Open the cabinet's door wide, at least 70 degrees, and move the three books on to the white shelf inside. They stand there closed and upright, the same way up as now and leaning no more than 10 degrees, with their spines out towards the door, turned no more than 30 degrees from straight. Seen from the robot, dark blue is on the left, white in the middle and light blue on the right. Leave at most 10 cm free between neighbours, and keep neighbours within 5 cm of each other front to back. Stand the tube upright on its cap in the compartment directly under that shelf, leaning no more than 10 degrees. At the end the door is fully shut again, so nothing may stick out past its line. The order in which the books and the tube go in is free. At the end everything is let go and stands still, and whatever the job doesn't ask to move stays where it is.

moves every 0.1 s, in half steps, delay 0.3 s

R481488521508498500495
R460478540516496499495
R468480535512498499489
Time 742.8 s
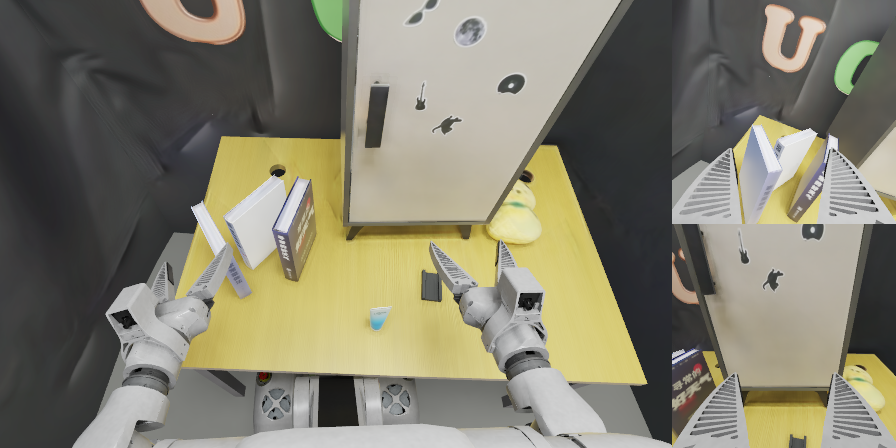C557 R561651340493534594600503506119e550614177 L436653334497536593594468515119e457613171

R468474533510498498489
R460466540512496499489
R456464544512496499489
R448454550514496499489
R437442555516496499489
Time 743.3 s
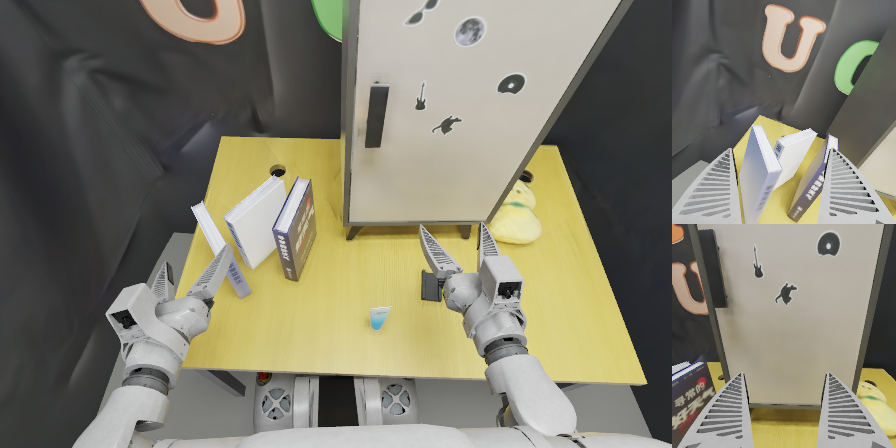C557 R552645349491524597600502509100e551621181 L436653334497536593594468515119e457613171

R431434555520496499489
R432432551522494499489
R430430549524494501489
R428428547526496501489
R426428545528498503489
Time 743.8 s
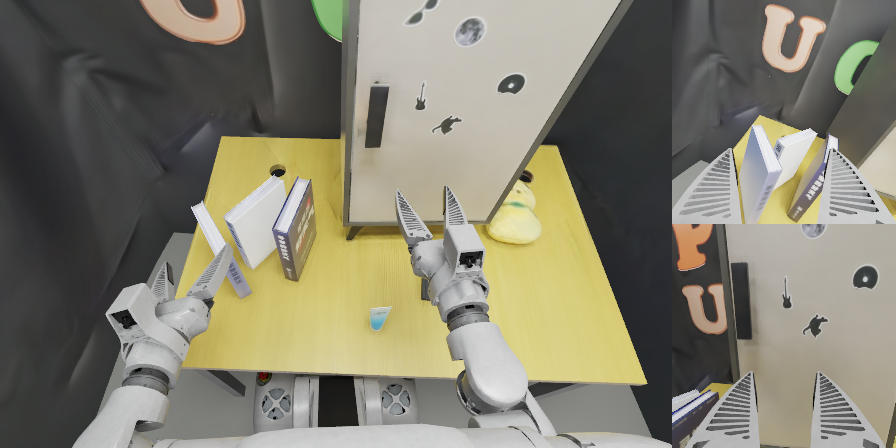C557 R536632361487510599599500513075e551633192 L436653334497536593594468515119e457613171

R424430543530500505493
R452452548520502505495
R480474549508500502500
R492484542
R494490534
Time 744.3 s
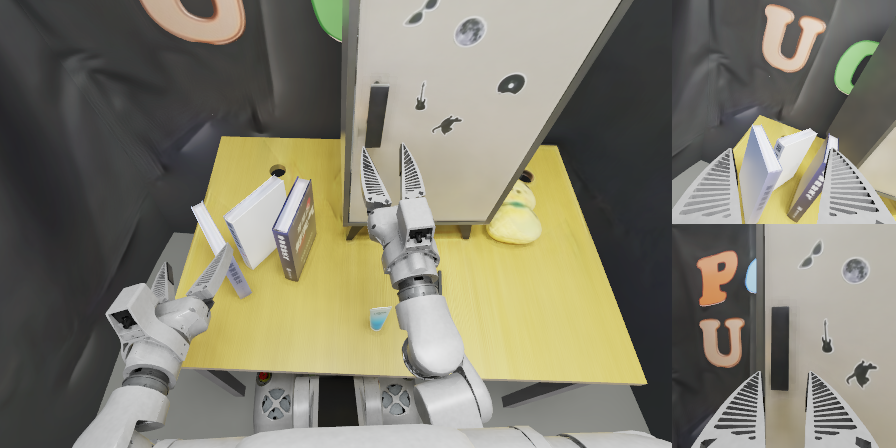C557 R519618372486489598599500514057e549642204 L436653334497536593594468515119e457613171

R499496522
R499498518500500500495
R499498518500500500495
R499498518500500500493
R499498516
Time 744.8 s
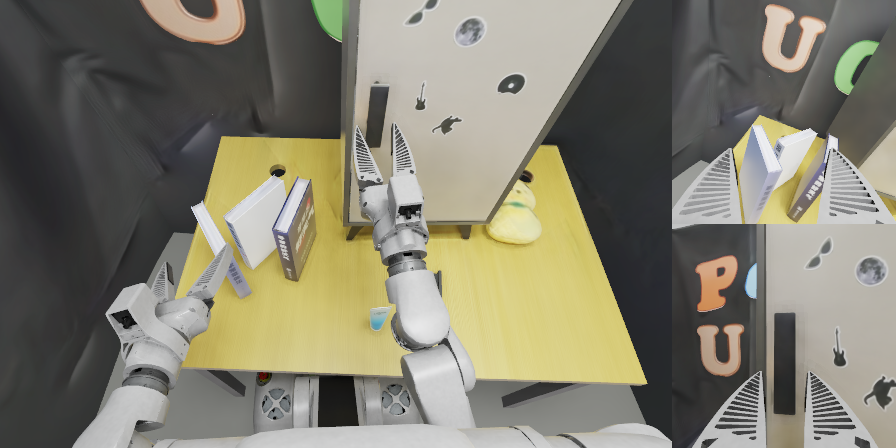C557 R517615378486488598599500515055e545646212 L436653334497536593594468515119e457613171

R499500516
R499500514
R499500514
R499500512
R502500508
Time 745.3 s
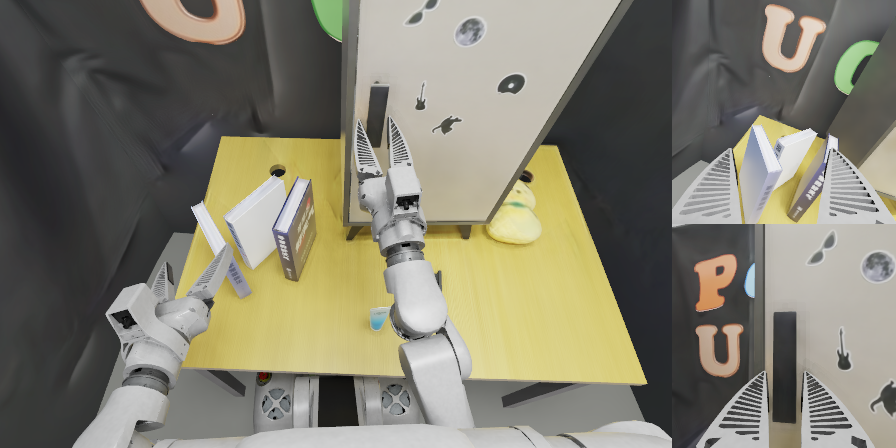C557 R517615382485488598599500515046e544648216 L436653334497536593594468515119e457613171

R502500504
R500502502500500500495
R500500502500500500495
R502500502500500500489
R502498502500502500489
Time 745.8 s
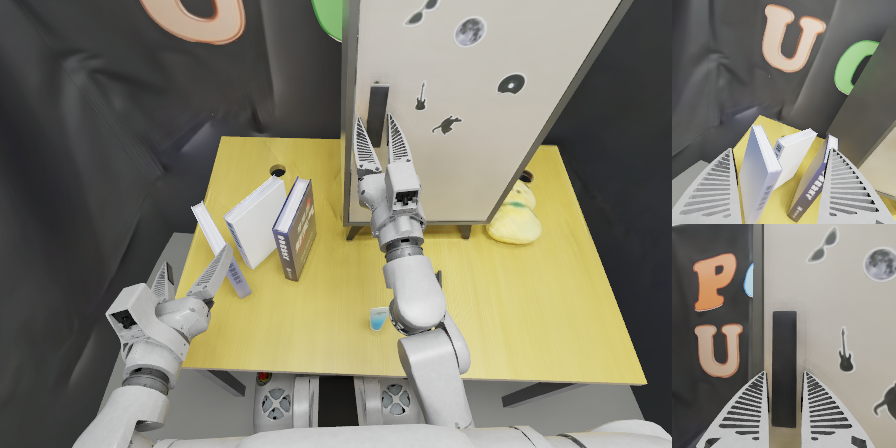C557 R517615384485488598599500515045e543648218 L436653334497536593594468515119e457613171

R500500500500502500489
R502500500500502500489
R502500500500500500495
R502500500500500500495
R502500500500500500495
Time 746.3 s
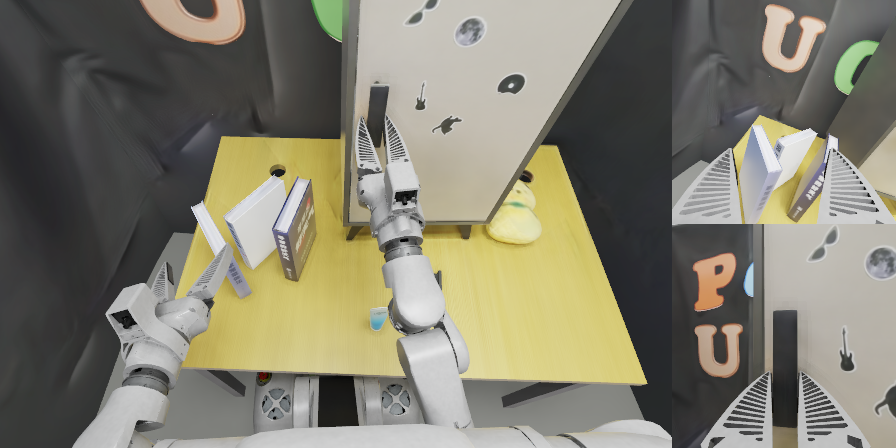C557 R516615384486488598599500515034e543648218 L436653334497536593594468515119e457613171

R502500500500500500505
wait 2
R507500472500498500500
R515500443500496500500
R512500451 Le460494492
R516500449502496500500 Le448492490
R521500437502494500500
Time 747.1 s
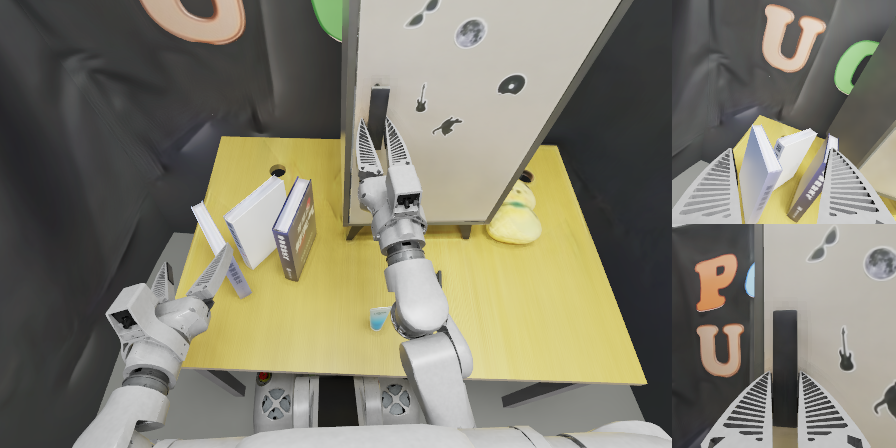C557 R517615379484488598599500516034e545646213 L436653334497536593594468515119e456613171

R523500429500494498500
R529502429498494498500 Le448490494
R531502429500494500500 Le436488491
R533502431500496500500
R537502434500496500500
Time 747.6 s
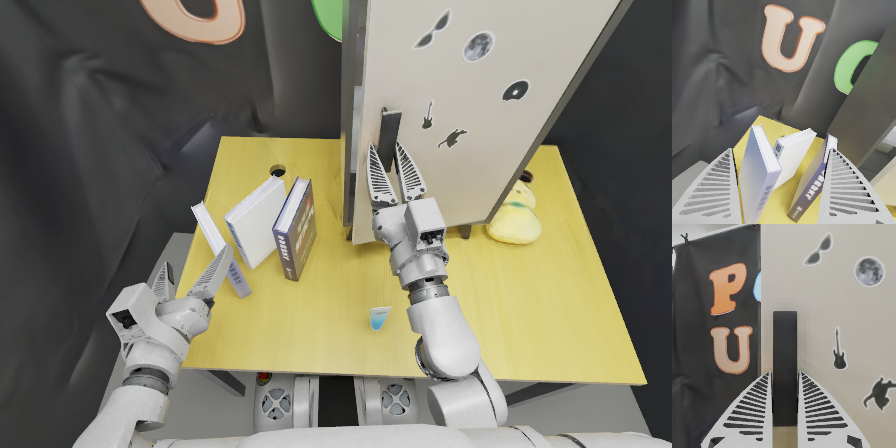C557 R521615366479488597598500522033e553640199 L436653334497535593594468515119e452613170

R539502436498494500500
R539502438498496498500 Le456490498
R545502440500496498500 Le454490498
R549502440500494500505
R549502442498496500500
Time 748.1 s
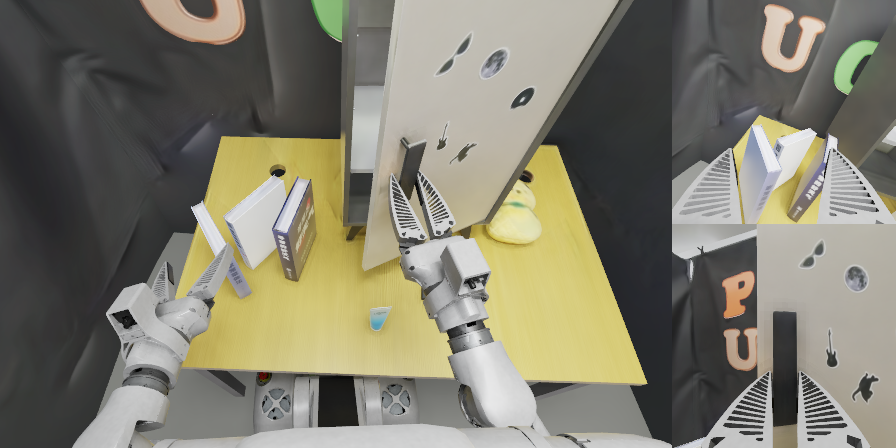C557 R528615349472487595596500528032e562625183 L436653334497536593594468515119e445611169

R553502446498496500500 L490498496502502506495
R554502448500496502500 L484496489505504512495
R554502450500496502500 L485498487505504514500
R558502455498496500505 L474496491505504518488e466472492
R562504455498496500500 L464490494505504520488e464476494
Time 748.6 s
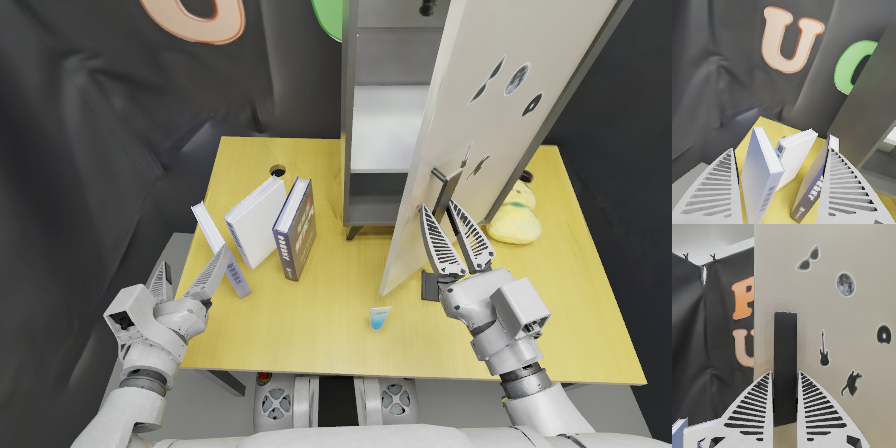C557 R540615335466488593594500534031e569607173 L434653333497534594595471514115e440609168

R562504459500496500500 L464488494505504520500
R564504463500496500505 L456480502505502518485
R568504465498496500500 L447474510503502516485
R568504467498496500500e510482498 L447470516503502512494
R569504471498496500505e508496500 L451472518504500508492
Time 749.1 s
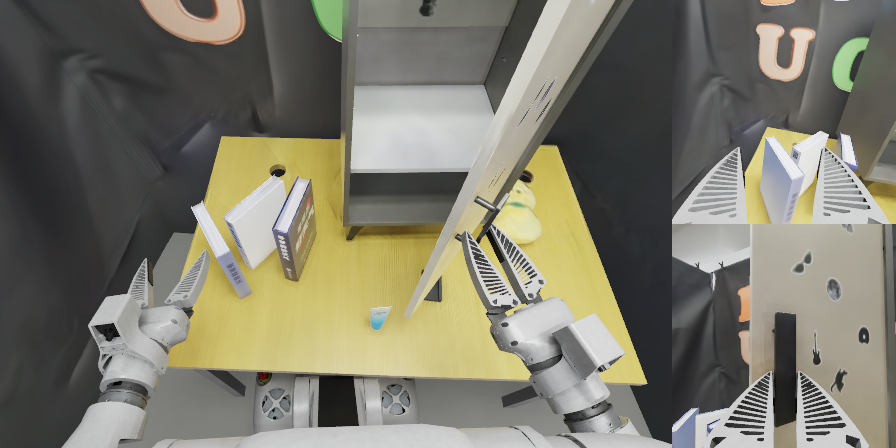C557 R555614323460487591592500540029e575595170 L424651331494529595599489510092e435604166

R571504475500496500500 L449470520504498506491
R569504477500496500505 L451470520502498506500
R571504481498494500500 L451468522e461510514
R575504485498494500505e524518511 L451464524502500502500e455510516
R571506487500496500500e513530513 L451470522502498502500
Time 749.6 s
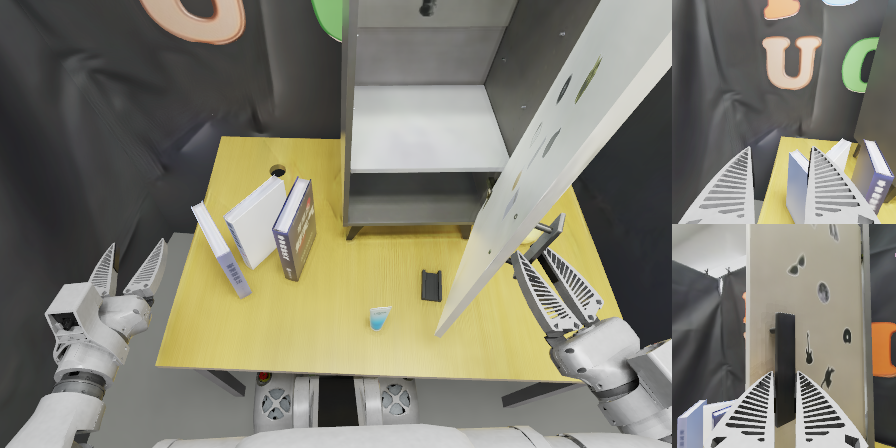C557 R570614316455487589589500545027e579593170 L410644334490527596599497511075e431606168

R570506491500496500505 L451470522
R564506497498494500500 L453470522500498502500
R552506498498494500505e527524519 L463472520
R542506500e519524517 L471476517500498500500
R526504501 L483486511
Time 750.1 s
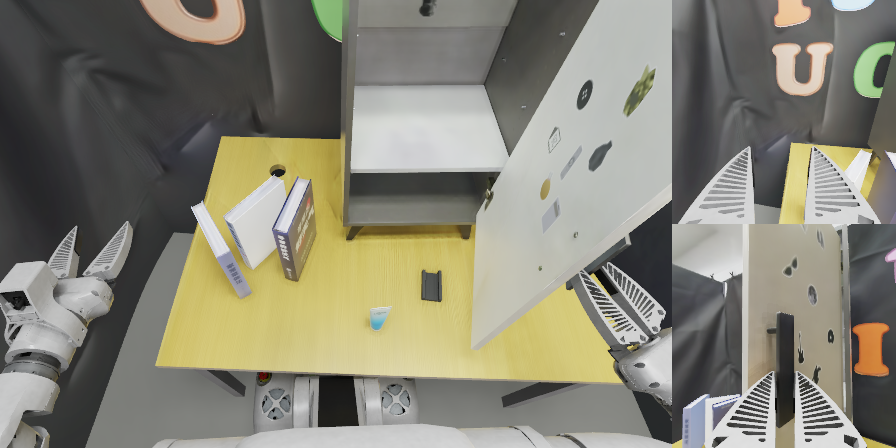C557 R589614312450487586586500550023e587596173 L396636339488526596599499513075e423609172

R520504501500498500505 L488488509
R522504501 L484488509e476490507
R520504503498496500500 L486488509500498500500e476488507
R516504503 L488488507
R512504503 L492490508
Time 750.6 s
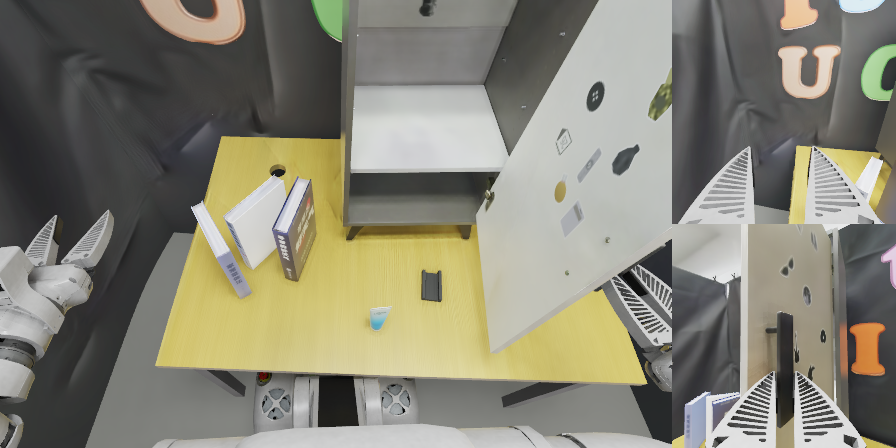C557 R597614312449487585586500552022e592599176 L390632341487526596599499514075e419610175

R512504503 L492494508
R512504501 L492492508
R512504501500498500505 L492492506
R512504501 L492492506
R506504500e514492505 L496494506
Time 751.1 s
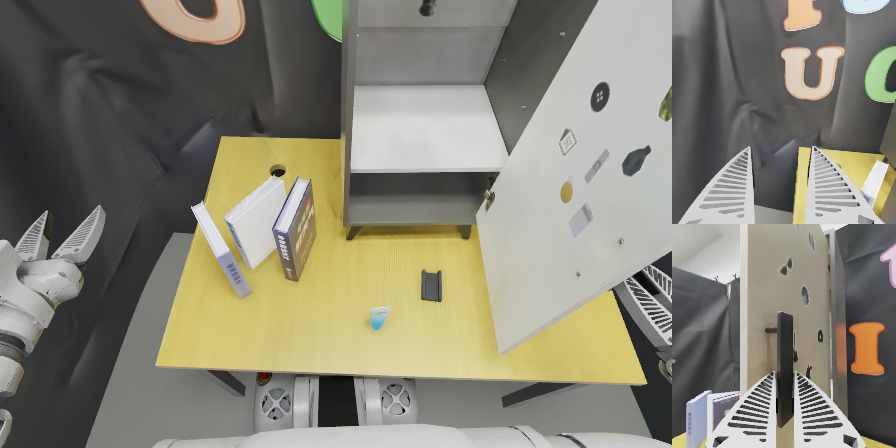C557 R600614312447487584585500553021e595600178 L387630342486526596599499514075e416610176

R500504500e510490502 L500496506
R498504500 L502498504
R498504500 L502498504
R498504500 L502498504
R498504500
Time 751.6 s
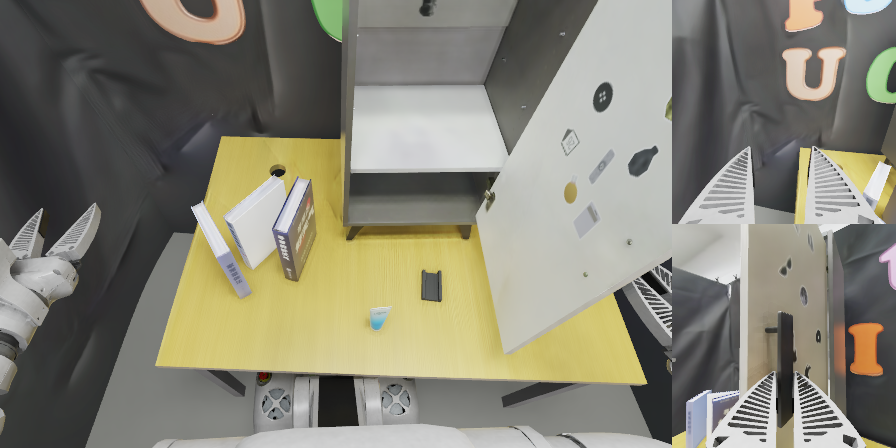C557 R602614312447487584584500554021e597600179 L386630342486526595599500514075e415610176

R498504500
R498504500
R498504500
R498504500498500500517
R498504500498500500517
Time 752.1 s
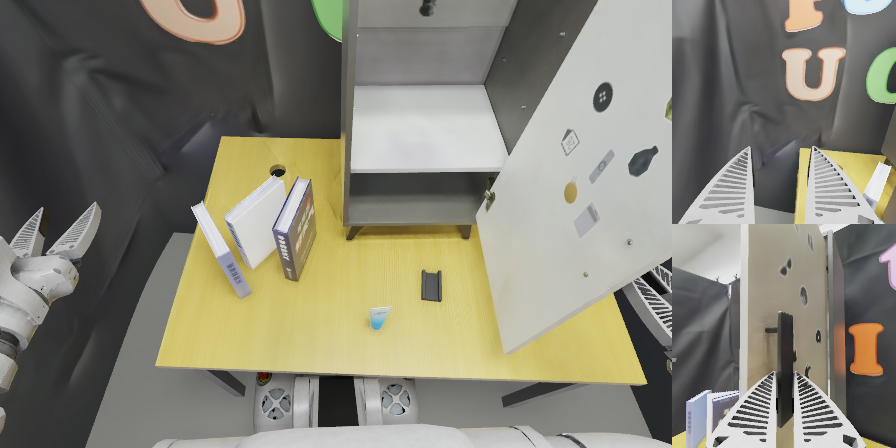C557 R602614312447487584584500554021e597600179 L386629342486526595599500514075e414609176

R496504500498500500511
hold
hold
hold
hold
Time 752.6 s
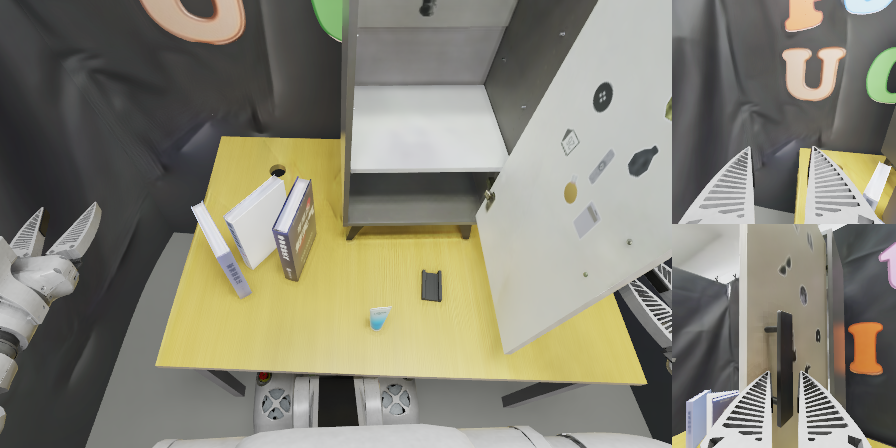C557 R602615312447488584584500554036e597599179 L386630342486526595599499514075e414609176

R515504475
R532506449
R536504458
R514516459500508494507
R497528446499512488507
R491532445497512488505
R478532455496508492507
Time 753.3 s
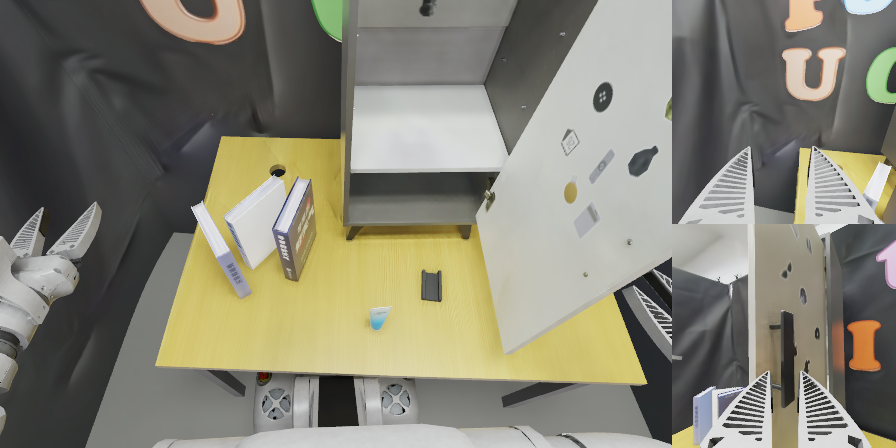C557 R606617304447489584585499553039e593598177 L386630342486526595599499514075e414609176

R464536460496506494506
R458536464496504494500
R451532472496502494505e465482484
R447532480496500496505e474480489
R443532481496496498500
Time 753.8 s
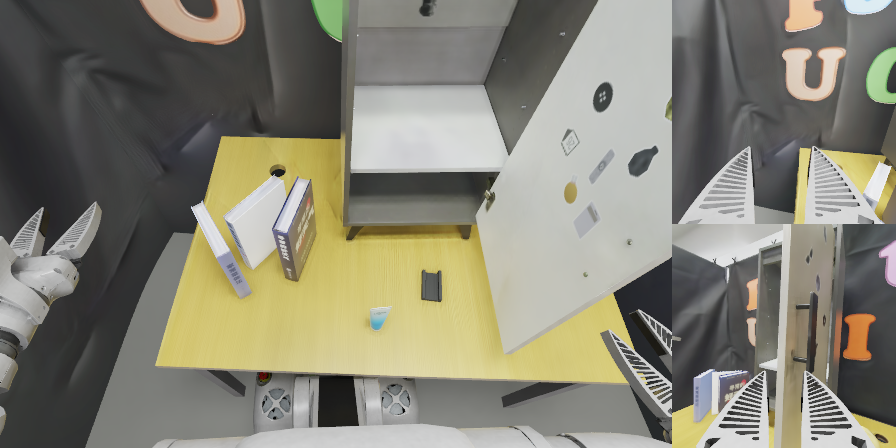C557 R598627292452496588588494548046e581596171 L386630342486526595599499514075e414609176

R469516489
R468514499496498500505
R446526503494494500505
R436530503494494500500
R466516502
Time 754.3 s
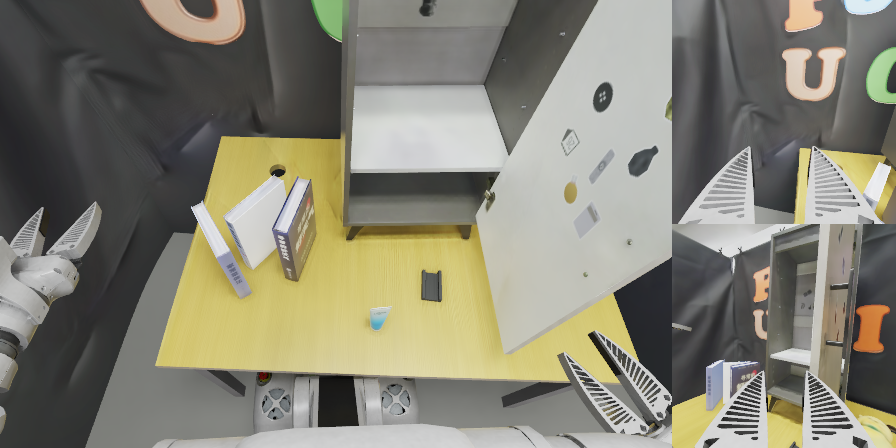C557 R587634289450500587586494550051e575593169 L386630342486526595599499514075e414609176

R467514510496496500506e506494500
R449524520494492502506e508498500
R437526521492490502500
R463514514496494502500
R465512520498494502505
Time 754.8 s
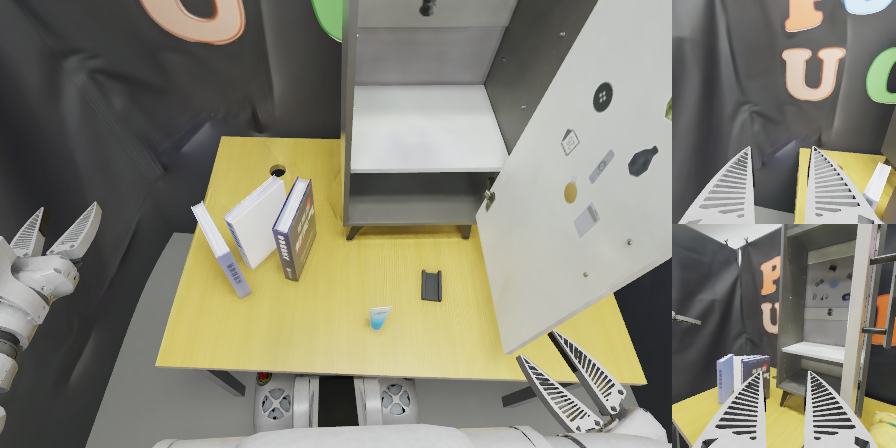C557 R574640290446504584584496554057e573592168 L386630342486526596599499514075e414609176

R451522530494492502505
R442524537494492502500
R465512524e490526506
R467510526498494500505e490530508
R454518538496492500500
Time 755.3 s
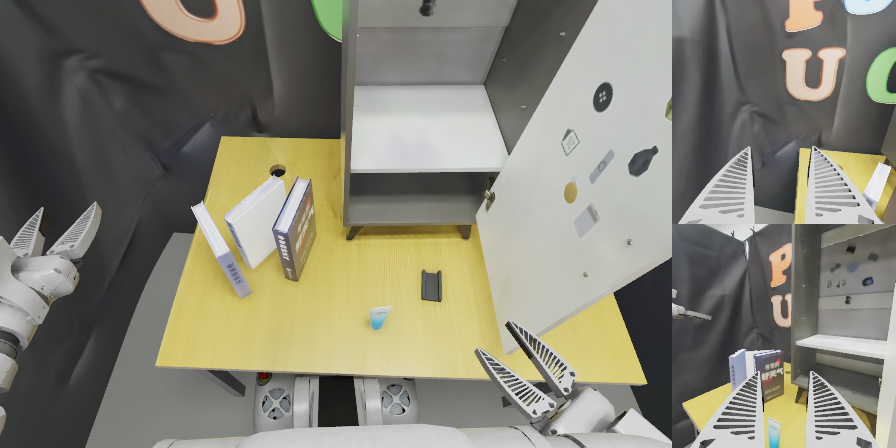C557 R560647296440509579580500561062e575595169 L386630342486526596599499514075e414609176

R448518546496492502500
R467510528
R467508528498496500500
R452516538494494500500
R442516543494490502500
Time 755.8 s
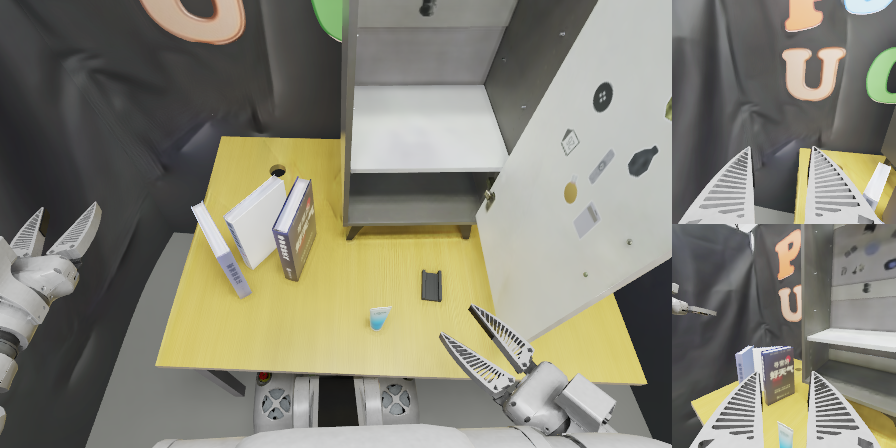C557 R550650303435511575576503565065e576602172 L386630342486526596599499514075e414609176

R465508528498494502500
R465508528498494500505
R450516536496494498505
R440516541496492498500
R465506526
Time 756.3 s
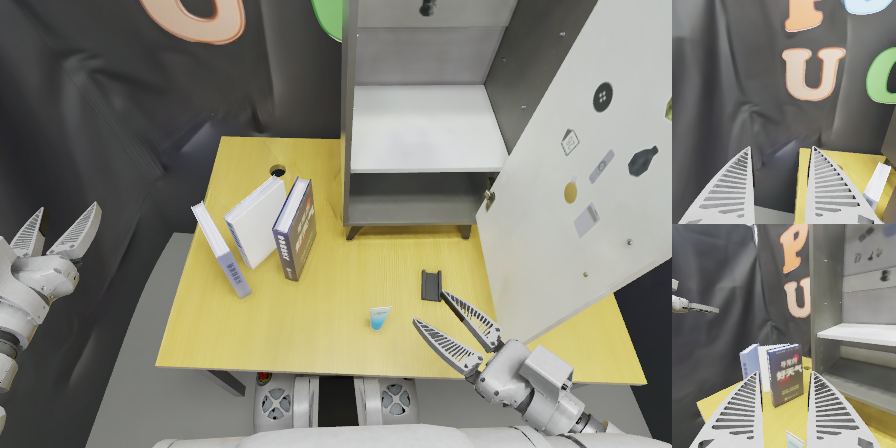C557 R539655311432514571573506568067e579608175 L386630342486526596599499514075e414609176

R465508524498494500500
R448516532496494498500
R438518537498494498500
R463506524
R465508524500496498500
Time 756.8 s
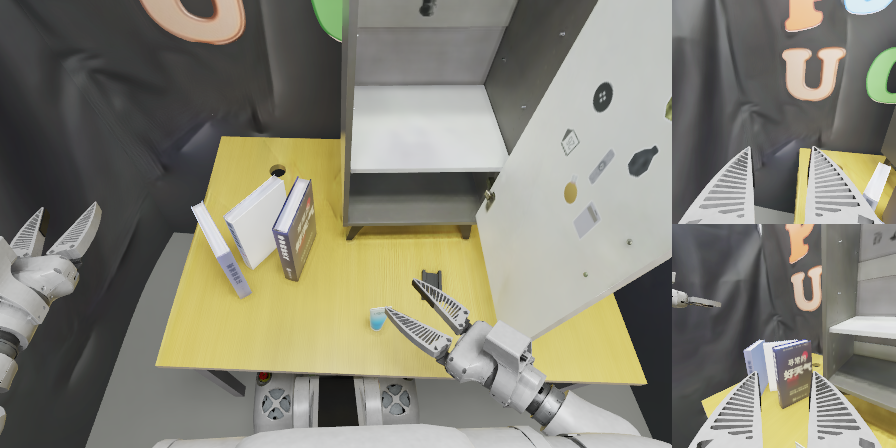C557 R528658317428517568569508571069e582614179 L386630342486526596599499514075e414609176

R447518528498496496500
R438518531498496496500
R465508522
R465510520
R447518522500498498500
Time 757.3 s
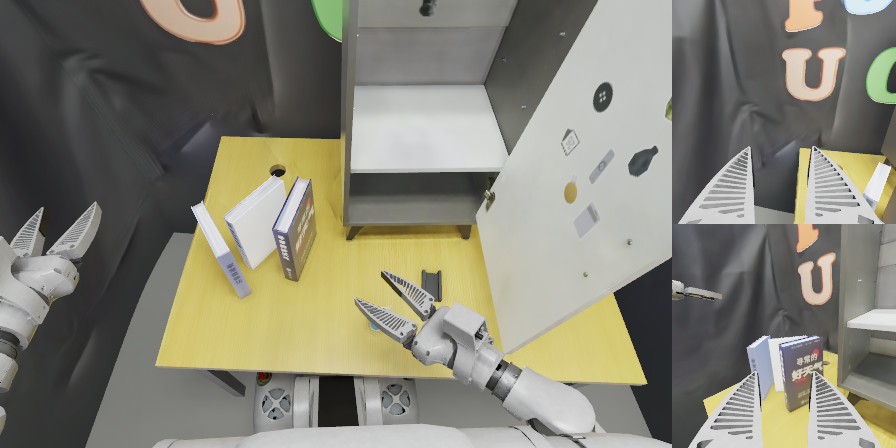C557 R515663323426520564567509574069e583622185 L386630342486526596599499514075e414609176

R441522527500496496500
R467514520
R465514520e481526519
R445522519e471530521
R439522525502502498500
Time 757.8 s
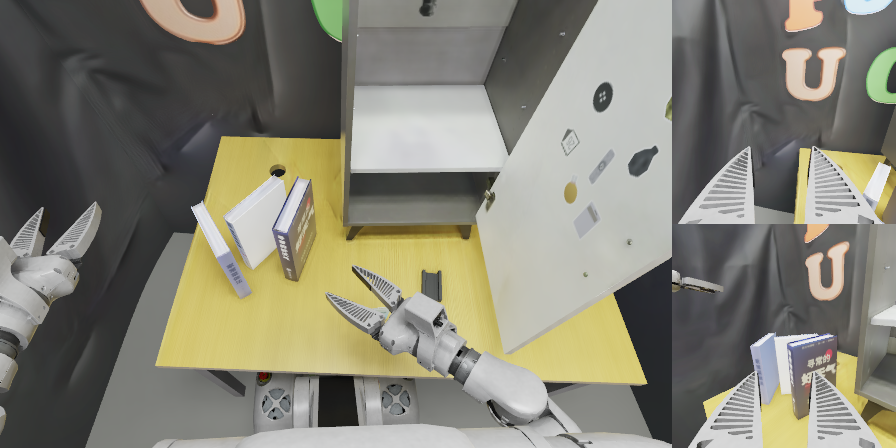C557 R502667328425522562565508576069e581630192 L386630342486526596599499514075e414609176

R467512518
R467512516
R447524516502500500500
R439526519504502498500
R465512516
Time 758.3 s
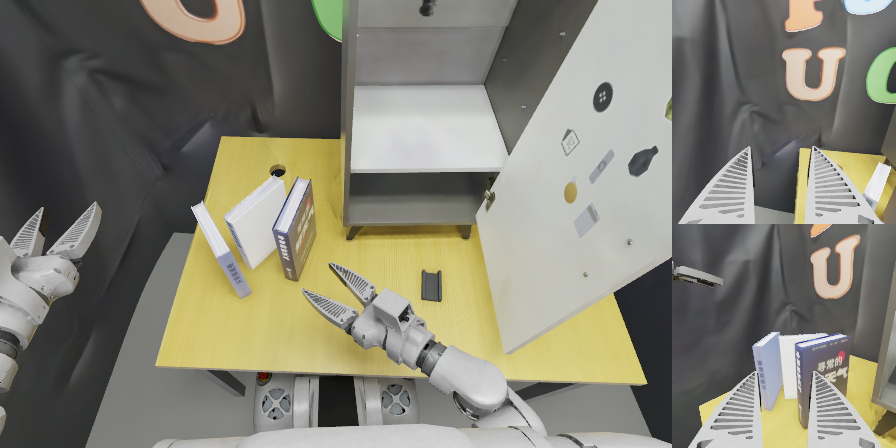C557 R490671330425522563565506576069e577635195 L386630342486526596599499514075e414609176

R463510514
R445520511504502500500
R437524513506504500500
R465512512
R465512510504504500500
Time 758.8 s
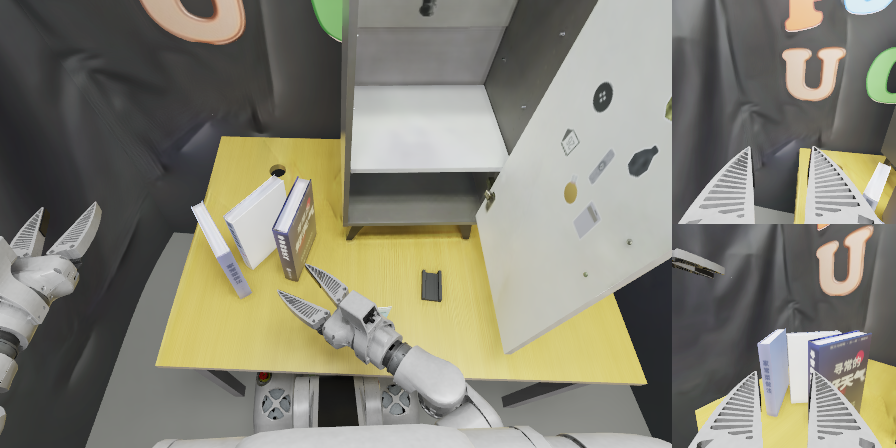C557 R477677332426522563566504575069e571639199 L386630342486526596599499514075e414609176

R452520508506504500500
R450520508504504502500
R462516508504504502500
R480506507
R484506507
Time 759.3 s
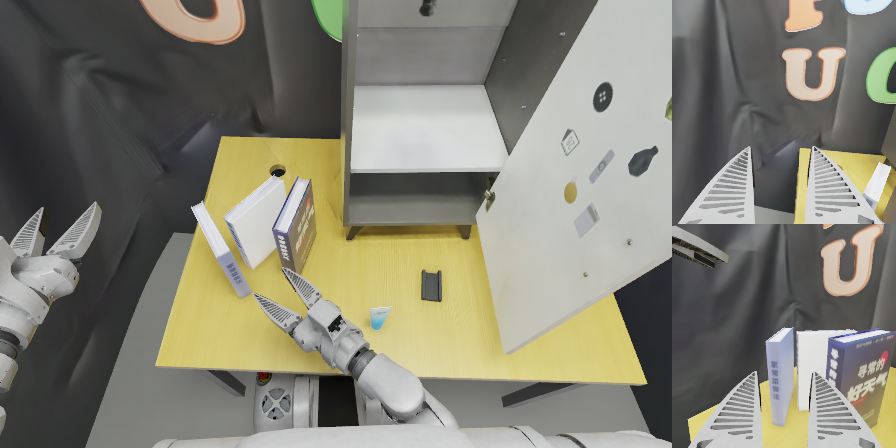C557 R463682332428519567568502573069e563642202 L386630342486526596599499514075e414609176

R480508505504502500500
R478508505
R482506505
R488502505
R490502506502502500500
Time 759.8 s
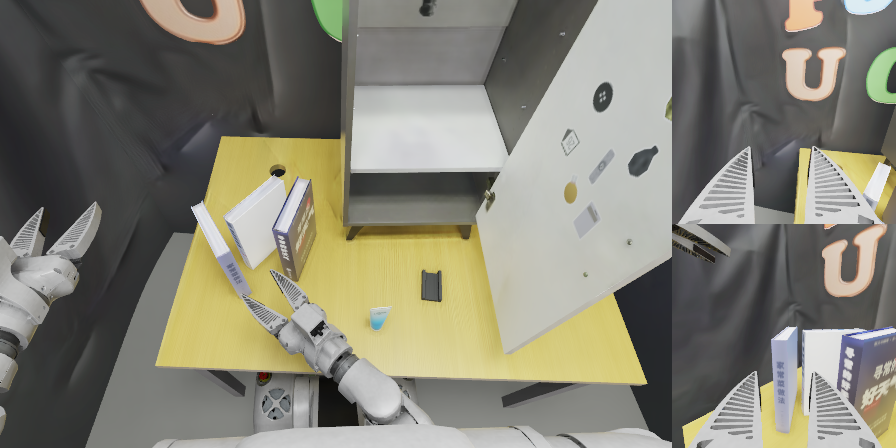C557 R457685332429517568569501572069e559643203 L386630342486526596599499514075e414609176

R490504504
R488504503
R490502506502502500500
R492502506
R496500504
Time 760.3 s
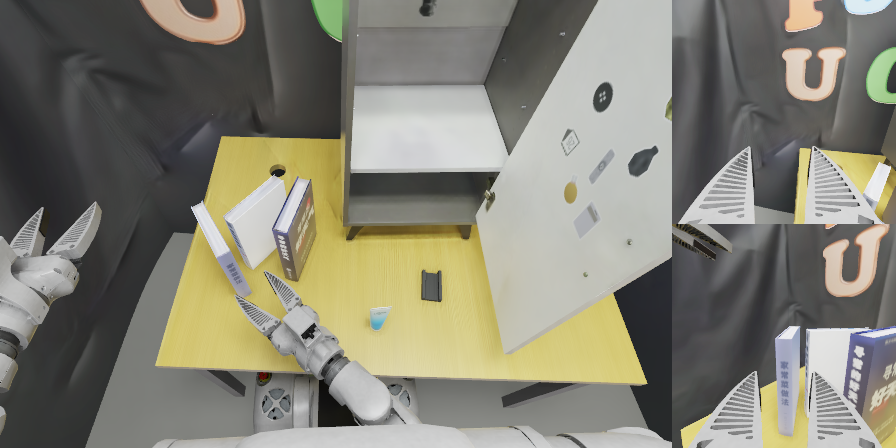C557 R454686332429517569570501572069e557644204 L386630342486526596599499514075e414609176

R500498504
R500498504
R500498504
R500498504
hold
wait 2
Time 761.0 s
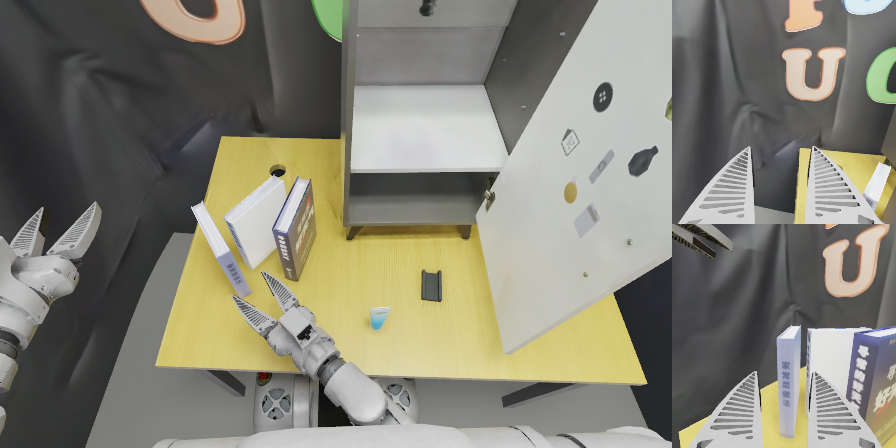C557 R453687333430516570570500571069e556644205 L386630342486526596599499514075e414610176

hold
Re512506507 Le502502500
Re523508513 Le502502500
Re529510515 Le502500500
R481506521504508502500
R481506521504508504500e489514526 Le502500498
R490498510e513512523 Le502500498
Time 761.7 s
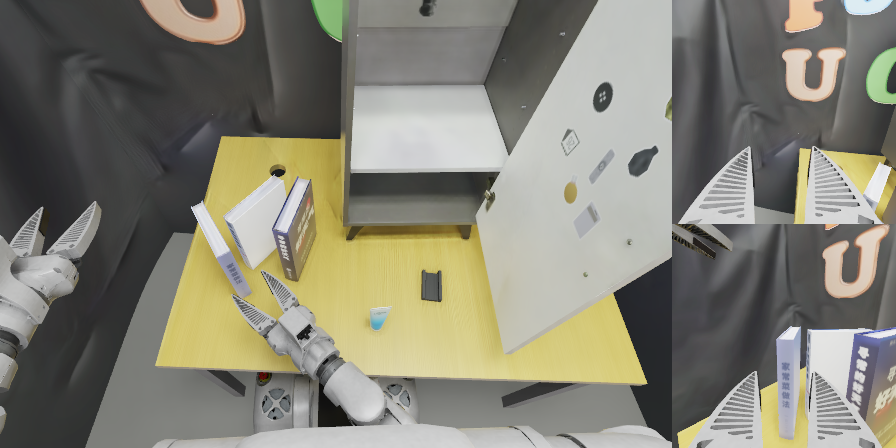C557 R453686333430516570571500571069e558645207 L386629343486526596599499514075e414610177

Re531512519 Le502500498
Re533512520 Le502500500
R483508523504508500500
R483508521502508500500e489512530 Le502500500
R490500510e511512525 Le500500500
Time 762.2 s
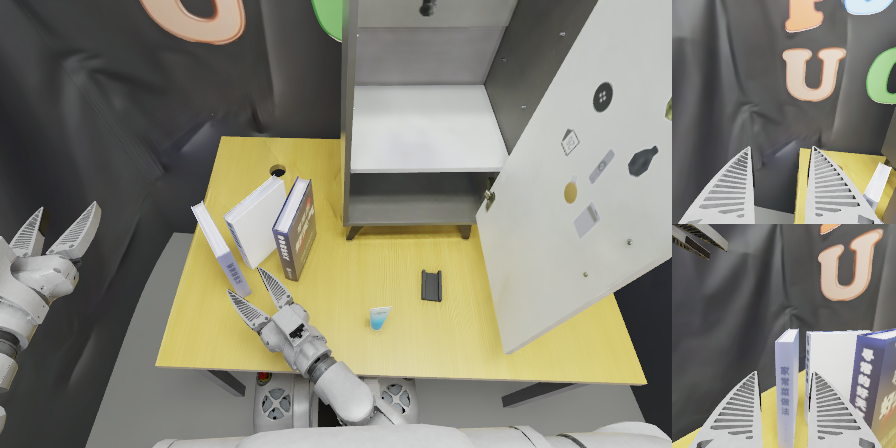C557 R450687336432513572573500568069e558648211 L386629342486526596599499515075e414610177

R502502502e529512523 Le500500498
R483508521504510502500
R483510521504510502500e484512533 Le500500498
R490502510e509512528 Le500500498
R504502504e527510525 Le500500498
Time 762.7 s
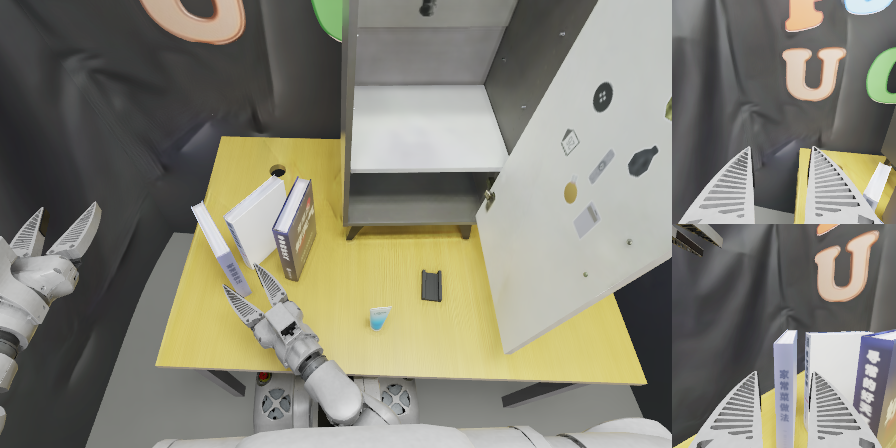C557 R447688339436512576576500565069e559650216 L386630342486526596599499515075e414610177

R487512523504510502500
R487512523502510502500e482510533 Le500500498
R492502510e509510528 Le500500498
R491508520502506500500
R476516541504510500500
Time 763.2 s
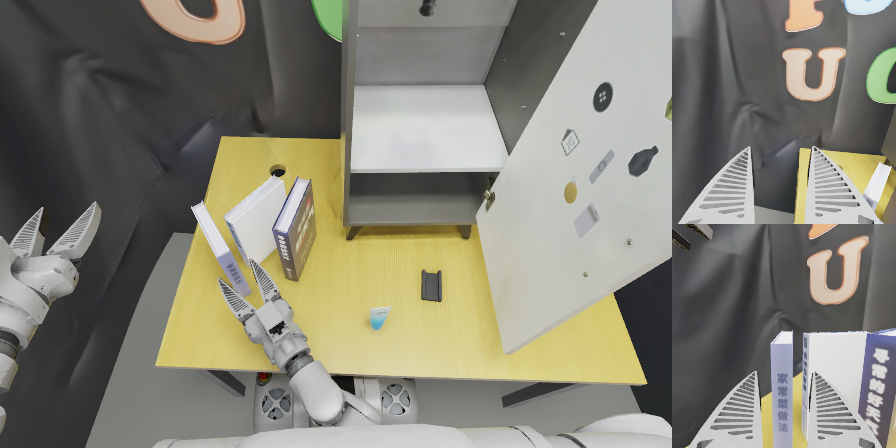C557 R442688343440508580580500560069e554652223 L386629342486526596599499515075e414610177

R466512548504510502500
R472506541504508502500
R480504535
R484506533
R491506532
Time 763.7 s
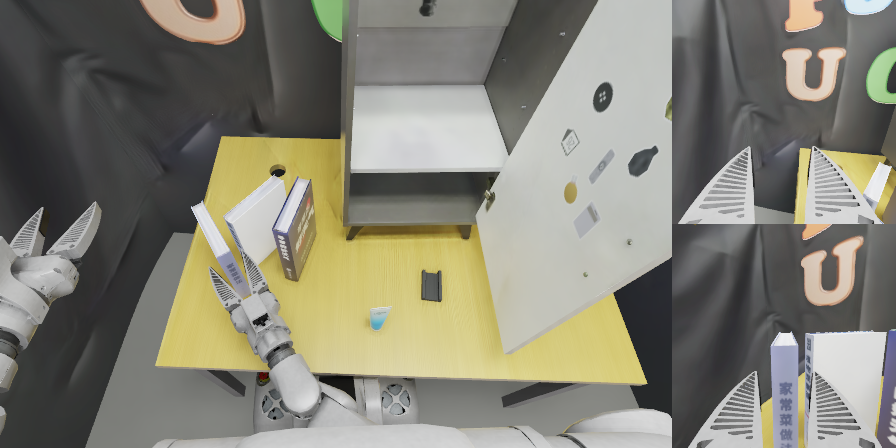C557 R436690351445505584584500555069e545653231 L386629342486526596599499515075e414610177

R495508528
R503508518
R505506516500502498494
R505508516500502498494
R505510518
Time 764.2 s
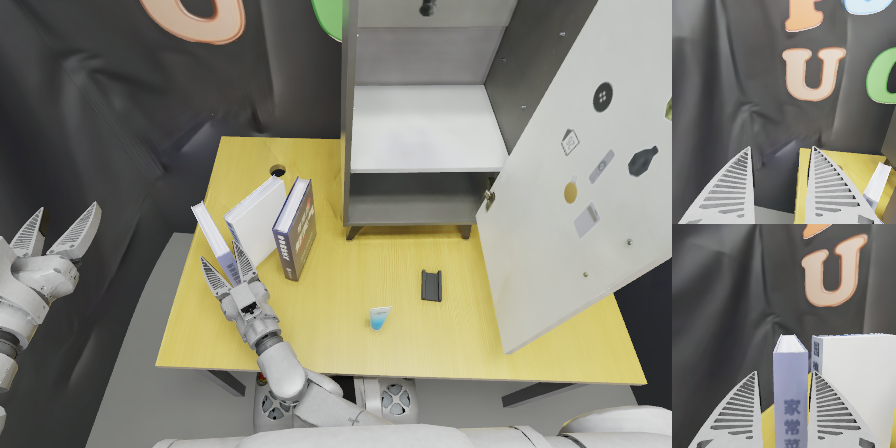C557 R431690356445504583584500555069e539652237 L386629342486526596599499515075e414610177

R507510518
R509508518
R509508518
R509508516
R511508513498502500460
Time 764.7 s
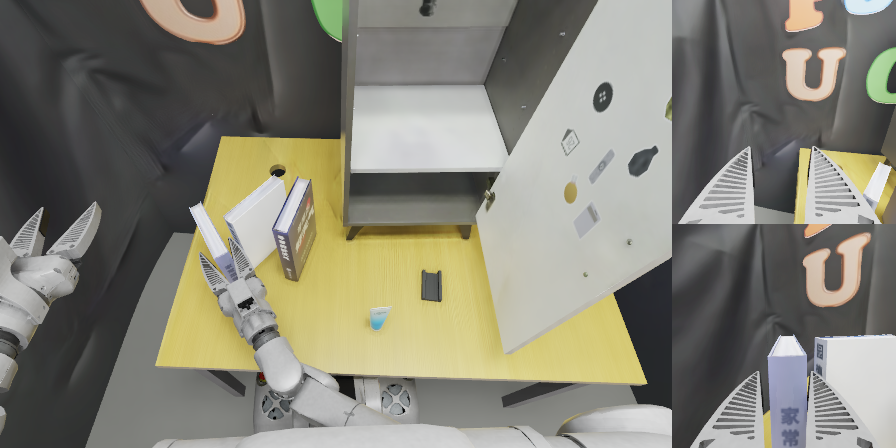C557 R429690359445504583583500555063e537651240 L386629342486526596599499515075e414610177

R514508511498502500460
R514508509500504498460
R514508509500504498460
R514508507500502498460
R510506504
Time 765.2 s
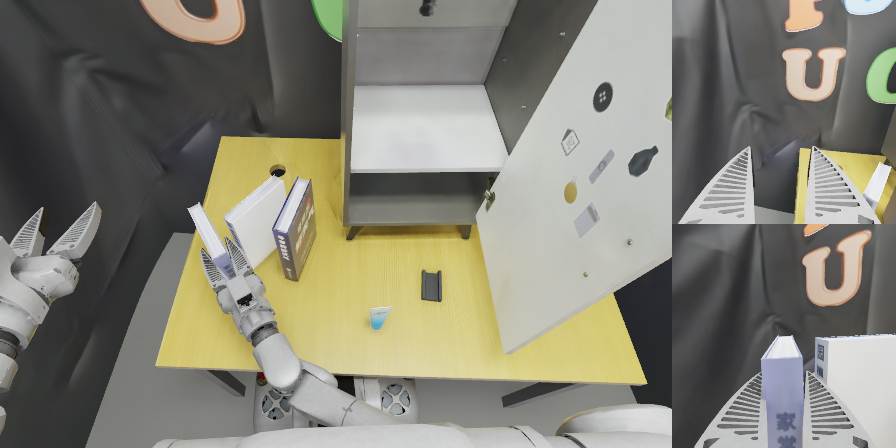C557 R428690360445505583583501555050e536651241 L386629342486526596599499515075e414610177

R506506500
R504506500
R502506500
R502504500
R502504500
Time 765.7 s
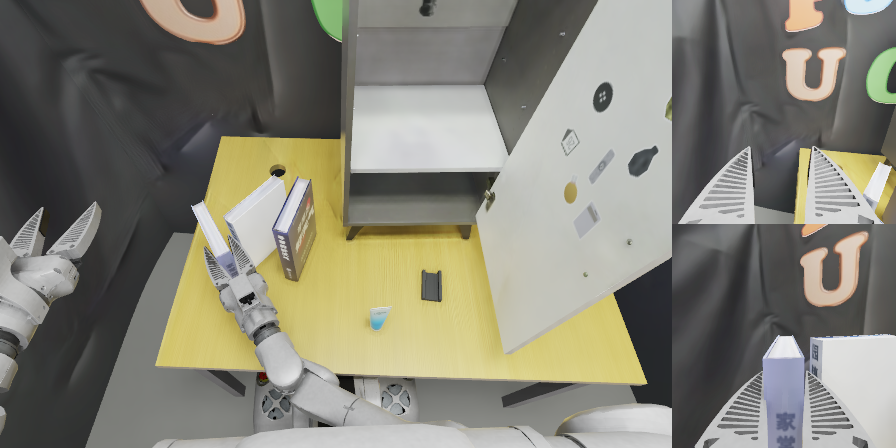C557 R430690361446504584584500554050e537652241 L386629342486526596599499515075e414610177

R502504500
R500504498
R494482490
R489462481
R501434468504492504490
R518416459506486506490
R538412452506484506490
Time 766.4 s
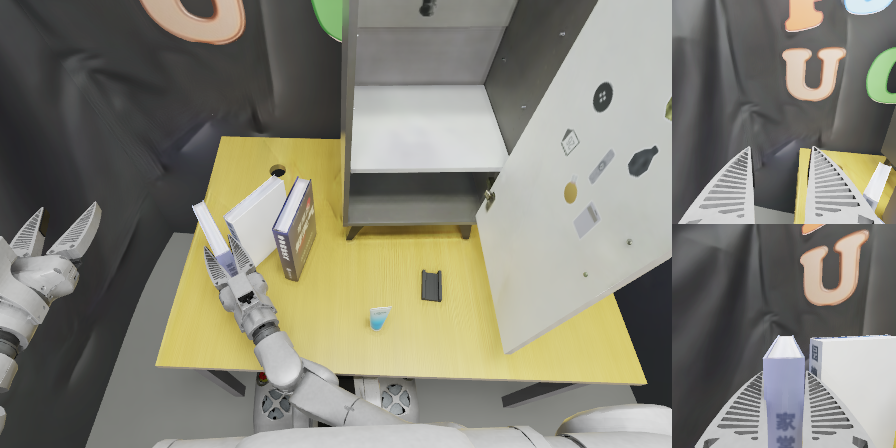C557 R430689360446506584584500554050e539652240 L386629342486526596599499515075e414610177

R550408448506484506490
R557406447508486506490
R557408447506488506490
R558410449504492506490e569484445
R560408449504494506490e563478443
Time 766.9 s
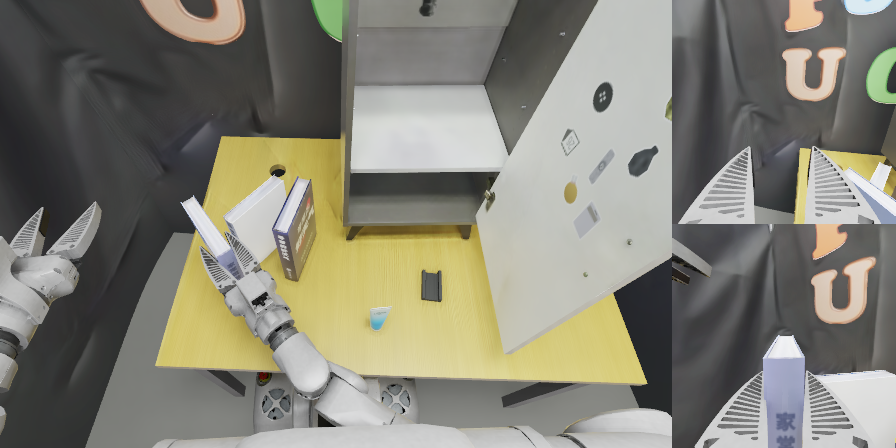C557 R436669350436500577577500564050e555654229 L386629342486526596599499515075e414610177

R562408451504498504490
R564408455504500504490
R570408461506504504490
R574408467506508504490
R579412478506512502490
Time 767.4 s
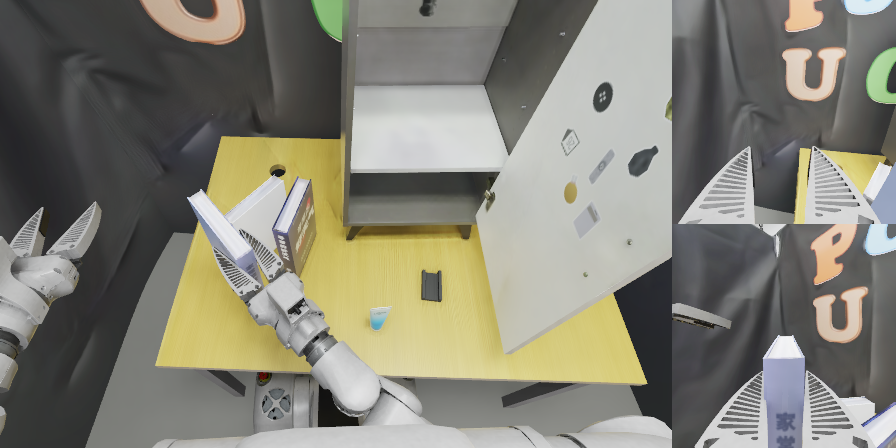C557 R453645337432495573573501568050e574648216 L386629342486526596599499515075e414610177

R585414484506516504490
R590422492504520504490e525454441
R592426500504520504490e517454443
R584440508502520502490
R572454509502518502490
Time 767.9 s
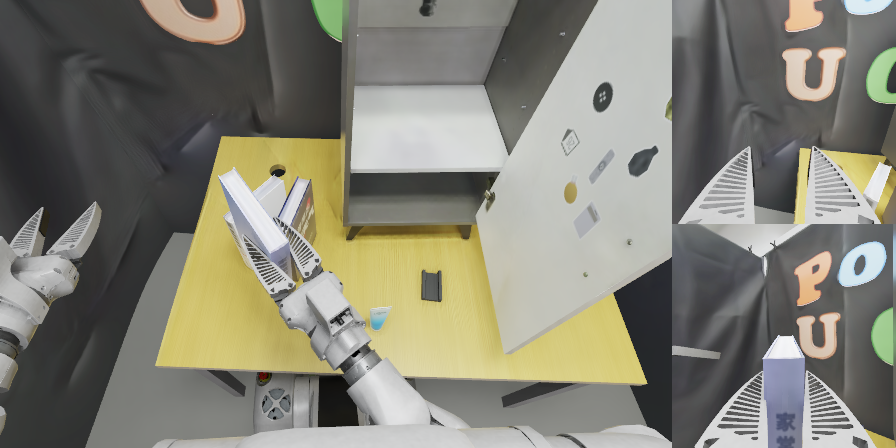C557 R471627333440491580580500560050e585640206 L386629342486526596599499515075e414610177

R568458511502518502490
R544468506504512502490
R543472512504512502490
R559468521504516502490
R567464523504516502490
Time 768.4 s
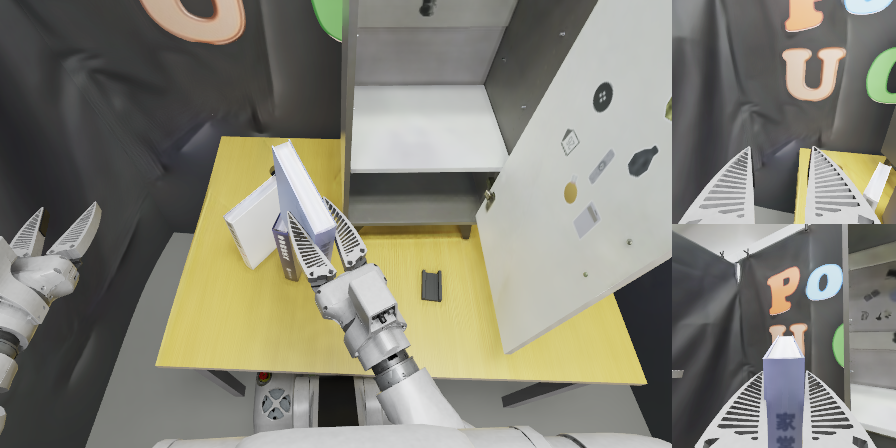C557 R490616335454490588589501546050e587633197 L386629342486526596599499515075e414610177

R545474514502512500490e485486477
R535480512502510500490e479490479
R537480516502510502490
R535480516502508500490
R530482511502506500490
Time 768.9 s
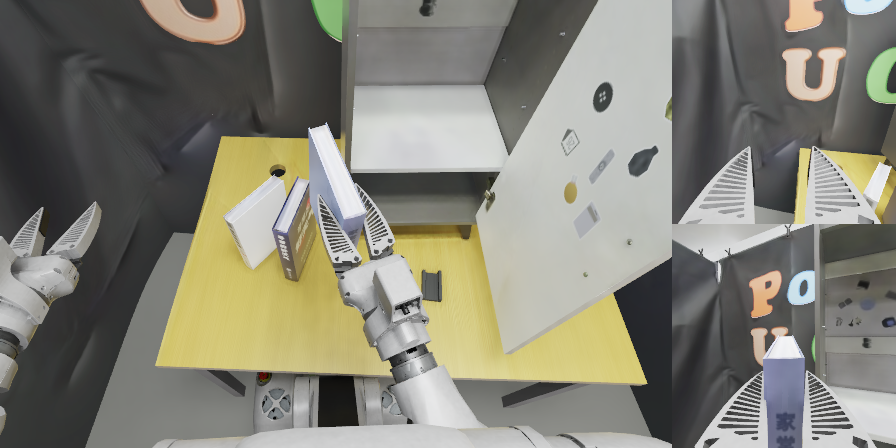C557 R501612340464490593593500536050e586630194 L386629342486526596599499515075e414610177

R524482509502506502490
R522484507504506502490
R518484507
R516484507502504502490e482496489
R514484505e481496487
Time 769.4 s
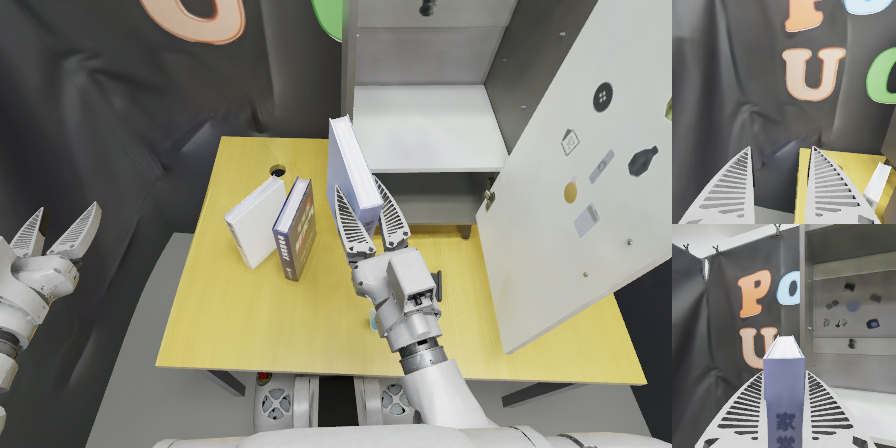C557 R508611343470490595595500530050e584630192 L386629342486526596599499515075e414610177

R516484505502504500490
R514484505
R510484502
R506486500
R504488500
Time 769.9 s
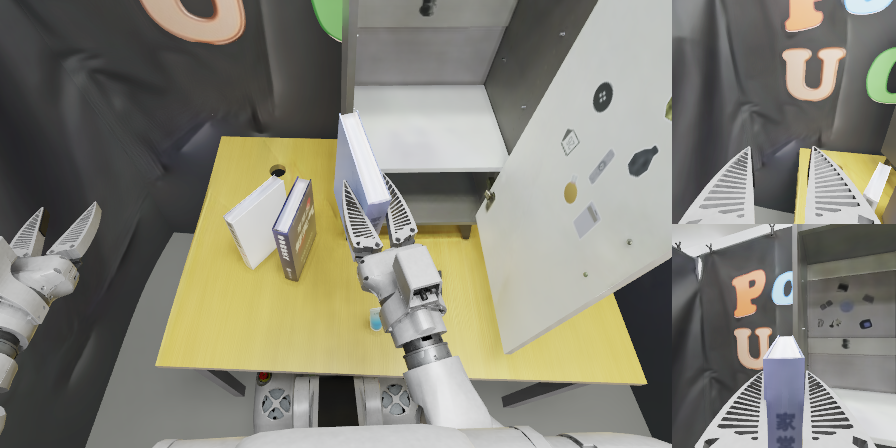C557 R511611345472490596596500528050e581630191 L386629342486526596599499515075e414610177

R504488500
R502488498
R502486498
R502488498
R502490500
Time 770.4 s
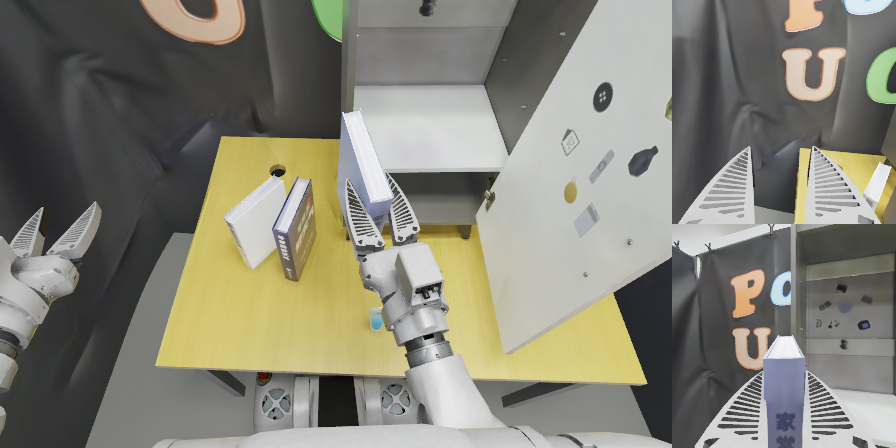C557 R512610345473490596596500527050e581630191 L386629342486526596599499515075e414610177

R502494500
hold
hold
hold
hold
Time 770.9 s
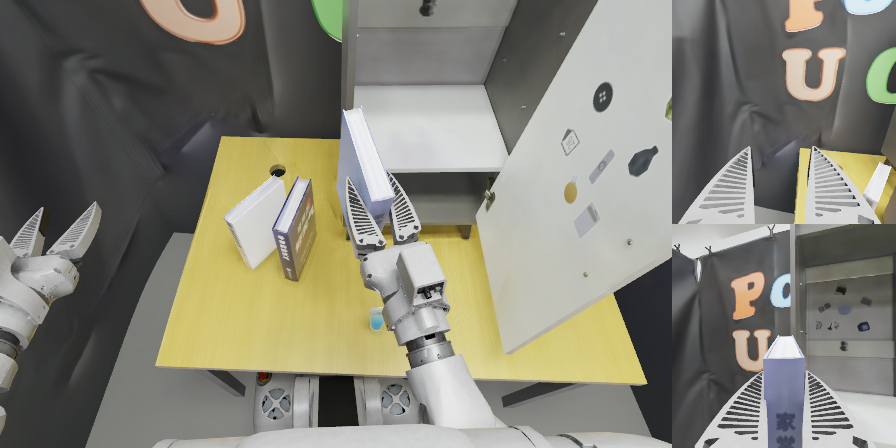C557 R512609345473489596596500527050e581630191 L386629342486526596599499515075e414610177

R528498511502506500490
R557494521504510500490
R545500516500508502490
R541502520498508502490
R552498534500510502490
R558496539502510502490
R552494544500508500490e469530521
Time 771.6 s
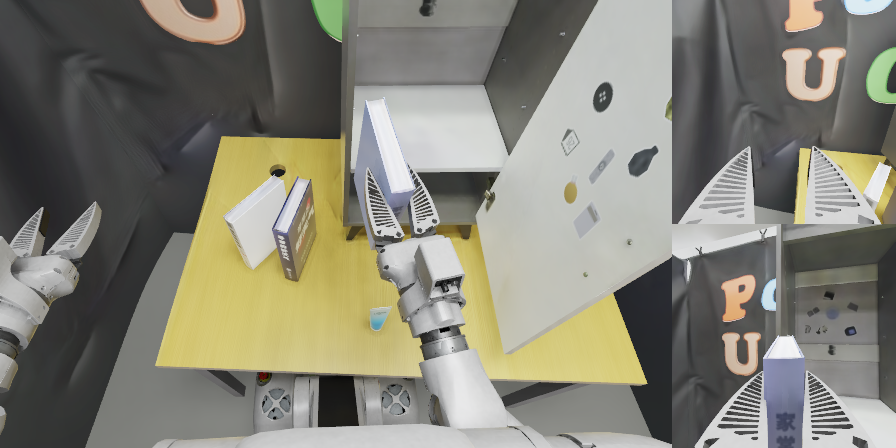C557 R522607349479487597598499521050e580631192 L386629342486526596599499515075e414610177

R548492550500508500490e463538530
R550488552500508502490
R547488556498506502490
R543490558496506500490
R541482556498506500490
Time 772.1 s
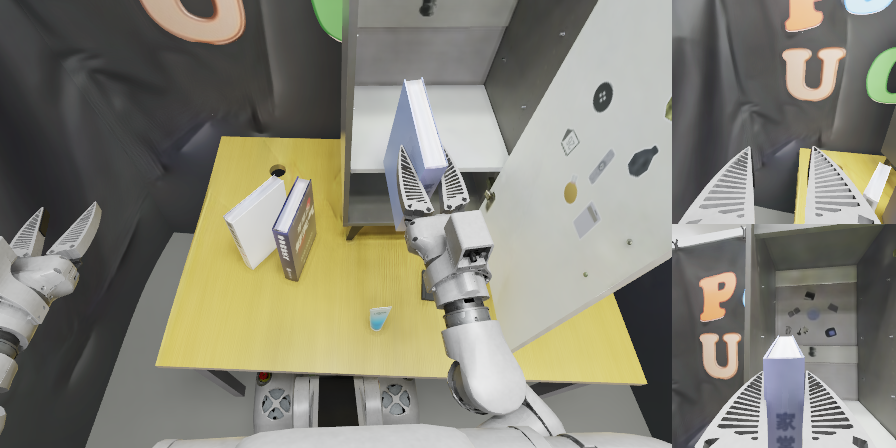C557 R534605359486486598599499514050e575636196 L386629342486526596599499515075e414610177

R541482558498506502490
R541484560496506502490
R539486560494506500490
R537484562494506500490
R537486564494506500490
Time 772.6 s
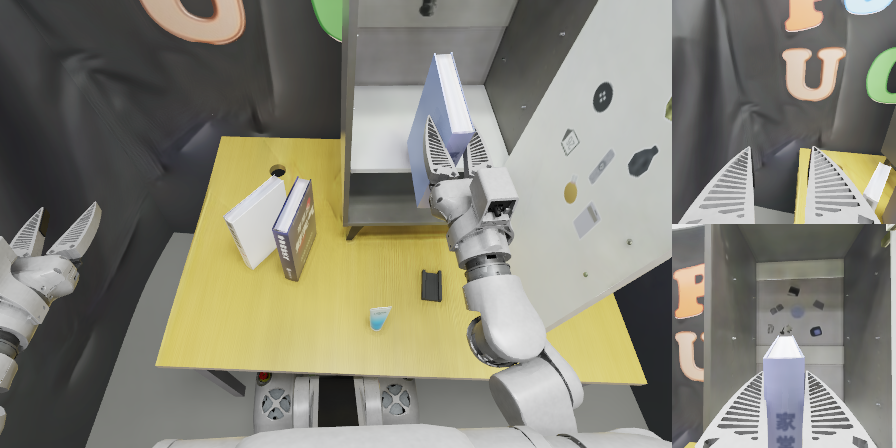C557 R546603373491490599600500509050e569647213 L386629342486526596599499515075e414610177

R537486562496506502490
R535488562496506502490
R535490564494504502490
R535490564494504500490
R533494564496506500490
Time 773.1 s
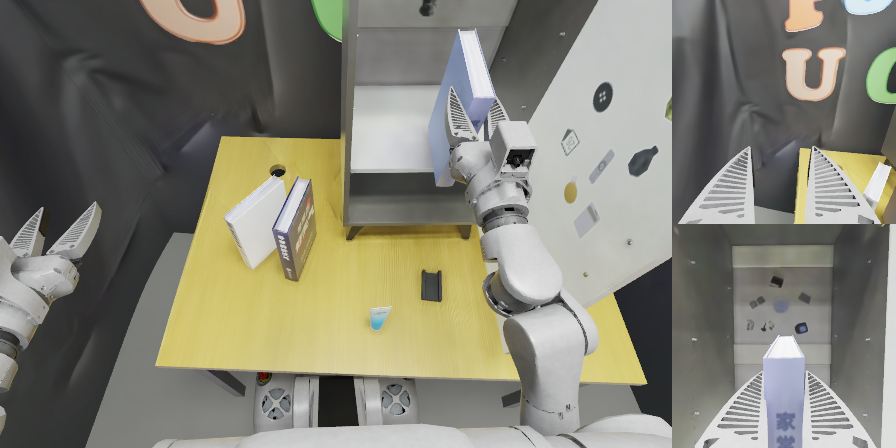C557 R558601389498496600600500502050e565655239 L386629342486526596599499515075e414610177

R531500566496506502490
R533504566496506502490
R533508564496504502490
R529510559496504500490
R524508551
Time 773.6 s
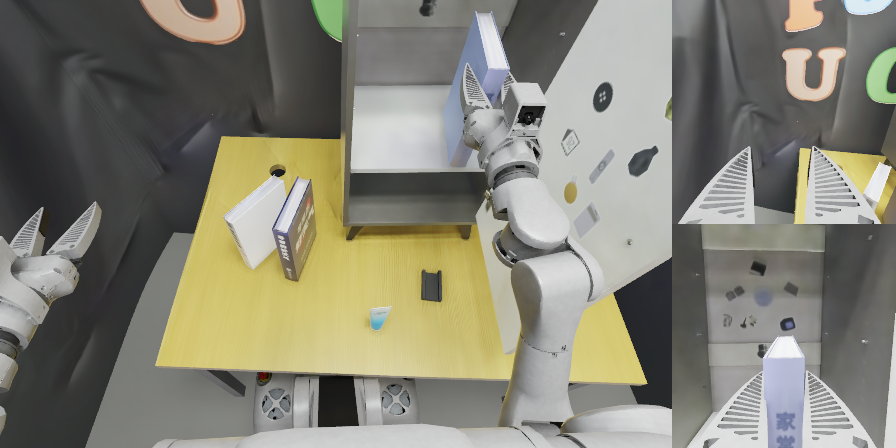C557 R567601405504501600600500496050e563655258 L386629342486526596599499515075e414610177

R516504539498502500490
R515504531
R513506527498502500490
R511506523
R507504518500502500490
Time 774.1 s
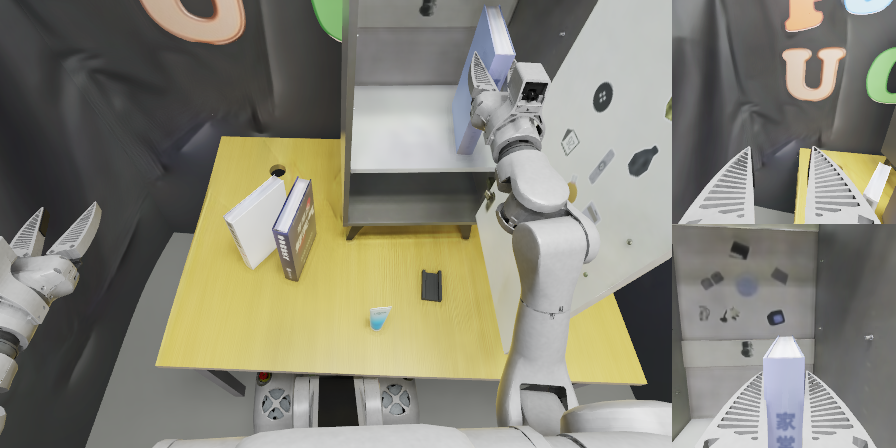C557 R573605416506504600600500494050e564653268 L386629342486526596599499515075e414610177

R505502512
R500504508
R496506506
R494512504
R492516502
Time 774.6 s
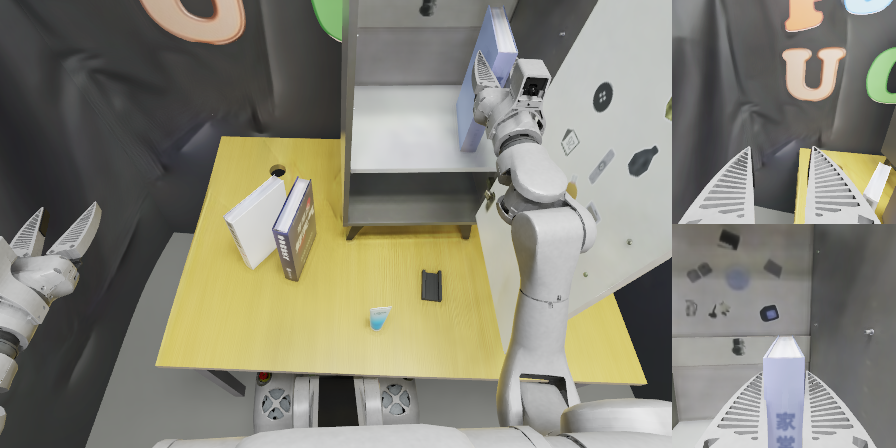C557 R576606419508504600600500492050e565652270 L386629342486526596599499515075e414610177

R492518502
R492514502
R492514504
R492514504
R492514502
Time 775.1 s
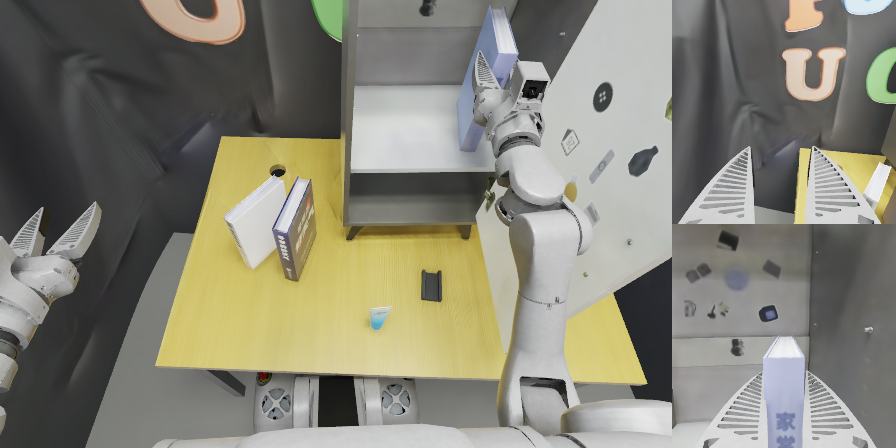C557 R576607419508503600600500492050e565653269 L386629342486526596599499515075e414610177

R492514502
R492514502
R494514502
R494512502
R494512502
R494512502498498502520
R494512502498498502520
R494512502498500502519
R496508500
R498506500
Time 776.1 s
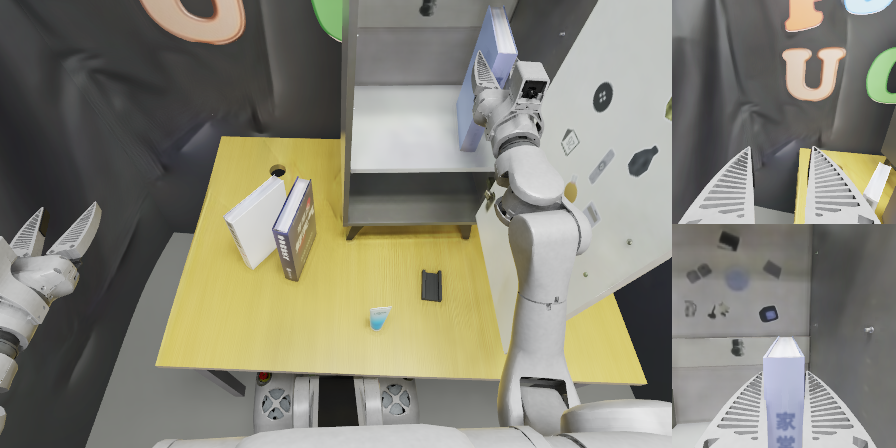C557 R576607420508503600600500492065e565653268 L386629342486526596599499515075e414610177

hold
hold
R499498470
R497494442
R502494456
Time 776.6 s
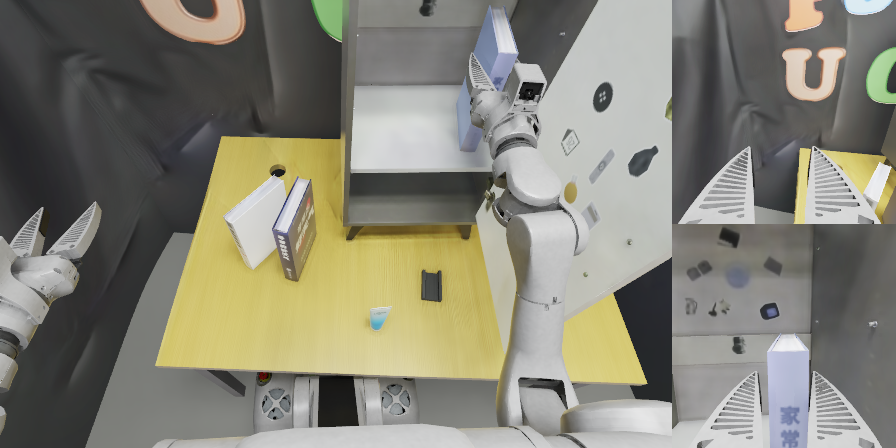C557 R576608420508504600600500492068e564653267 L386629342486526596599499515075e414610177

R502496454
R503492436502500498500
R501492428
R497498428502498500500
R497500426504496500500
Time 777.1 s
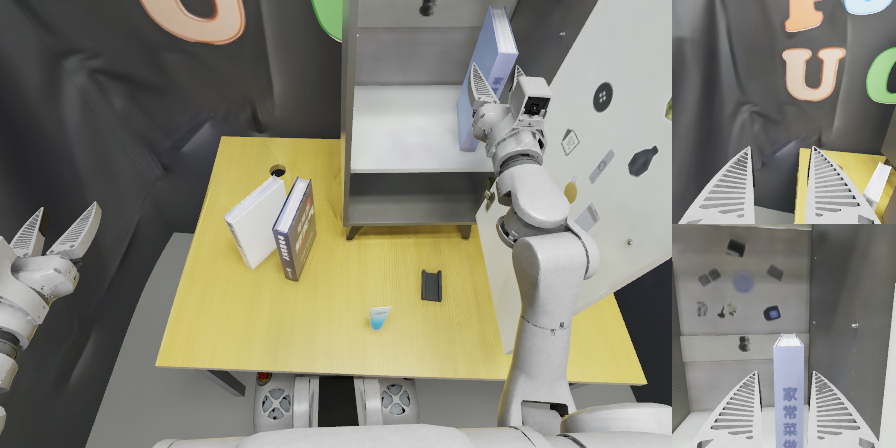C557 R574607408508503600600500492068e564655260 L386629342486526596599499515075e414610177

R498498424506496500500
R498502424506496500496
R498506424506494500500
R498510424506494500500 Le494488498
R497512426506494500500 Le494486498
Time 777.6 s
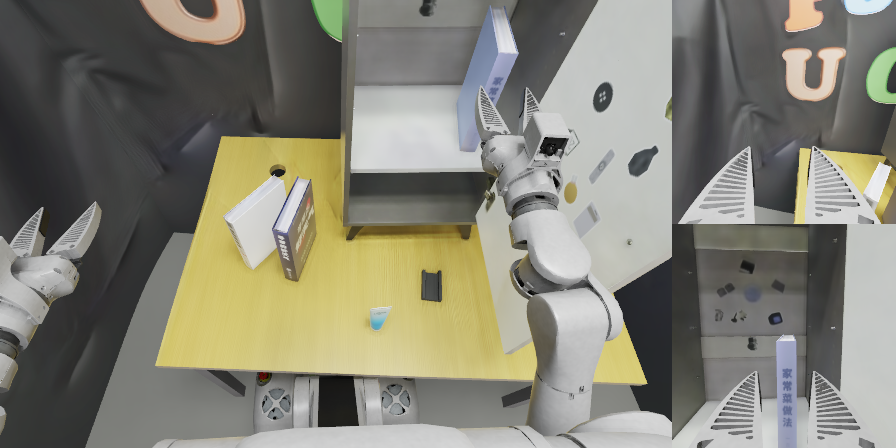C557 R574606390505500600600500495067e565655239 L386629342486526596599499515075e414610176

R500512424504494500500
R502510424504494498500
R500510424504496498495
R502514424502496500495
R502514424502494500500
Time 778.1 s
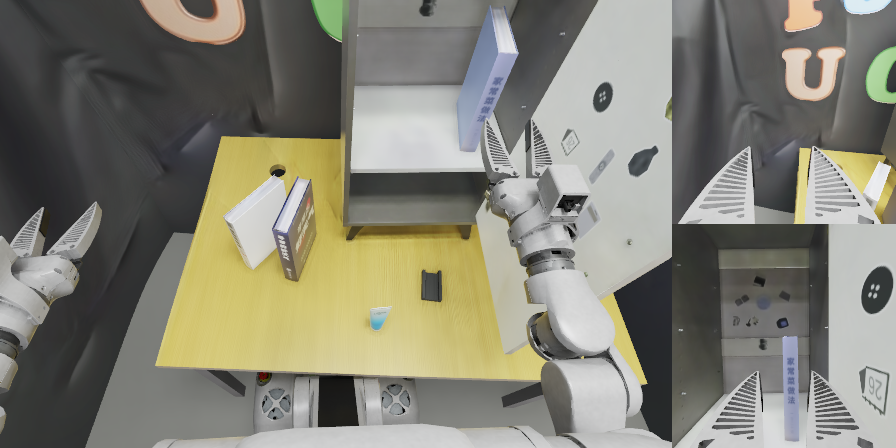C557 R572608370498493600600501503064e563644207 L387630342486526595599500514075e414608176

R501512426502496500500
R503516426502496500500
R503518426502496498500e483408431
R505518426502496498495e487408439
R504516424500496498495
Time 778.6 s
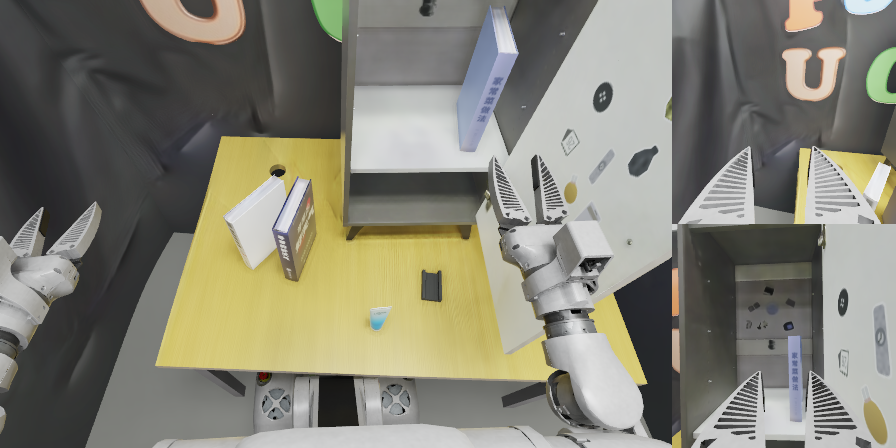C557 R571609353493490599600501507059e558627185 L386629342486526596599499514075e413608176

R503516426500496498500 Le494488498
R505516426502496498500 Le494488498
R507516426502496498500
R507514426502496498500e503434478
R507514426502494498496e511442480
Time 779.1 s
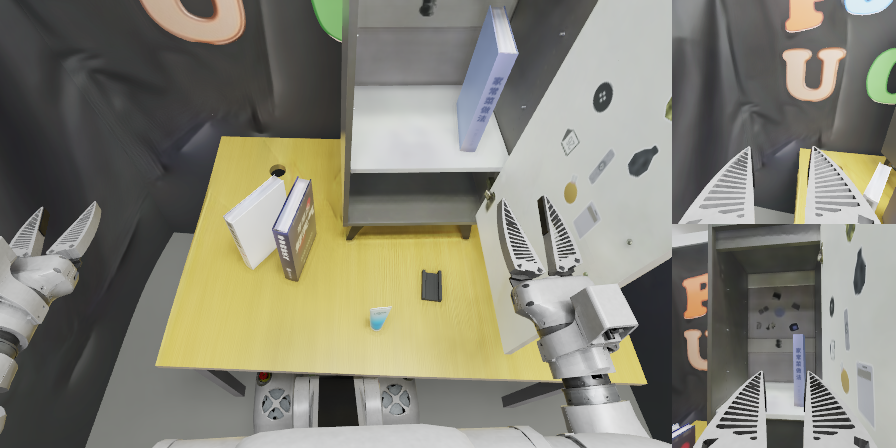C557 R571613333488488598599500512054e553605172 L386629342486526596599499514075e413607176

R503516426502494498500
R507516428502494498500
R513514431504494498500
R515514431504494498500
R517512431502494498500
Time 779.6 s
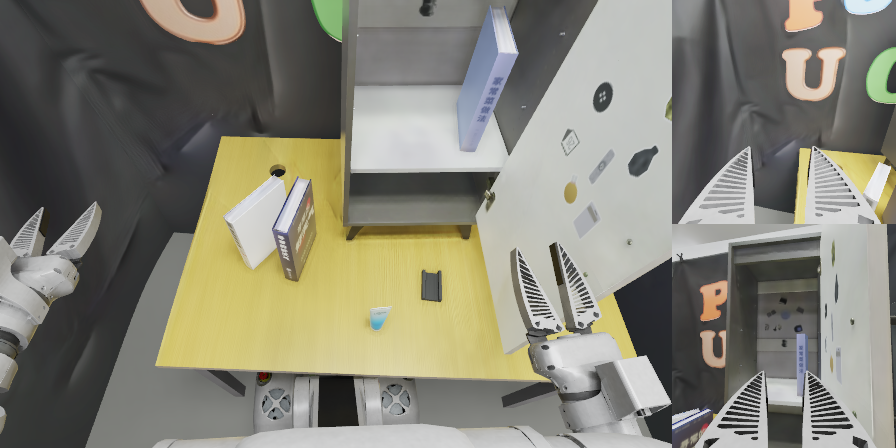C557 R573616316484485598599499516050e553592168 L386630342486526596599499514075e413607176

R527510435500492496500 L510516504502506500500
R535510438500490496500 L522534507502514500500
R533510439500488496500e532498499 L524542505502516502500e490496504
R544508458500486496500e544508502 L528548507504520502500
R561504477498484496500 L534556510504524500500
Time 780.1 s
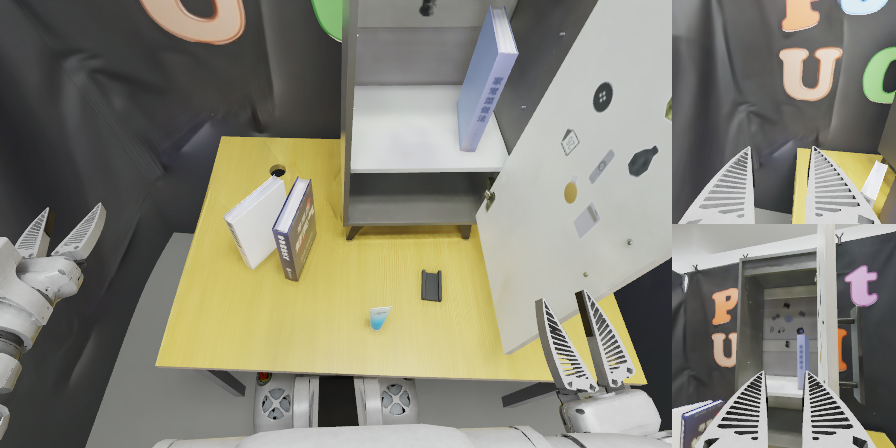C557 R580619297478483596598499522050e560586166 L389633343491525596600499510075e412607177

R557502487498482496500 L530556511504524500500
R554498503496480498500e575516516 L531552511504524500500
R557496519496480500500e577522522 L533552514504524500500
R557494529496480500500 L533552514504522500500
R550492538498478500500 L531552513506522500500
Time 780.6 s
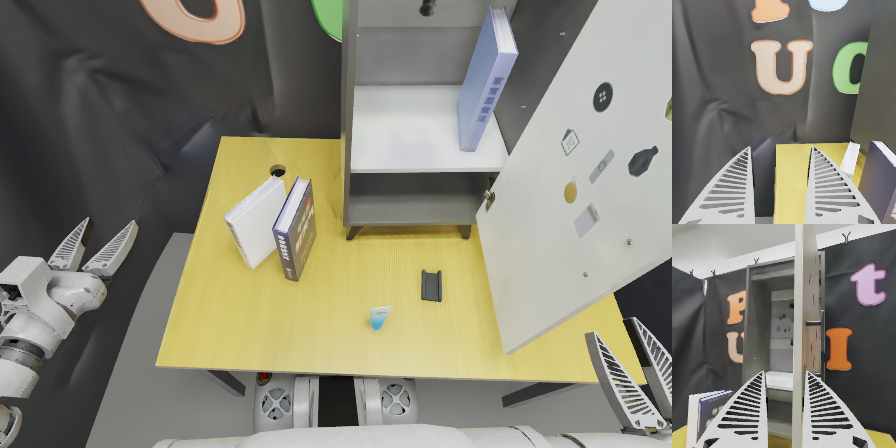C557 R595620291465485593594497535050e576587169 L398647345511522597599499489075e408610181

R546490546498476502500e584540546 L533552514506524500500
R544488550498476502500e580544554 L531552513506524502500
R516488553498484502500 L531552513506524502500
R487490555500492500500 L533554516506524500500
R476488551502494500500e515518515 L531550515506522500500
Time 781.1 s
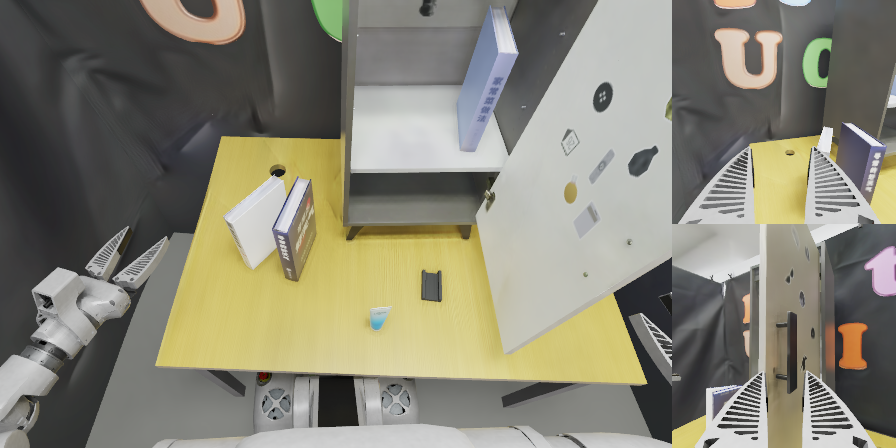C557 R609618298451488586587499550050e594591175 L406661348529519594596498471075e404617189

R474488541502496498495e508518510 L529548515506522500500
R478490533502498498495 L527544513504522500500
R481492525502498500491 L523536515504518500500
R483492521502498500493 L519528513504514500500
R487494511 L510514508502508502500
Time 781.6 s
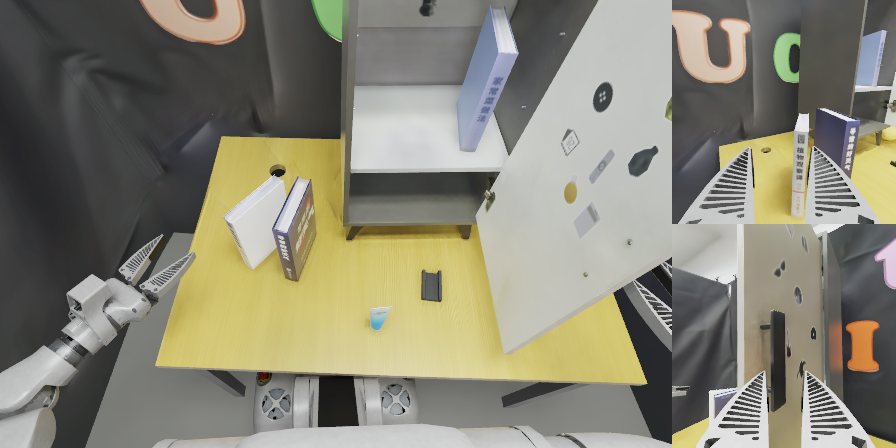C557 R607616310446488583584500554046e601595181 L416676350548515586587498451075e400626203

R492498506 L508512506502506502500
R496498502 L514518505502508500500
R496498502 L512516505502508500500
R496500502e494512500 L510510504502508502500
R496500502e492514500 L508510504502506502500
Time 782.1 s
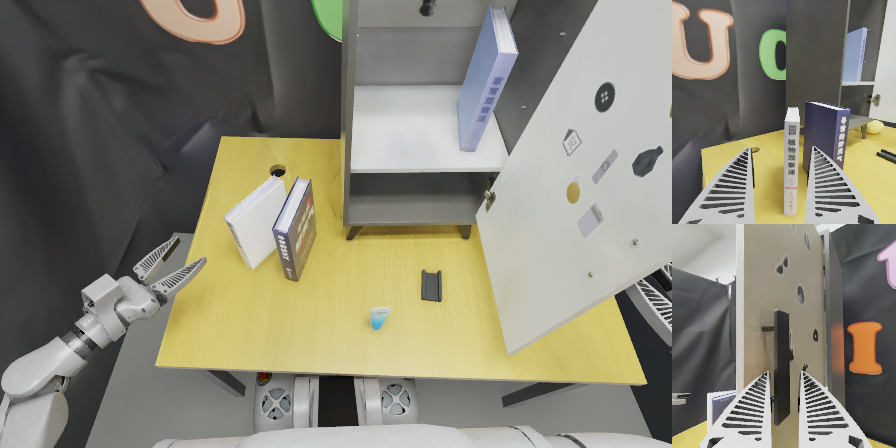C557 R605615313446487583584500554037e602596181 L420682351556513582582499443075e398631213

R498496502 L508510504502506500500
R498496500 L508508502
L508508502500504500500e489496518
L510510500500506500500e487494519
L500502504
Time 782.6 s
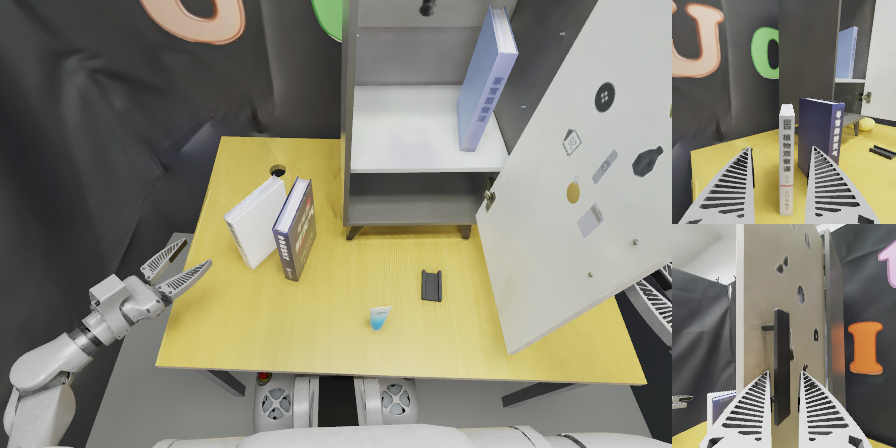C557 R605615313446487583584500555037e601597181 L422685352560512579579500439075e398633218

L500496502
hold
hold
hold
hold
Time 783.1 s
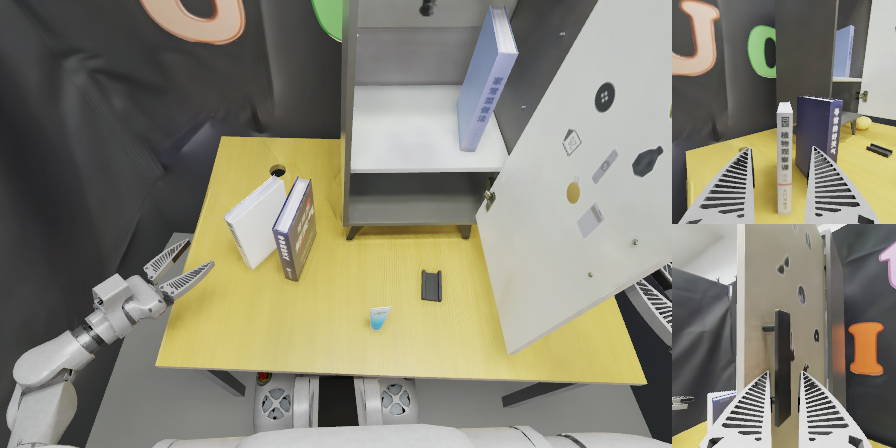C557 R605615313446487583584500555037e601597181 L423687352562512577578500437075e397633221

hold
L521502523502500498500
L540506546504500498500
L528506537
L526502539504500498500
L540510548504500496500
L542508554506500496500
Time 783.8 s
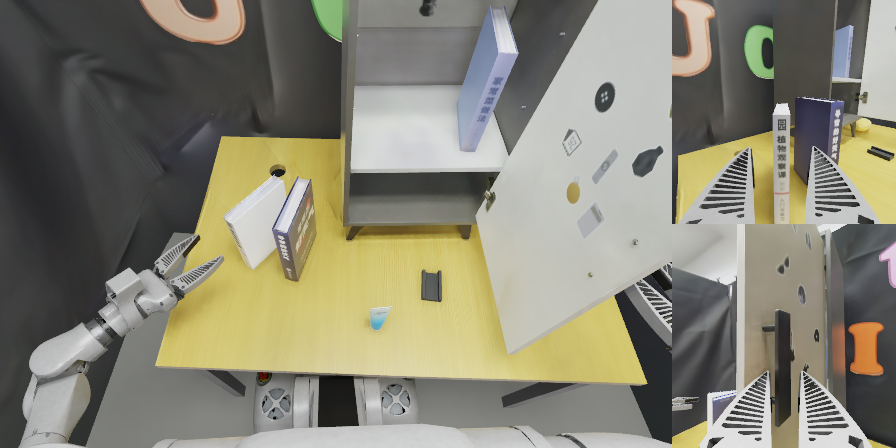C557 R604615313446487583584500555037e601597181 L428687357563511577577500437075e398635225

L539506556506500496500
L539506556
L532504548e508510538
L526504537
L520506533
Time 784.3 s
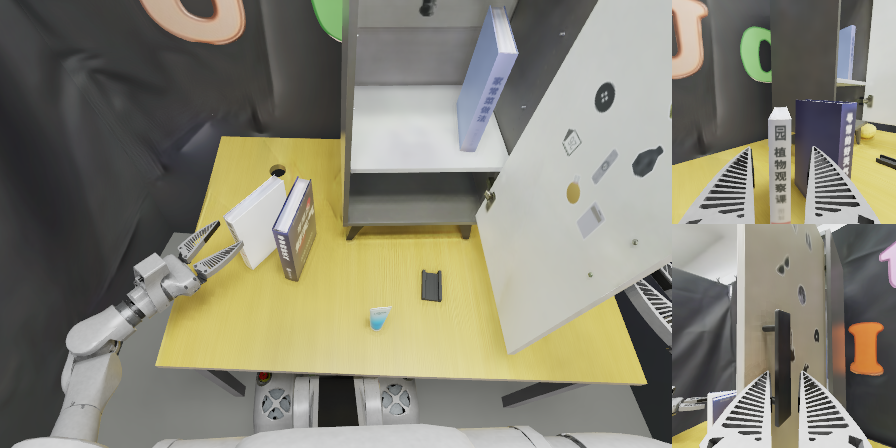C557 R604615313446487583584500555037e601597181 L438689368564506577577500436075e402640235

L521506529
L517506523
L509508512
L508508510498498500493
L509508512498500500493
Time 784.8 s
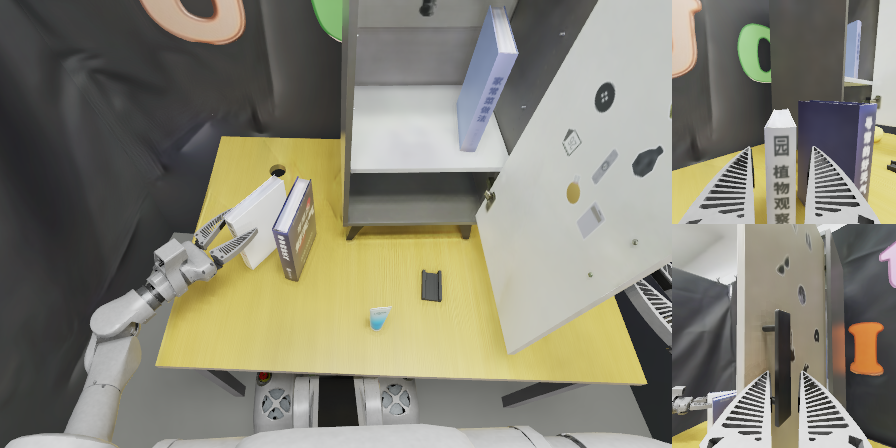C557 R604615313446487583584500555037e601597181 L445689377564505577577501436075e404642242

L511506513
L510506510
L512508509
L510508508
L508508508
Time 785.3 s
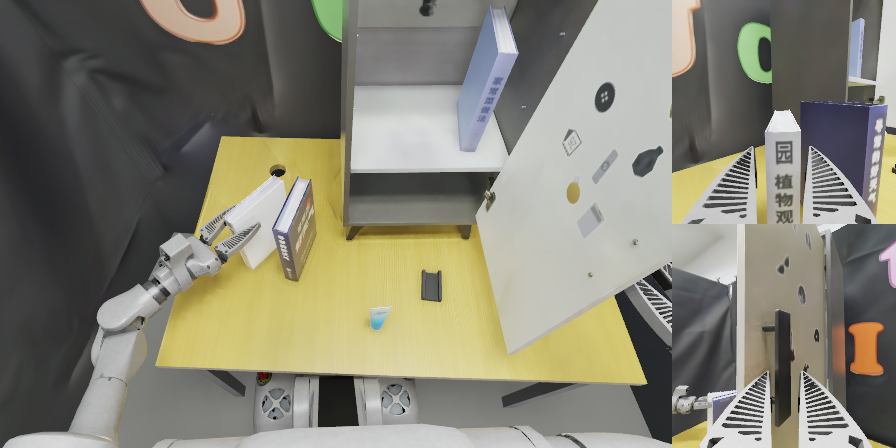C557 R604615313446487583584500555037e601597181 L446689380564505577577501436067e405643244

L506508504498498500460
L502508502498498500460
L502508500498500500460
L502508500498500500460
L502508500498500500460
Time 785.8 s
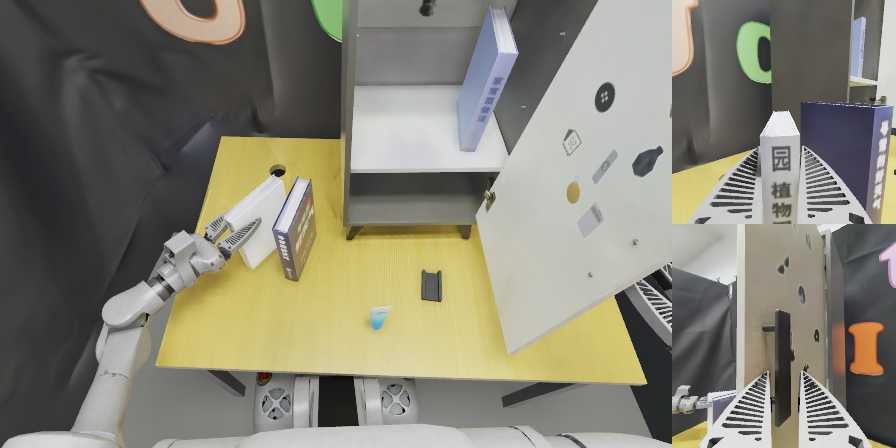C557 R604615313446487583584500555037e601597181 L448689381564505577577501436049e405643245

L502508498
L502508498
L502508500
L502508500
L502508498
L502508498
L502508498
L502508498
L500484496
L496460494
L490428492502498500490
L488408491502494500490
L495396486500494500490
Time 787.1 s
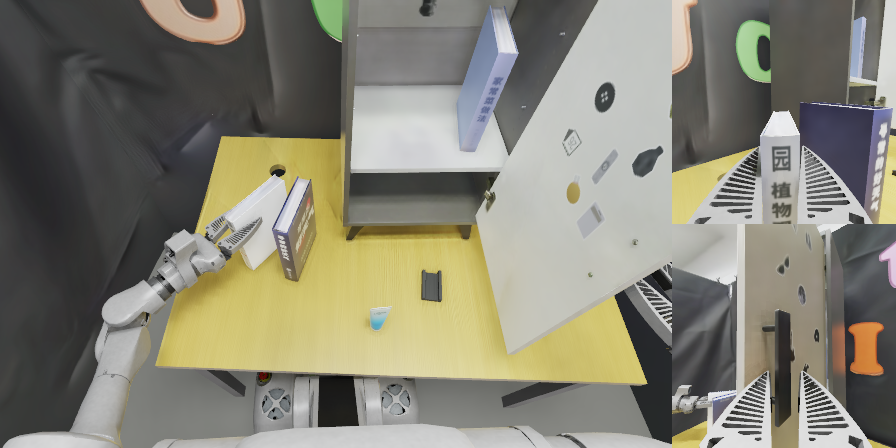C557 R604615313446487583584500555037e601597181 L448688381564506577577500436049e405642243

L497390482500494500490
L501390480500494502490
L503392478500494502490
L507392476500496502490
L511392476498496502490
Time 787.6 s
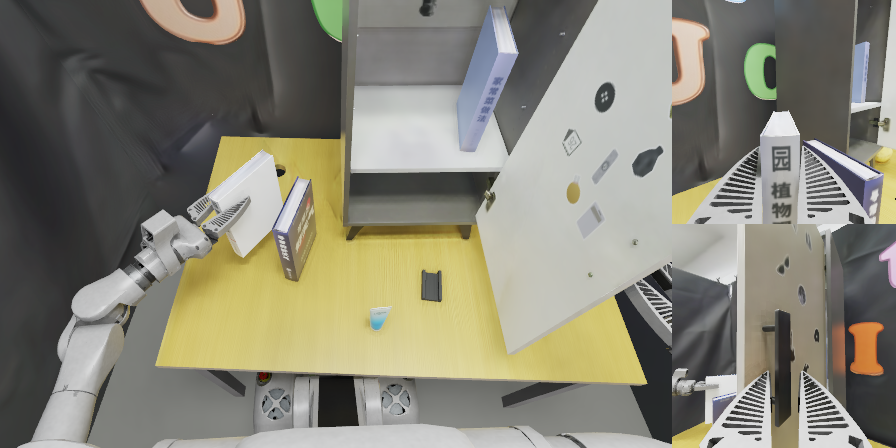C557 R604615313446487583584500555037e601597181 L445663379560505580580501440049e399636228

L517394475498496502490e494478460
L523396471500496500490e500482464
L532398467
L538400464498498500490
L552408460
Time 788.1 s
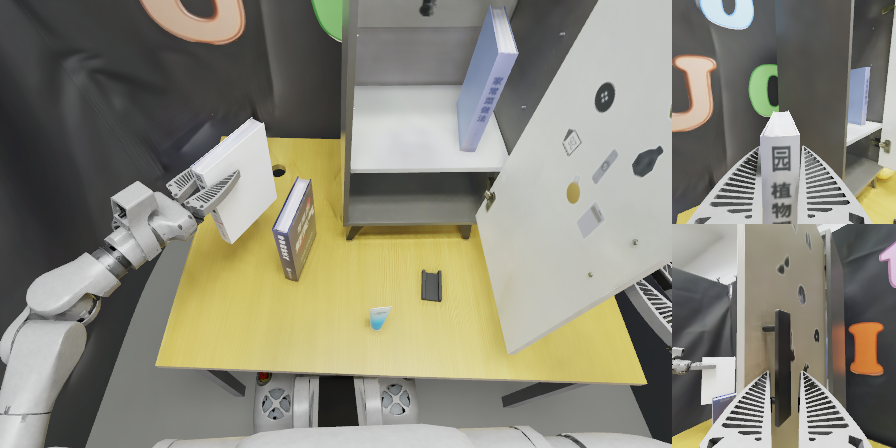C557 R604615313446487583584500555037e601597181 L447632373555506583584502445049e394628216

L564414459
L576424459500504500490
L582430460500506502490
L578444470502506502490
L569458477504504502490e497512532
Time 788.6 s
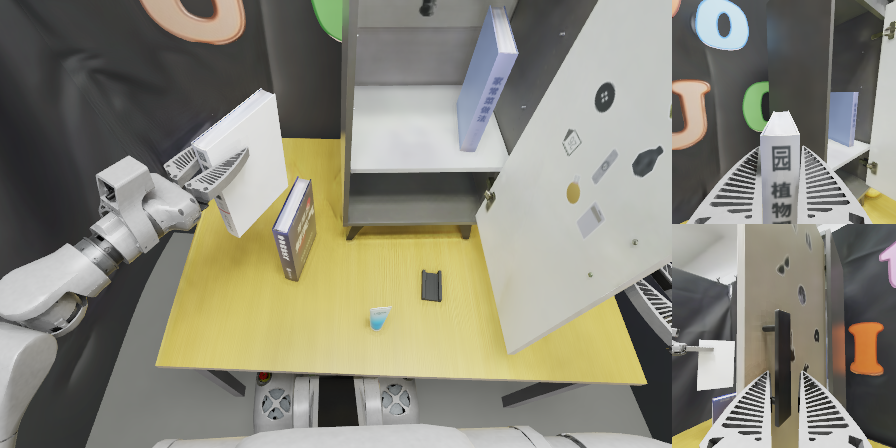C557 R604615313446487583584500555037e601597181 L460610364554508583584500445049e393625213

L559466483502504500490
L541474488
L532480494504502500490
L534484494
L534482494502504500490
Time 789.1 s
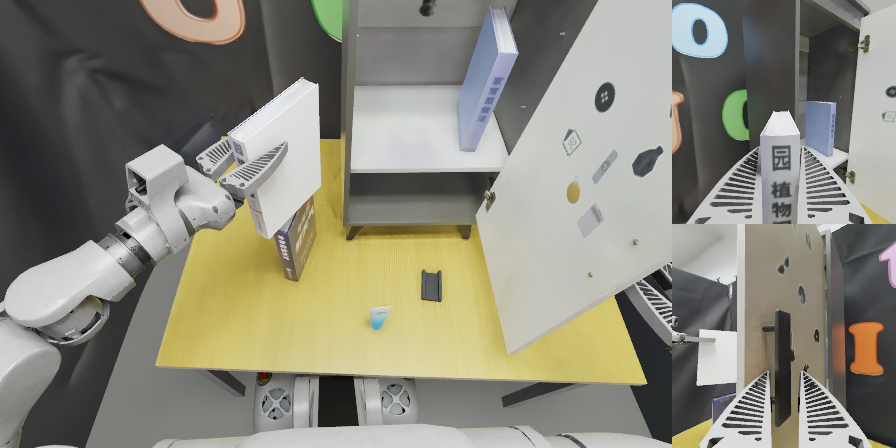C557 R604615313446487583584500555037e601597181 L476601358558508581581500442049e392626219

L526484495e487490519
L520488497e487488513
L518488497
L514486499504502498490
L512486499
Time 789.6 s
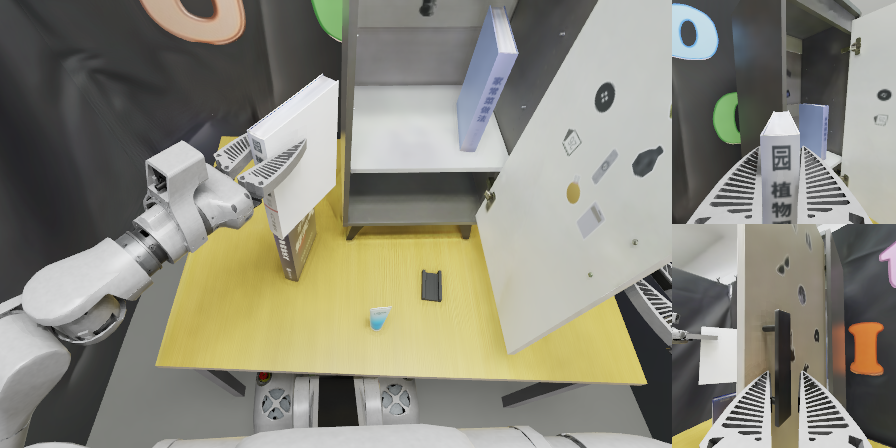C557 R604615313446487583584500555037e601597181 L483599357559508580580500441049e390626223

L510486498
L510488498e490488510
L512490497e488486509
L508490498
L504492498
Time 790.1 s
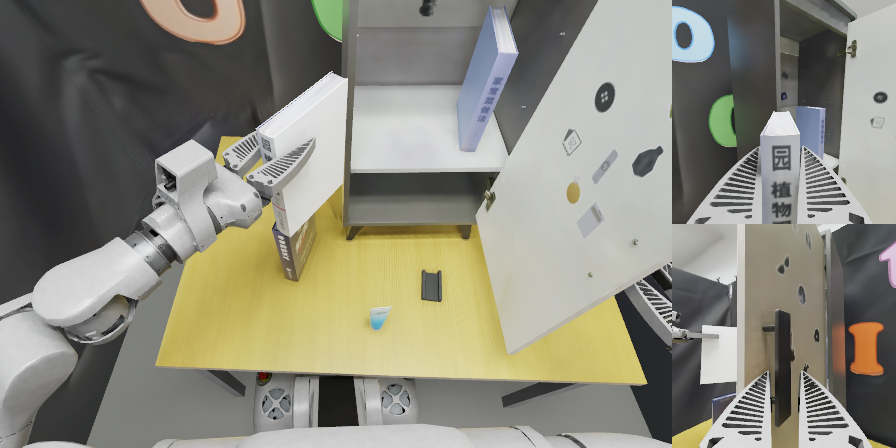C557 R604615313446487583584500555037e601597181 L486598356560507580580500440049e389626226

L500492500
L500492500
L500492500
L500492500
L500494500
hold
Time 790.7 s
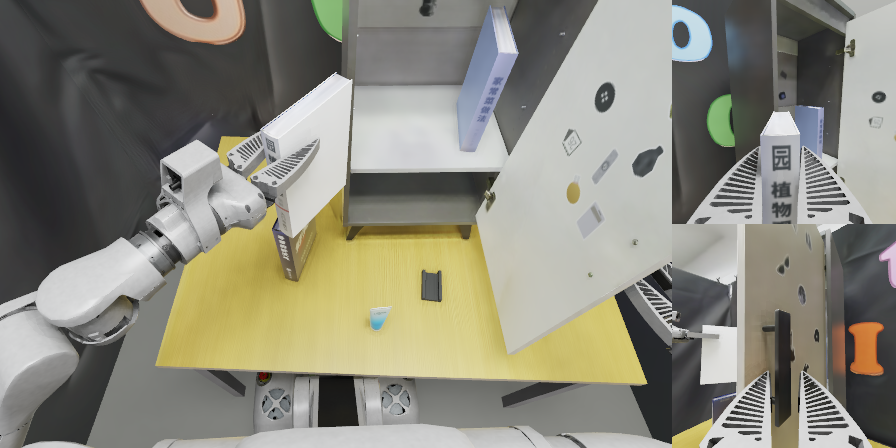C557 R604615313446487583584500555037e601597181 L487597356560507580580500440049e388624226

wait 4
L530506501502504496490
L558512501504506494490
L542506500502504496490
L537502516504500498490
L553506526506498496490
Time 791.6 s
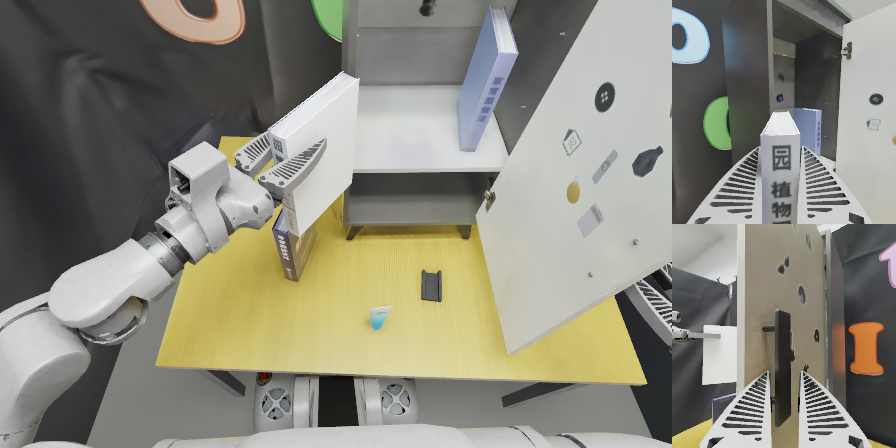C557 R604615313446487583584500555037e601597181 L494598356562504578578499438049e389626230

L555502529506498496490
L548496540506496496490
L548494550508492496490
L542490552508490496490
L542486554506490498490e544528584
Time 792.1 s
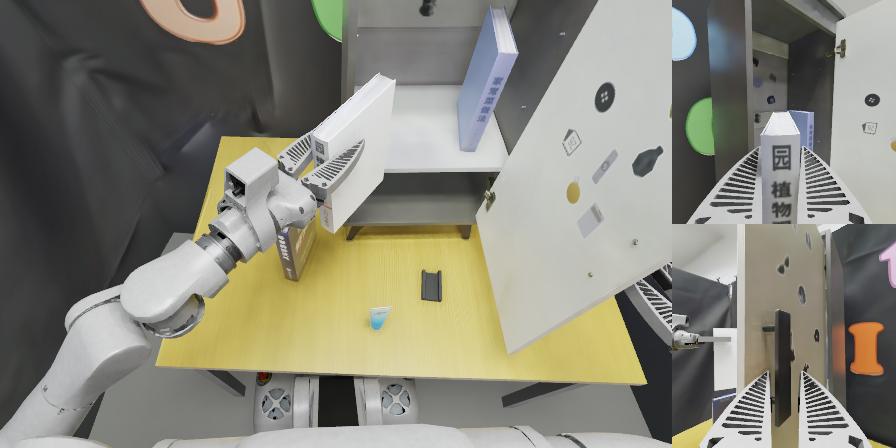C557 R604615313446487583584500555037e601597181 L506601360562500578578499438049e392630242

L543488558504490500490e556528587
L539488556504490500490
L542486554502490500490
L545488556500488500490
L544486554500488500490
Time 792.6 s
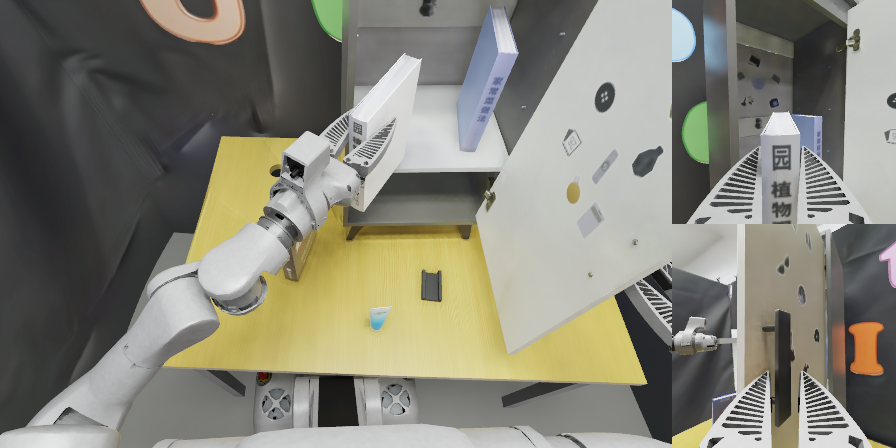C557 R604615313446487583584500555037e601597181 L519601374555496584584499445049e405638264

L544486554500488502490
L545488558498488502490
L544486554498488502490
L544490554498488502490
L547494556498488502490
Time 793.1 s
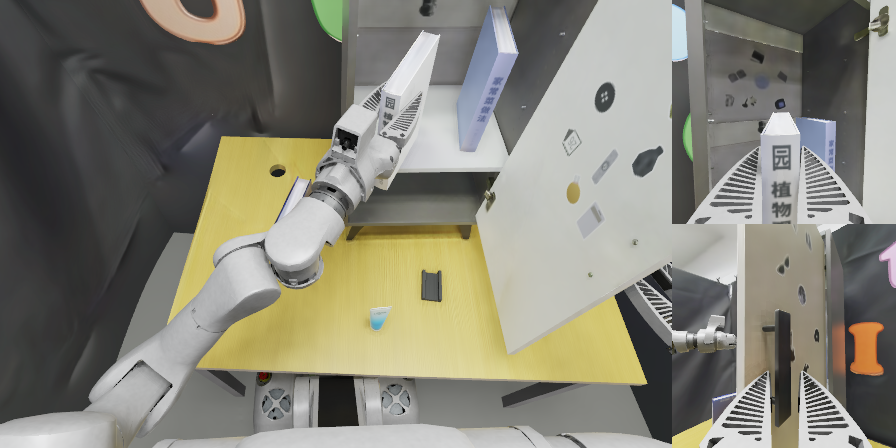C557 R604615313446487583584500555037e601597181 L531600388546498589589499454049e424641281

L546496554498488502490
L546498552498488502490e581486528
L546500554498488500490e583484522
L550506550496490500490
L548508548498490502490
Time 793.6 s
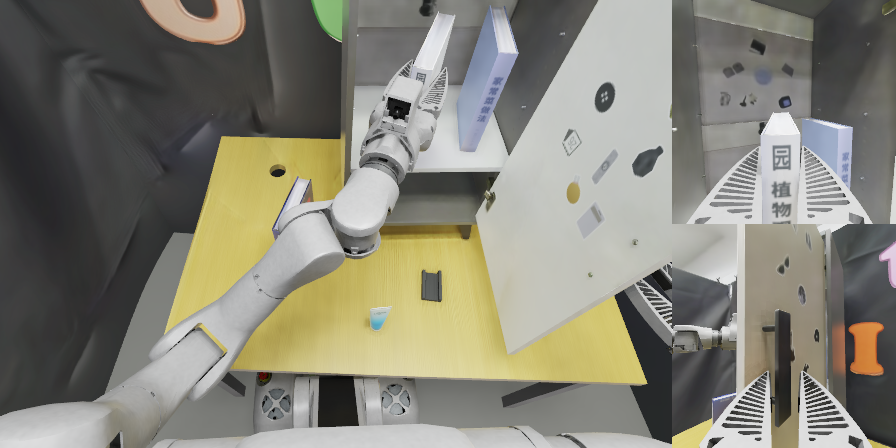C557 R604615313446487583584500555037e601597181 L541599402535500594594500465049e442638292

L540506546500490502490
L534506540498490500490
L527504531498492500490
L523504521
L517508519500496502490
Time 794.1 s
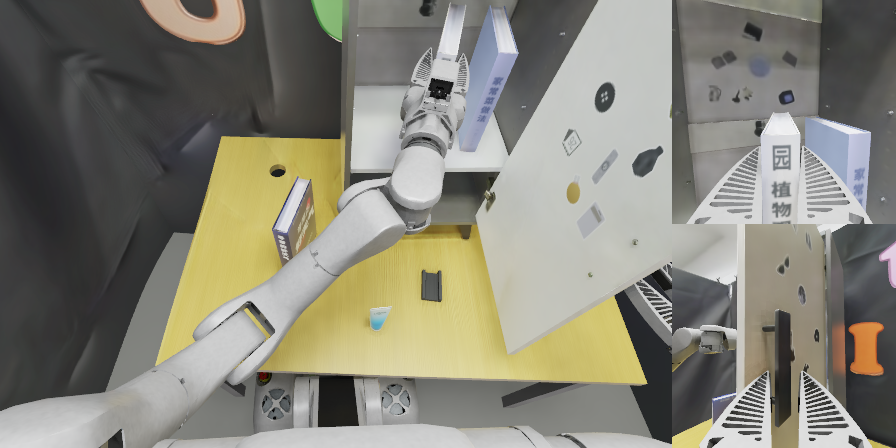C557 R604615313446487583584500555037e601597181 L551602413527503596596500473048e457633297

L513508515
L514504511
L508502508500498500490
L506506502
L504508500
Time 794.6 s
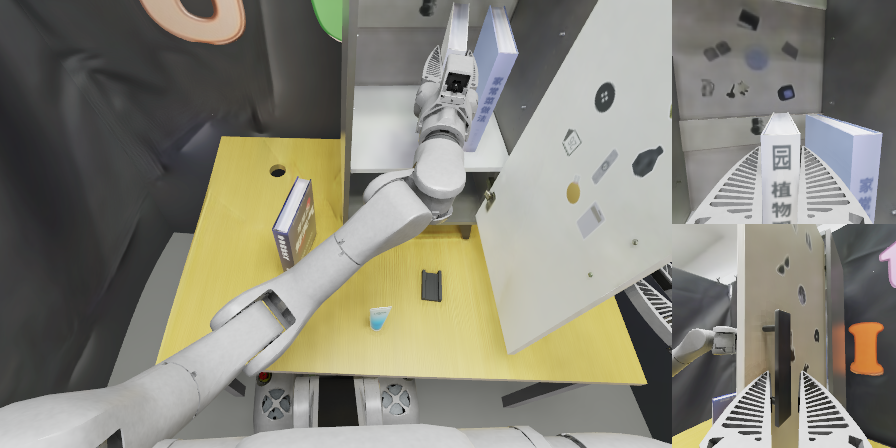C557 R604615313446487583584500555037e601597181 L555605418523504597597500477048e463629299

L502512500
L500514500
L500514500
L500512500
L502512500
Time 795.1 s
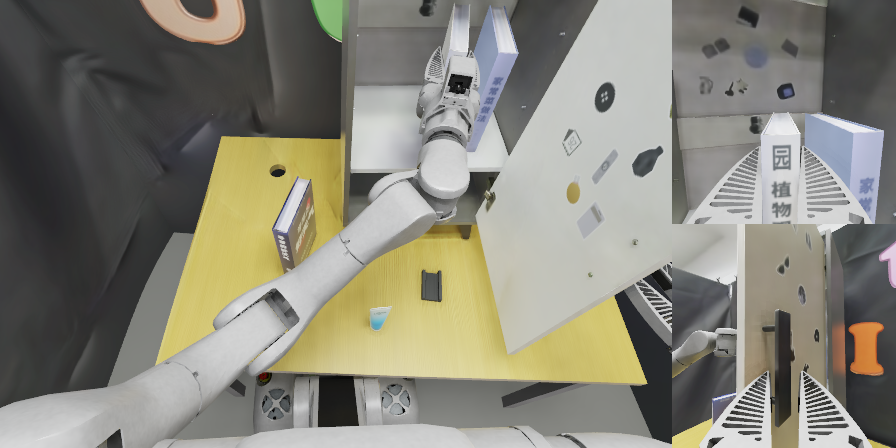C557 R604615313446487583584500555037e601597181 L556606419522503597598499478048e464628299

L502512500
L502512500
L502512500
L502510500
L500510500
L500510500
L500510500500500502520
L500510500500500502520
L500508502498500502518
hold
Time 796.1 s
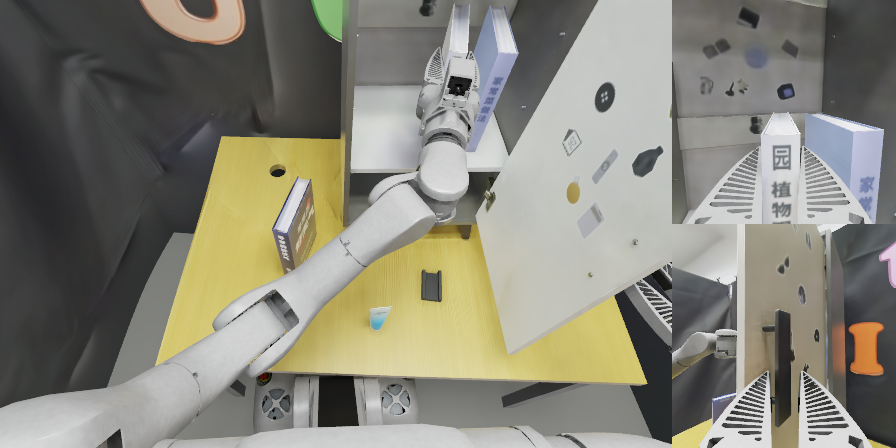C557 R604615313446487583584500555037e601597181 L556606419522502598598500478049e464629299

hold
hold
hold
L493498472
L487494441500502500500
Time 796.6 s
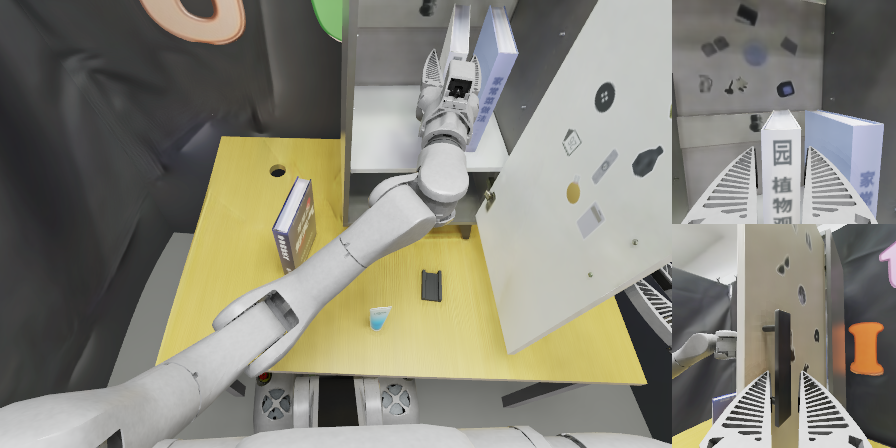C557 R604615313446487583584500555037e601597181 L556607419522503598598500478066e464629299

L490500451
L484504453500506500500
L481502439500512500500
L479502429500516500500e454548454
L486506455500510500500e476534463
L474518461500502500505
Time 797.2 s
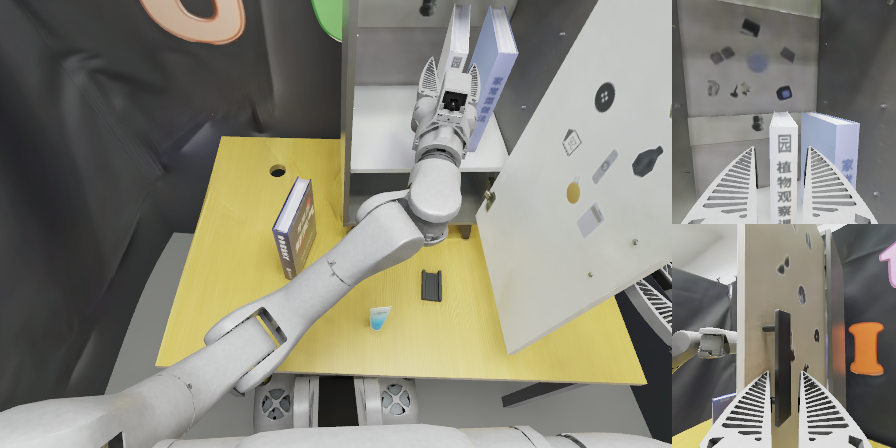C557 R604615313446487583584500555037e601597181 L553605408525503597597500475066e460635294

L466522450500502500505
L461526440
L474520463e488526457
L471528469498498502505e486526453
L462538462498500500505
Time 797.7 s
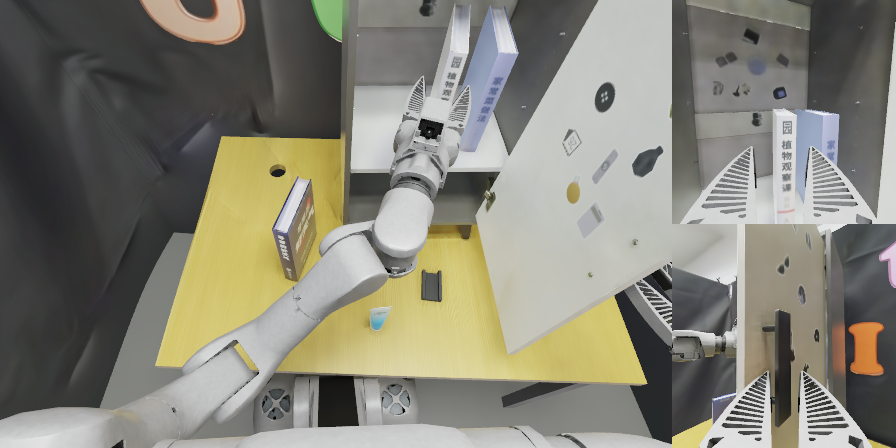C557 R604615313446487583584500555037e601597181 L547606394532502595595499468069e451643285

L452544458
L467528472
L467528474500498502500e474516457
L457534468e463516444
L452546462
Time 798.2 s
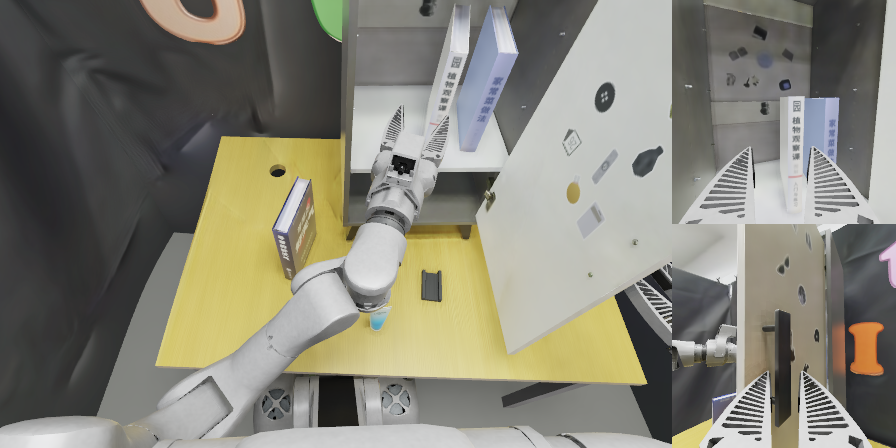C557 R604615313446487583584500555037e601597181 L539614385532503595595499468073e442649273

L467532474
L465530476498500500507
L455534472498498500507
L454546464
L469532475
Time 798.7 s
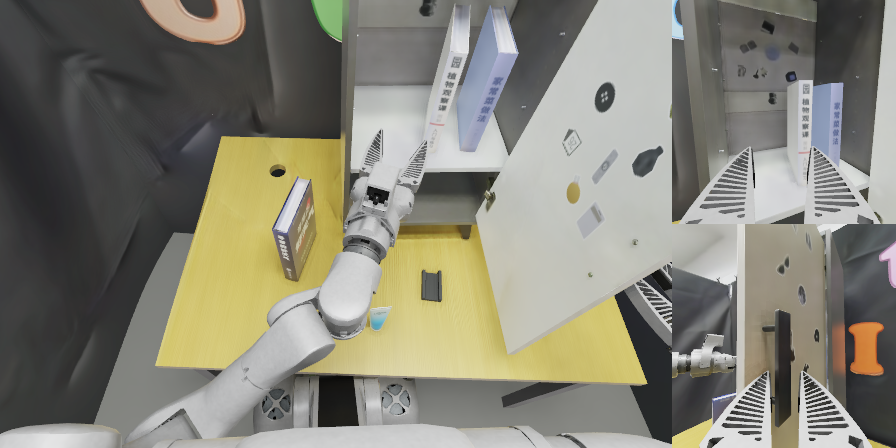C557 R604615313446487583584500555037e601597181 L529622378531504595595500468075e433652262

L467530476
L455534472
L450546466
L469532475498500502500
L469532475498500502505e470488457
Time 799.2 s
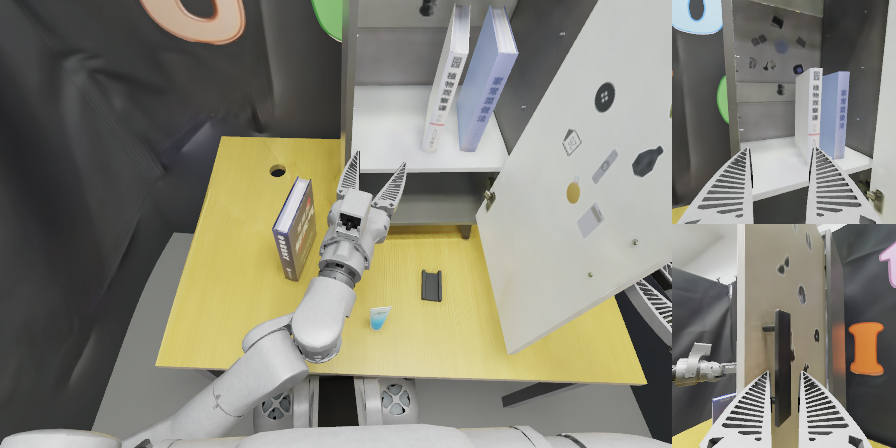C557 R604615313446487583584500555037e601597181 L518632371531504595595499469079e421650251

L457538470498500500505
L454548464
L471532475
L471536473
L459540468498500502500
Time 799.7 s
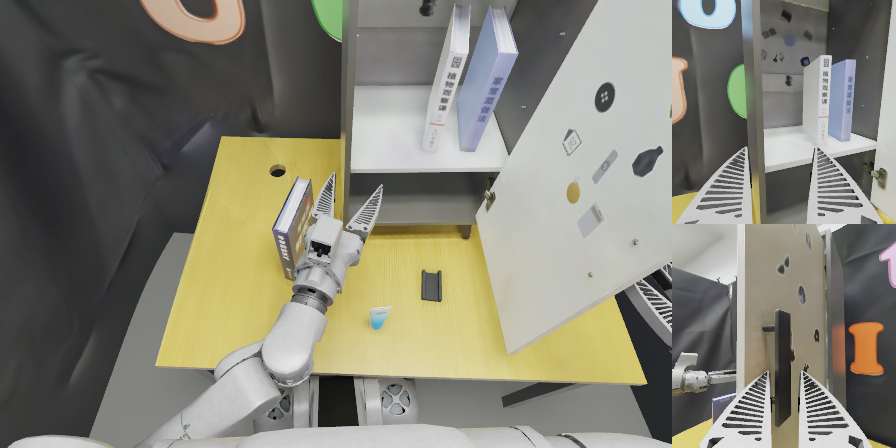C557 R604615313446487583584500555037e601597181 L508640365530505595595500470083e409645239

L456552464
L473536475
L471536473
L459538470498498500500
L454550464e474464463
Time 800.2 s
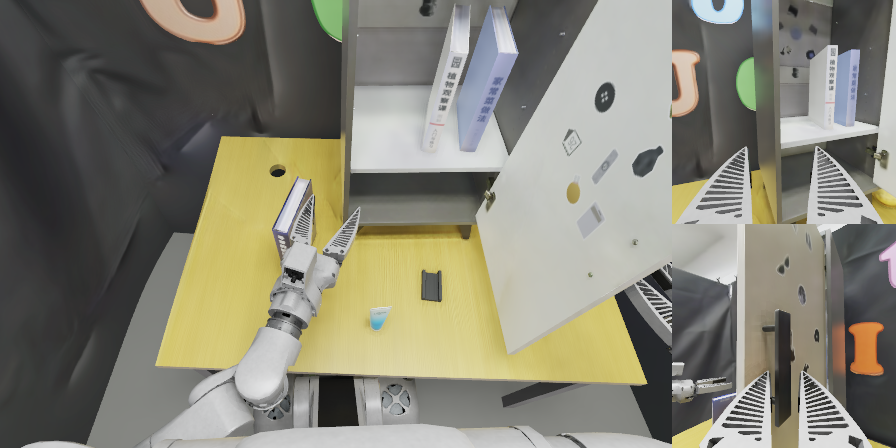C557 R604615313446487583584500555037e601597181 L499649359530506595595500470083e401639232

L469534475
L471536471
L459538470498500500500
L454548464
L471532475
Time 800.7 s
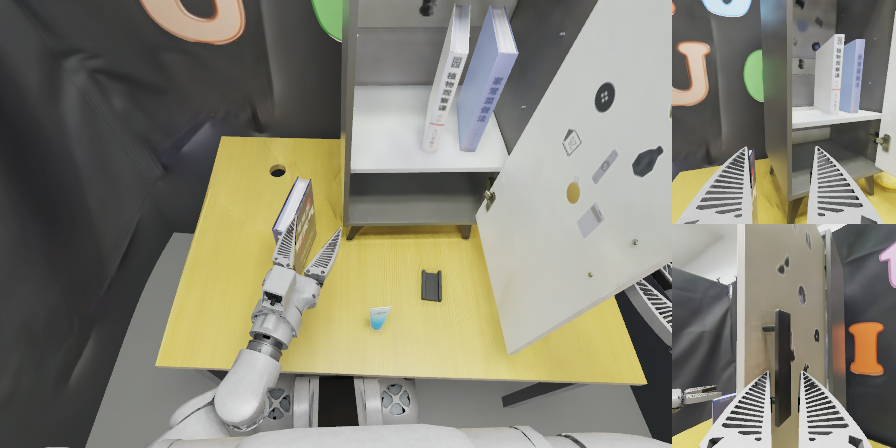C557 R604615313446487583584500555037e601597181 L490657353529508595596500471083e395632226

L469532475498502502500
L459538470
L454548462496500500500e487472477
L469532475e495484482
L471532473
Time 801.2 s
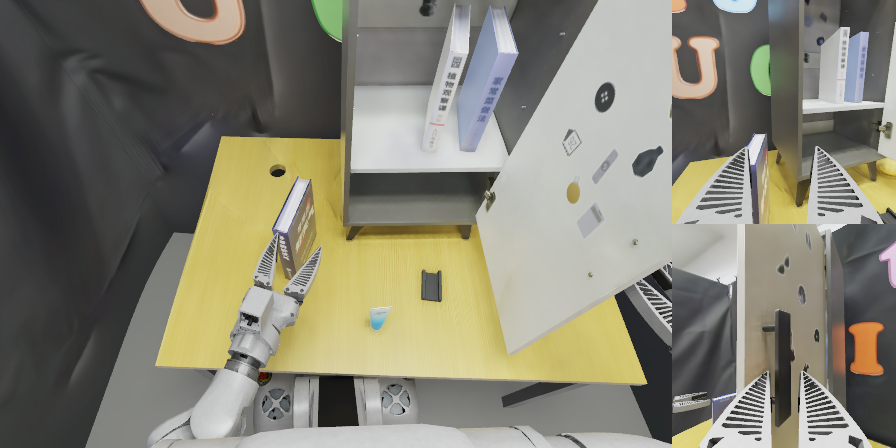C557 R604615313446487583584500555037e601597181 L480666347529509595596500471083e390625222

L461534472
L459538470498500502500
L467530474
L483516485
L486514489
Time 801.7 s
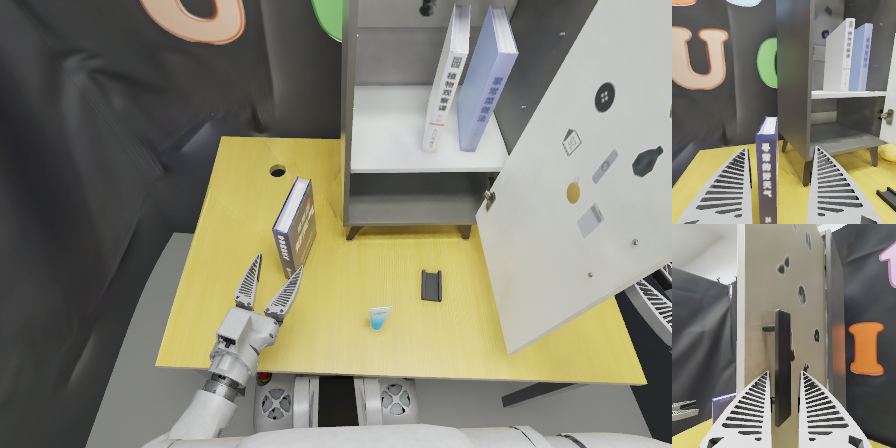C557 R604615313446487583584500555037e601597181 L469676339528511595596500471083e388621219

L484514489
L483514487
L486510489
L490508492498500500500
L492506494
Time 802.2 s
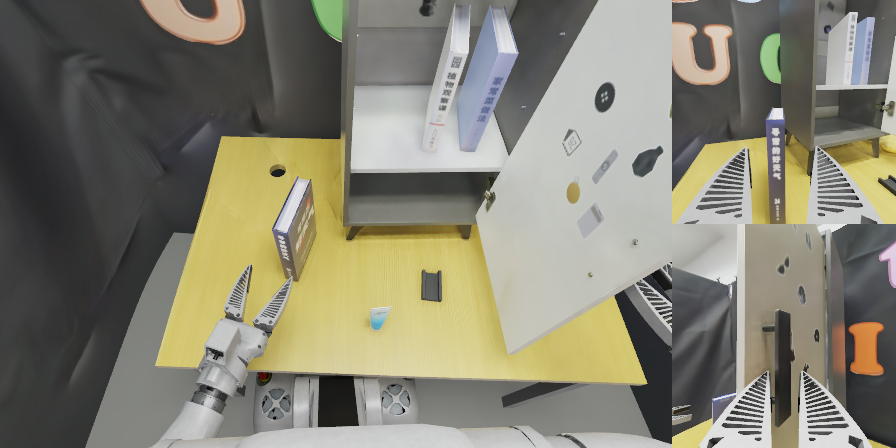C557 R604615313446487583584500555037e601597181 L465680336528511595596500471083e387619219

L492506494
L492506494
L492506494
L494504494
L496502496
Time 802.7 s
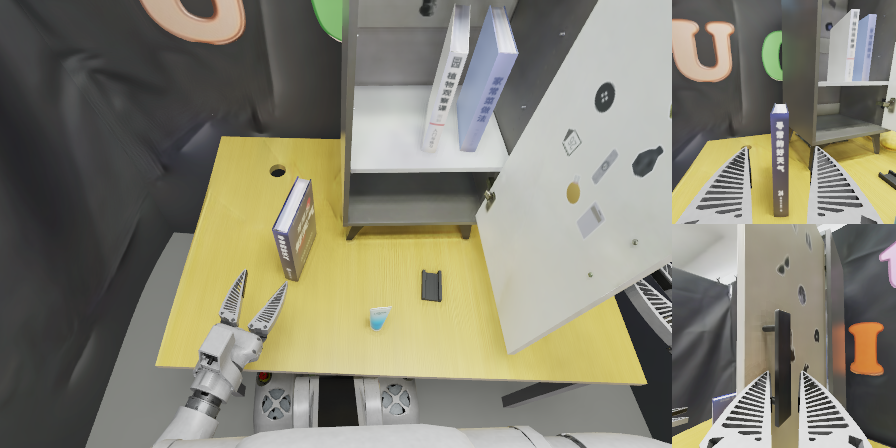C557 R604615313446487583584500555037e601597181 L463682335528512595596500472083e387618219

hold
hold
hold
hold
hold
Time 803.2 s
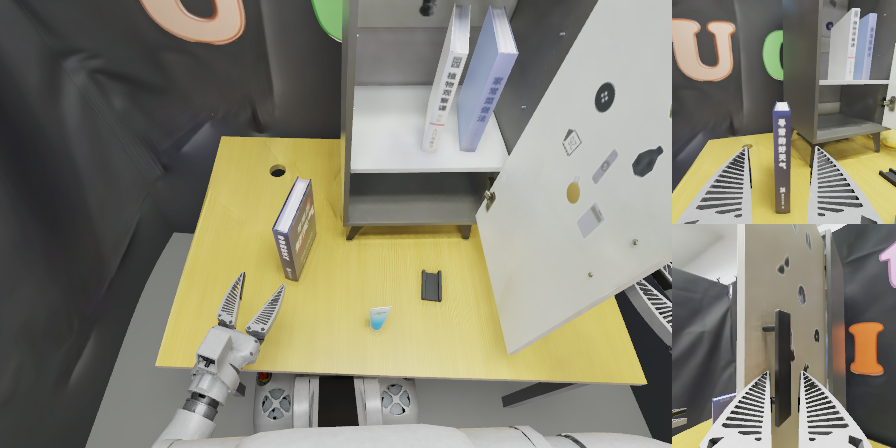C557 R604615313446487583584500555037e601597181 L462683334528512595596500471083e387619219

hold
L509502528
L517504557504500498500
L516502551
L513502555504500498500
L521508563504500498500
L521506575
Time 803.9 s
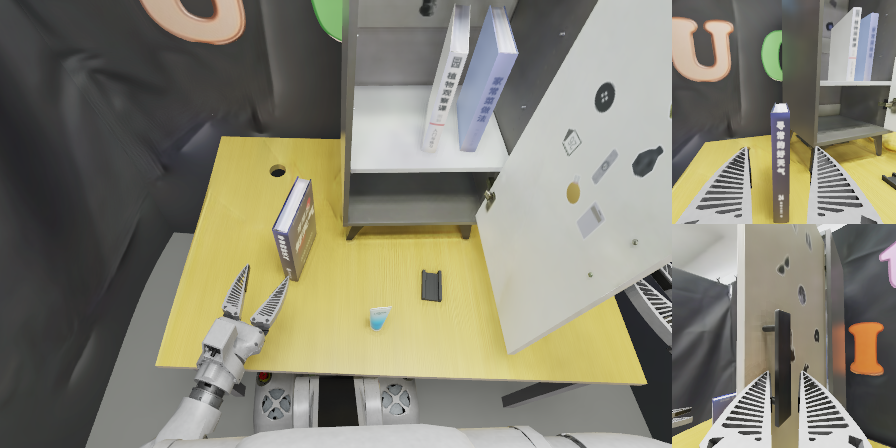C557 R604615313446487583584500555037e601597181 L464683340529510595596500471083e389622221

L512500549
L514502547504500500500e523530513
L521510557e533540520
L519506563504500498500
L515502557
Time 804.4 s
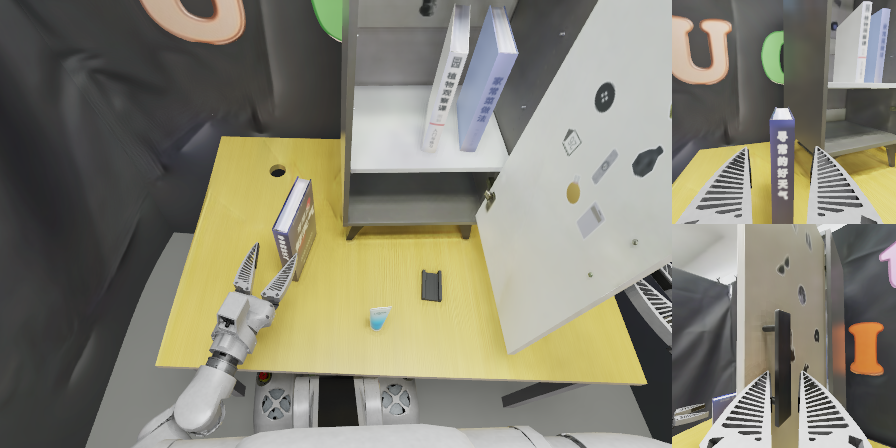C557 R604615313446487583584500555037e601597181 L467684354529507595596500471083e393630226

L514502547
L512502539
L513506531
L509504518
L507502514500500500493
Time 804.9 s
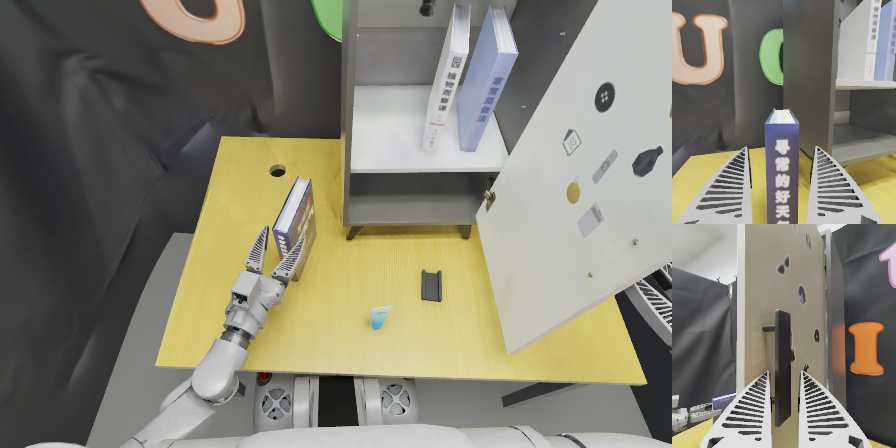C557 R604615313446487583584500555037e601597181 L471686366529505596596500471083e399637231

L509504514498500500493
L509504514
L509502512
L510502510
L508504510
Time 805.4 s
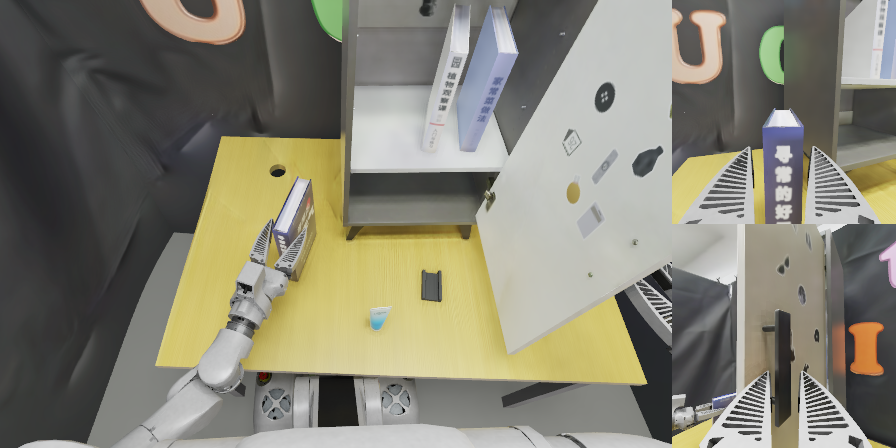C557 R604615313446487583584500555037e601597181 L472686371529505596596499471075e401639234

L508504510
L506504508
L506504504500500500460
L506504500500500500460
L504502498500500502460
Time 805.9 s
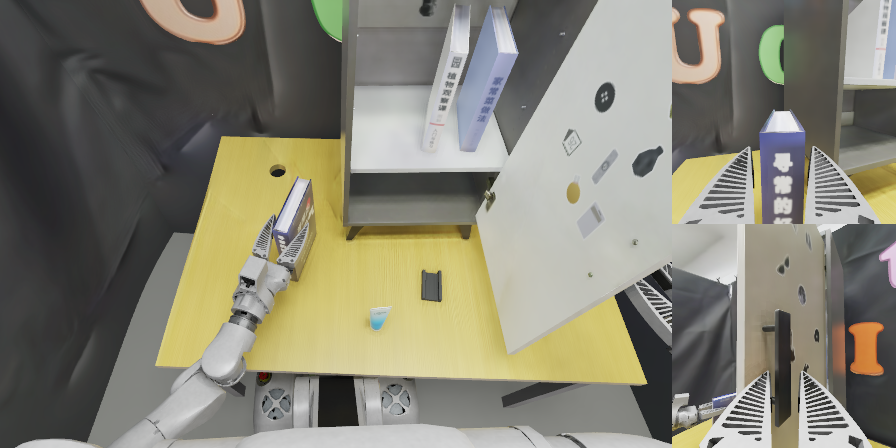C557 R604615313446487583584500555037e601597181 L473686374529505596596499471075e402640236

L504502498500500502460
L504502498500500500460
hold
hold
hold
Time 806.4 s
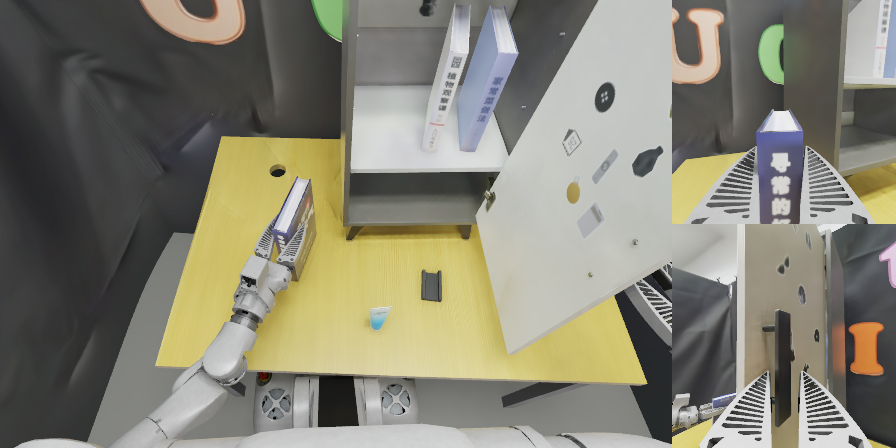C557 R604615313446487583584500555037e601597181 L473686374529505596596500471058e401640236

hold
L502480496
L500458492
L511430480
L521416469
L536410456502498500490
L538404454
L544400454502498500490
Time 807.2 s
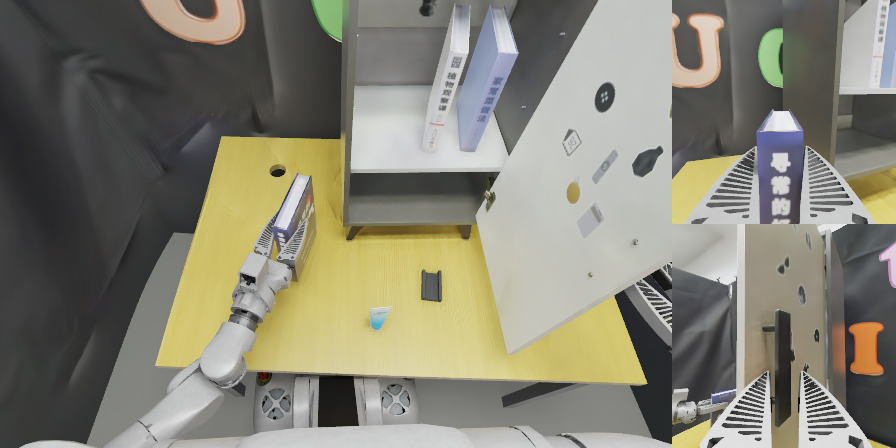C557 R604615313446487583584500555037e601597181 L476676370529506596596499471058e399637232

L544400454e506496460
L548398458502498500490e516506463
L548400462
L553396470
L553394478502498500490
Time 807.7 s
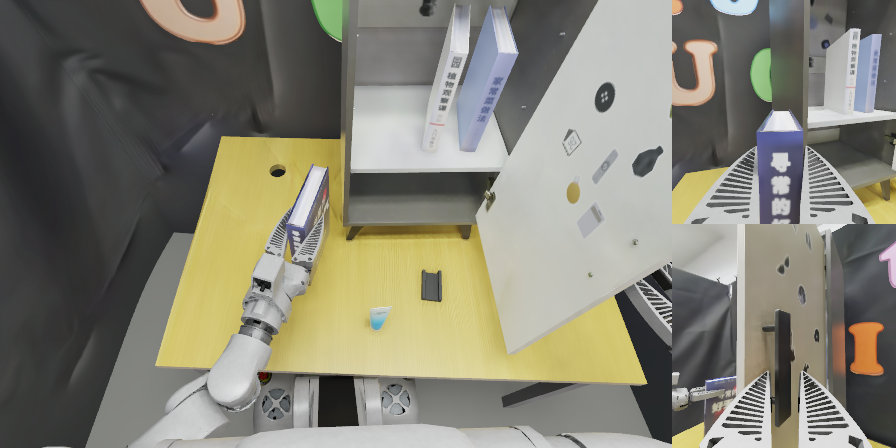C557 R604615313446487583584500555037e601597181 L486657359527507596596500473058e397634226

L551388488
L548384494
L544380504506498496490e590562538
L541378512506498494490e608562553
L522418511506498494490
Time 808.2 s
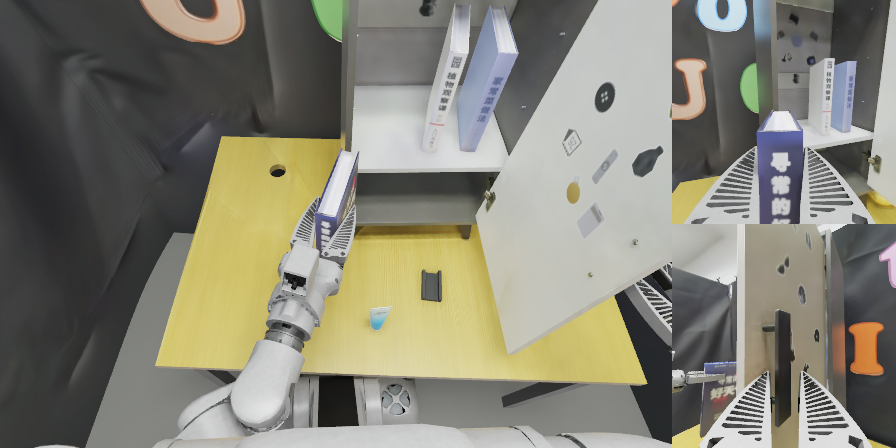C557 R604615313446487583584500555037e601597181 L501635352527509596596501473058e407642226

L498456510506496496490
L490484506
L494488502
L494488504
L494488504
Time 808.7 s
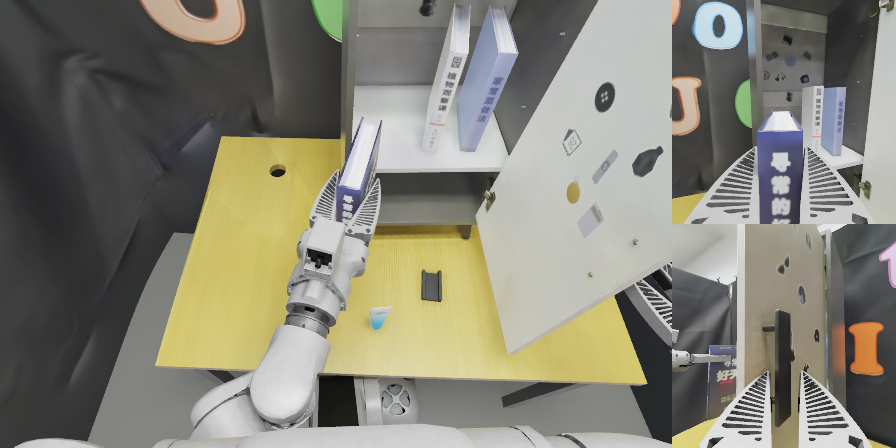C557 R604615313446487583584500555037e601597181 L509619352526507596596499474058e422651233

L494492502
L496494500
L498496500
hold
hold
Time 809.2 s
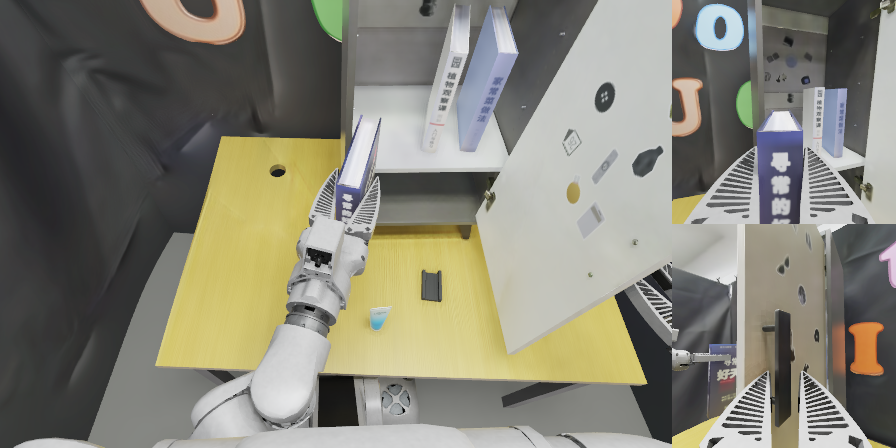C557 R604615313446487583584500555037e601597181 L508618352526506596597500474058e422651233

hold
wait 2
L518470507502502500490
L535440514504504500490
L545408526506504498490
L549396532506502496490
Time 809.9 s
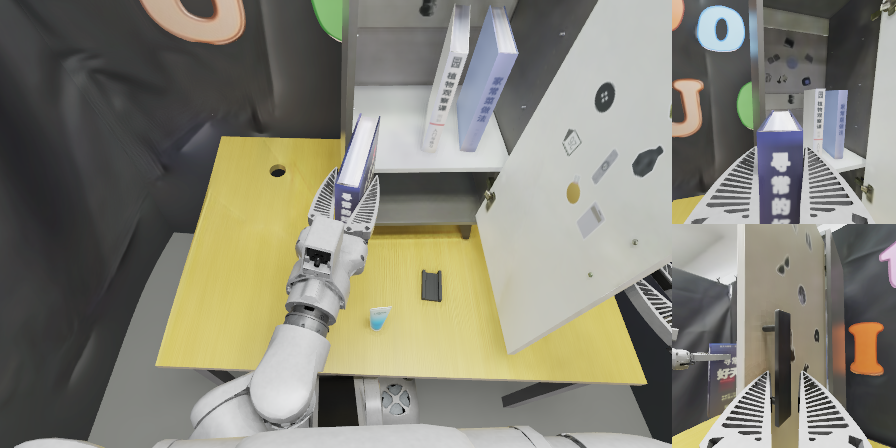C557 R604615313446487583584500555037e601597181 L510617353526506596597500474058e427652237

L542414544506498496490
L534442554506496498490
L531460558504496500490
L518476537
L518488541502498500490
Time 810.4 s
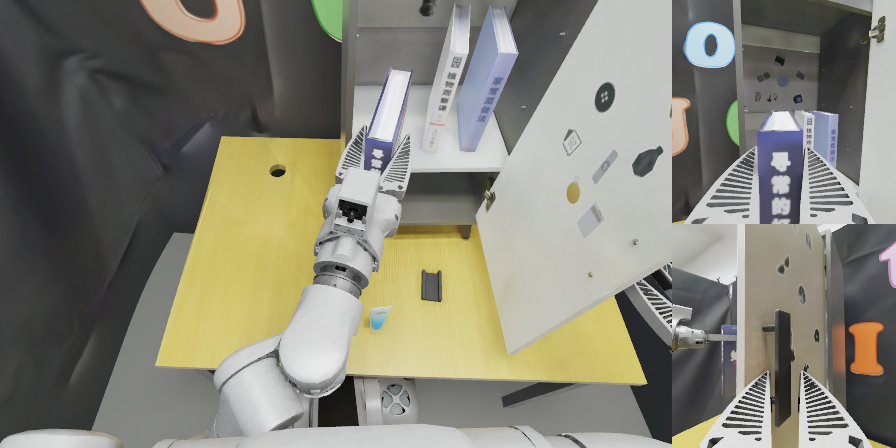C557 R604615313446487583584500555037e601597181 L520599360527502596596499473058e446655254

L521498559502496500490
L527494569502496498490
L520492543
L518496543500498500490
L519500559
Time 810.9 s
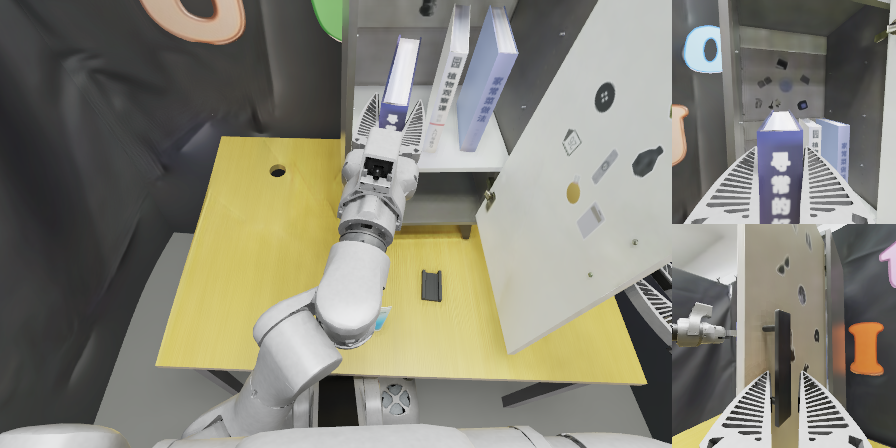C557 R604615313446487583584500555037e601597181 L524595374523500597597500477058e454652265

L521500571500496500490
L516496545
L514500545500498498490
L511504563500496498490
L515506571498496500490
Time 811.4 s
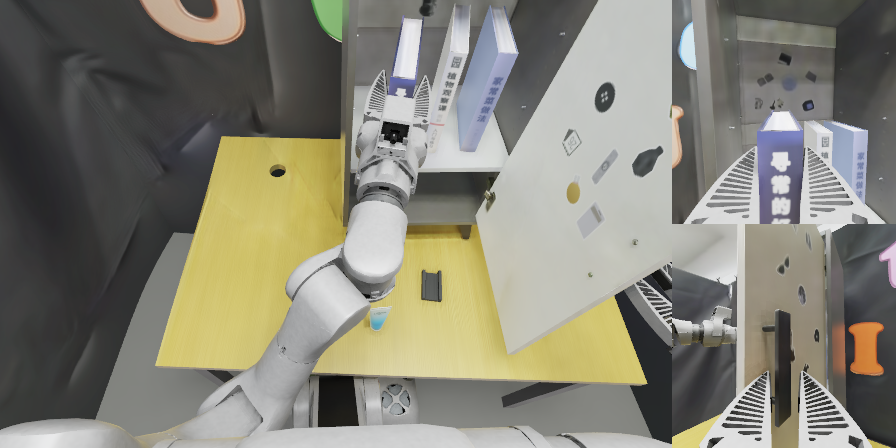C557 R604615313446487583584500555037e601597181 L528595387519500598598501481058e459649272

L514498543
L512500545498498498490
L511506559498494498490e504474544
L509506560498494500490e502470548
L504498548500496500490
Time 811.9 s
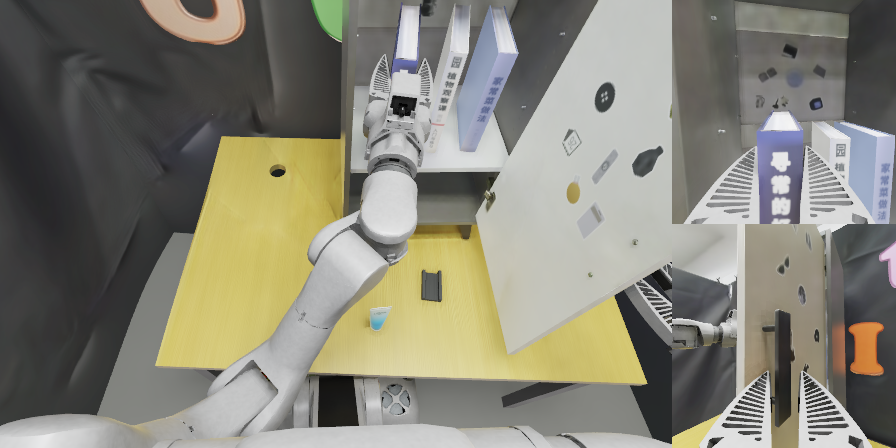C557 R604615313446487583584500555037e601597181 L529597401515501599599500485058e462645279

L502502538498496500490
L507506530
L505504526498498498490
L505502522498498498490e497484524
L505502516e495484526
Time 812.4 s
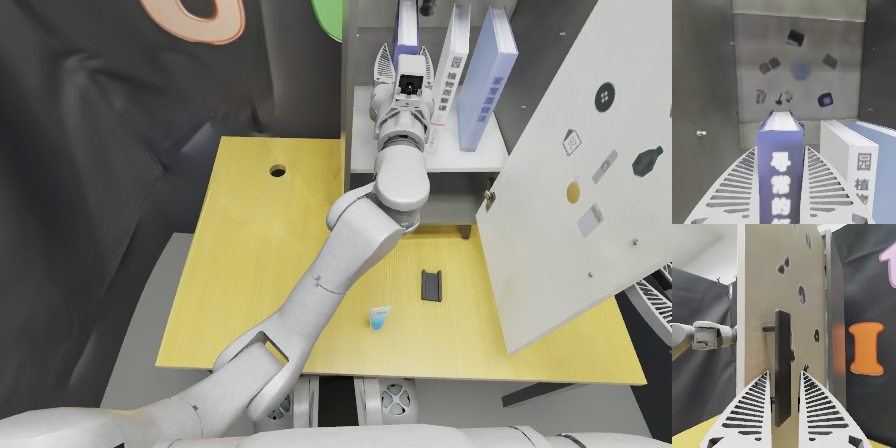C557 R604615313446487583584500555037e601597181 L530600413510503599599500490058e463640286

L500502510
L502508504500498500490
L506510500
L506510500
L502510500e490500506
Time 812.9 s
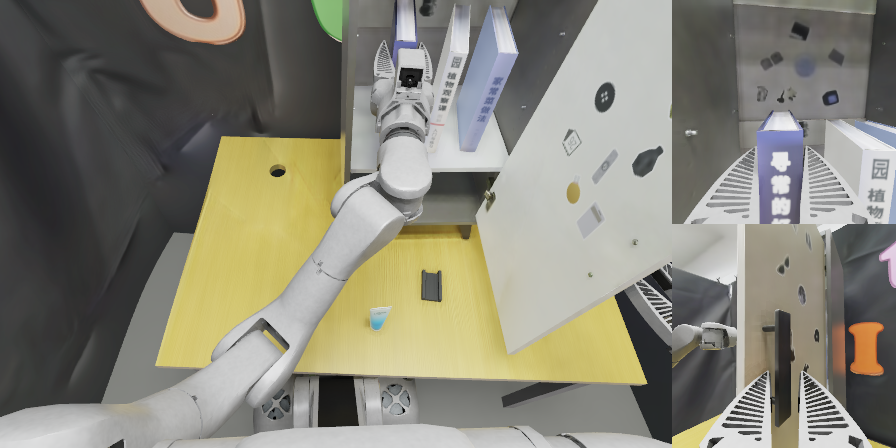C557 R604615313446487583584500555037e601597181 L530601417508504600600499492058e463638290

L502508500e488498505
L502506502
L502506502
L502506500
L504506500
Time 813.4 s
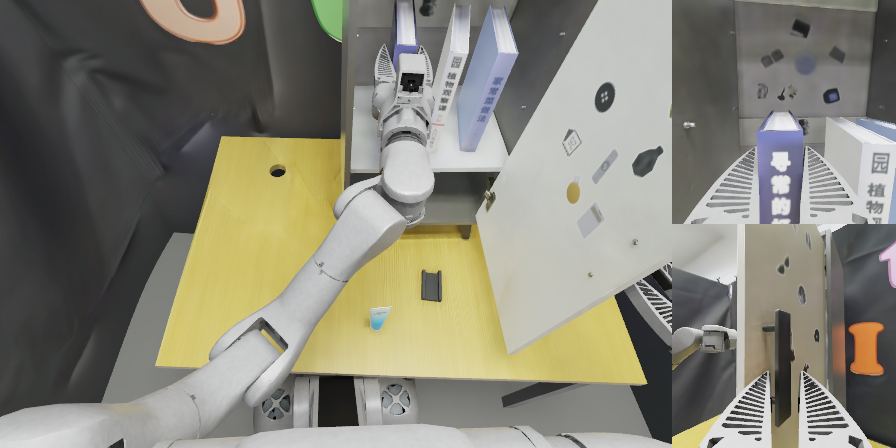C557 R604615313446487583584500555037e601597181 L530603417508503600600499492058e462638290

L504506500
L502506500
L502506500
L502504500
L502504500498502502520
L502504500498502502520
L502504500500500500518
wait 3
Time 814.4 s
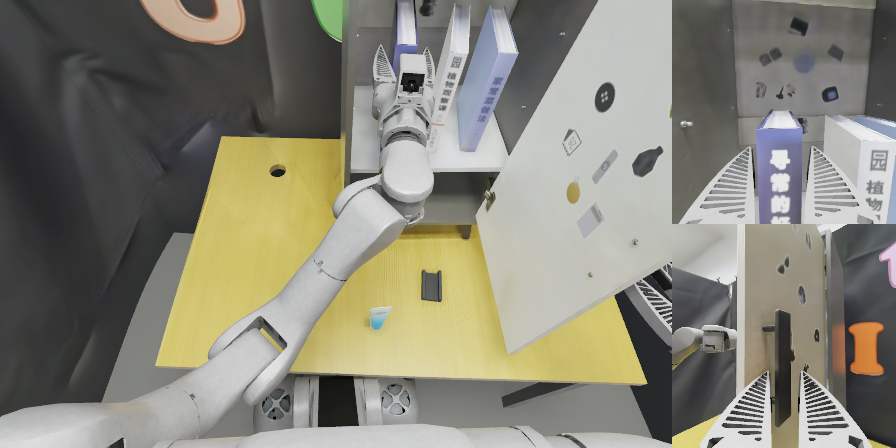C557 R604615313446487583584500555037e601597181 L531603417508504600600499492075e462638290

hold
L497498470
L495494440500502500500
L492500454
L490504453500506500500
L489502437500512500500
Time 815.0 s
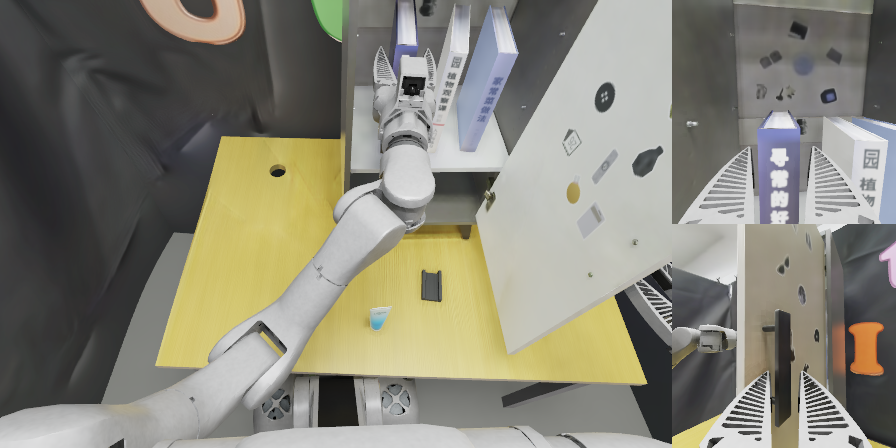C557 R604615313446487583584500555037e601597181 L531602412509503600600499491075e460640288

L491504428498516500500
L494506456498510502500
L498516454498508502500e490522461
L503522438498510502500e488526449
L501528428496510502500
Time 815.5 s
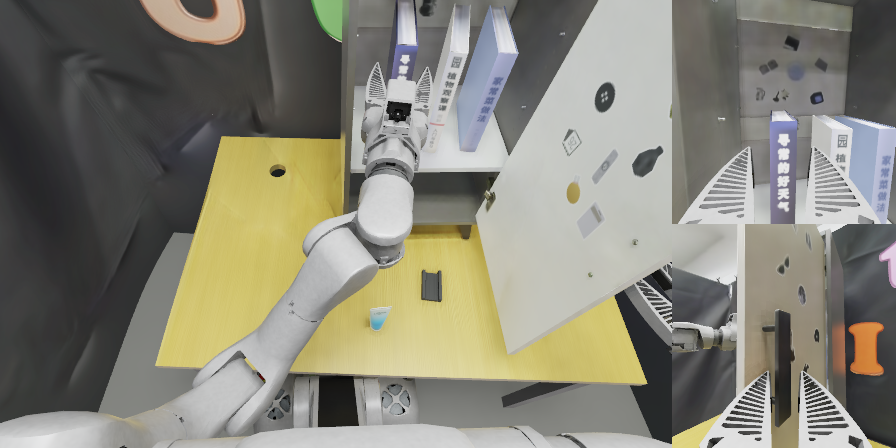C557 R604615313446487583584500555037e601597181 L528601399516503599599499484075e455645280

L500520456498506502500
L500530460496506502500
L502542450496508502500
L505552440496510502500
L504534462496508502500
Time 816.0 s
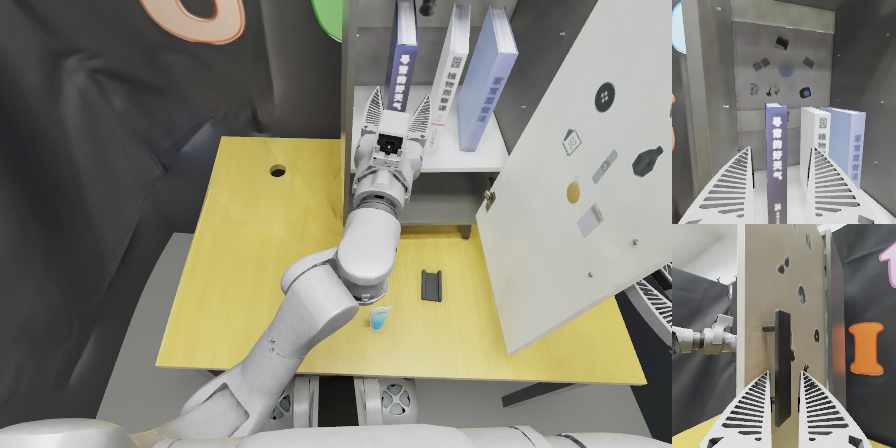C557 R604615313446487583584500555037e601597181 L528605386523505597597500477075e451650271

L500538466496508502500
L498552458496510502500
L498562452496510502500
L499542468496506500500
L499544470496508500500e466502458
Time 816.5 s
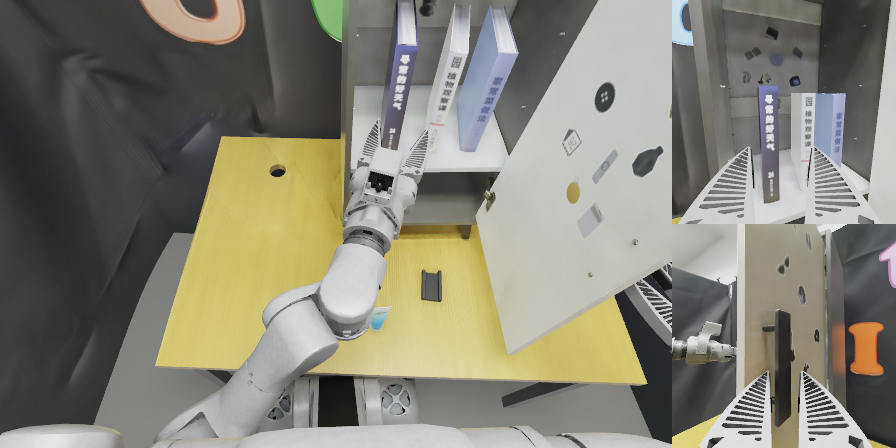C557 R604615313446487583584500555037e601597181 L528615375529508595596500471075e443653262

L498552462496510502500
L492564458496510504500
L493542474498506502500
L493544474496506502500
L496554466496510502500
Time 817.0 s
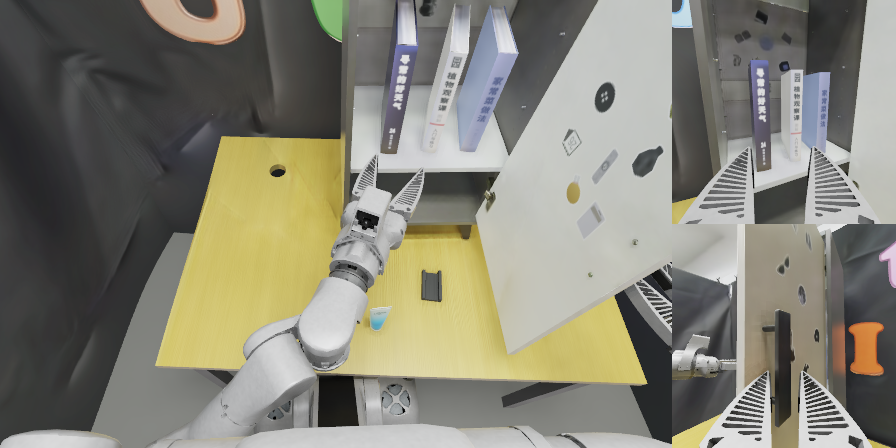C557 R604615313446487583584500555037e601597181 L528629365537511592593501462075e429653250

L494564460496512502500
L495546472496508502500
L495548474496506502500
L494556468498508502500
L492570462496510502500
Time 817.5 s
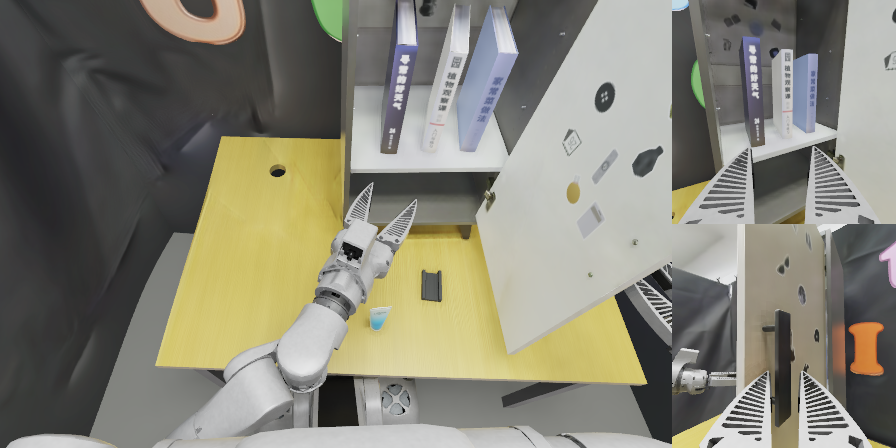C557 R604615313446487583584500555037e601597181 L527640358543514589590501456075e418650242

L493548476496506502500e473484471
L495548474496506502500e477484473
L494556468498508502500
L490568463496510504500
L491546478498508502500
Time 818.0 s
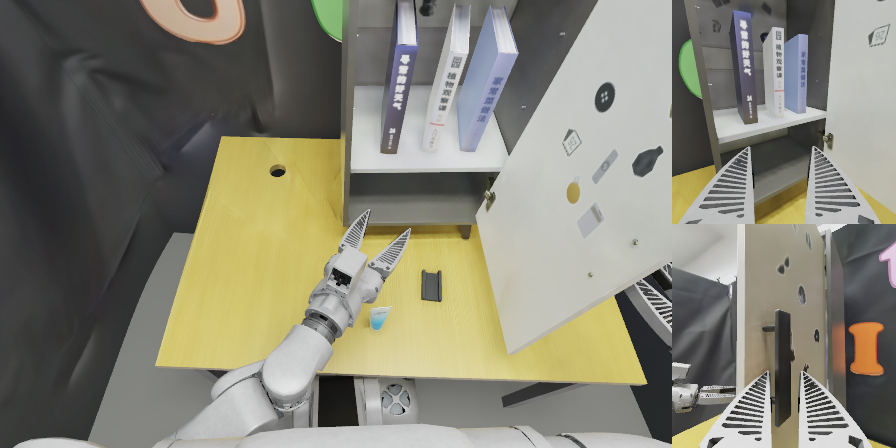C557 R604615313446487583584500555037e601597181 L526652351549517586587501451075e409645236

L493546476498508502500
L491558470498508502500
L490568465496510502500e481480479
L491546478496506502500e489488483
L493546476496506502500
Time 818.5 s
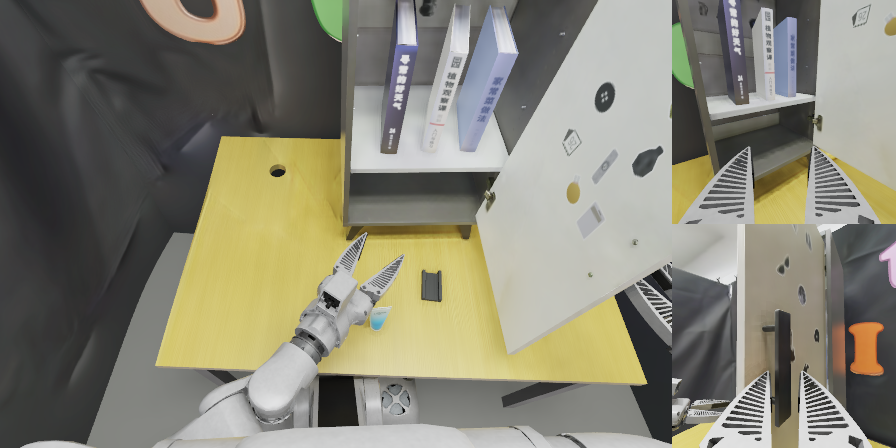C557 R604615313446487583584500555037e601597181 L524666342555519581583501444075e402640232

L491556472498508502500
L488568465498510504500
L493544476498506502500
L493546478498508502500
L493558472498510502500
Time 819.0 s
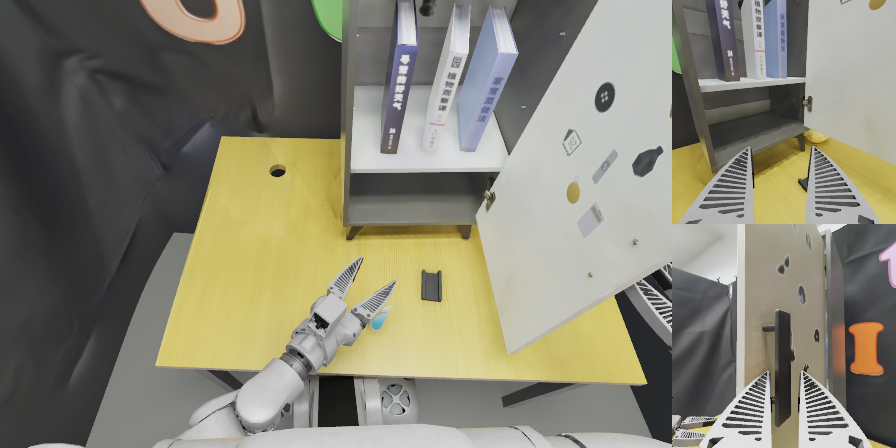C557 R604615313446487583584500555037e601597181 L522678336560522577579501439075e399637229

L487568469496510502500
L493542482498506502500
L491544484498506502500e502502494
L491556478498510502500e504504494
L487568475496510502500
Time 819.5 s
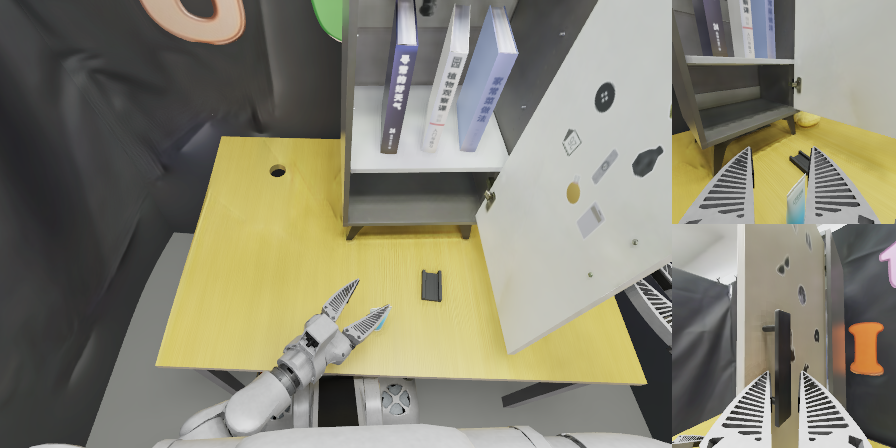C557 R604615313446487583584500555037e601597181 L520692330565525572574501433075e397635230

L491542486
L490542490498506502500
L493552484498508502500
L489556487498506502500
L492544490498506500500
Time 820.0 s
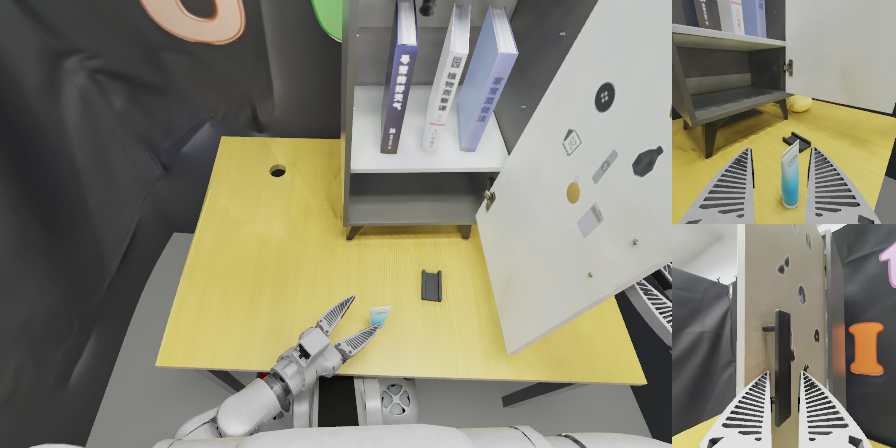C557 R604615313446487583584500555037e601597181 L518706324570528566568500427075e398636230

L496522496
L496516500500502500500
L496520496500502500500
L496522496500504500500
L498516496
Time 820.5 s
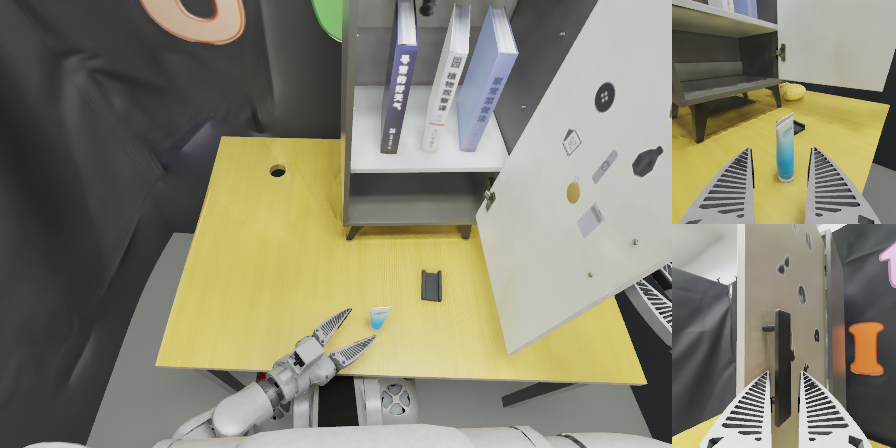C557 R604615313446487583584500555037e601597181 L516716321572530562565500424075e399637232

L498512500
L500510498500502500500
L500508498
L500508498500502500500
L500510496
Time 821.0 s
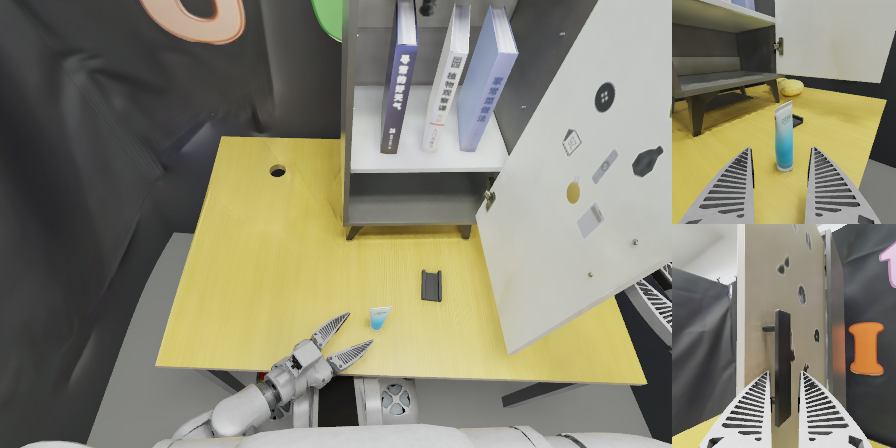C557 R604615313446487583584500555037e601597181 L515721320573531561564500423075e400639233

L500508498
hold
hold
L502496500
hold
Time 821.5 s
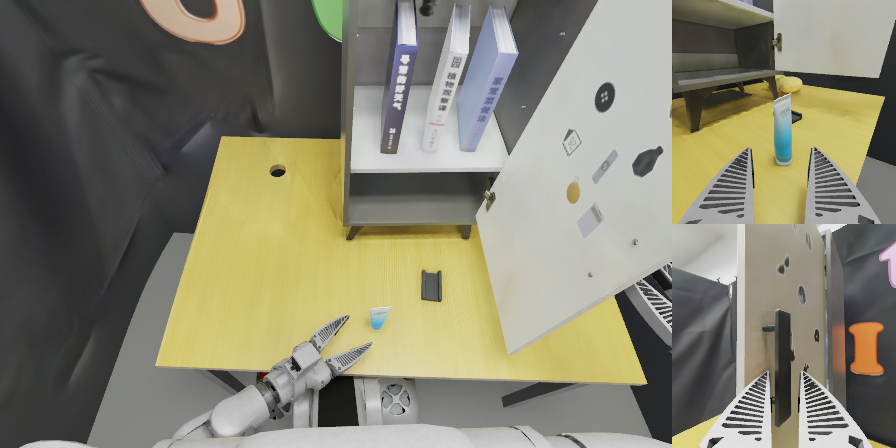C557 R604615313446487583584500555037e601597181 L515723319574531560563500423075e401639233

hold
L519510515500502500500
L539520528
L544526540
L542526538
L536522534498500502500
L531514527
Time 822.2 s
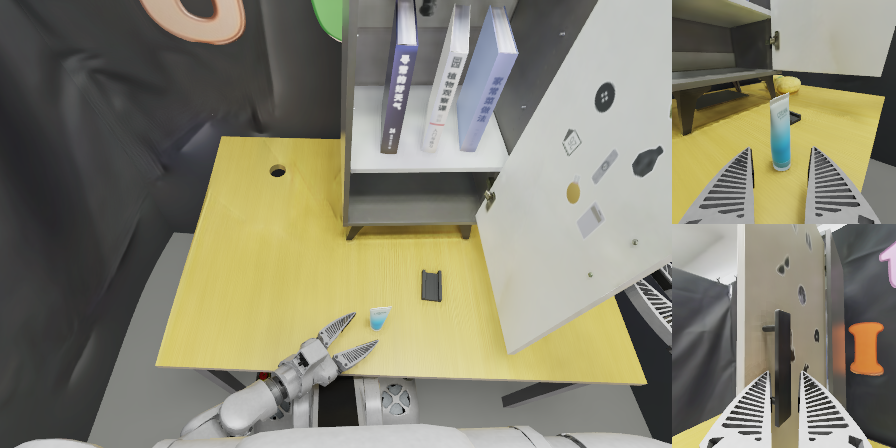C557 R604615313446487583584500555037e601597181 L521726323575530559562500422075e405643236

L523510523
L519510517
L513510513
L512506511500500500495
L510506508500500502495
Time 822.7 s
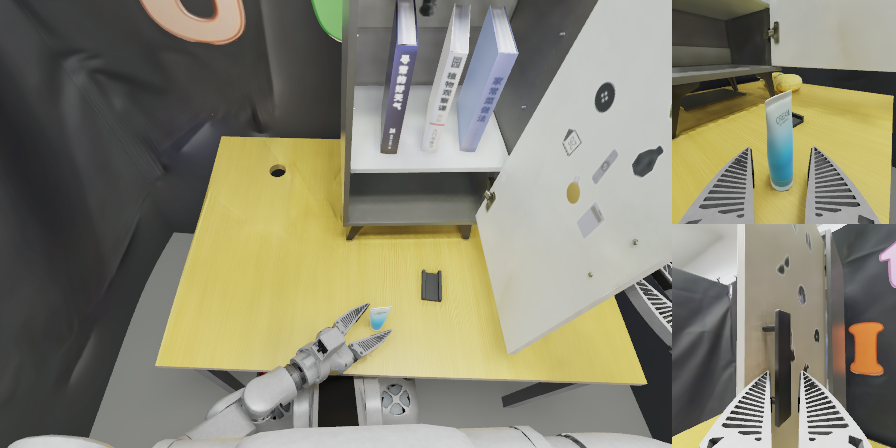C557 R604615313446487583584500555037e601597181 L528729329575531559562500422075e412647241

L510502508500500500494
L508504508
L508504508
L510500508
L506500504
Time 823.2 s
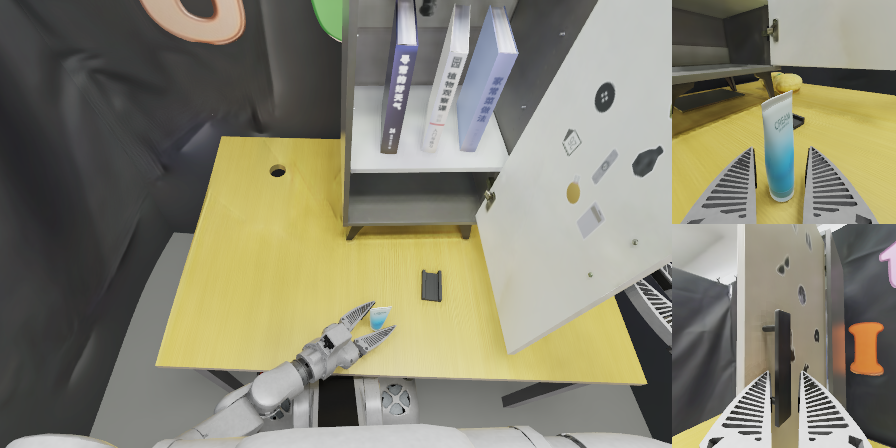C557 R604615313446487583584500555037e601597181 L531729331575531559562500421068e414648243

L500504502498500502495
L498506500498500502495
L498504500500500502492
L498504500500500500492
L496504500500500500492
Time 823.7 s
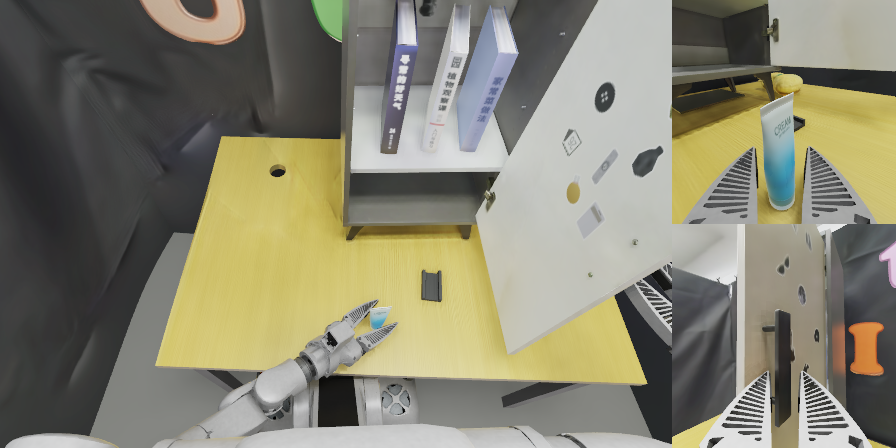C557 R604615313446487583584500555037e601597181 L533729333575531559562500421062e416649244

L498500500500500500492
L500500500500500500492
L500500500500498500492
L500502500500498500492
L500502500500500500492
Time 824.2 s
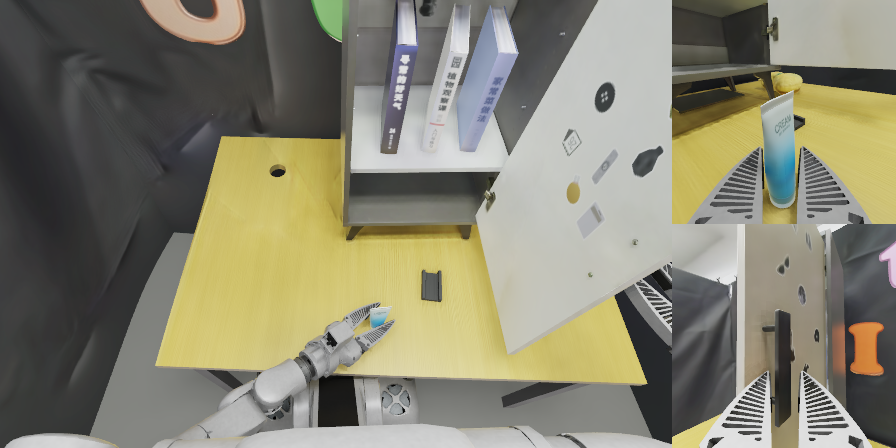C557 R604615313446487583584500555037e601597181 L532729333575531559562500421044e416649244

L500502500500500500492
L500502500500500500495
L498502500500500500506
hold
hold
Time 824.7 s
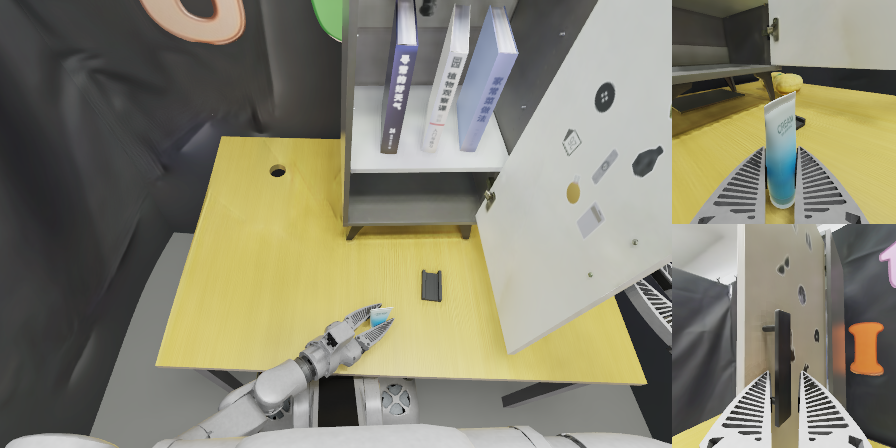C557 R604615313446487583584500555037e601597181 L532730333575531559562500422039e415649244

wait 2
L498480498
L496458498
L499442524500492500500
L504440544500486500500
L515432561500480498500
L519428573500478498500
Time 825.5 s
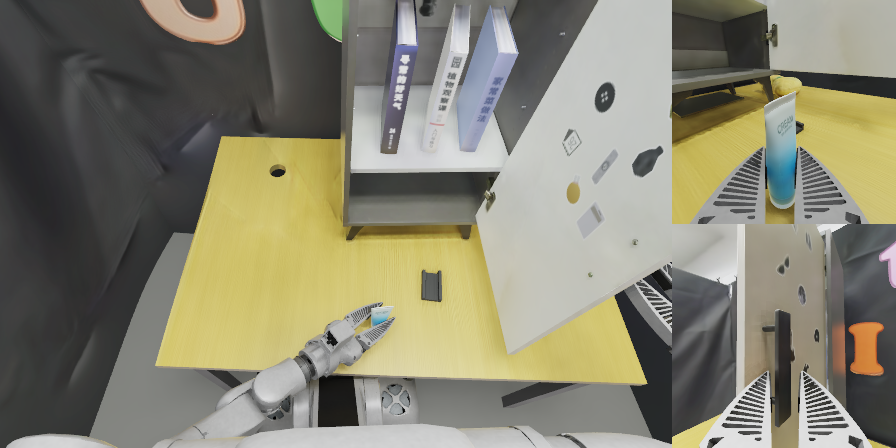C557 R604615313446487583584500555037e601597181 L532723334574531560563500422039e414648242

L522424579500478498500
L520422583502476498500e546520498
L522420583502476498500e558522503
L524424581500476498500
L522428589502476498500
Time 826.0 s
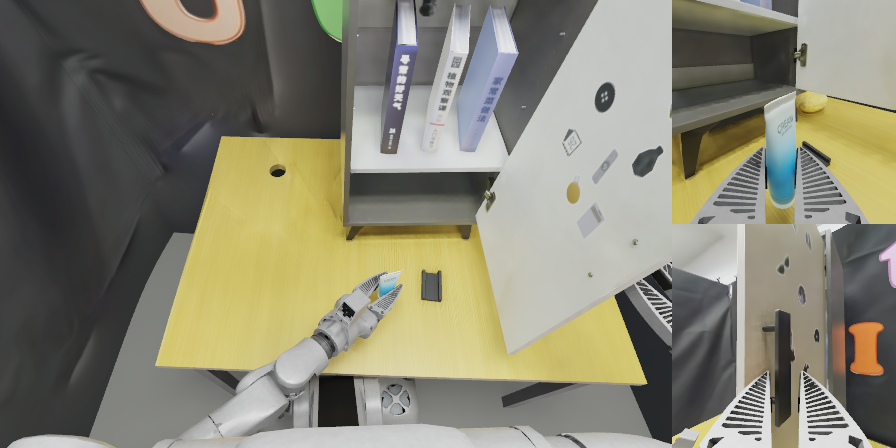C557 R604615313446487583584500555037e601597181 L536709349563532571575500434039e418650242

L520432595504476498500
L515458557502486498500
L509480518
L500496504
L498496502
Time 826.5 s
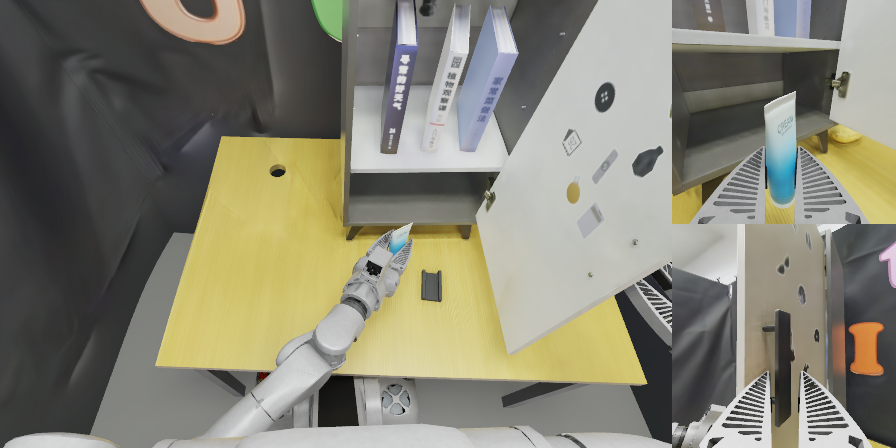C557 R604615313446487583584500555037e601597181 L540694369547531583587500450039e432654246

L498496502
L498496502
hold
hold
hold
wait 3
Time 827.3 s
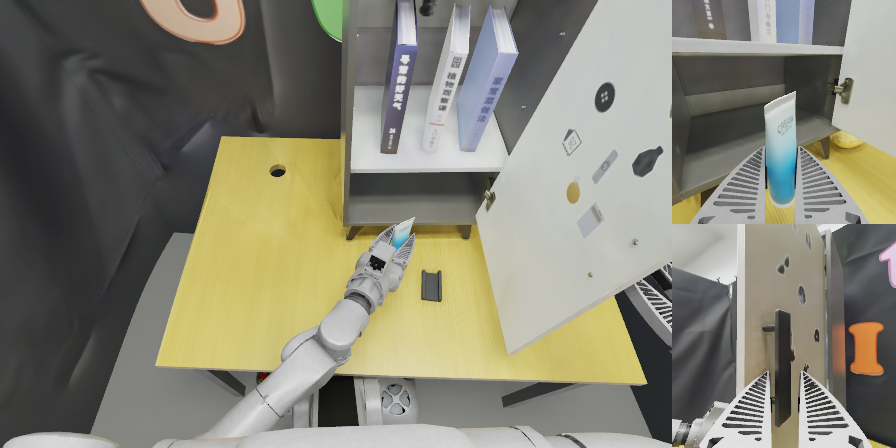C557 R604615313446487583584500555037e601597181 L541692371547530583587500451039e435655247

L507490528500492500500
L513478555500482498500
L520478547500484498500
L520492547500490498500
L515504563500490500500
L513502575502488498500
L508494548502492498500
L506496548500494498500
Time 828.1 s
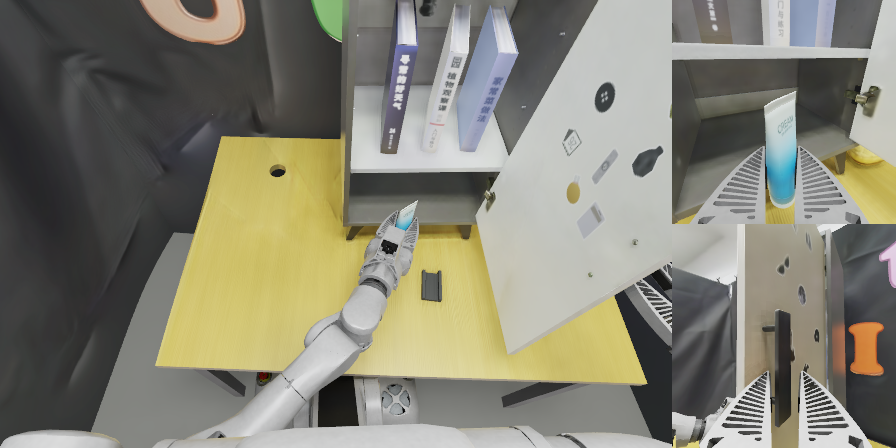C557 R604615313446487583584500555037e601597181 L543691384536531588593500462039e446655254

L503502562500494500500
L505500564500494500500
L506496548
L506496540502496498500
L504500534
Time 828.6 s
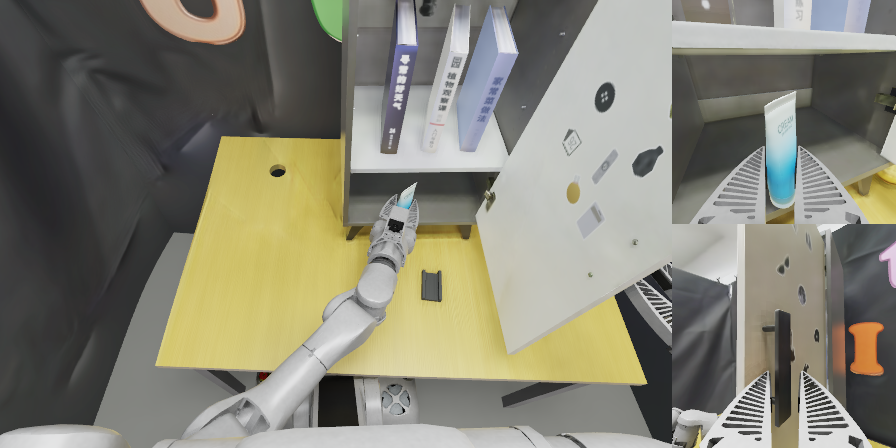C557 R604615313446487583584500555037e601597181 L544693396530531590595501468039e453652264

L503500530
L503500524
L505500518500498498500
L505498512
L504500506e493492520
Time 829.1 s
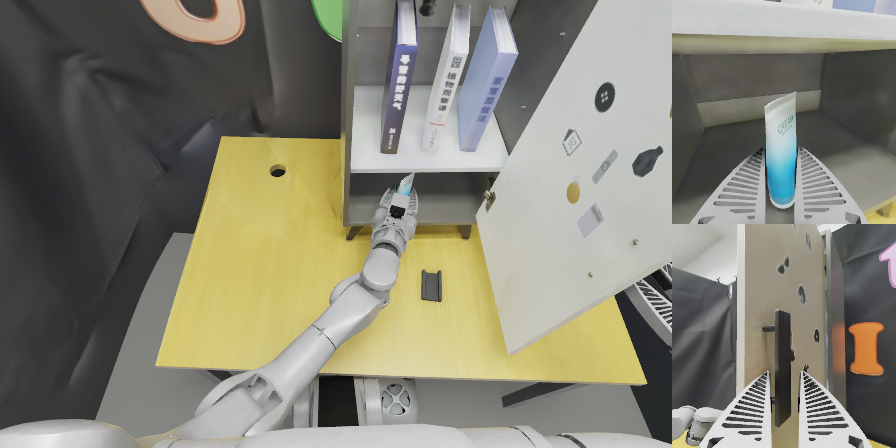C557 R604615313446487583584500555037e601597181 L544693406528531591596501471039e457649272

L500506504e489494520
L496510506
L500510504
L504510502
L506502500
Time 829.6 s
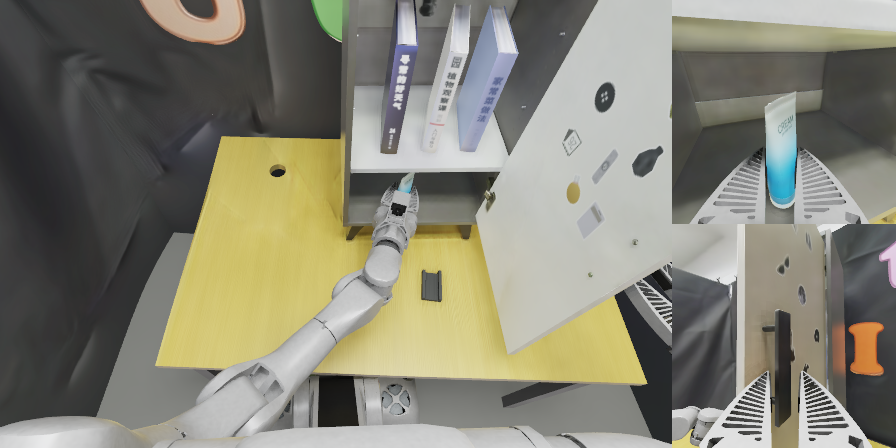C557 R604615313446487583584500555037e601597181 L544695407527531591596501472039e457647275

L504500498
L504502498
L504502496
L506502496
L506502498
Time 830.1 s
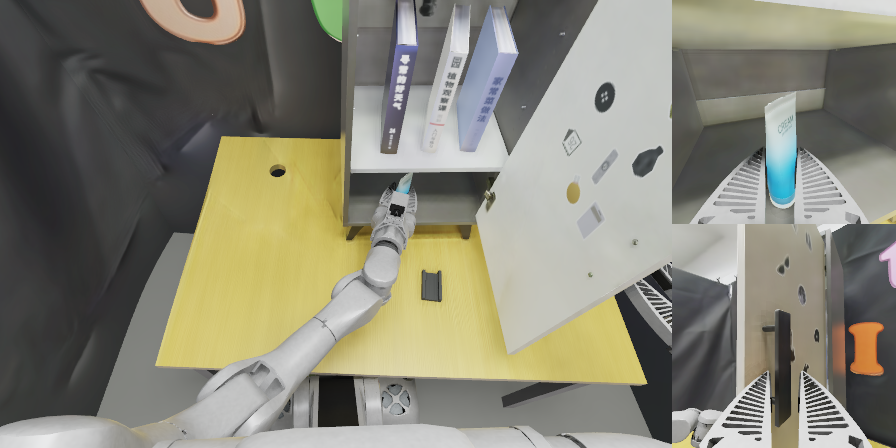C557 R604615313446487583584500555037e601597181 L544696408527530591596501472038e458647276

L504500498
hold
hold
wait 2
L500502500498500500530
L500502500498500500530
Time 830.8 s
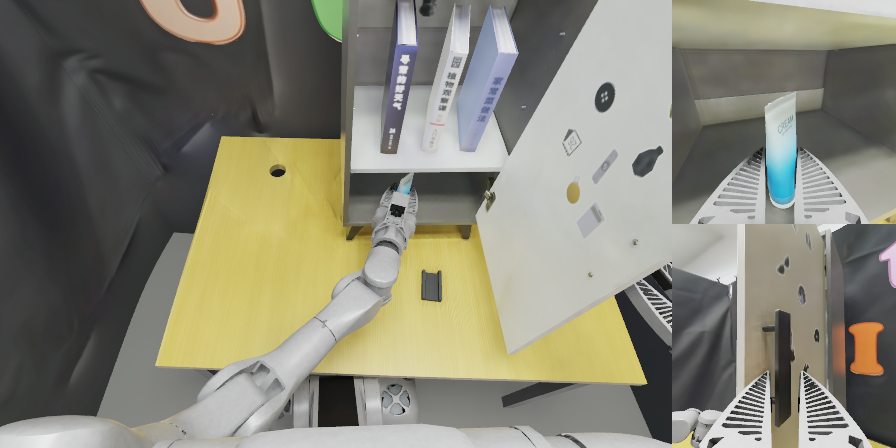C557 R604615313446487583584500555037e601597181 L545696408527530591596500472038e458647276

L498500500500500500517
hold
hold
hold
hold
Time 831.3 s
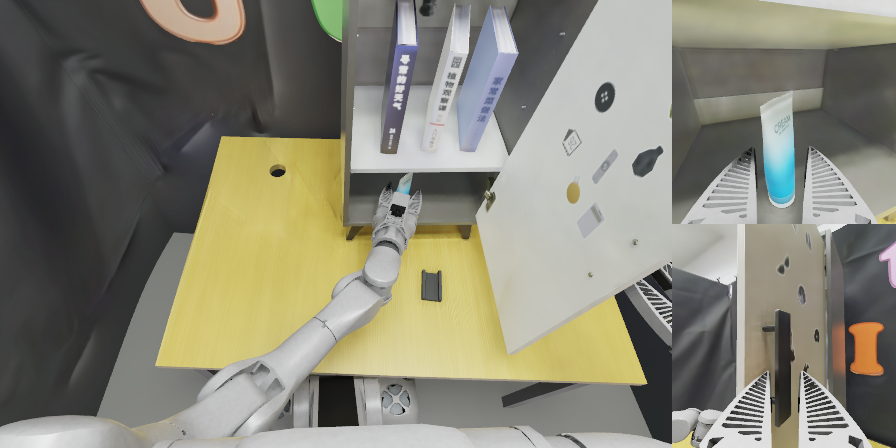C557 R604615313446487583584500555037e601597181 L545696407527531591596500471067e457647275

L491498474
L483496445
L477502429
L475502427
L477502435500502502500
L469492440502504502500
L461482442502506500500
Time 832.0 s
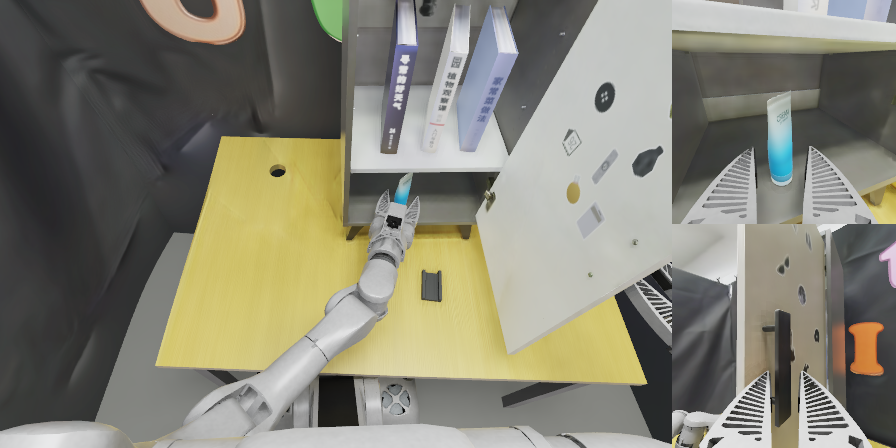C557 R604615313446487583584500555037e601597181 L541694396528530591596499471067e451652265

L465480444500506500500
L448470446500506500505
L439456443500506500505
L431450443500506500505
L433448443500508500500
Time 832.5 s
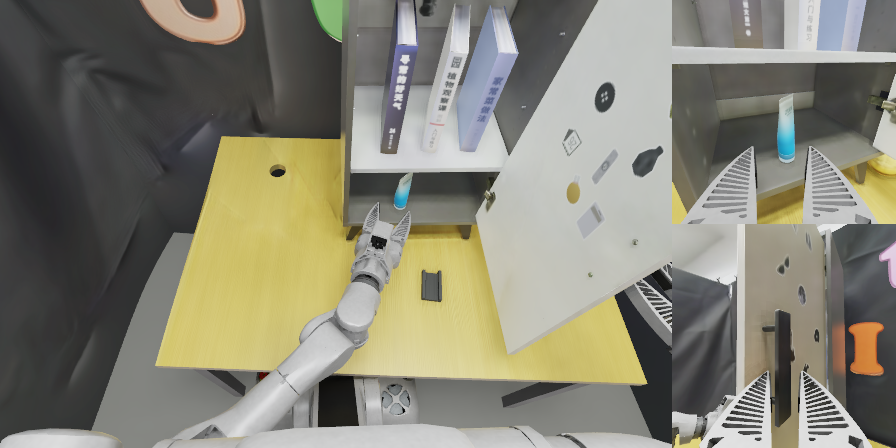C557 R604615313446487583584500555037e601597181 L534688384531528591595499467068e439654253

L430446449500508502500
L432446451500508502500e433474439
L432444453500508500500e439468439
L434446453498506500500
L436444455498506502500
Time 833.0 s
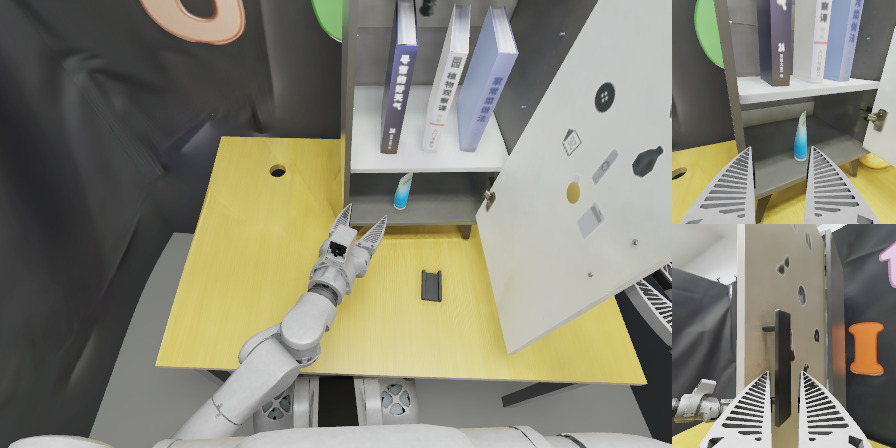C557 R604615313446487583584500555037e601597181 L516672372537527589592499462073e420651239

L438442457498506502500
L440440457496506502500
L442438457496506502500
L444436455496504502500
L446438455494504504500
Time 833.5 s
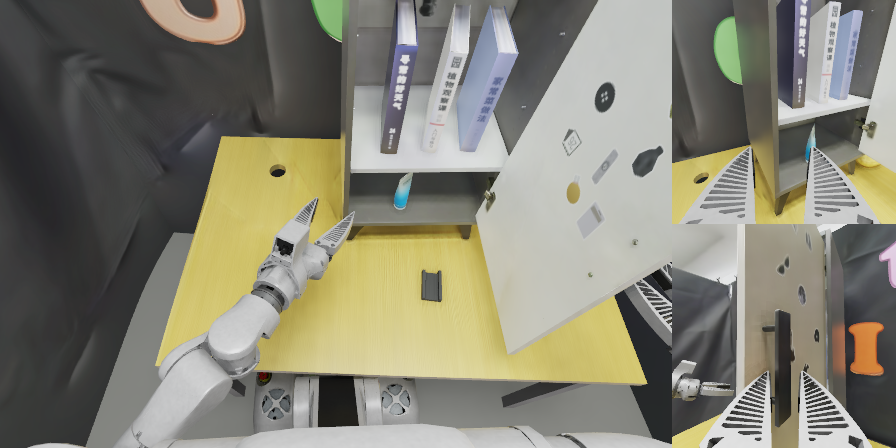C557 R604615313446487583584500555037e601597181 L496653362541527587591499458073e404640225

L456448460494502504500
L463454468
L481476481
L496496492
L500504498
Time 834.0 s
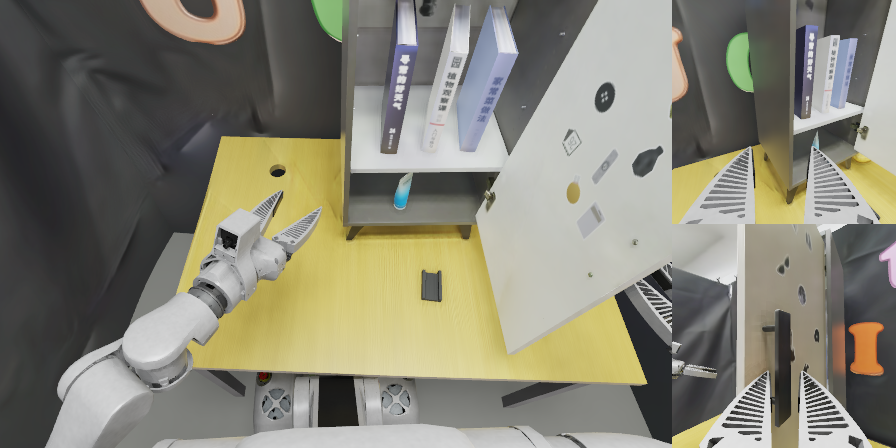C557 R604615313446487583584500555037e601597181 L482638354542530586590500456073e399632215

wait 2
R470500499498502500500
R440500499
R442502495
R444500497500504500500e459502476
R436500501e447506474
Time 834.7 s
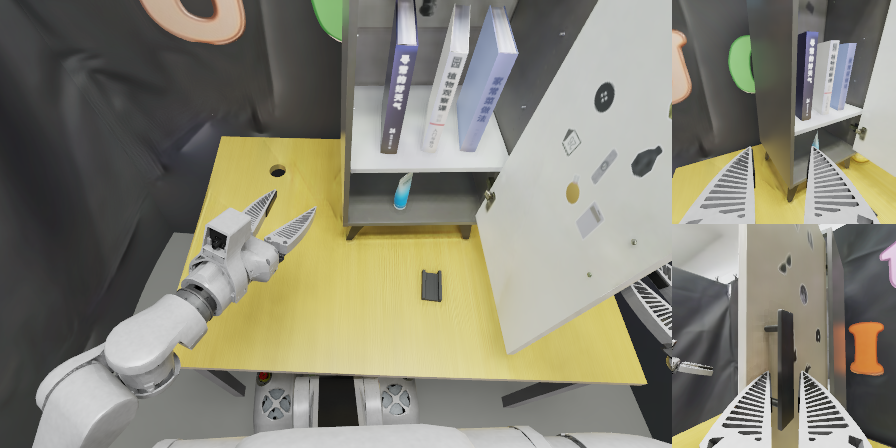C557 R599615314446488583584500554037e598597179 L481636352542530585590500456073e399631212

R432496505502506502500
R456496504
R456494508
R439498513500504500500
R429496515e443516485
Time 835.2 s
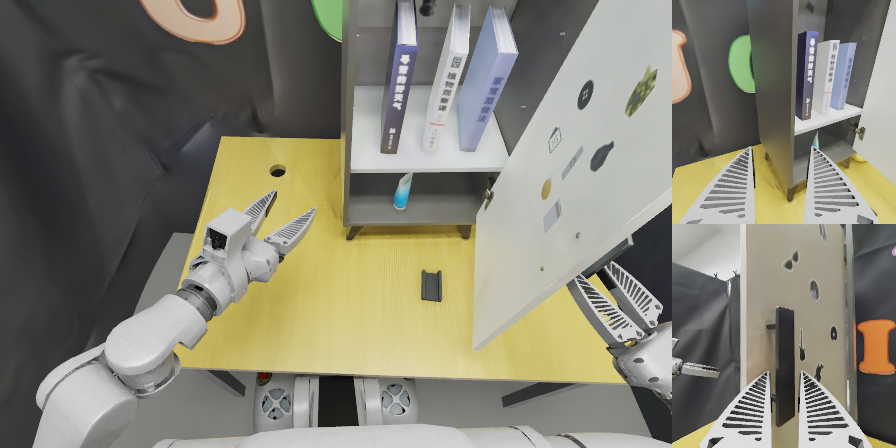C557 R584615314449488585586500552037e588596174 L481636352542530585590500456073e399631212

R456496508e452520490
R461496516500504500500
R443500523500506500500
R433496527
R459494518
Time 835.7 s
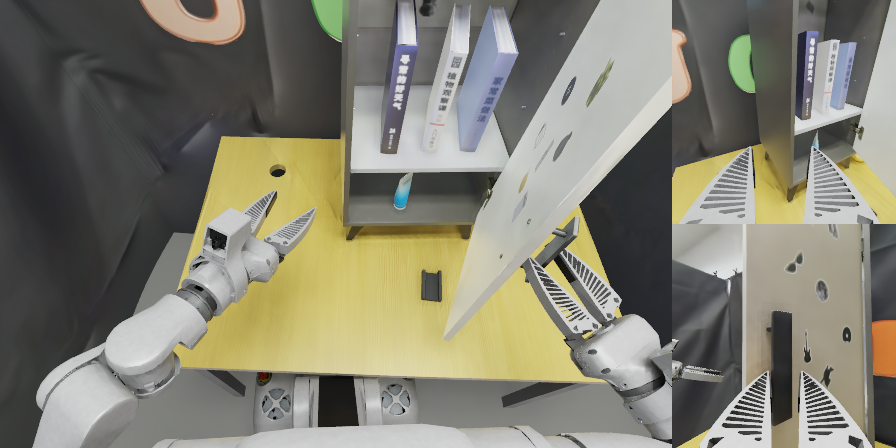C557 R571615317451489586587500549037e580598172 L481636352542531585590500456073e399631212

R459494520502502500495e470522501
R444498531500504500495e464528502
R440494537500506502489
R461494524502504502489
R463494526502502500495
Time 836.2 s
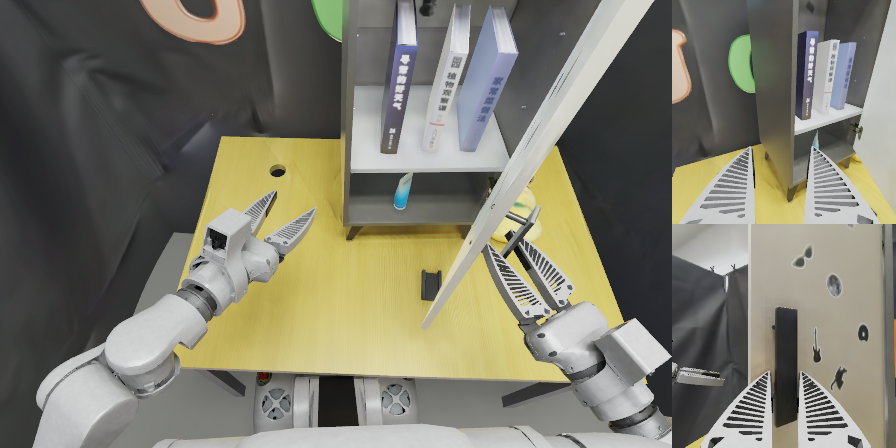C557 R558616322453489587588500547034e574601171 L481636352542531585590500456073e399631212

R450494540502502500495
R444494545500504500495
R465494530500502500505
R468494535502502502500
R458494546502504500500
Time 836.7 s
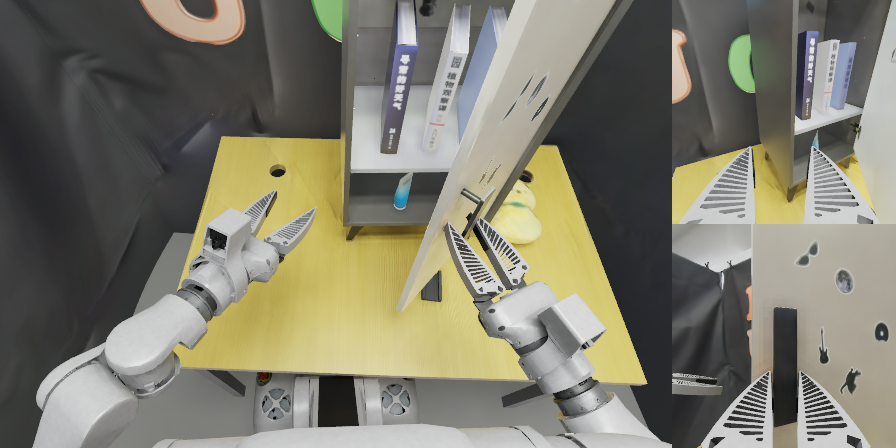C557 R544616332456489589590500544033e569609174 L481636352542531585590500456073e399631212

R451494554502506500500
R470494537
R474494539
R466496552500504500500
R459494562
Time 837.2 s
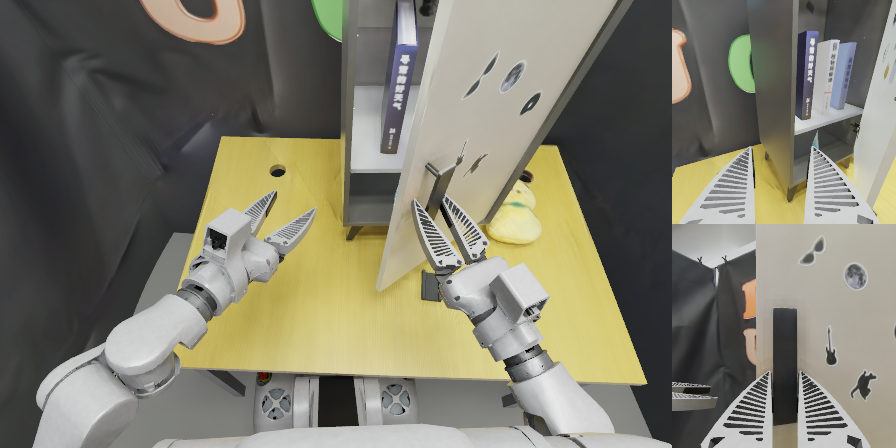C557 R535616340459488590591500542033e567618179 L481636352542531585590500456073e399631212

R476494541
R480494543502504498500
R473496557502506500500
R469494567
R482494545
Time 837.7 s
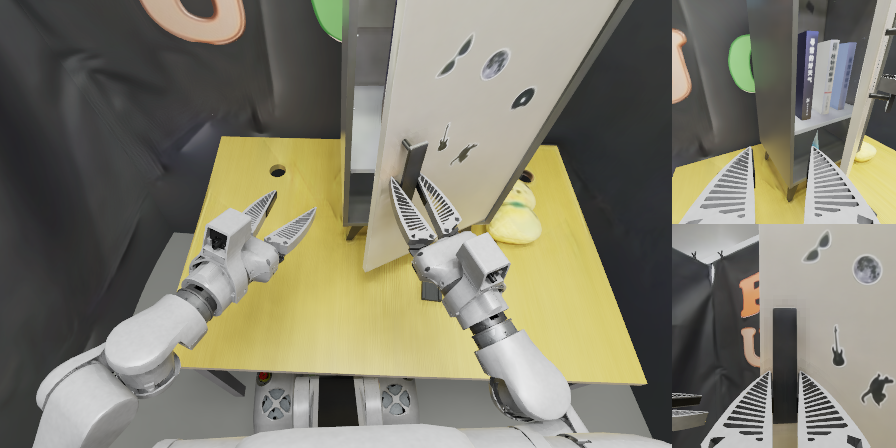C557 R527616351460489591592500540033e566630188 L481636352542531585590500456073e399631212

R486494547502504498500
R483496557502506500500
R485496559
R488496551502504500500
R495496530
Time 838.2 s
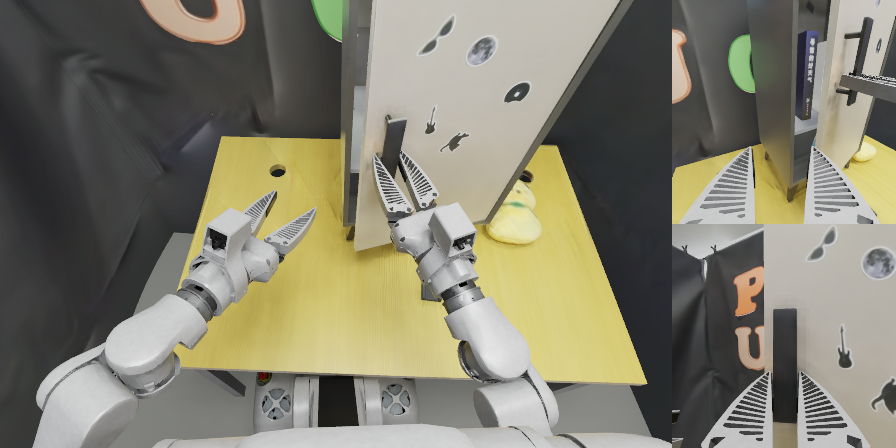C557 R520615366464488592593500537033e563642202 L481636352542531585590500456073e399631212

R499496524
R499496526
R499496526500504500500
R499496522
R499496520
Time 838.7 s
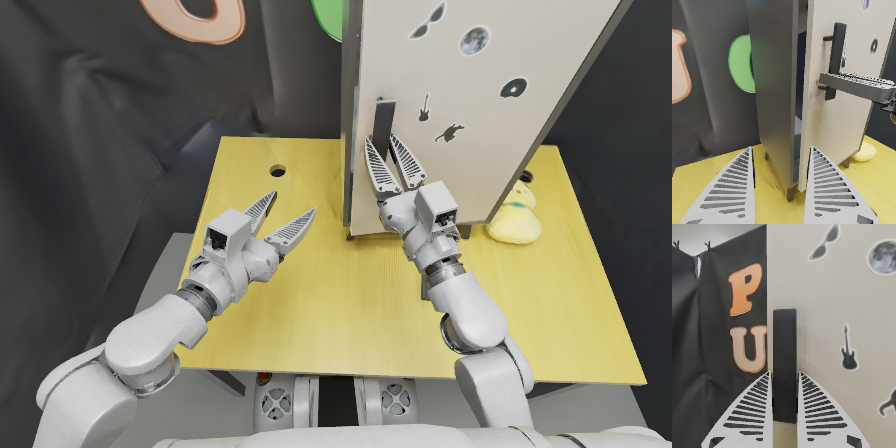C557 R518615373465488593593500536032e560648212 L481636352542531585590500456073e399631212

R501496516
R501496514
R501498514
R501498514
R501496512
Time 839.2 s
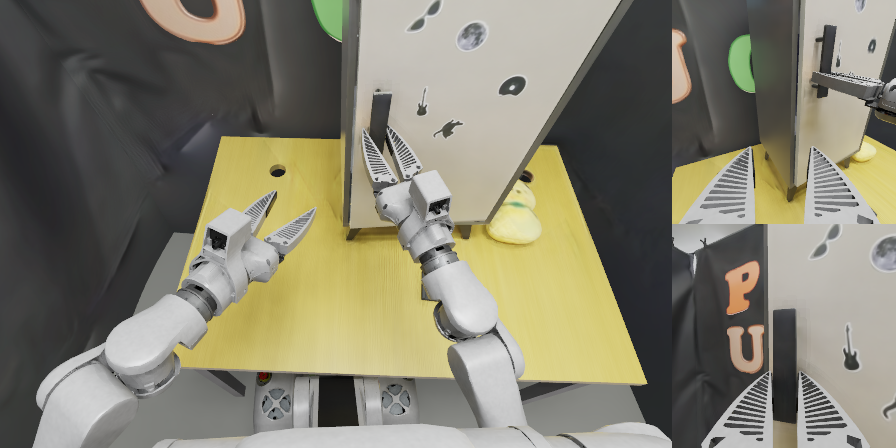C557 R517615378466488593594500535032e559650217 L481636352542531585590500456073e399631212

R502496508
R502498504
R502498502
R502498502
R502498502
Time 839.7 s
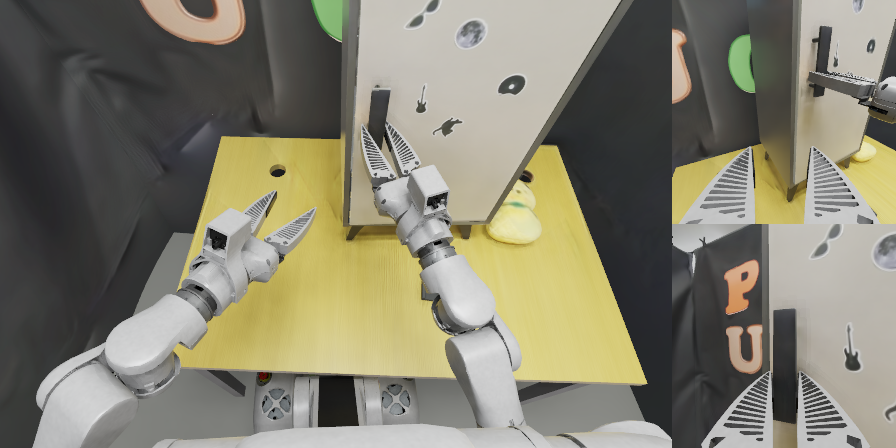C557 R516615380466488593594500535032e558651219 L481636352542531585590500456073e399631212

R502498502
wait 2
R504498504
R504498506
R504498508
R504498510
R504498510
R506498510
R506498506
R506498504
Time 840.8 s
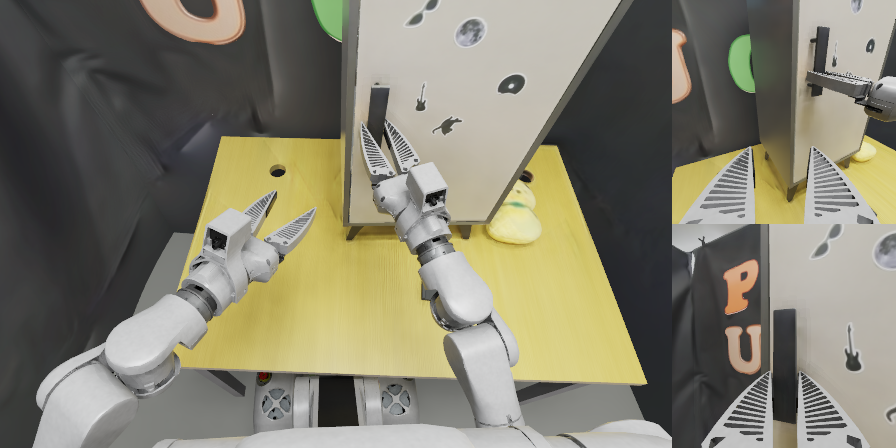C557 R516615382466488593594500534032e558652221 L481636352542531585590500456073e399631212

R500500500
hold
hold
R502500498
hold
R502500498500500500519
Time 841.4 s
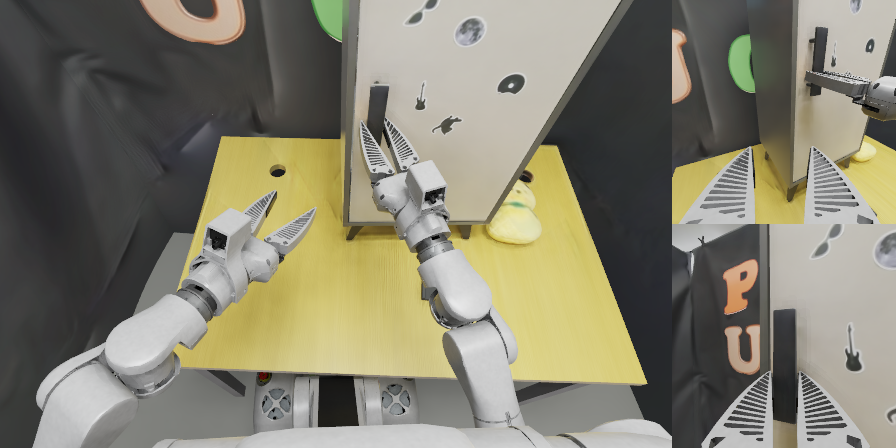C557 R516615382466488593594500534032e557652222 L481636352542531585590500456073e399631212

R502500498500500500519
R500502498500500500512
hold
hold
hold
hold
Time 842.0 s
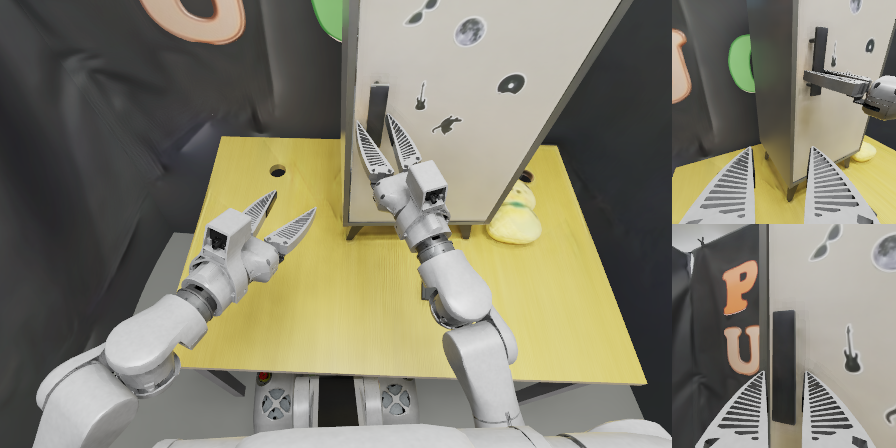C557 R516615382466487593594500534049e558652221 L481636352542531585590500456073e399631212

R505488482
R512476463
R524468449498496500500
R529466441498492500500
R524470449500492500500
R520478459498492500500
R511490478
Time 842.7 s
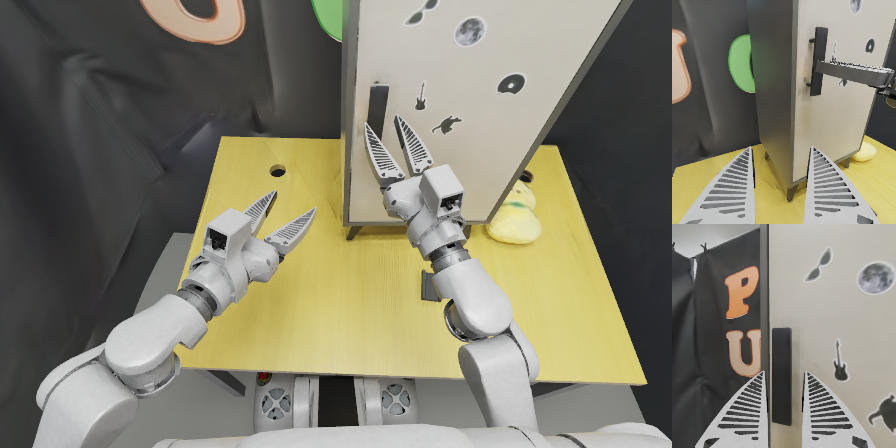C557 R520609375465487593594500535049e559650216 L481636352542531585590500456073e399631212

R500498492
hold
hold
hold
hold
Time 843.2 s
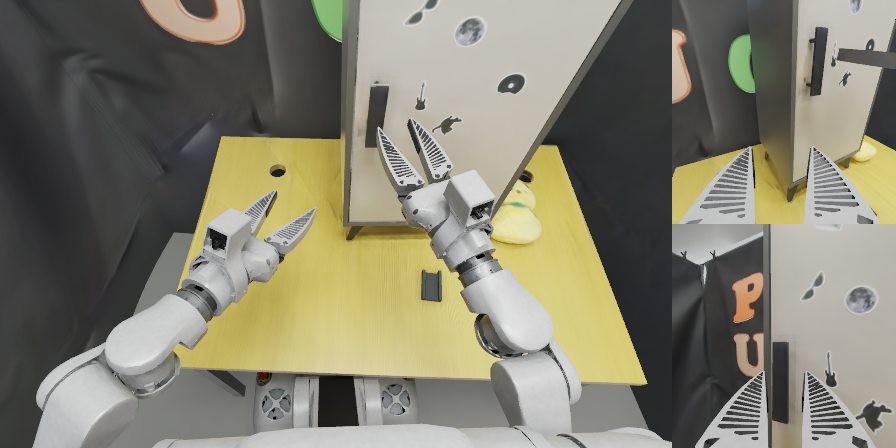C557 R524605368461488591592500539049e562647211 L481636352542531585590500456073e399631212

hold
hold
hold
hold
hold
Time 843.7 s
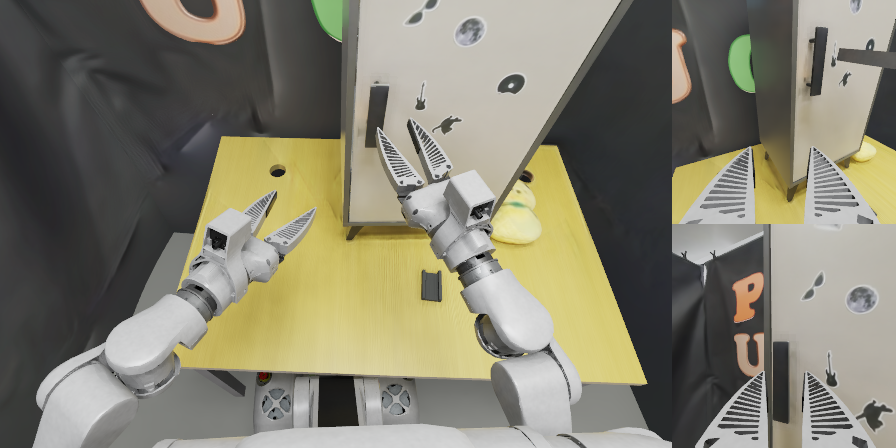C557 R524605368461488591592500539049e562647211 L481636352542531585590500456073e399631212

hold
hold
hold
hold
hold
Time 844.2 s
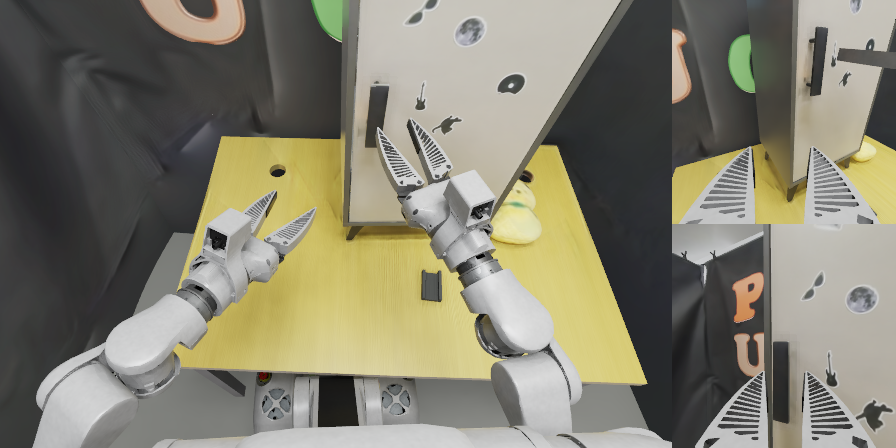C557 R524605368461488591592501539049e562647211 L481636352542531585590500456073e399631212

done
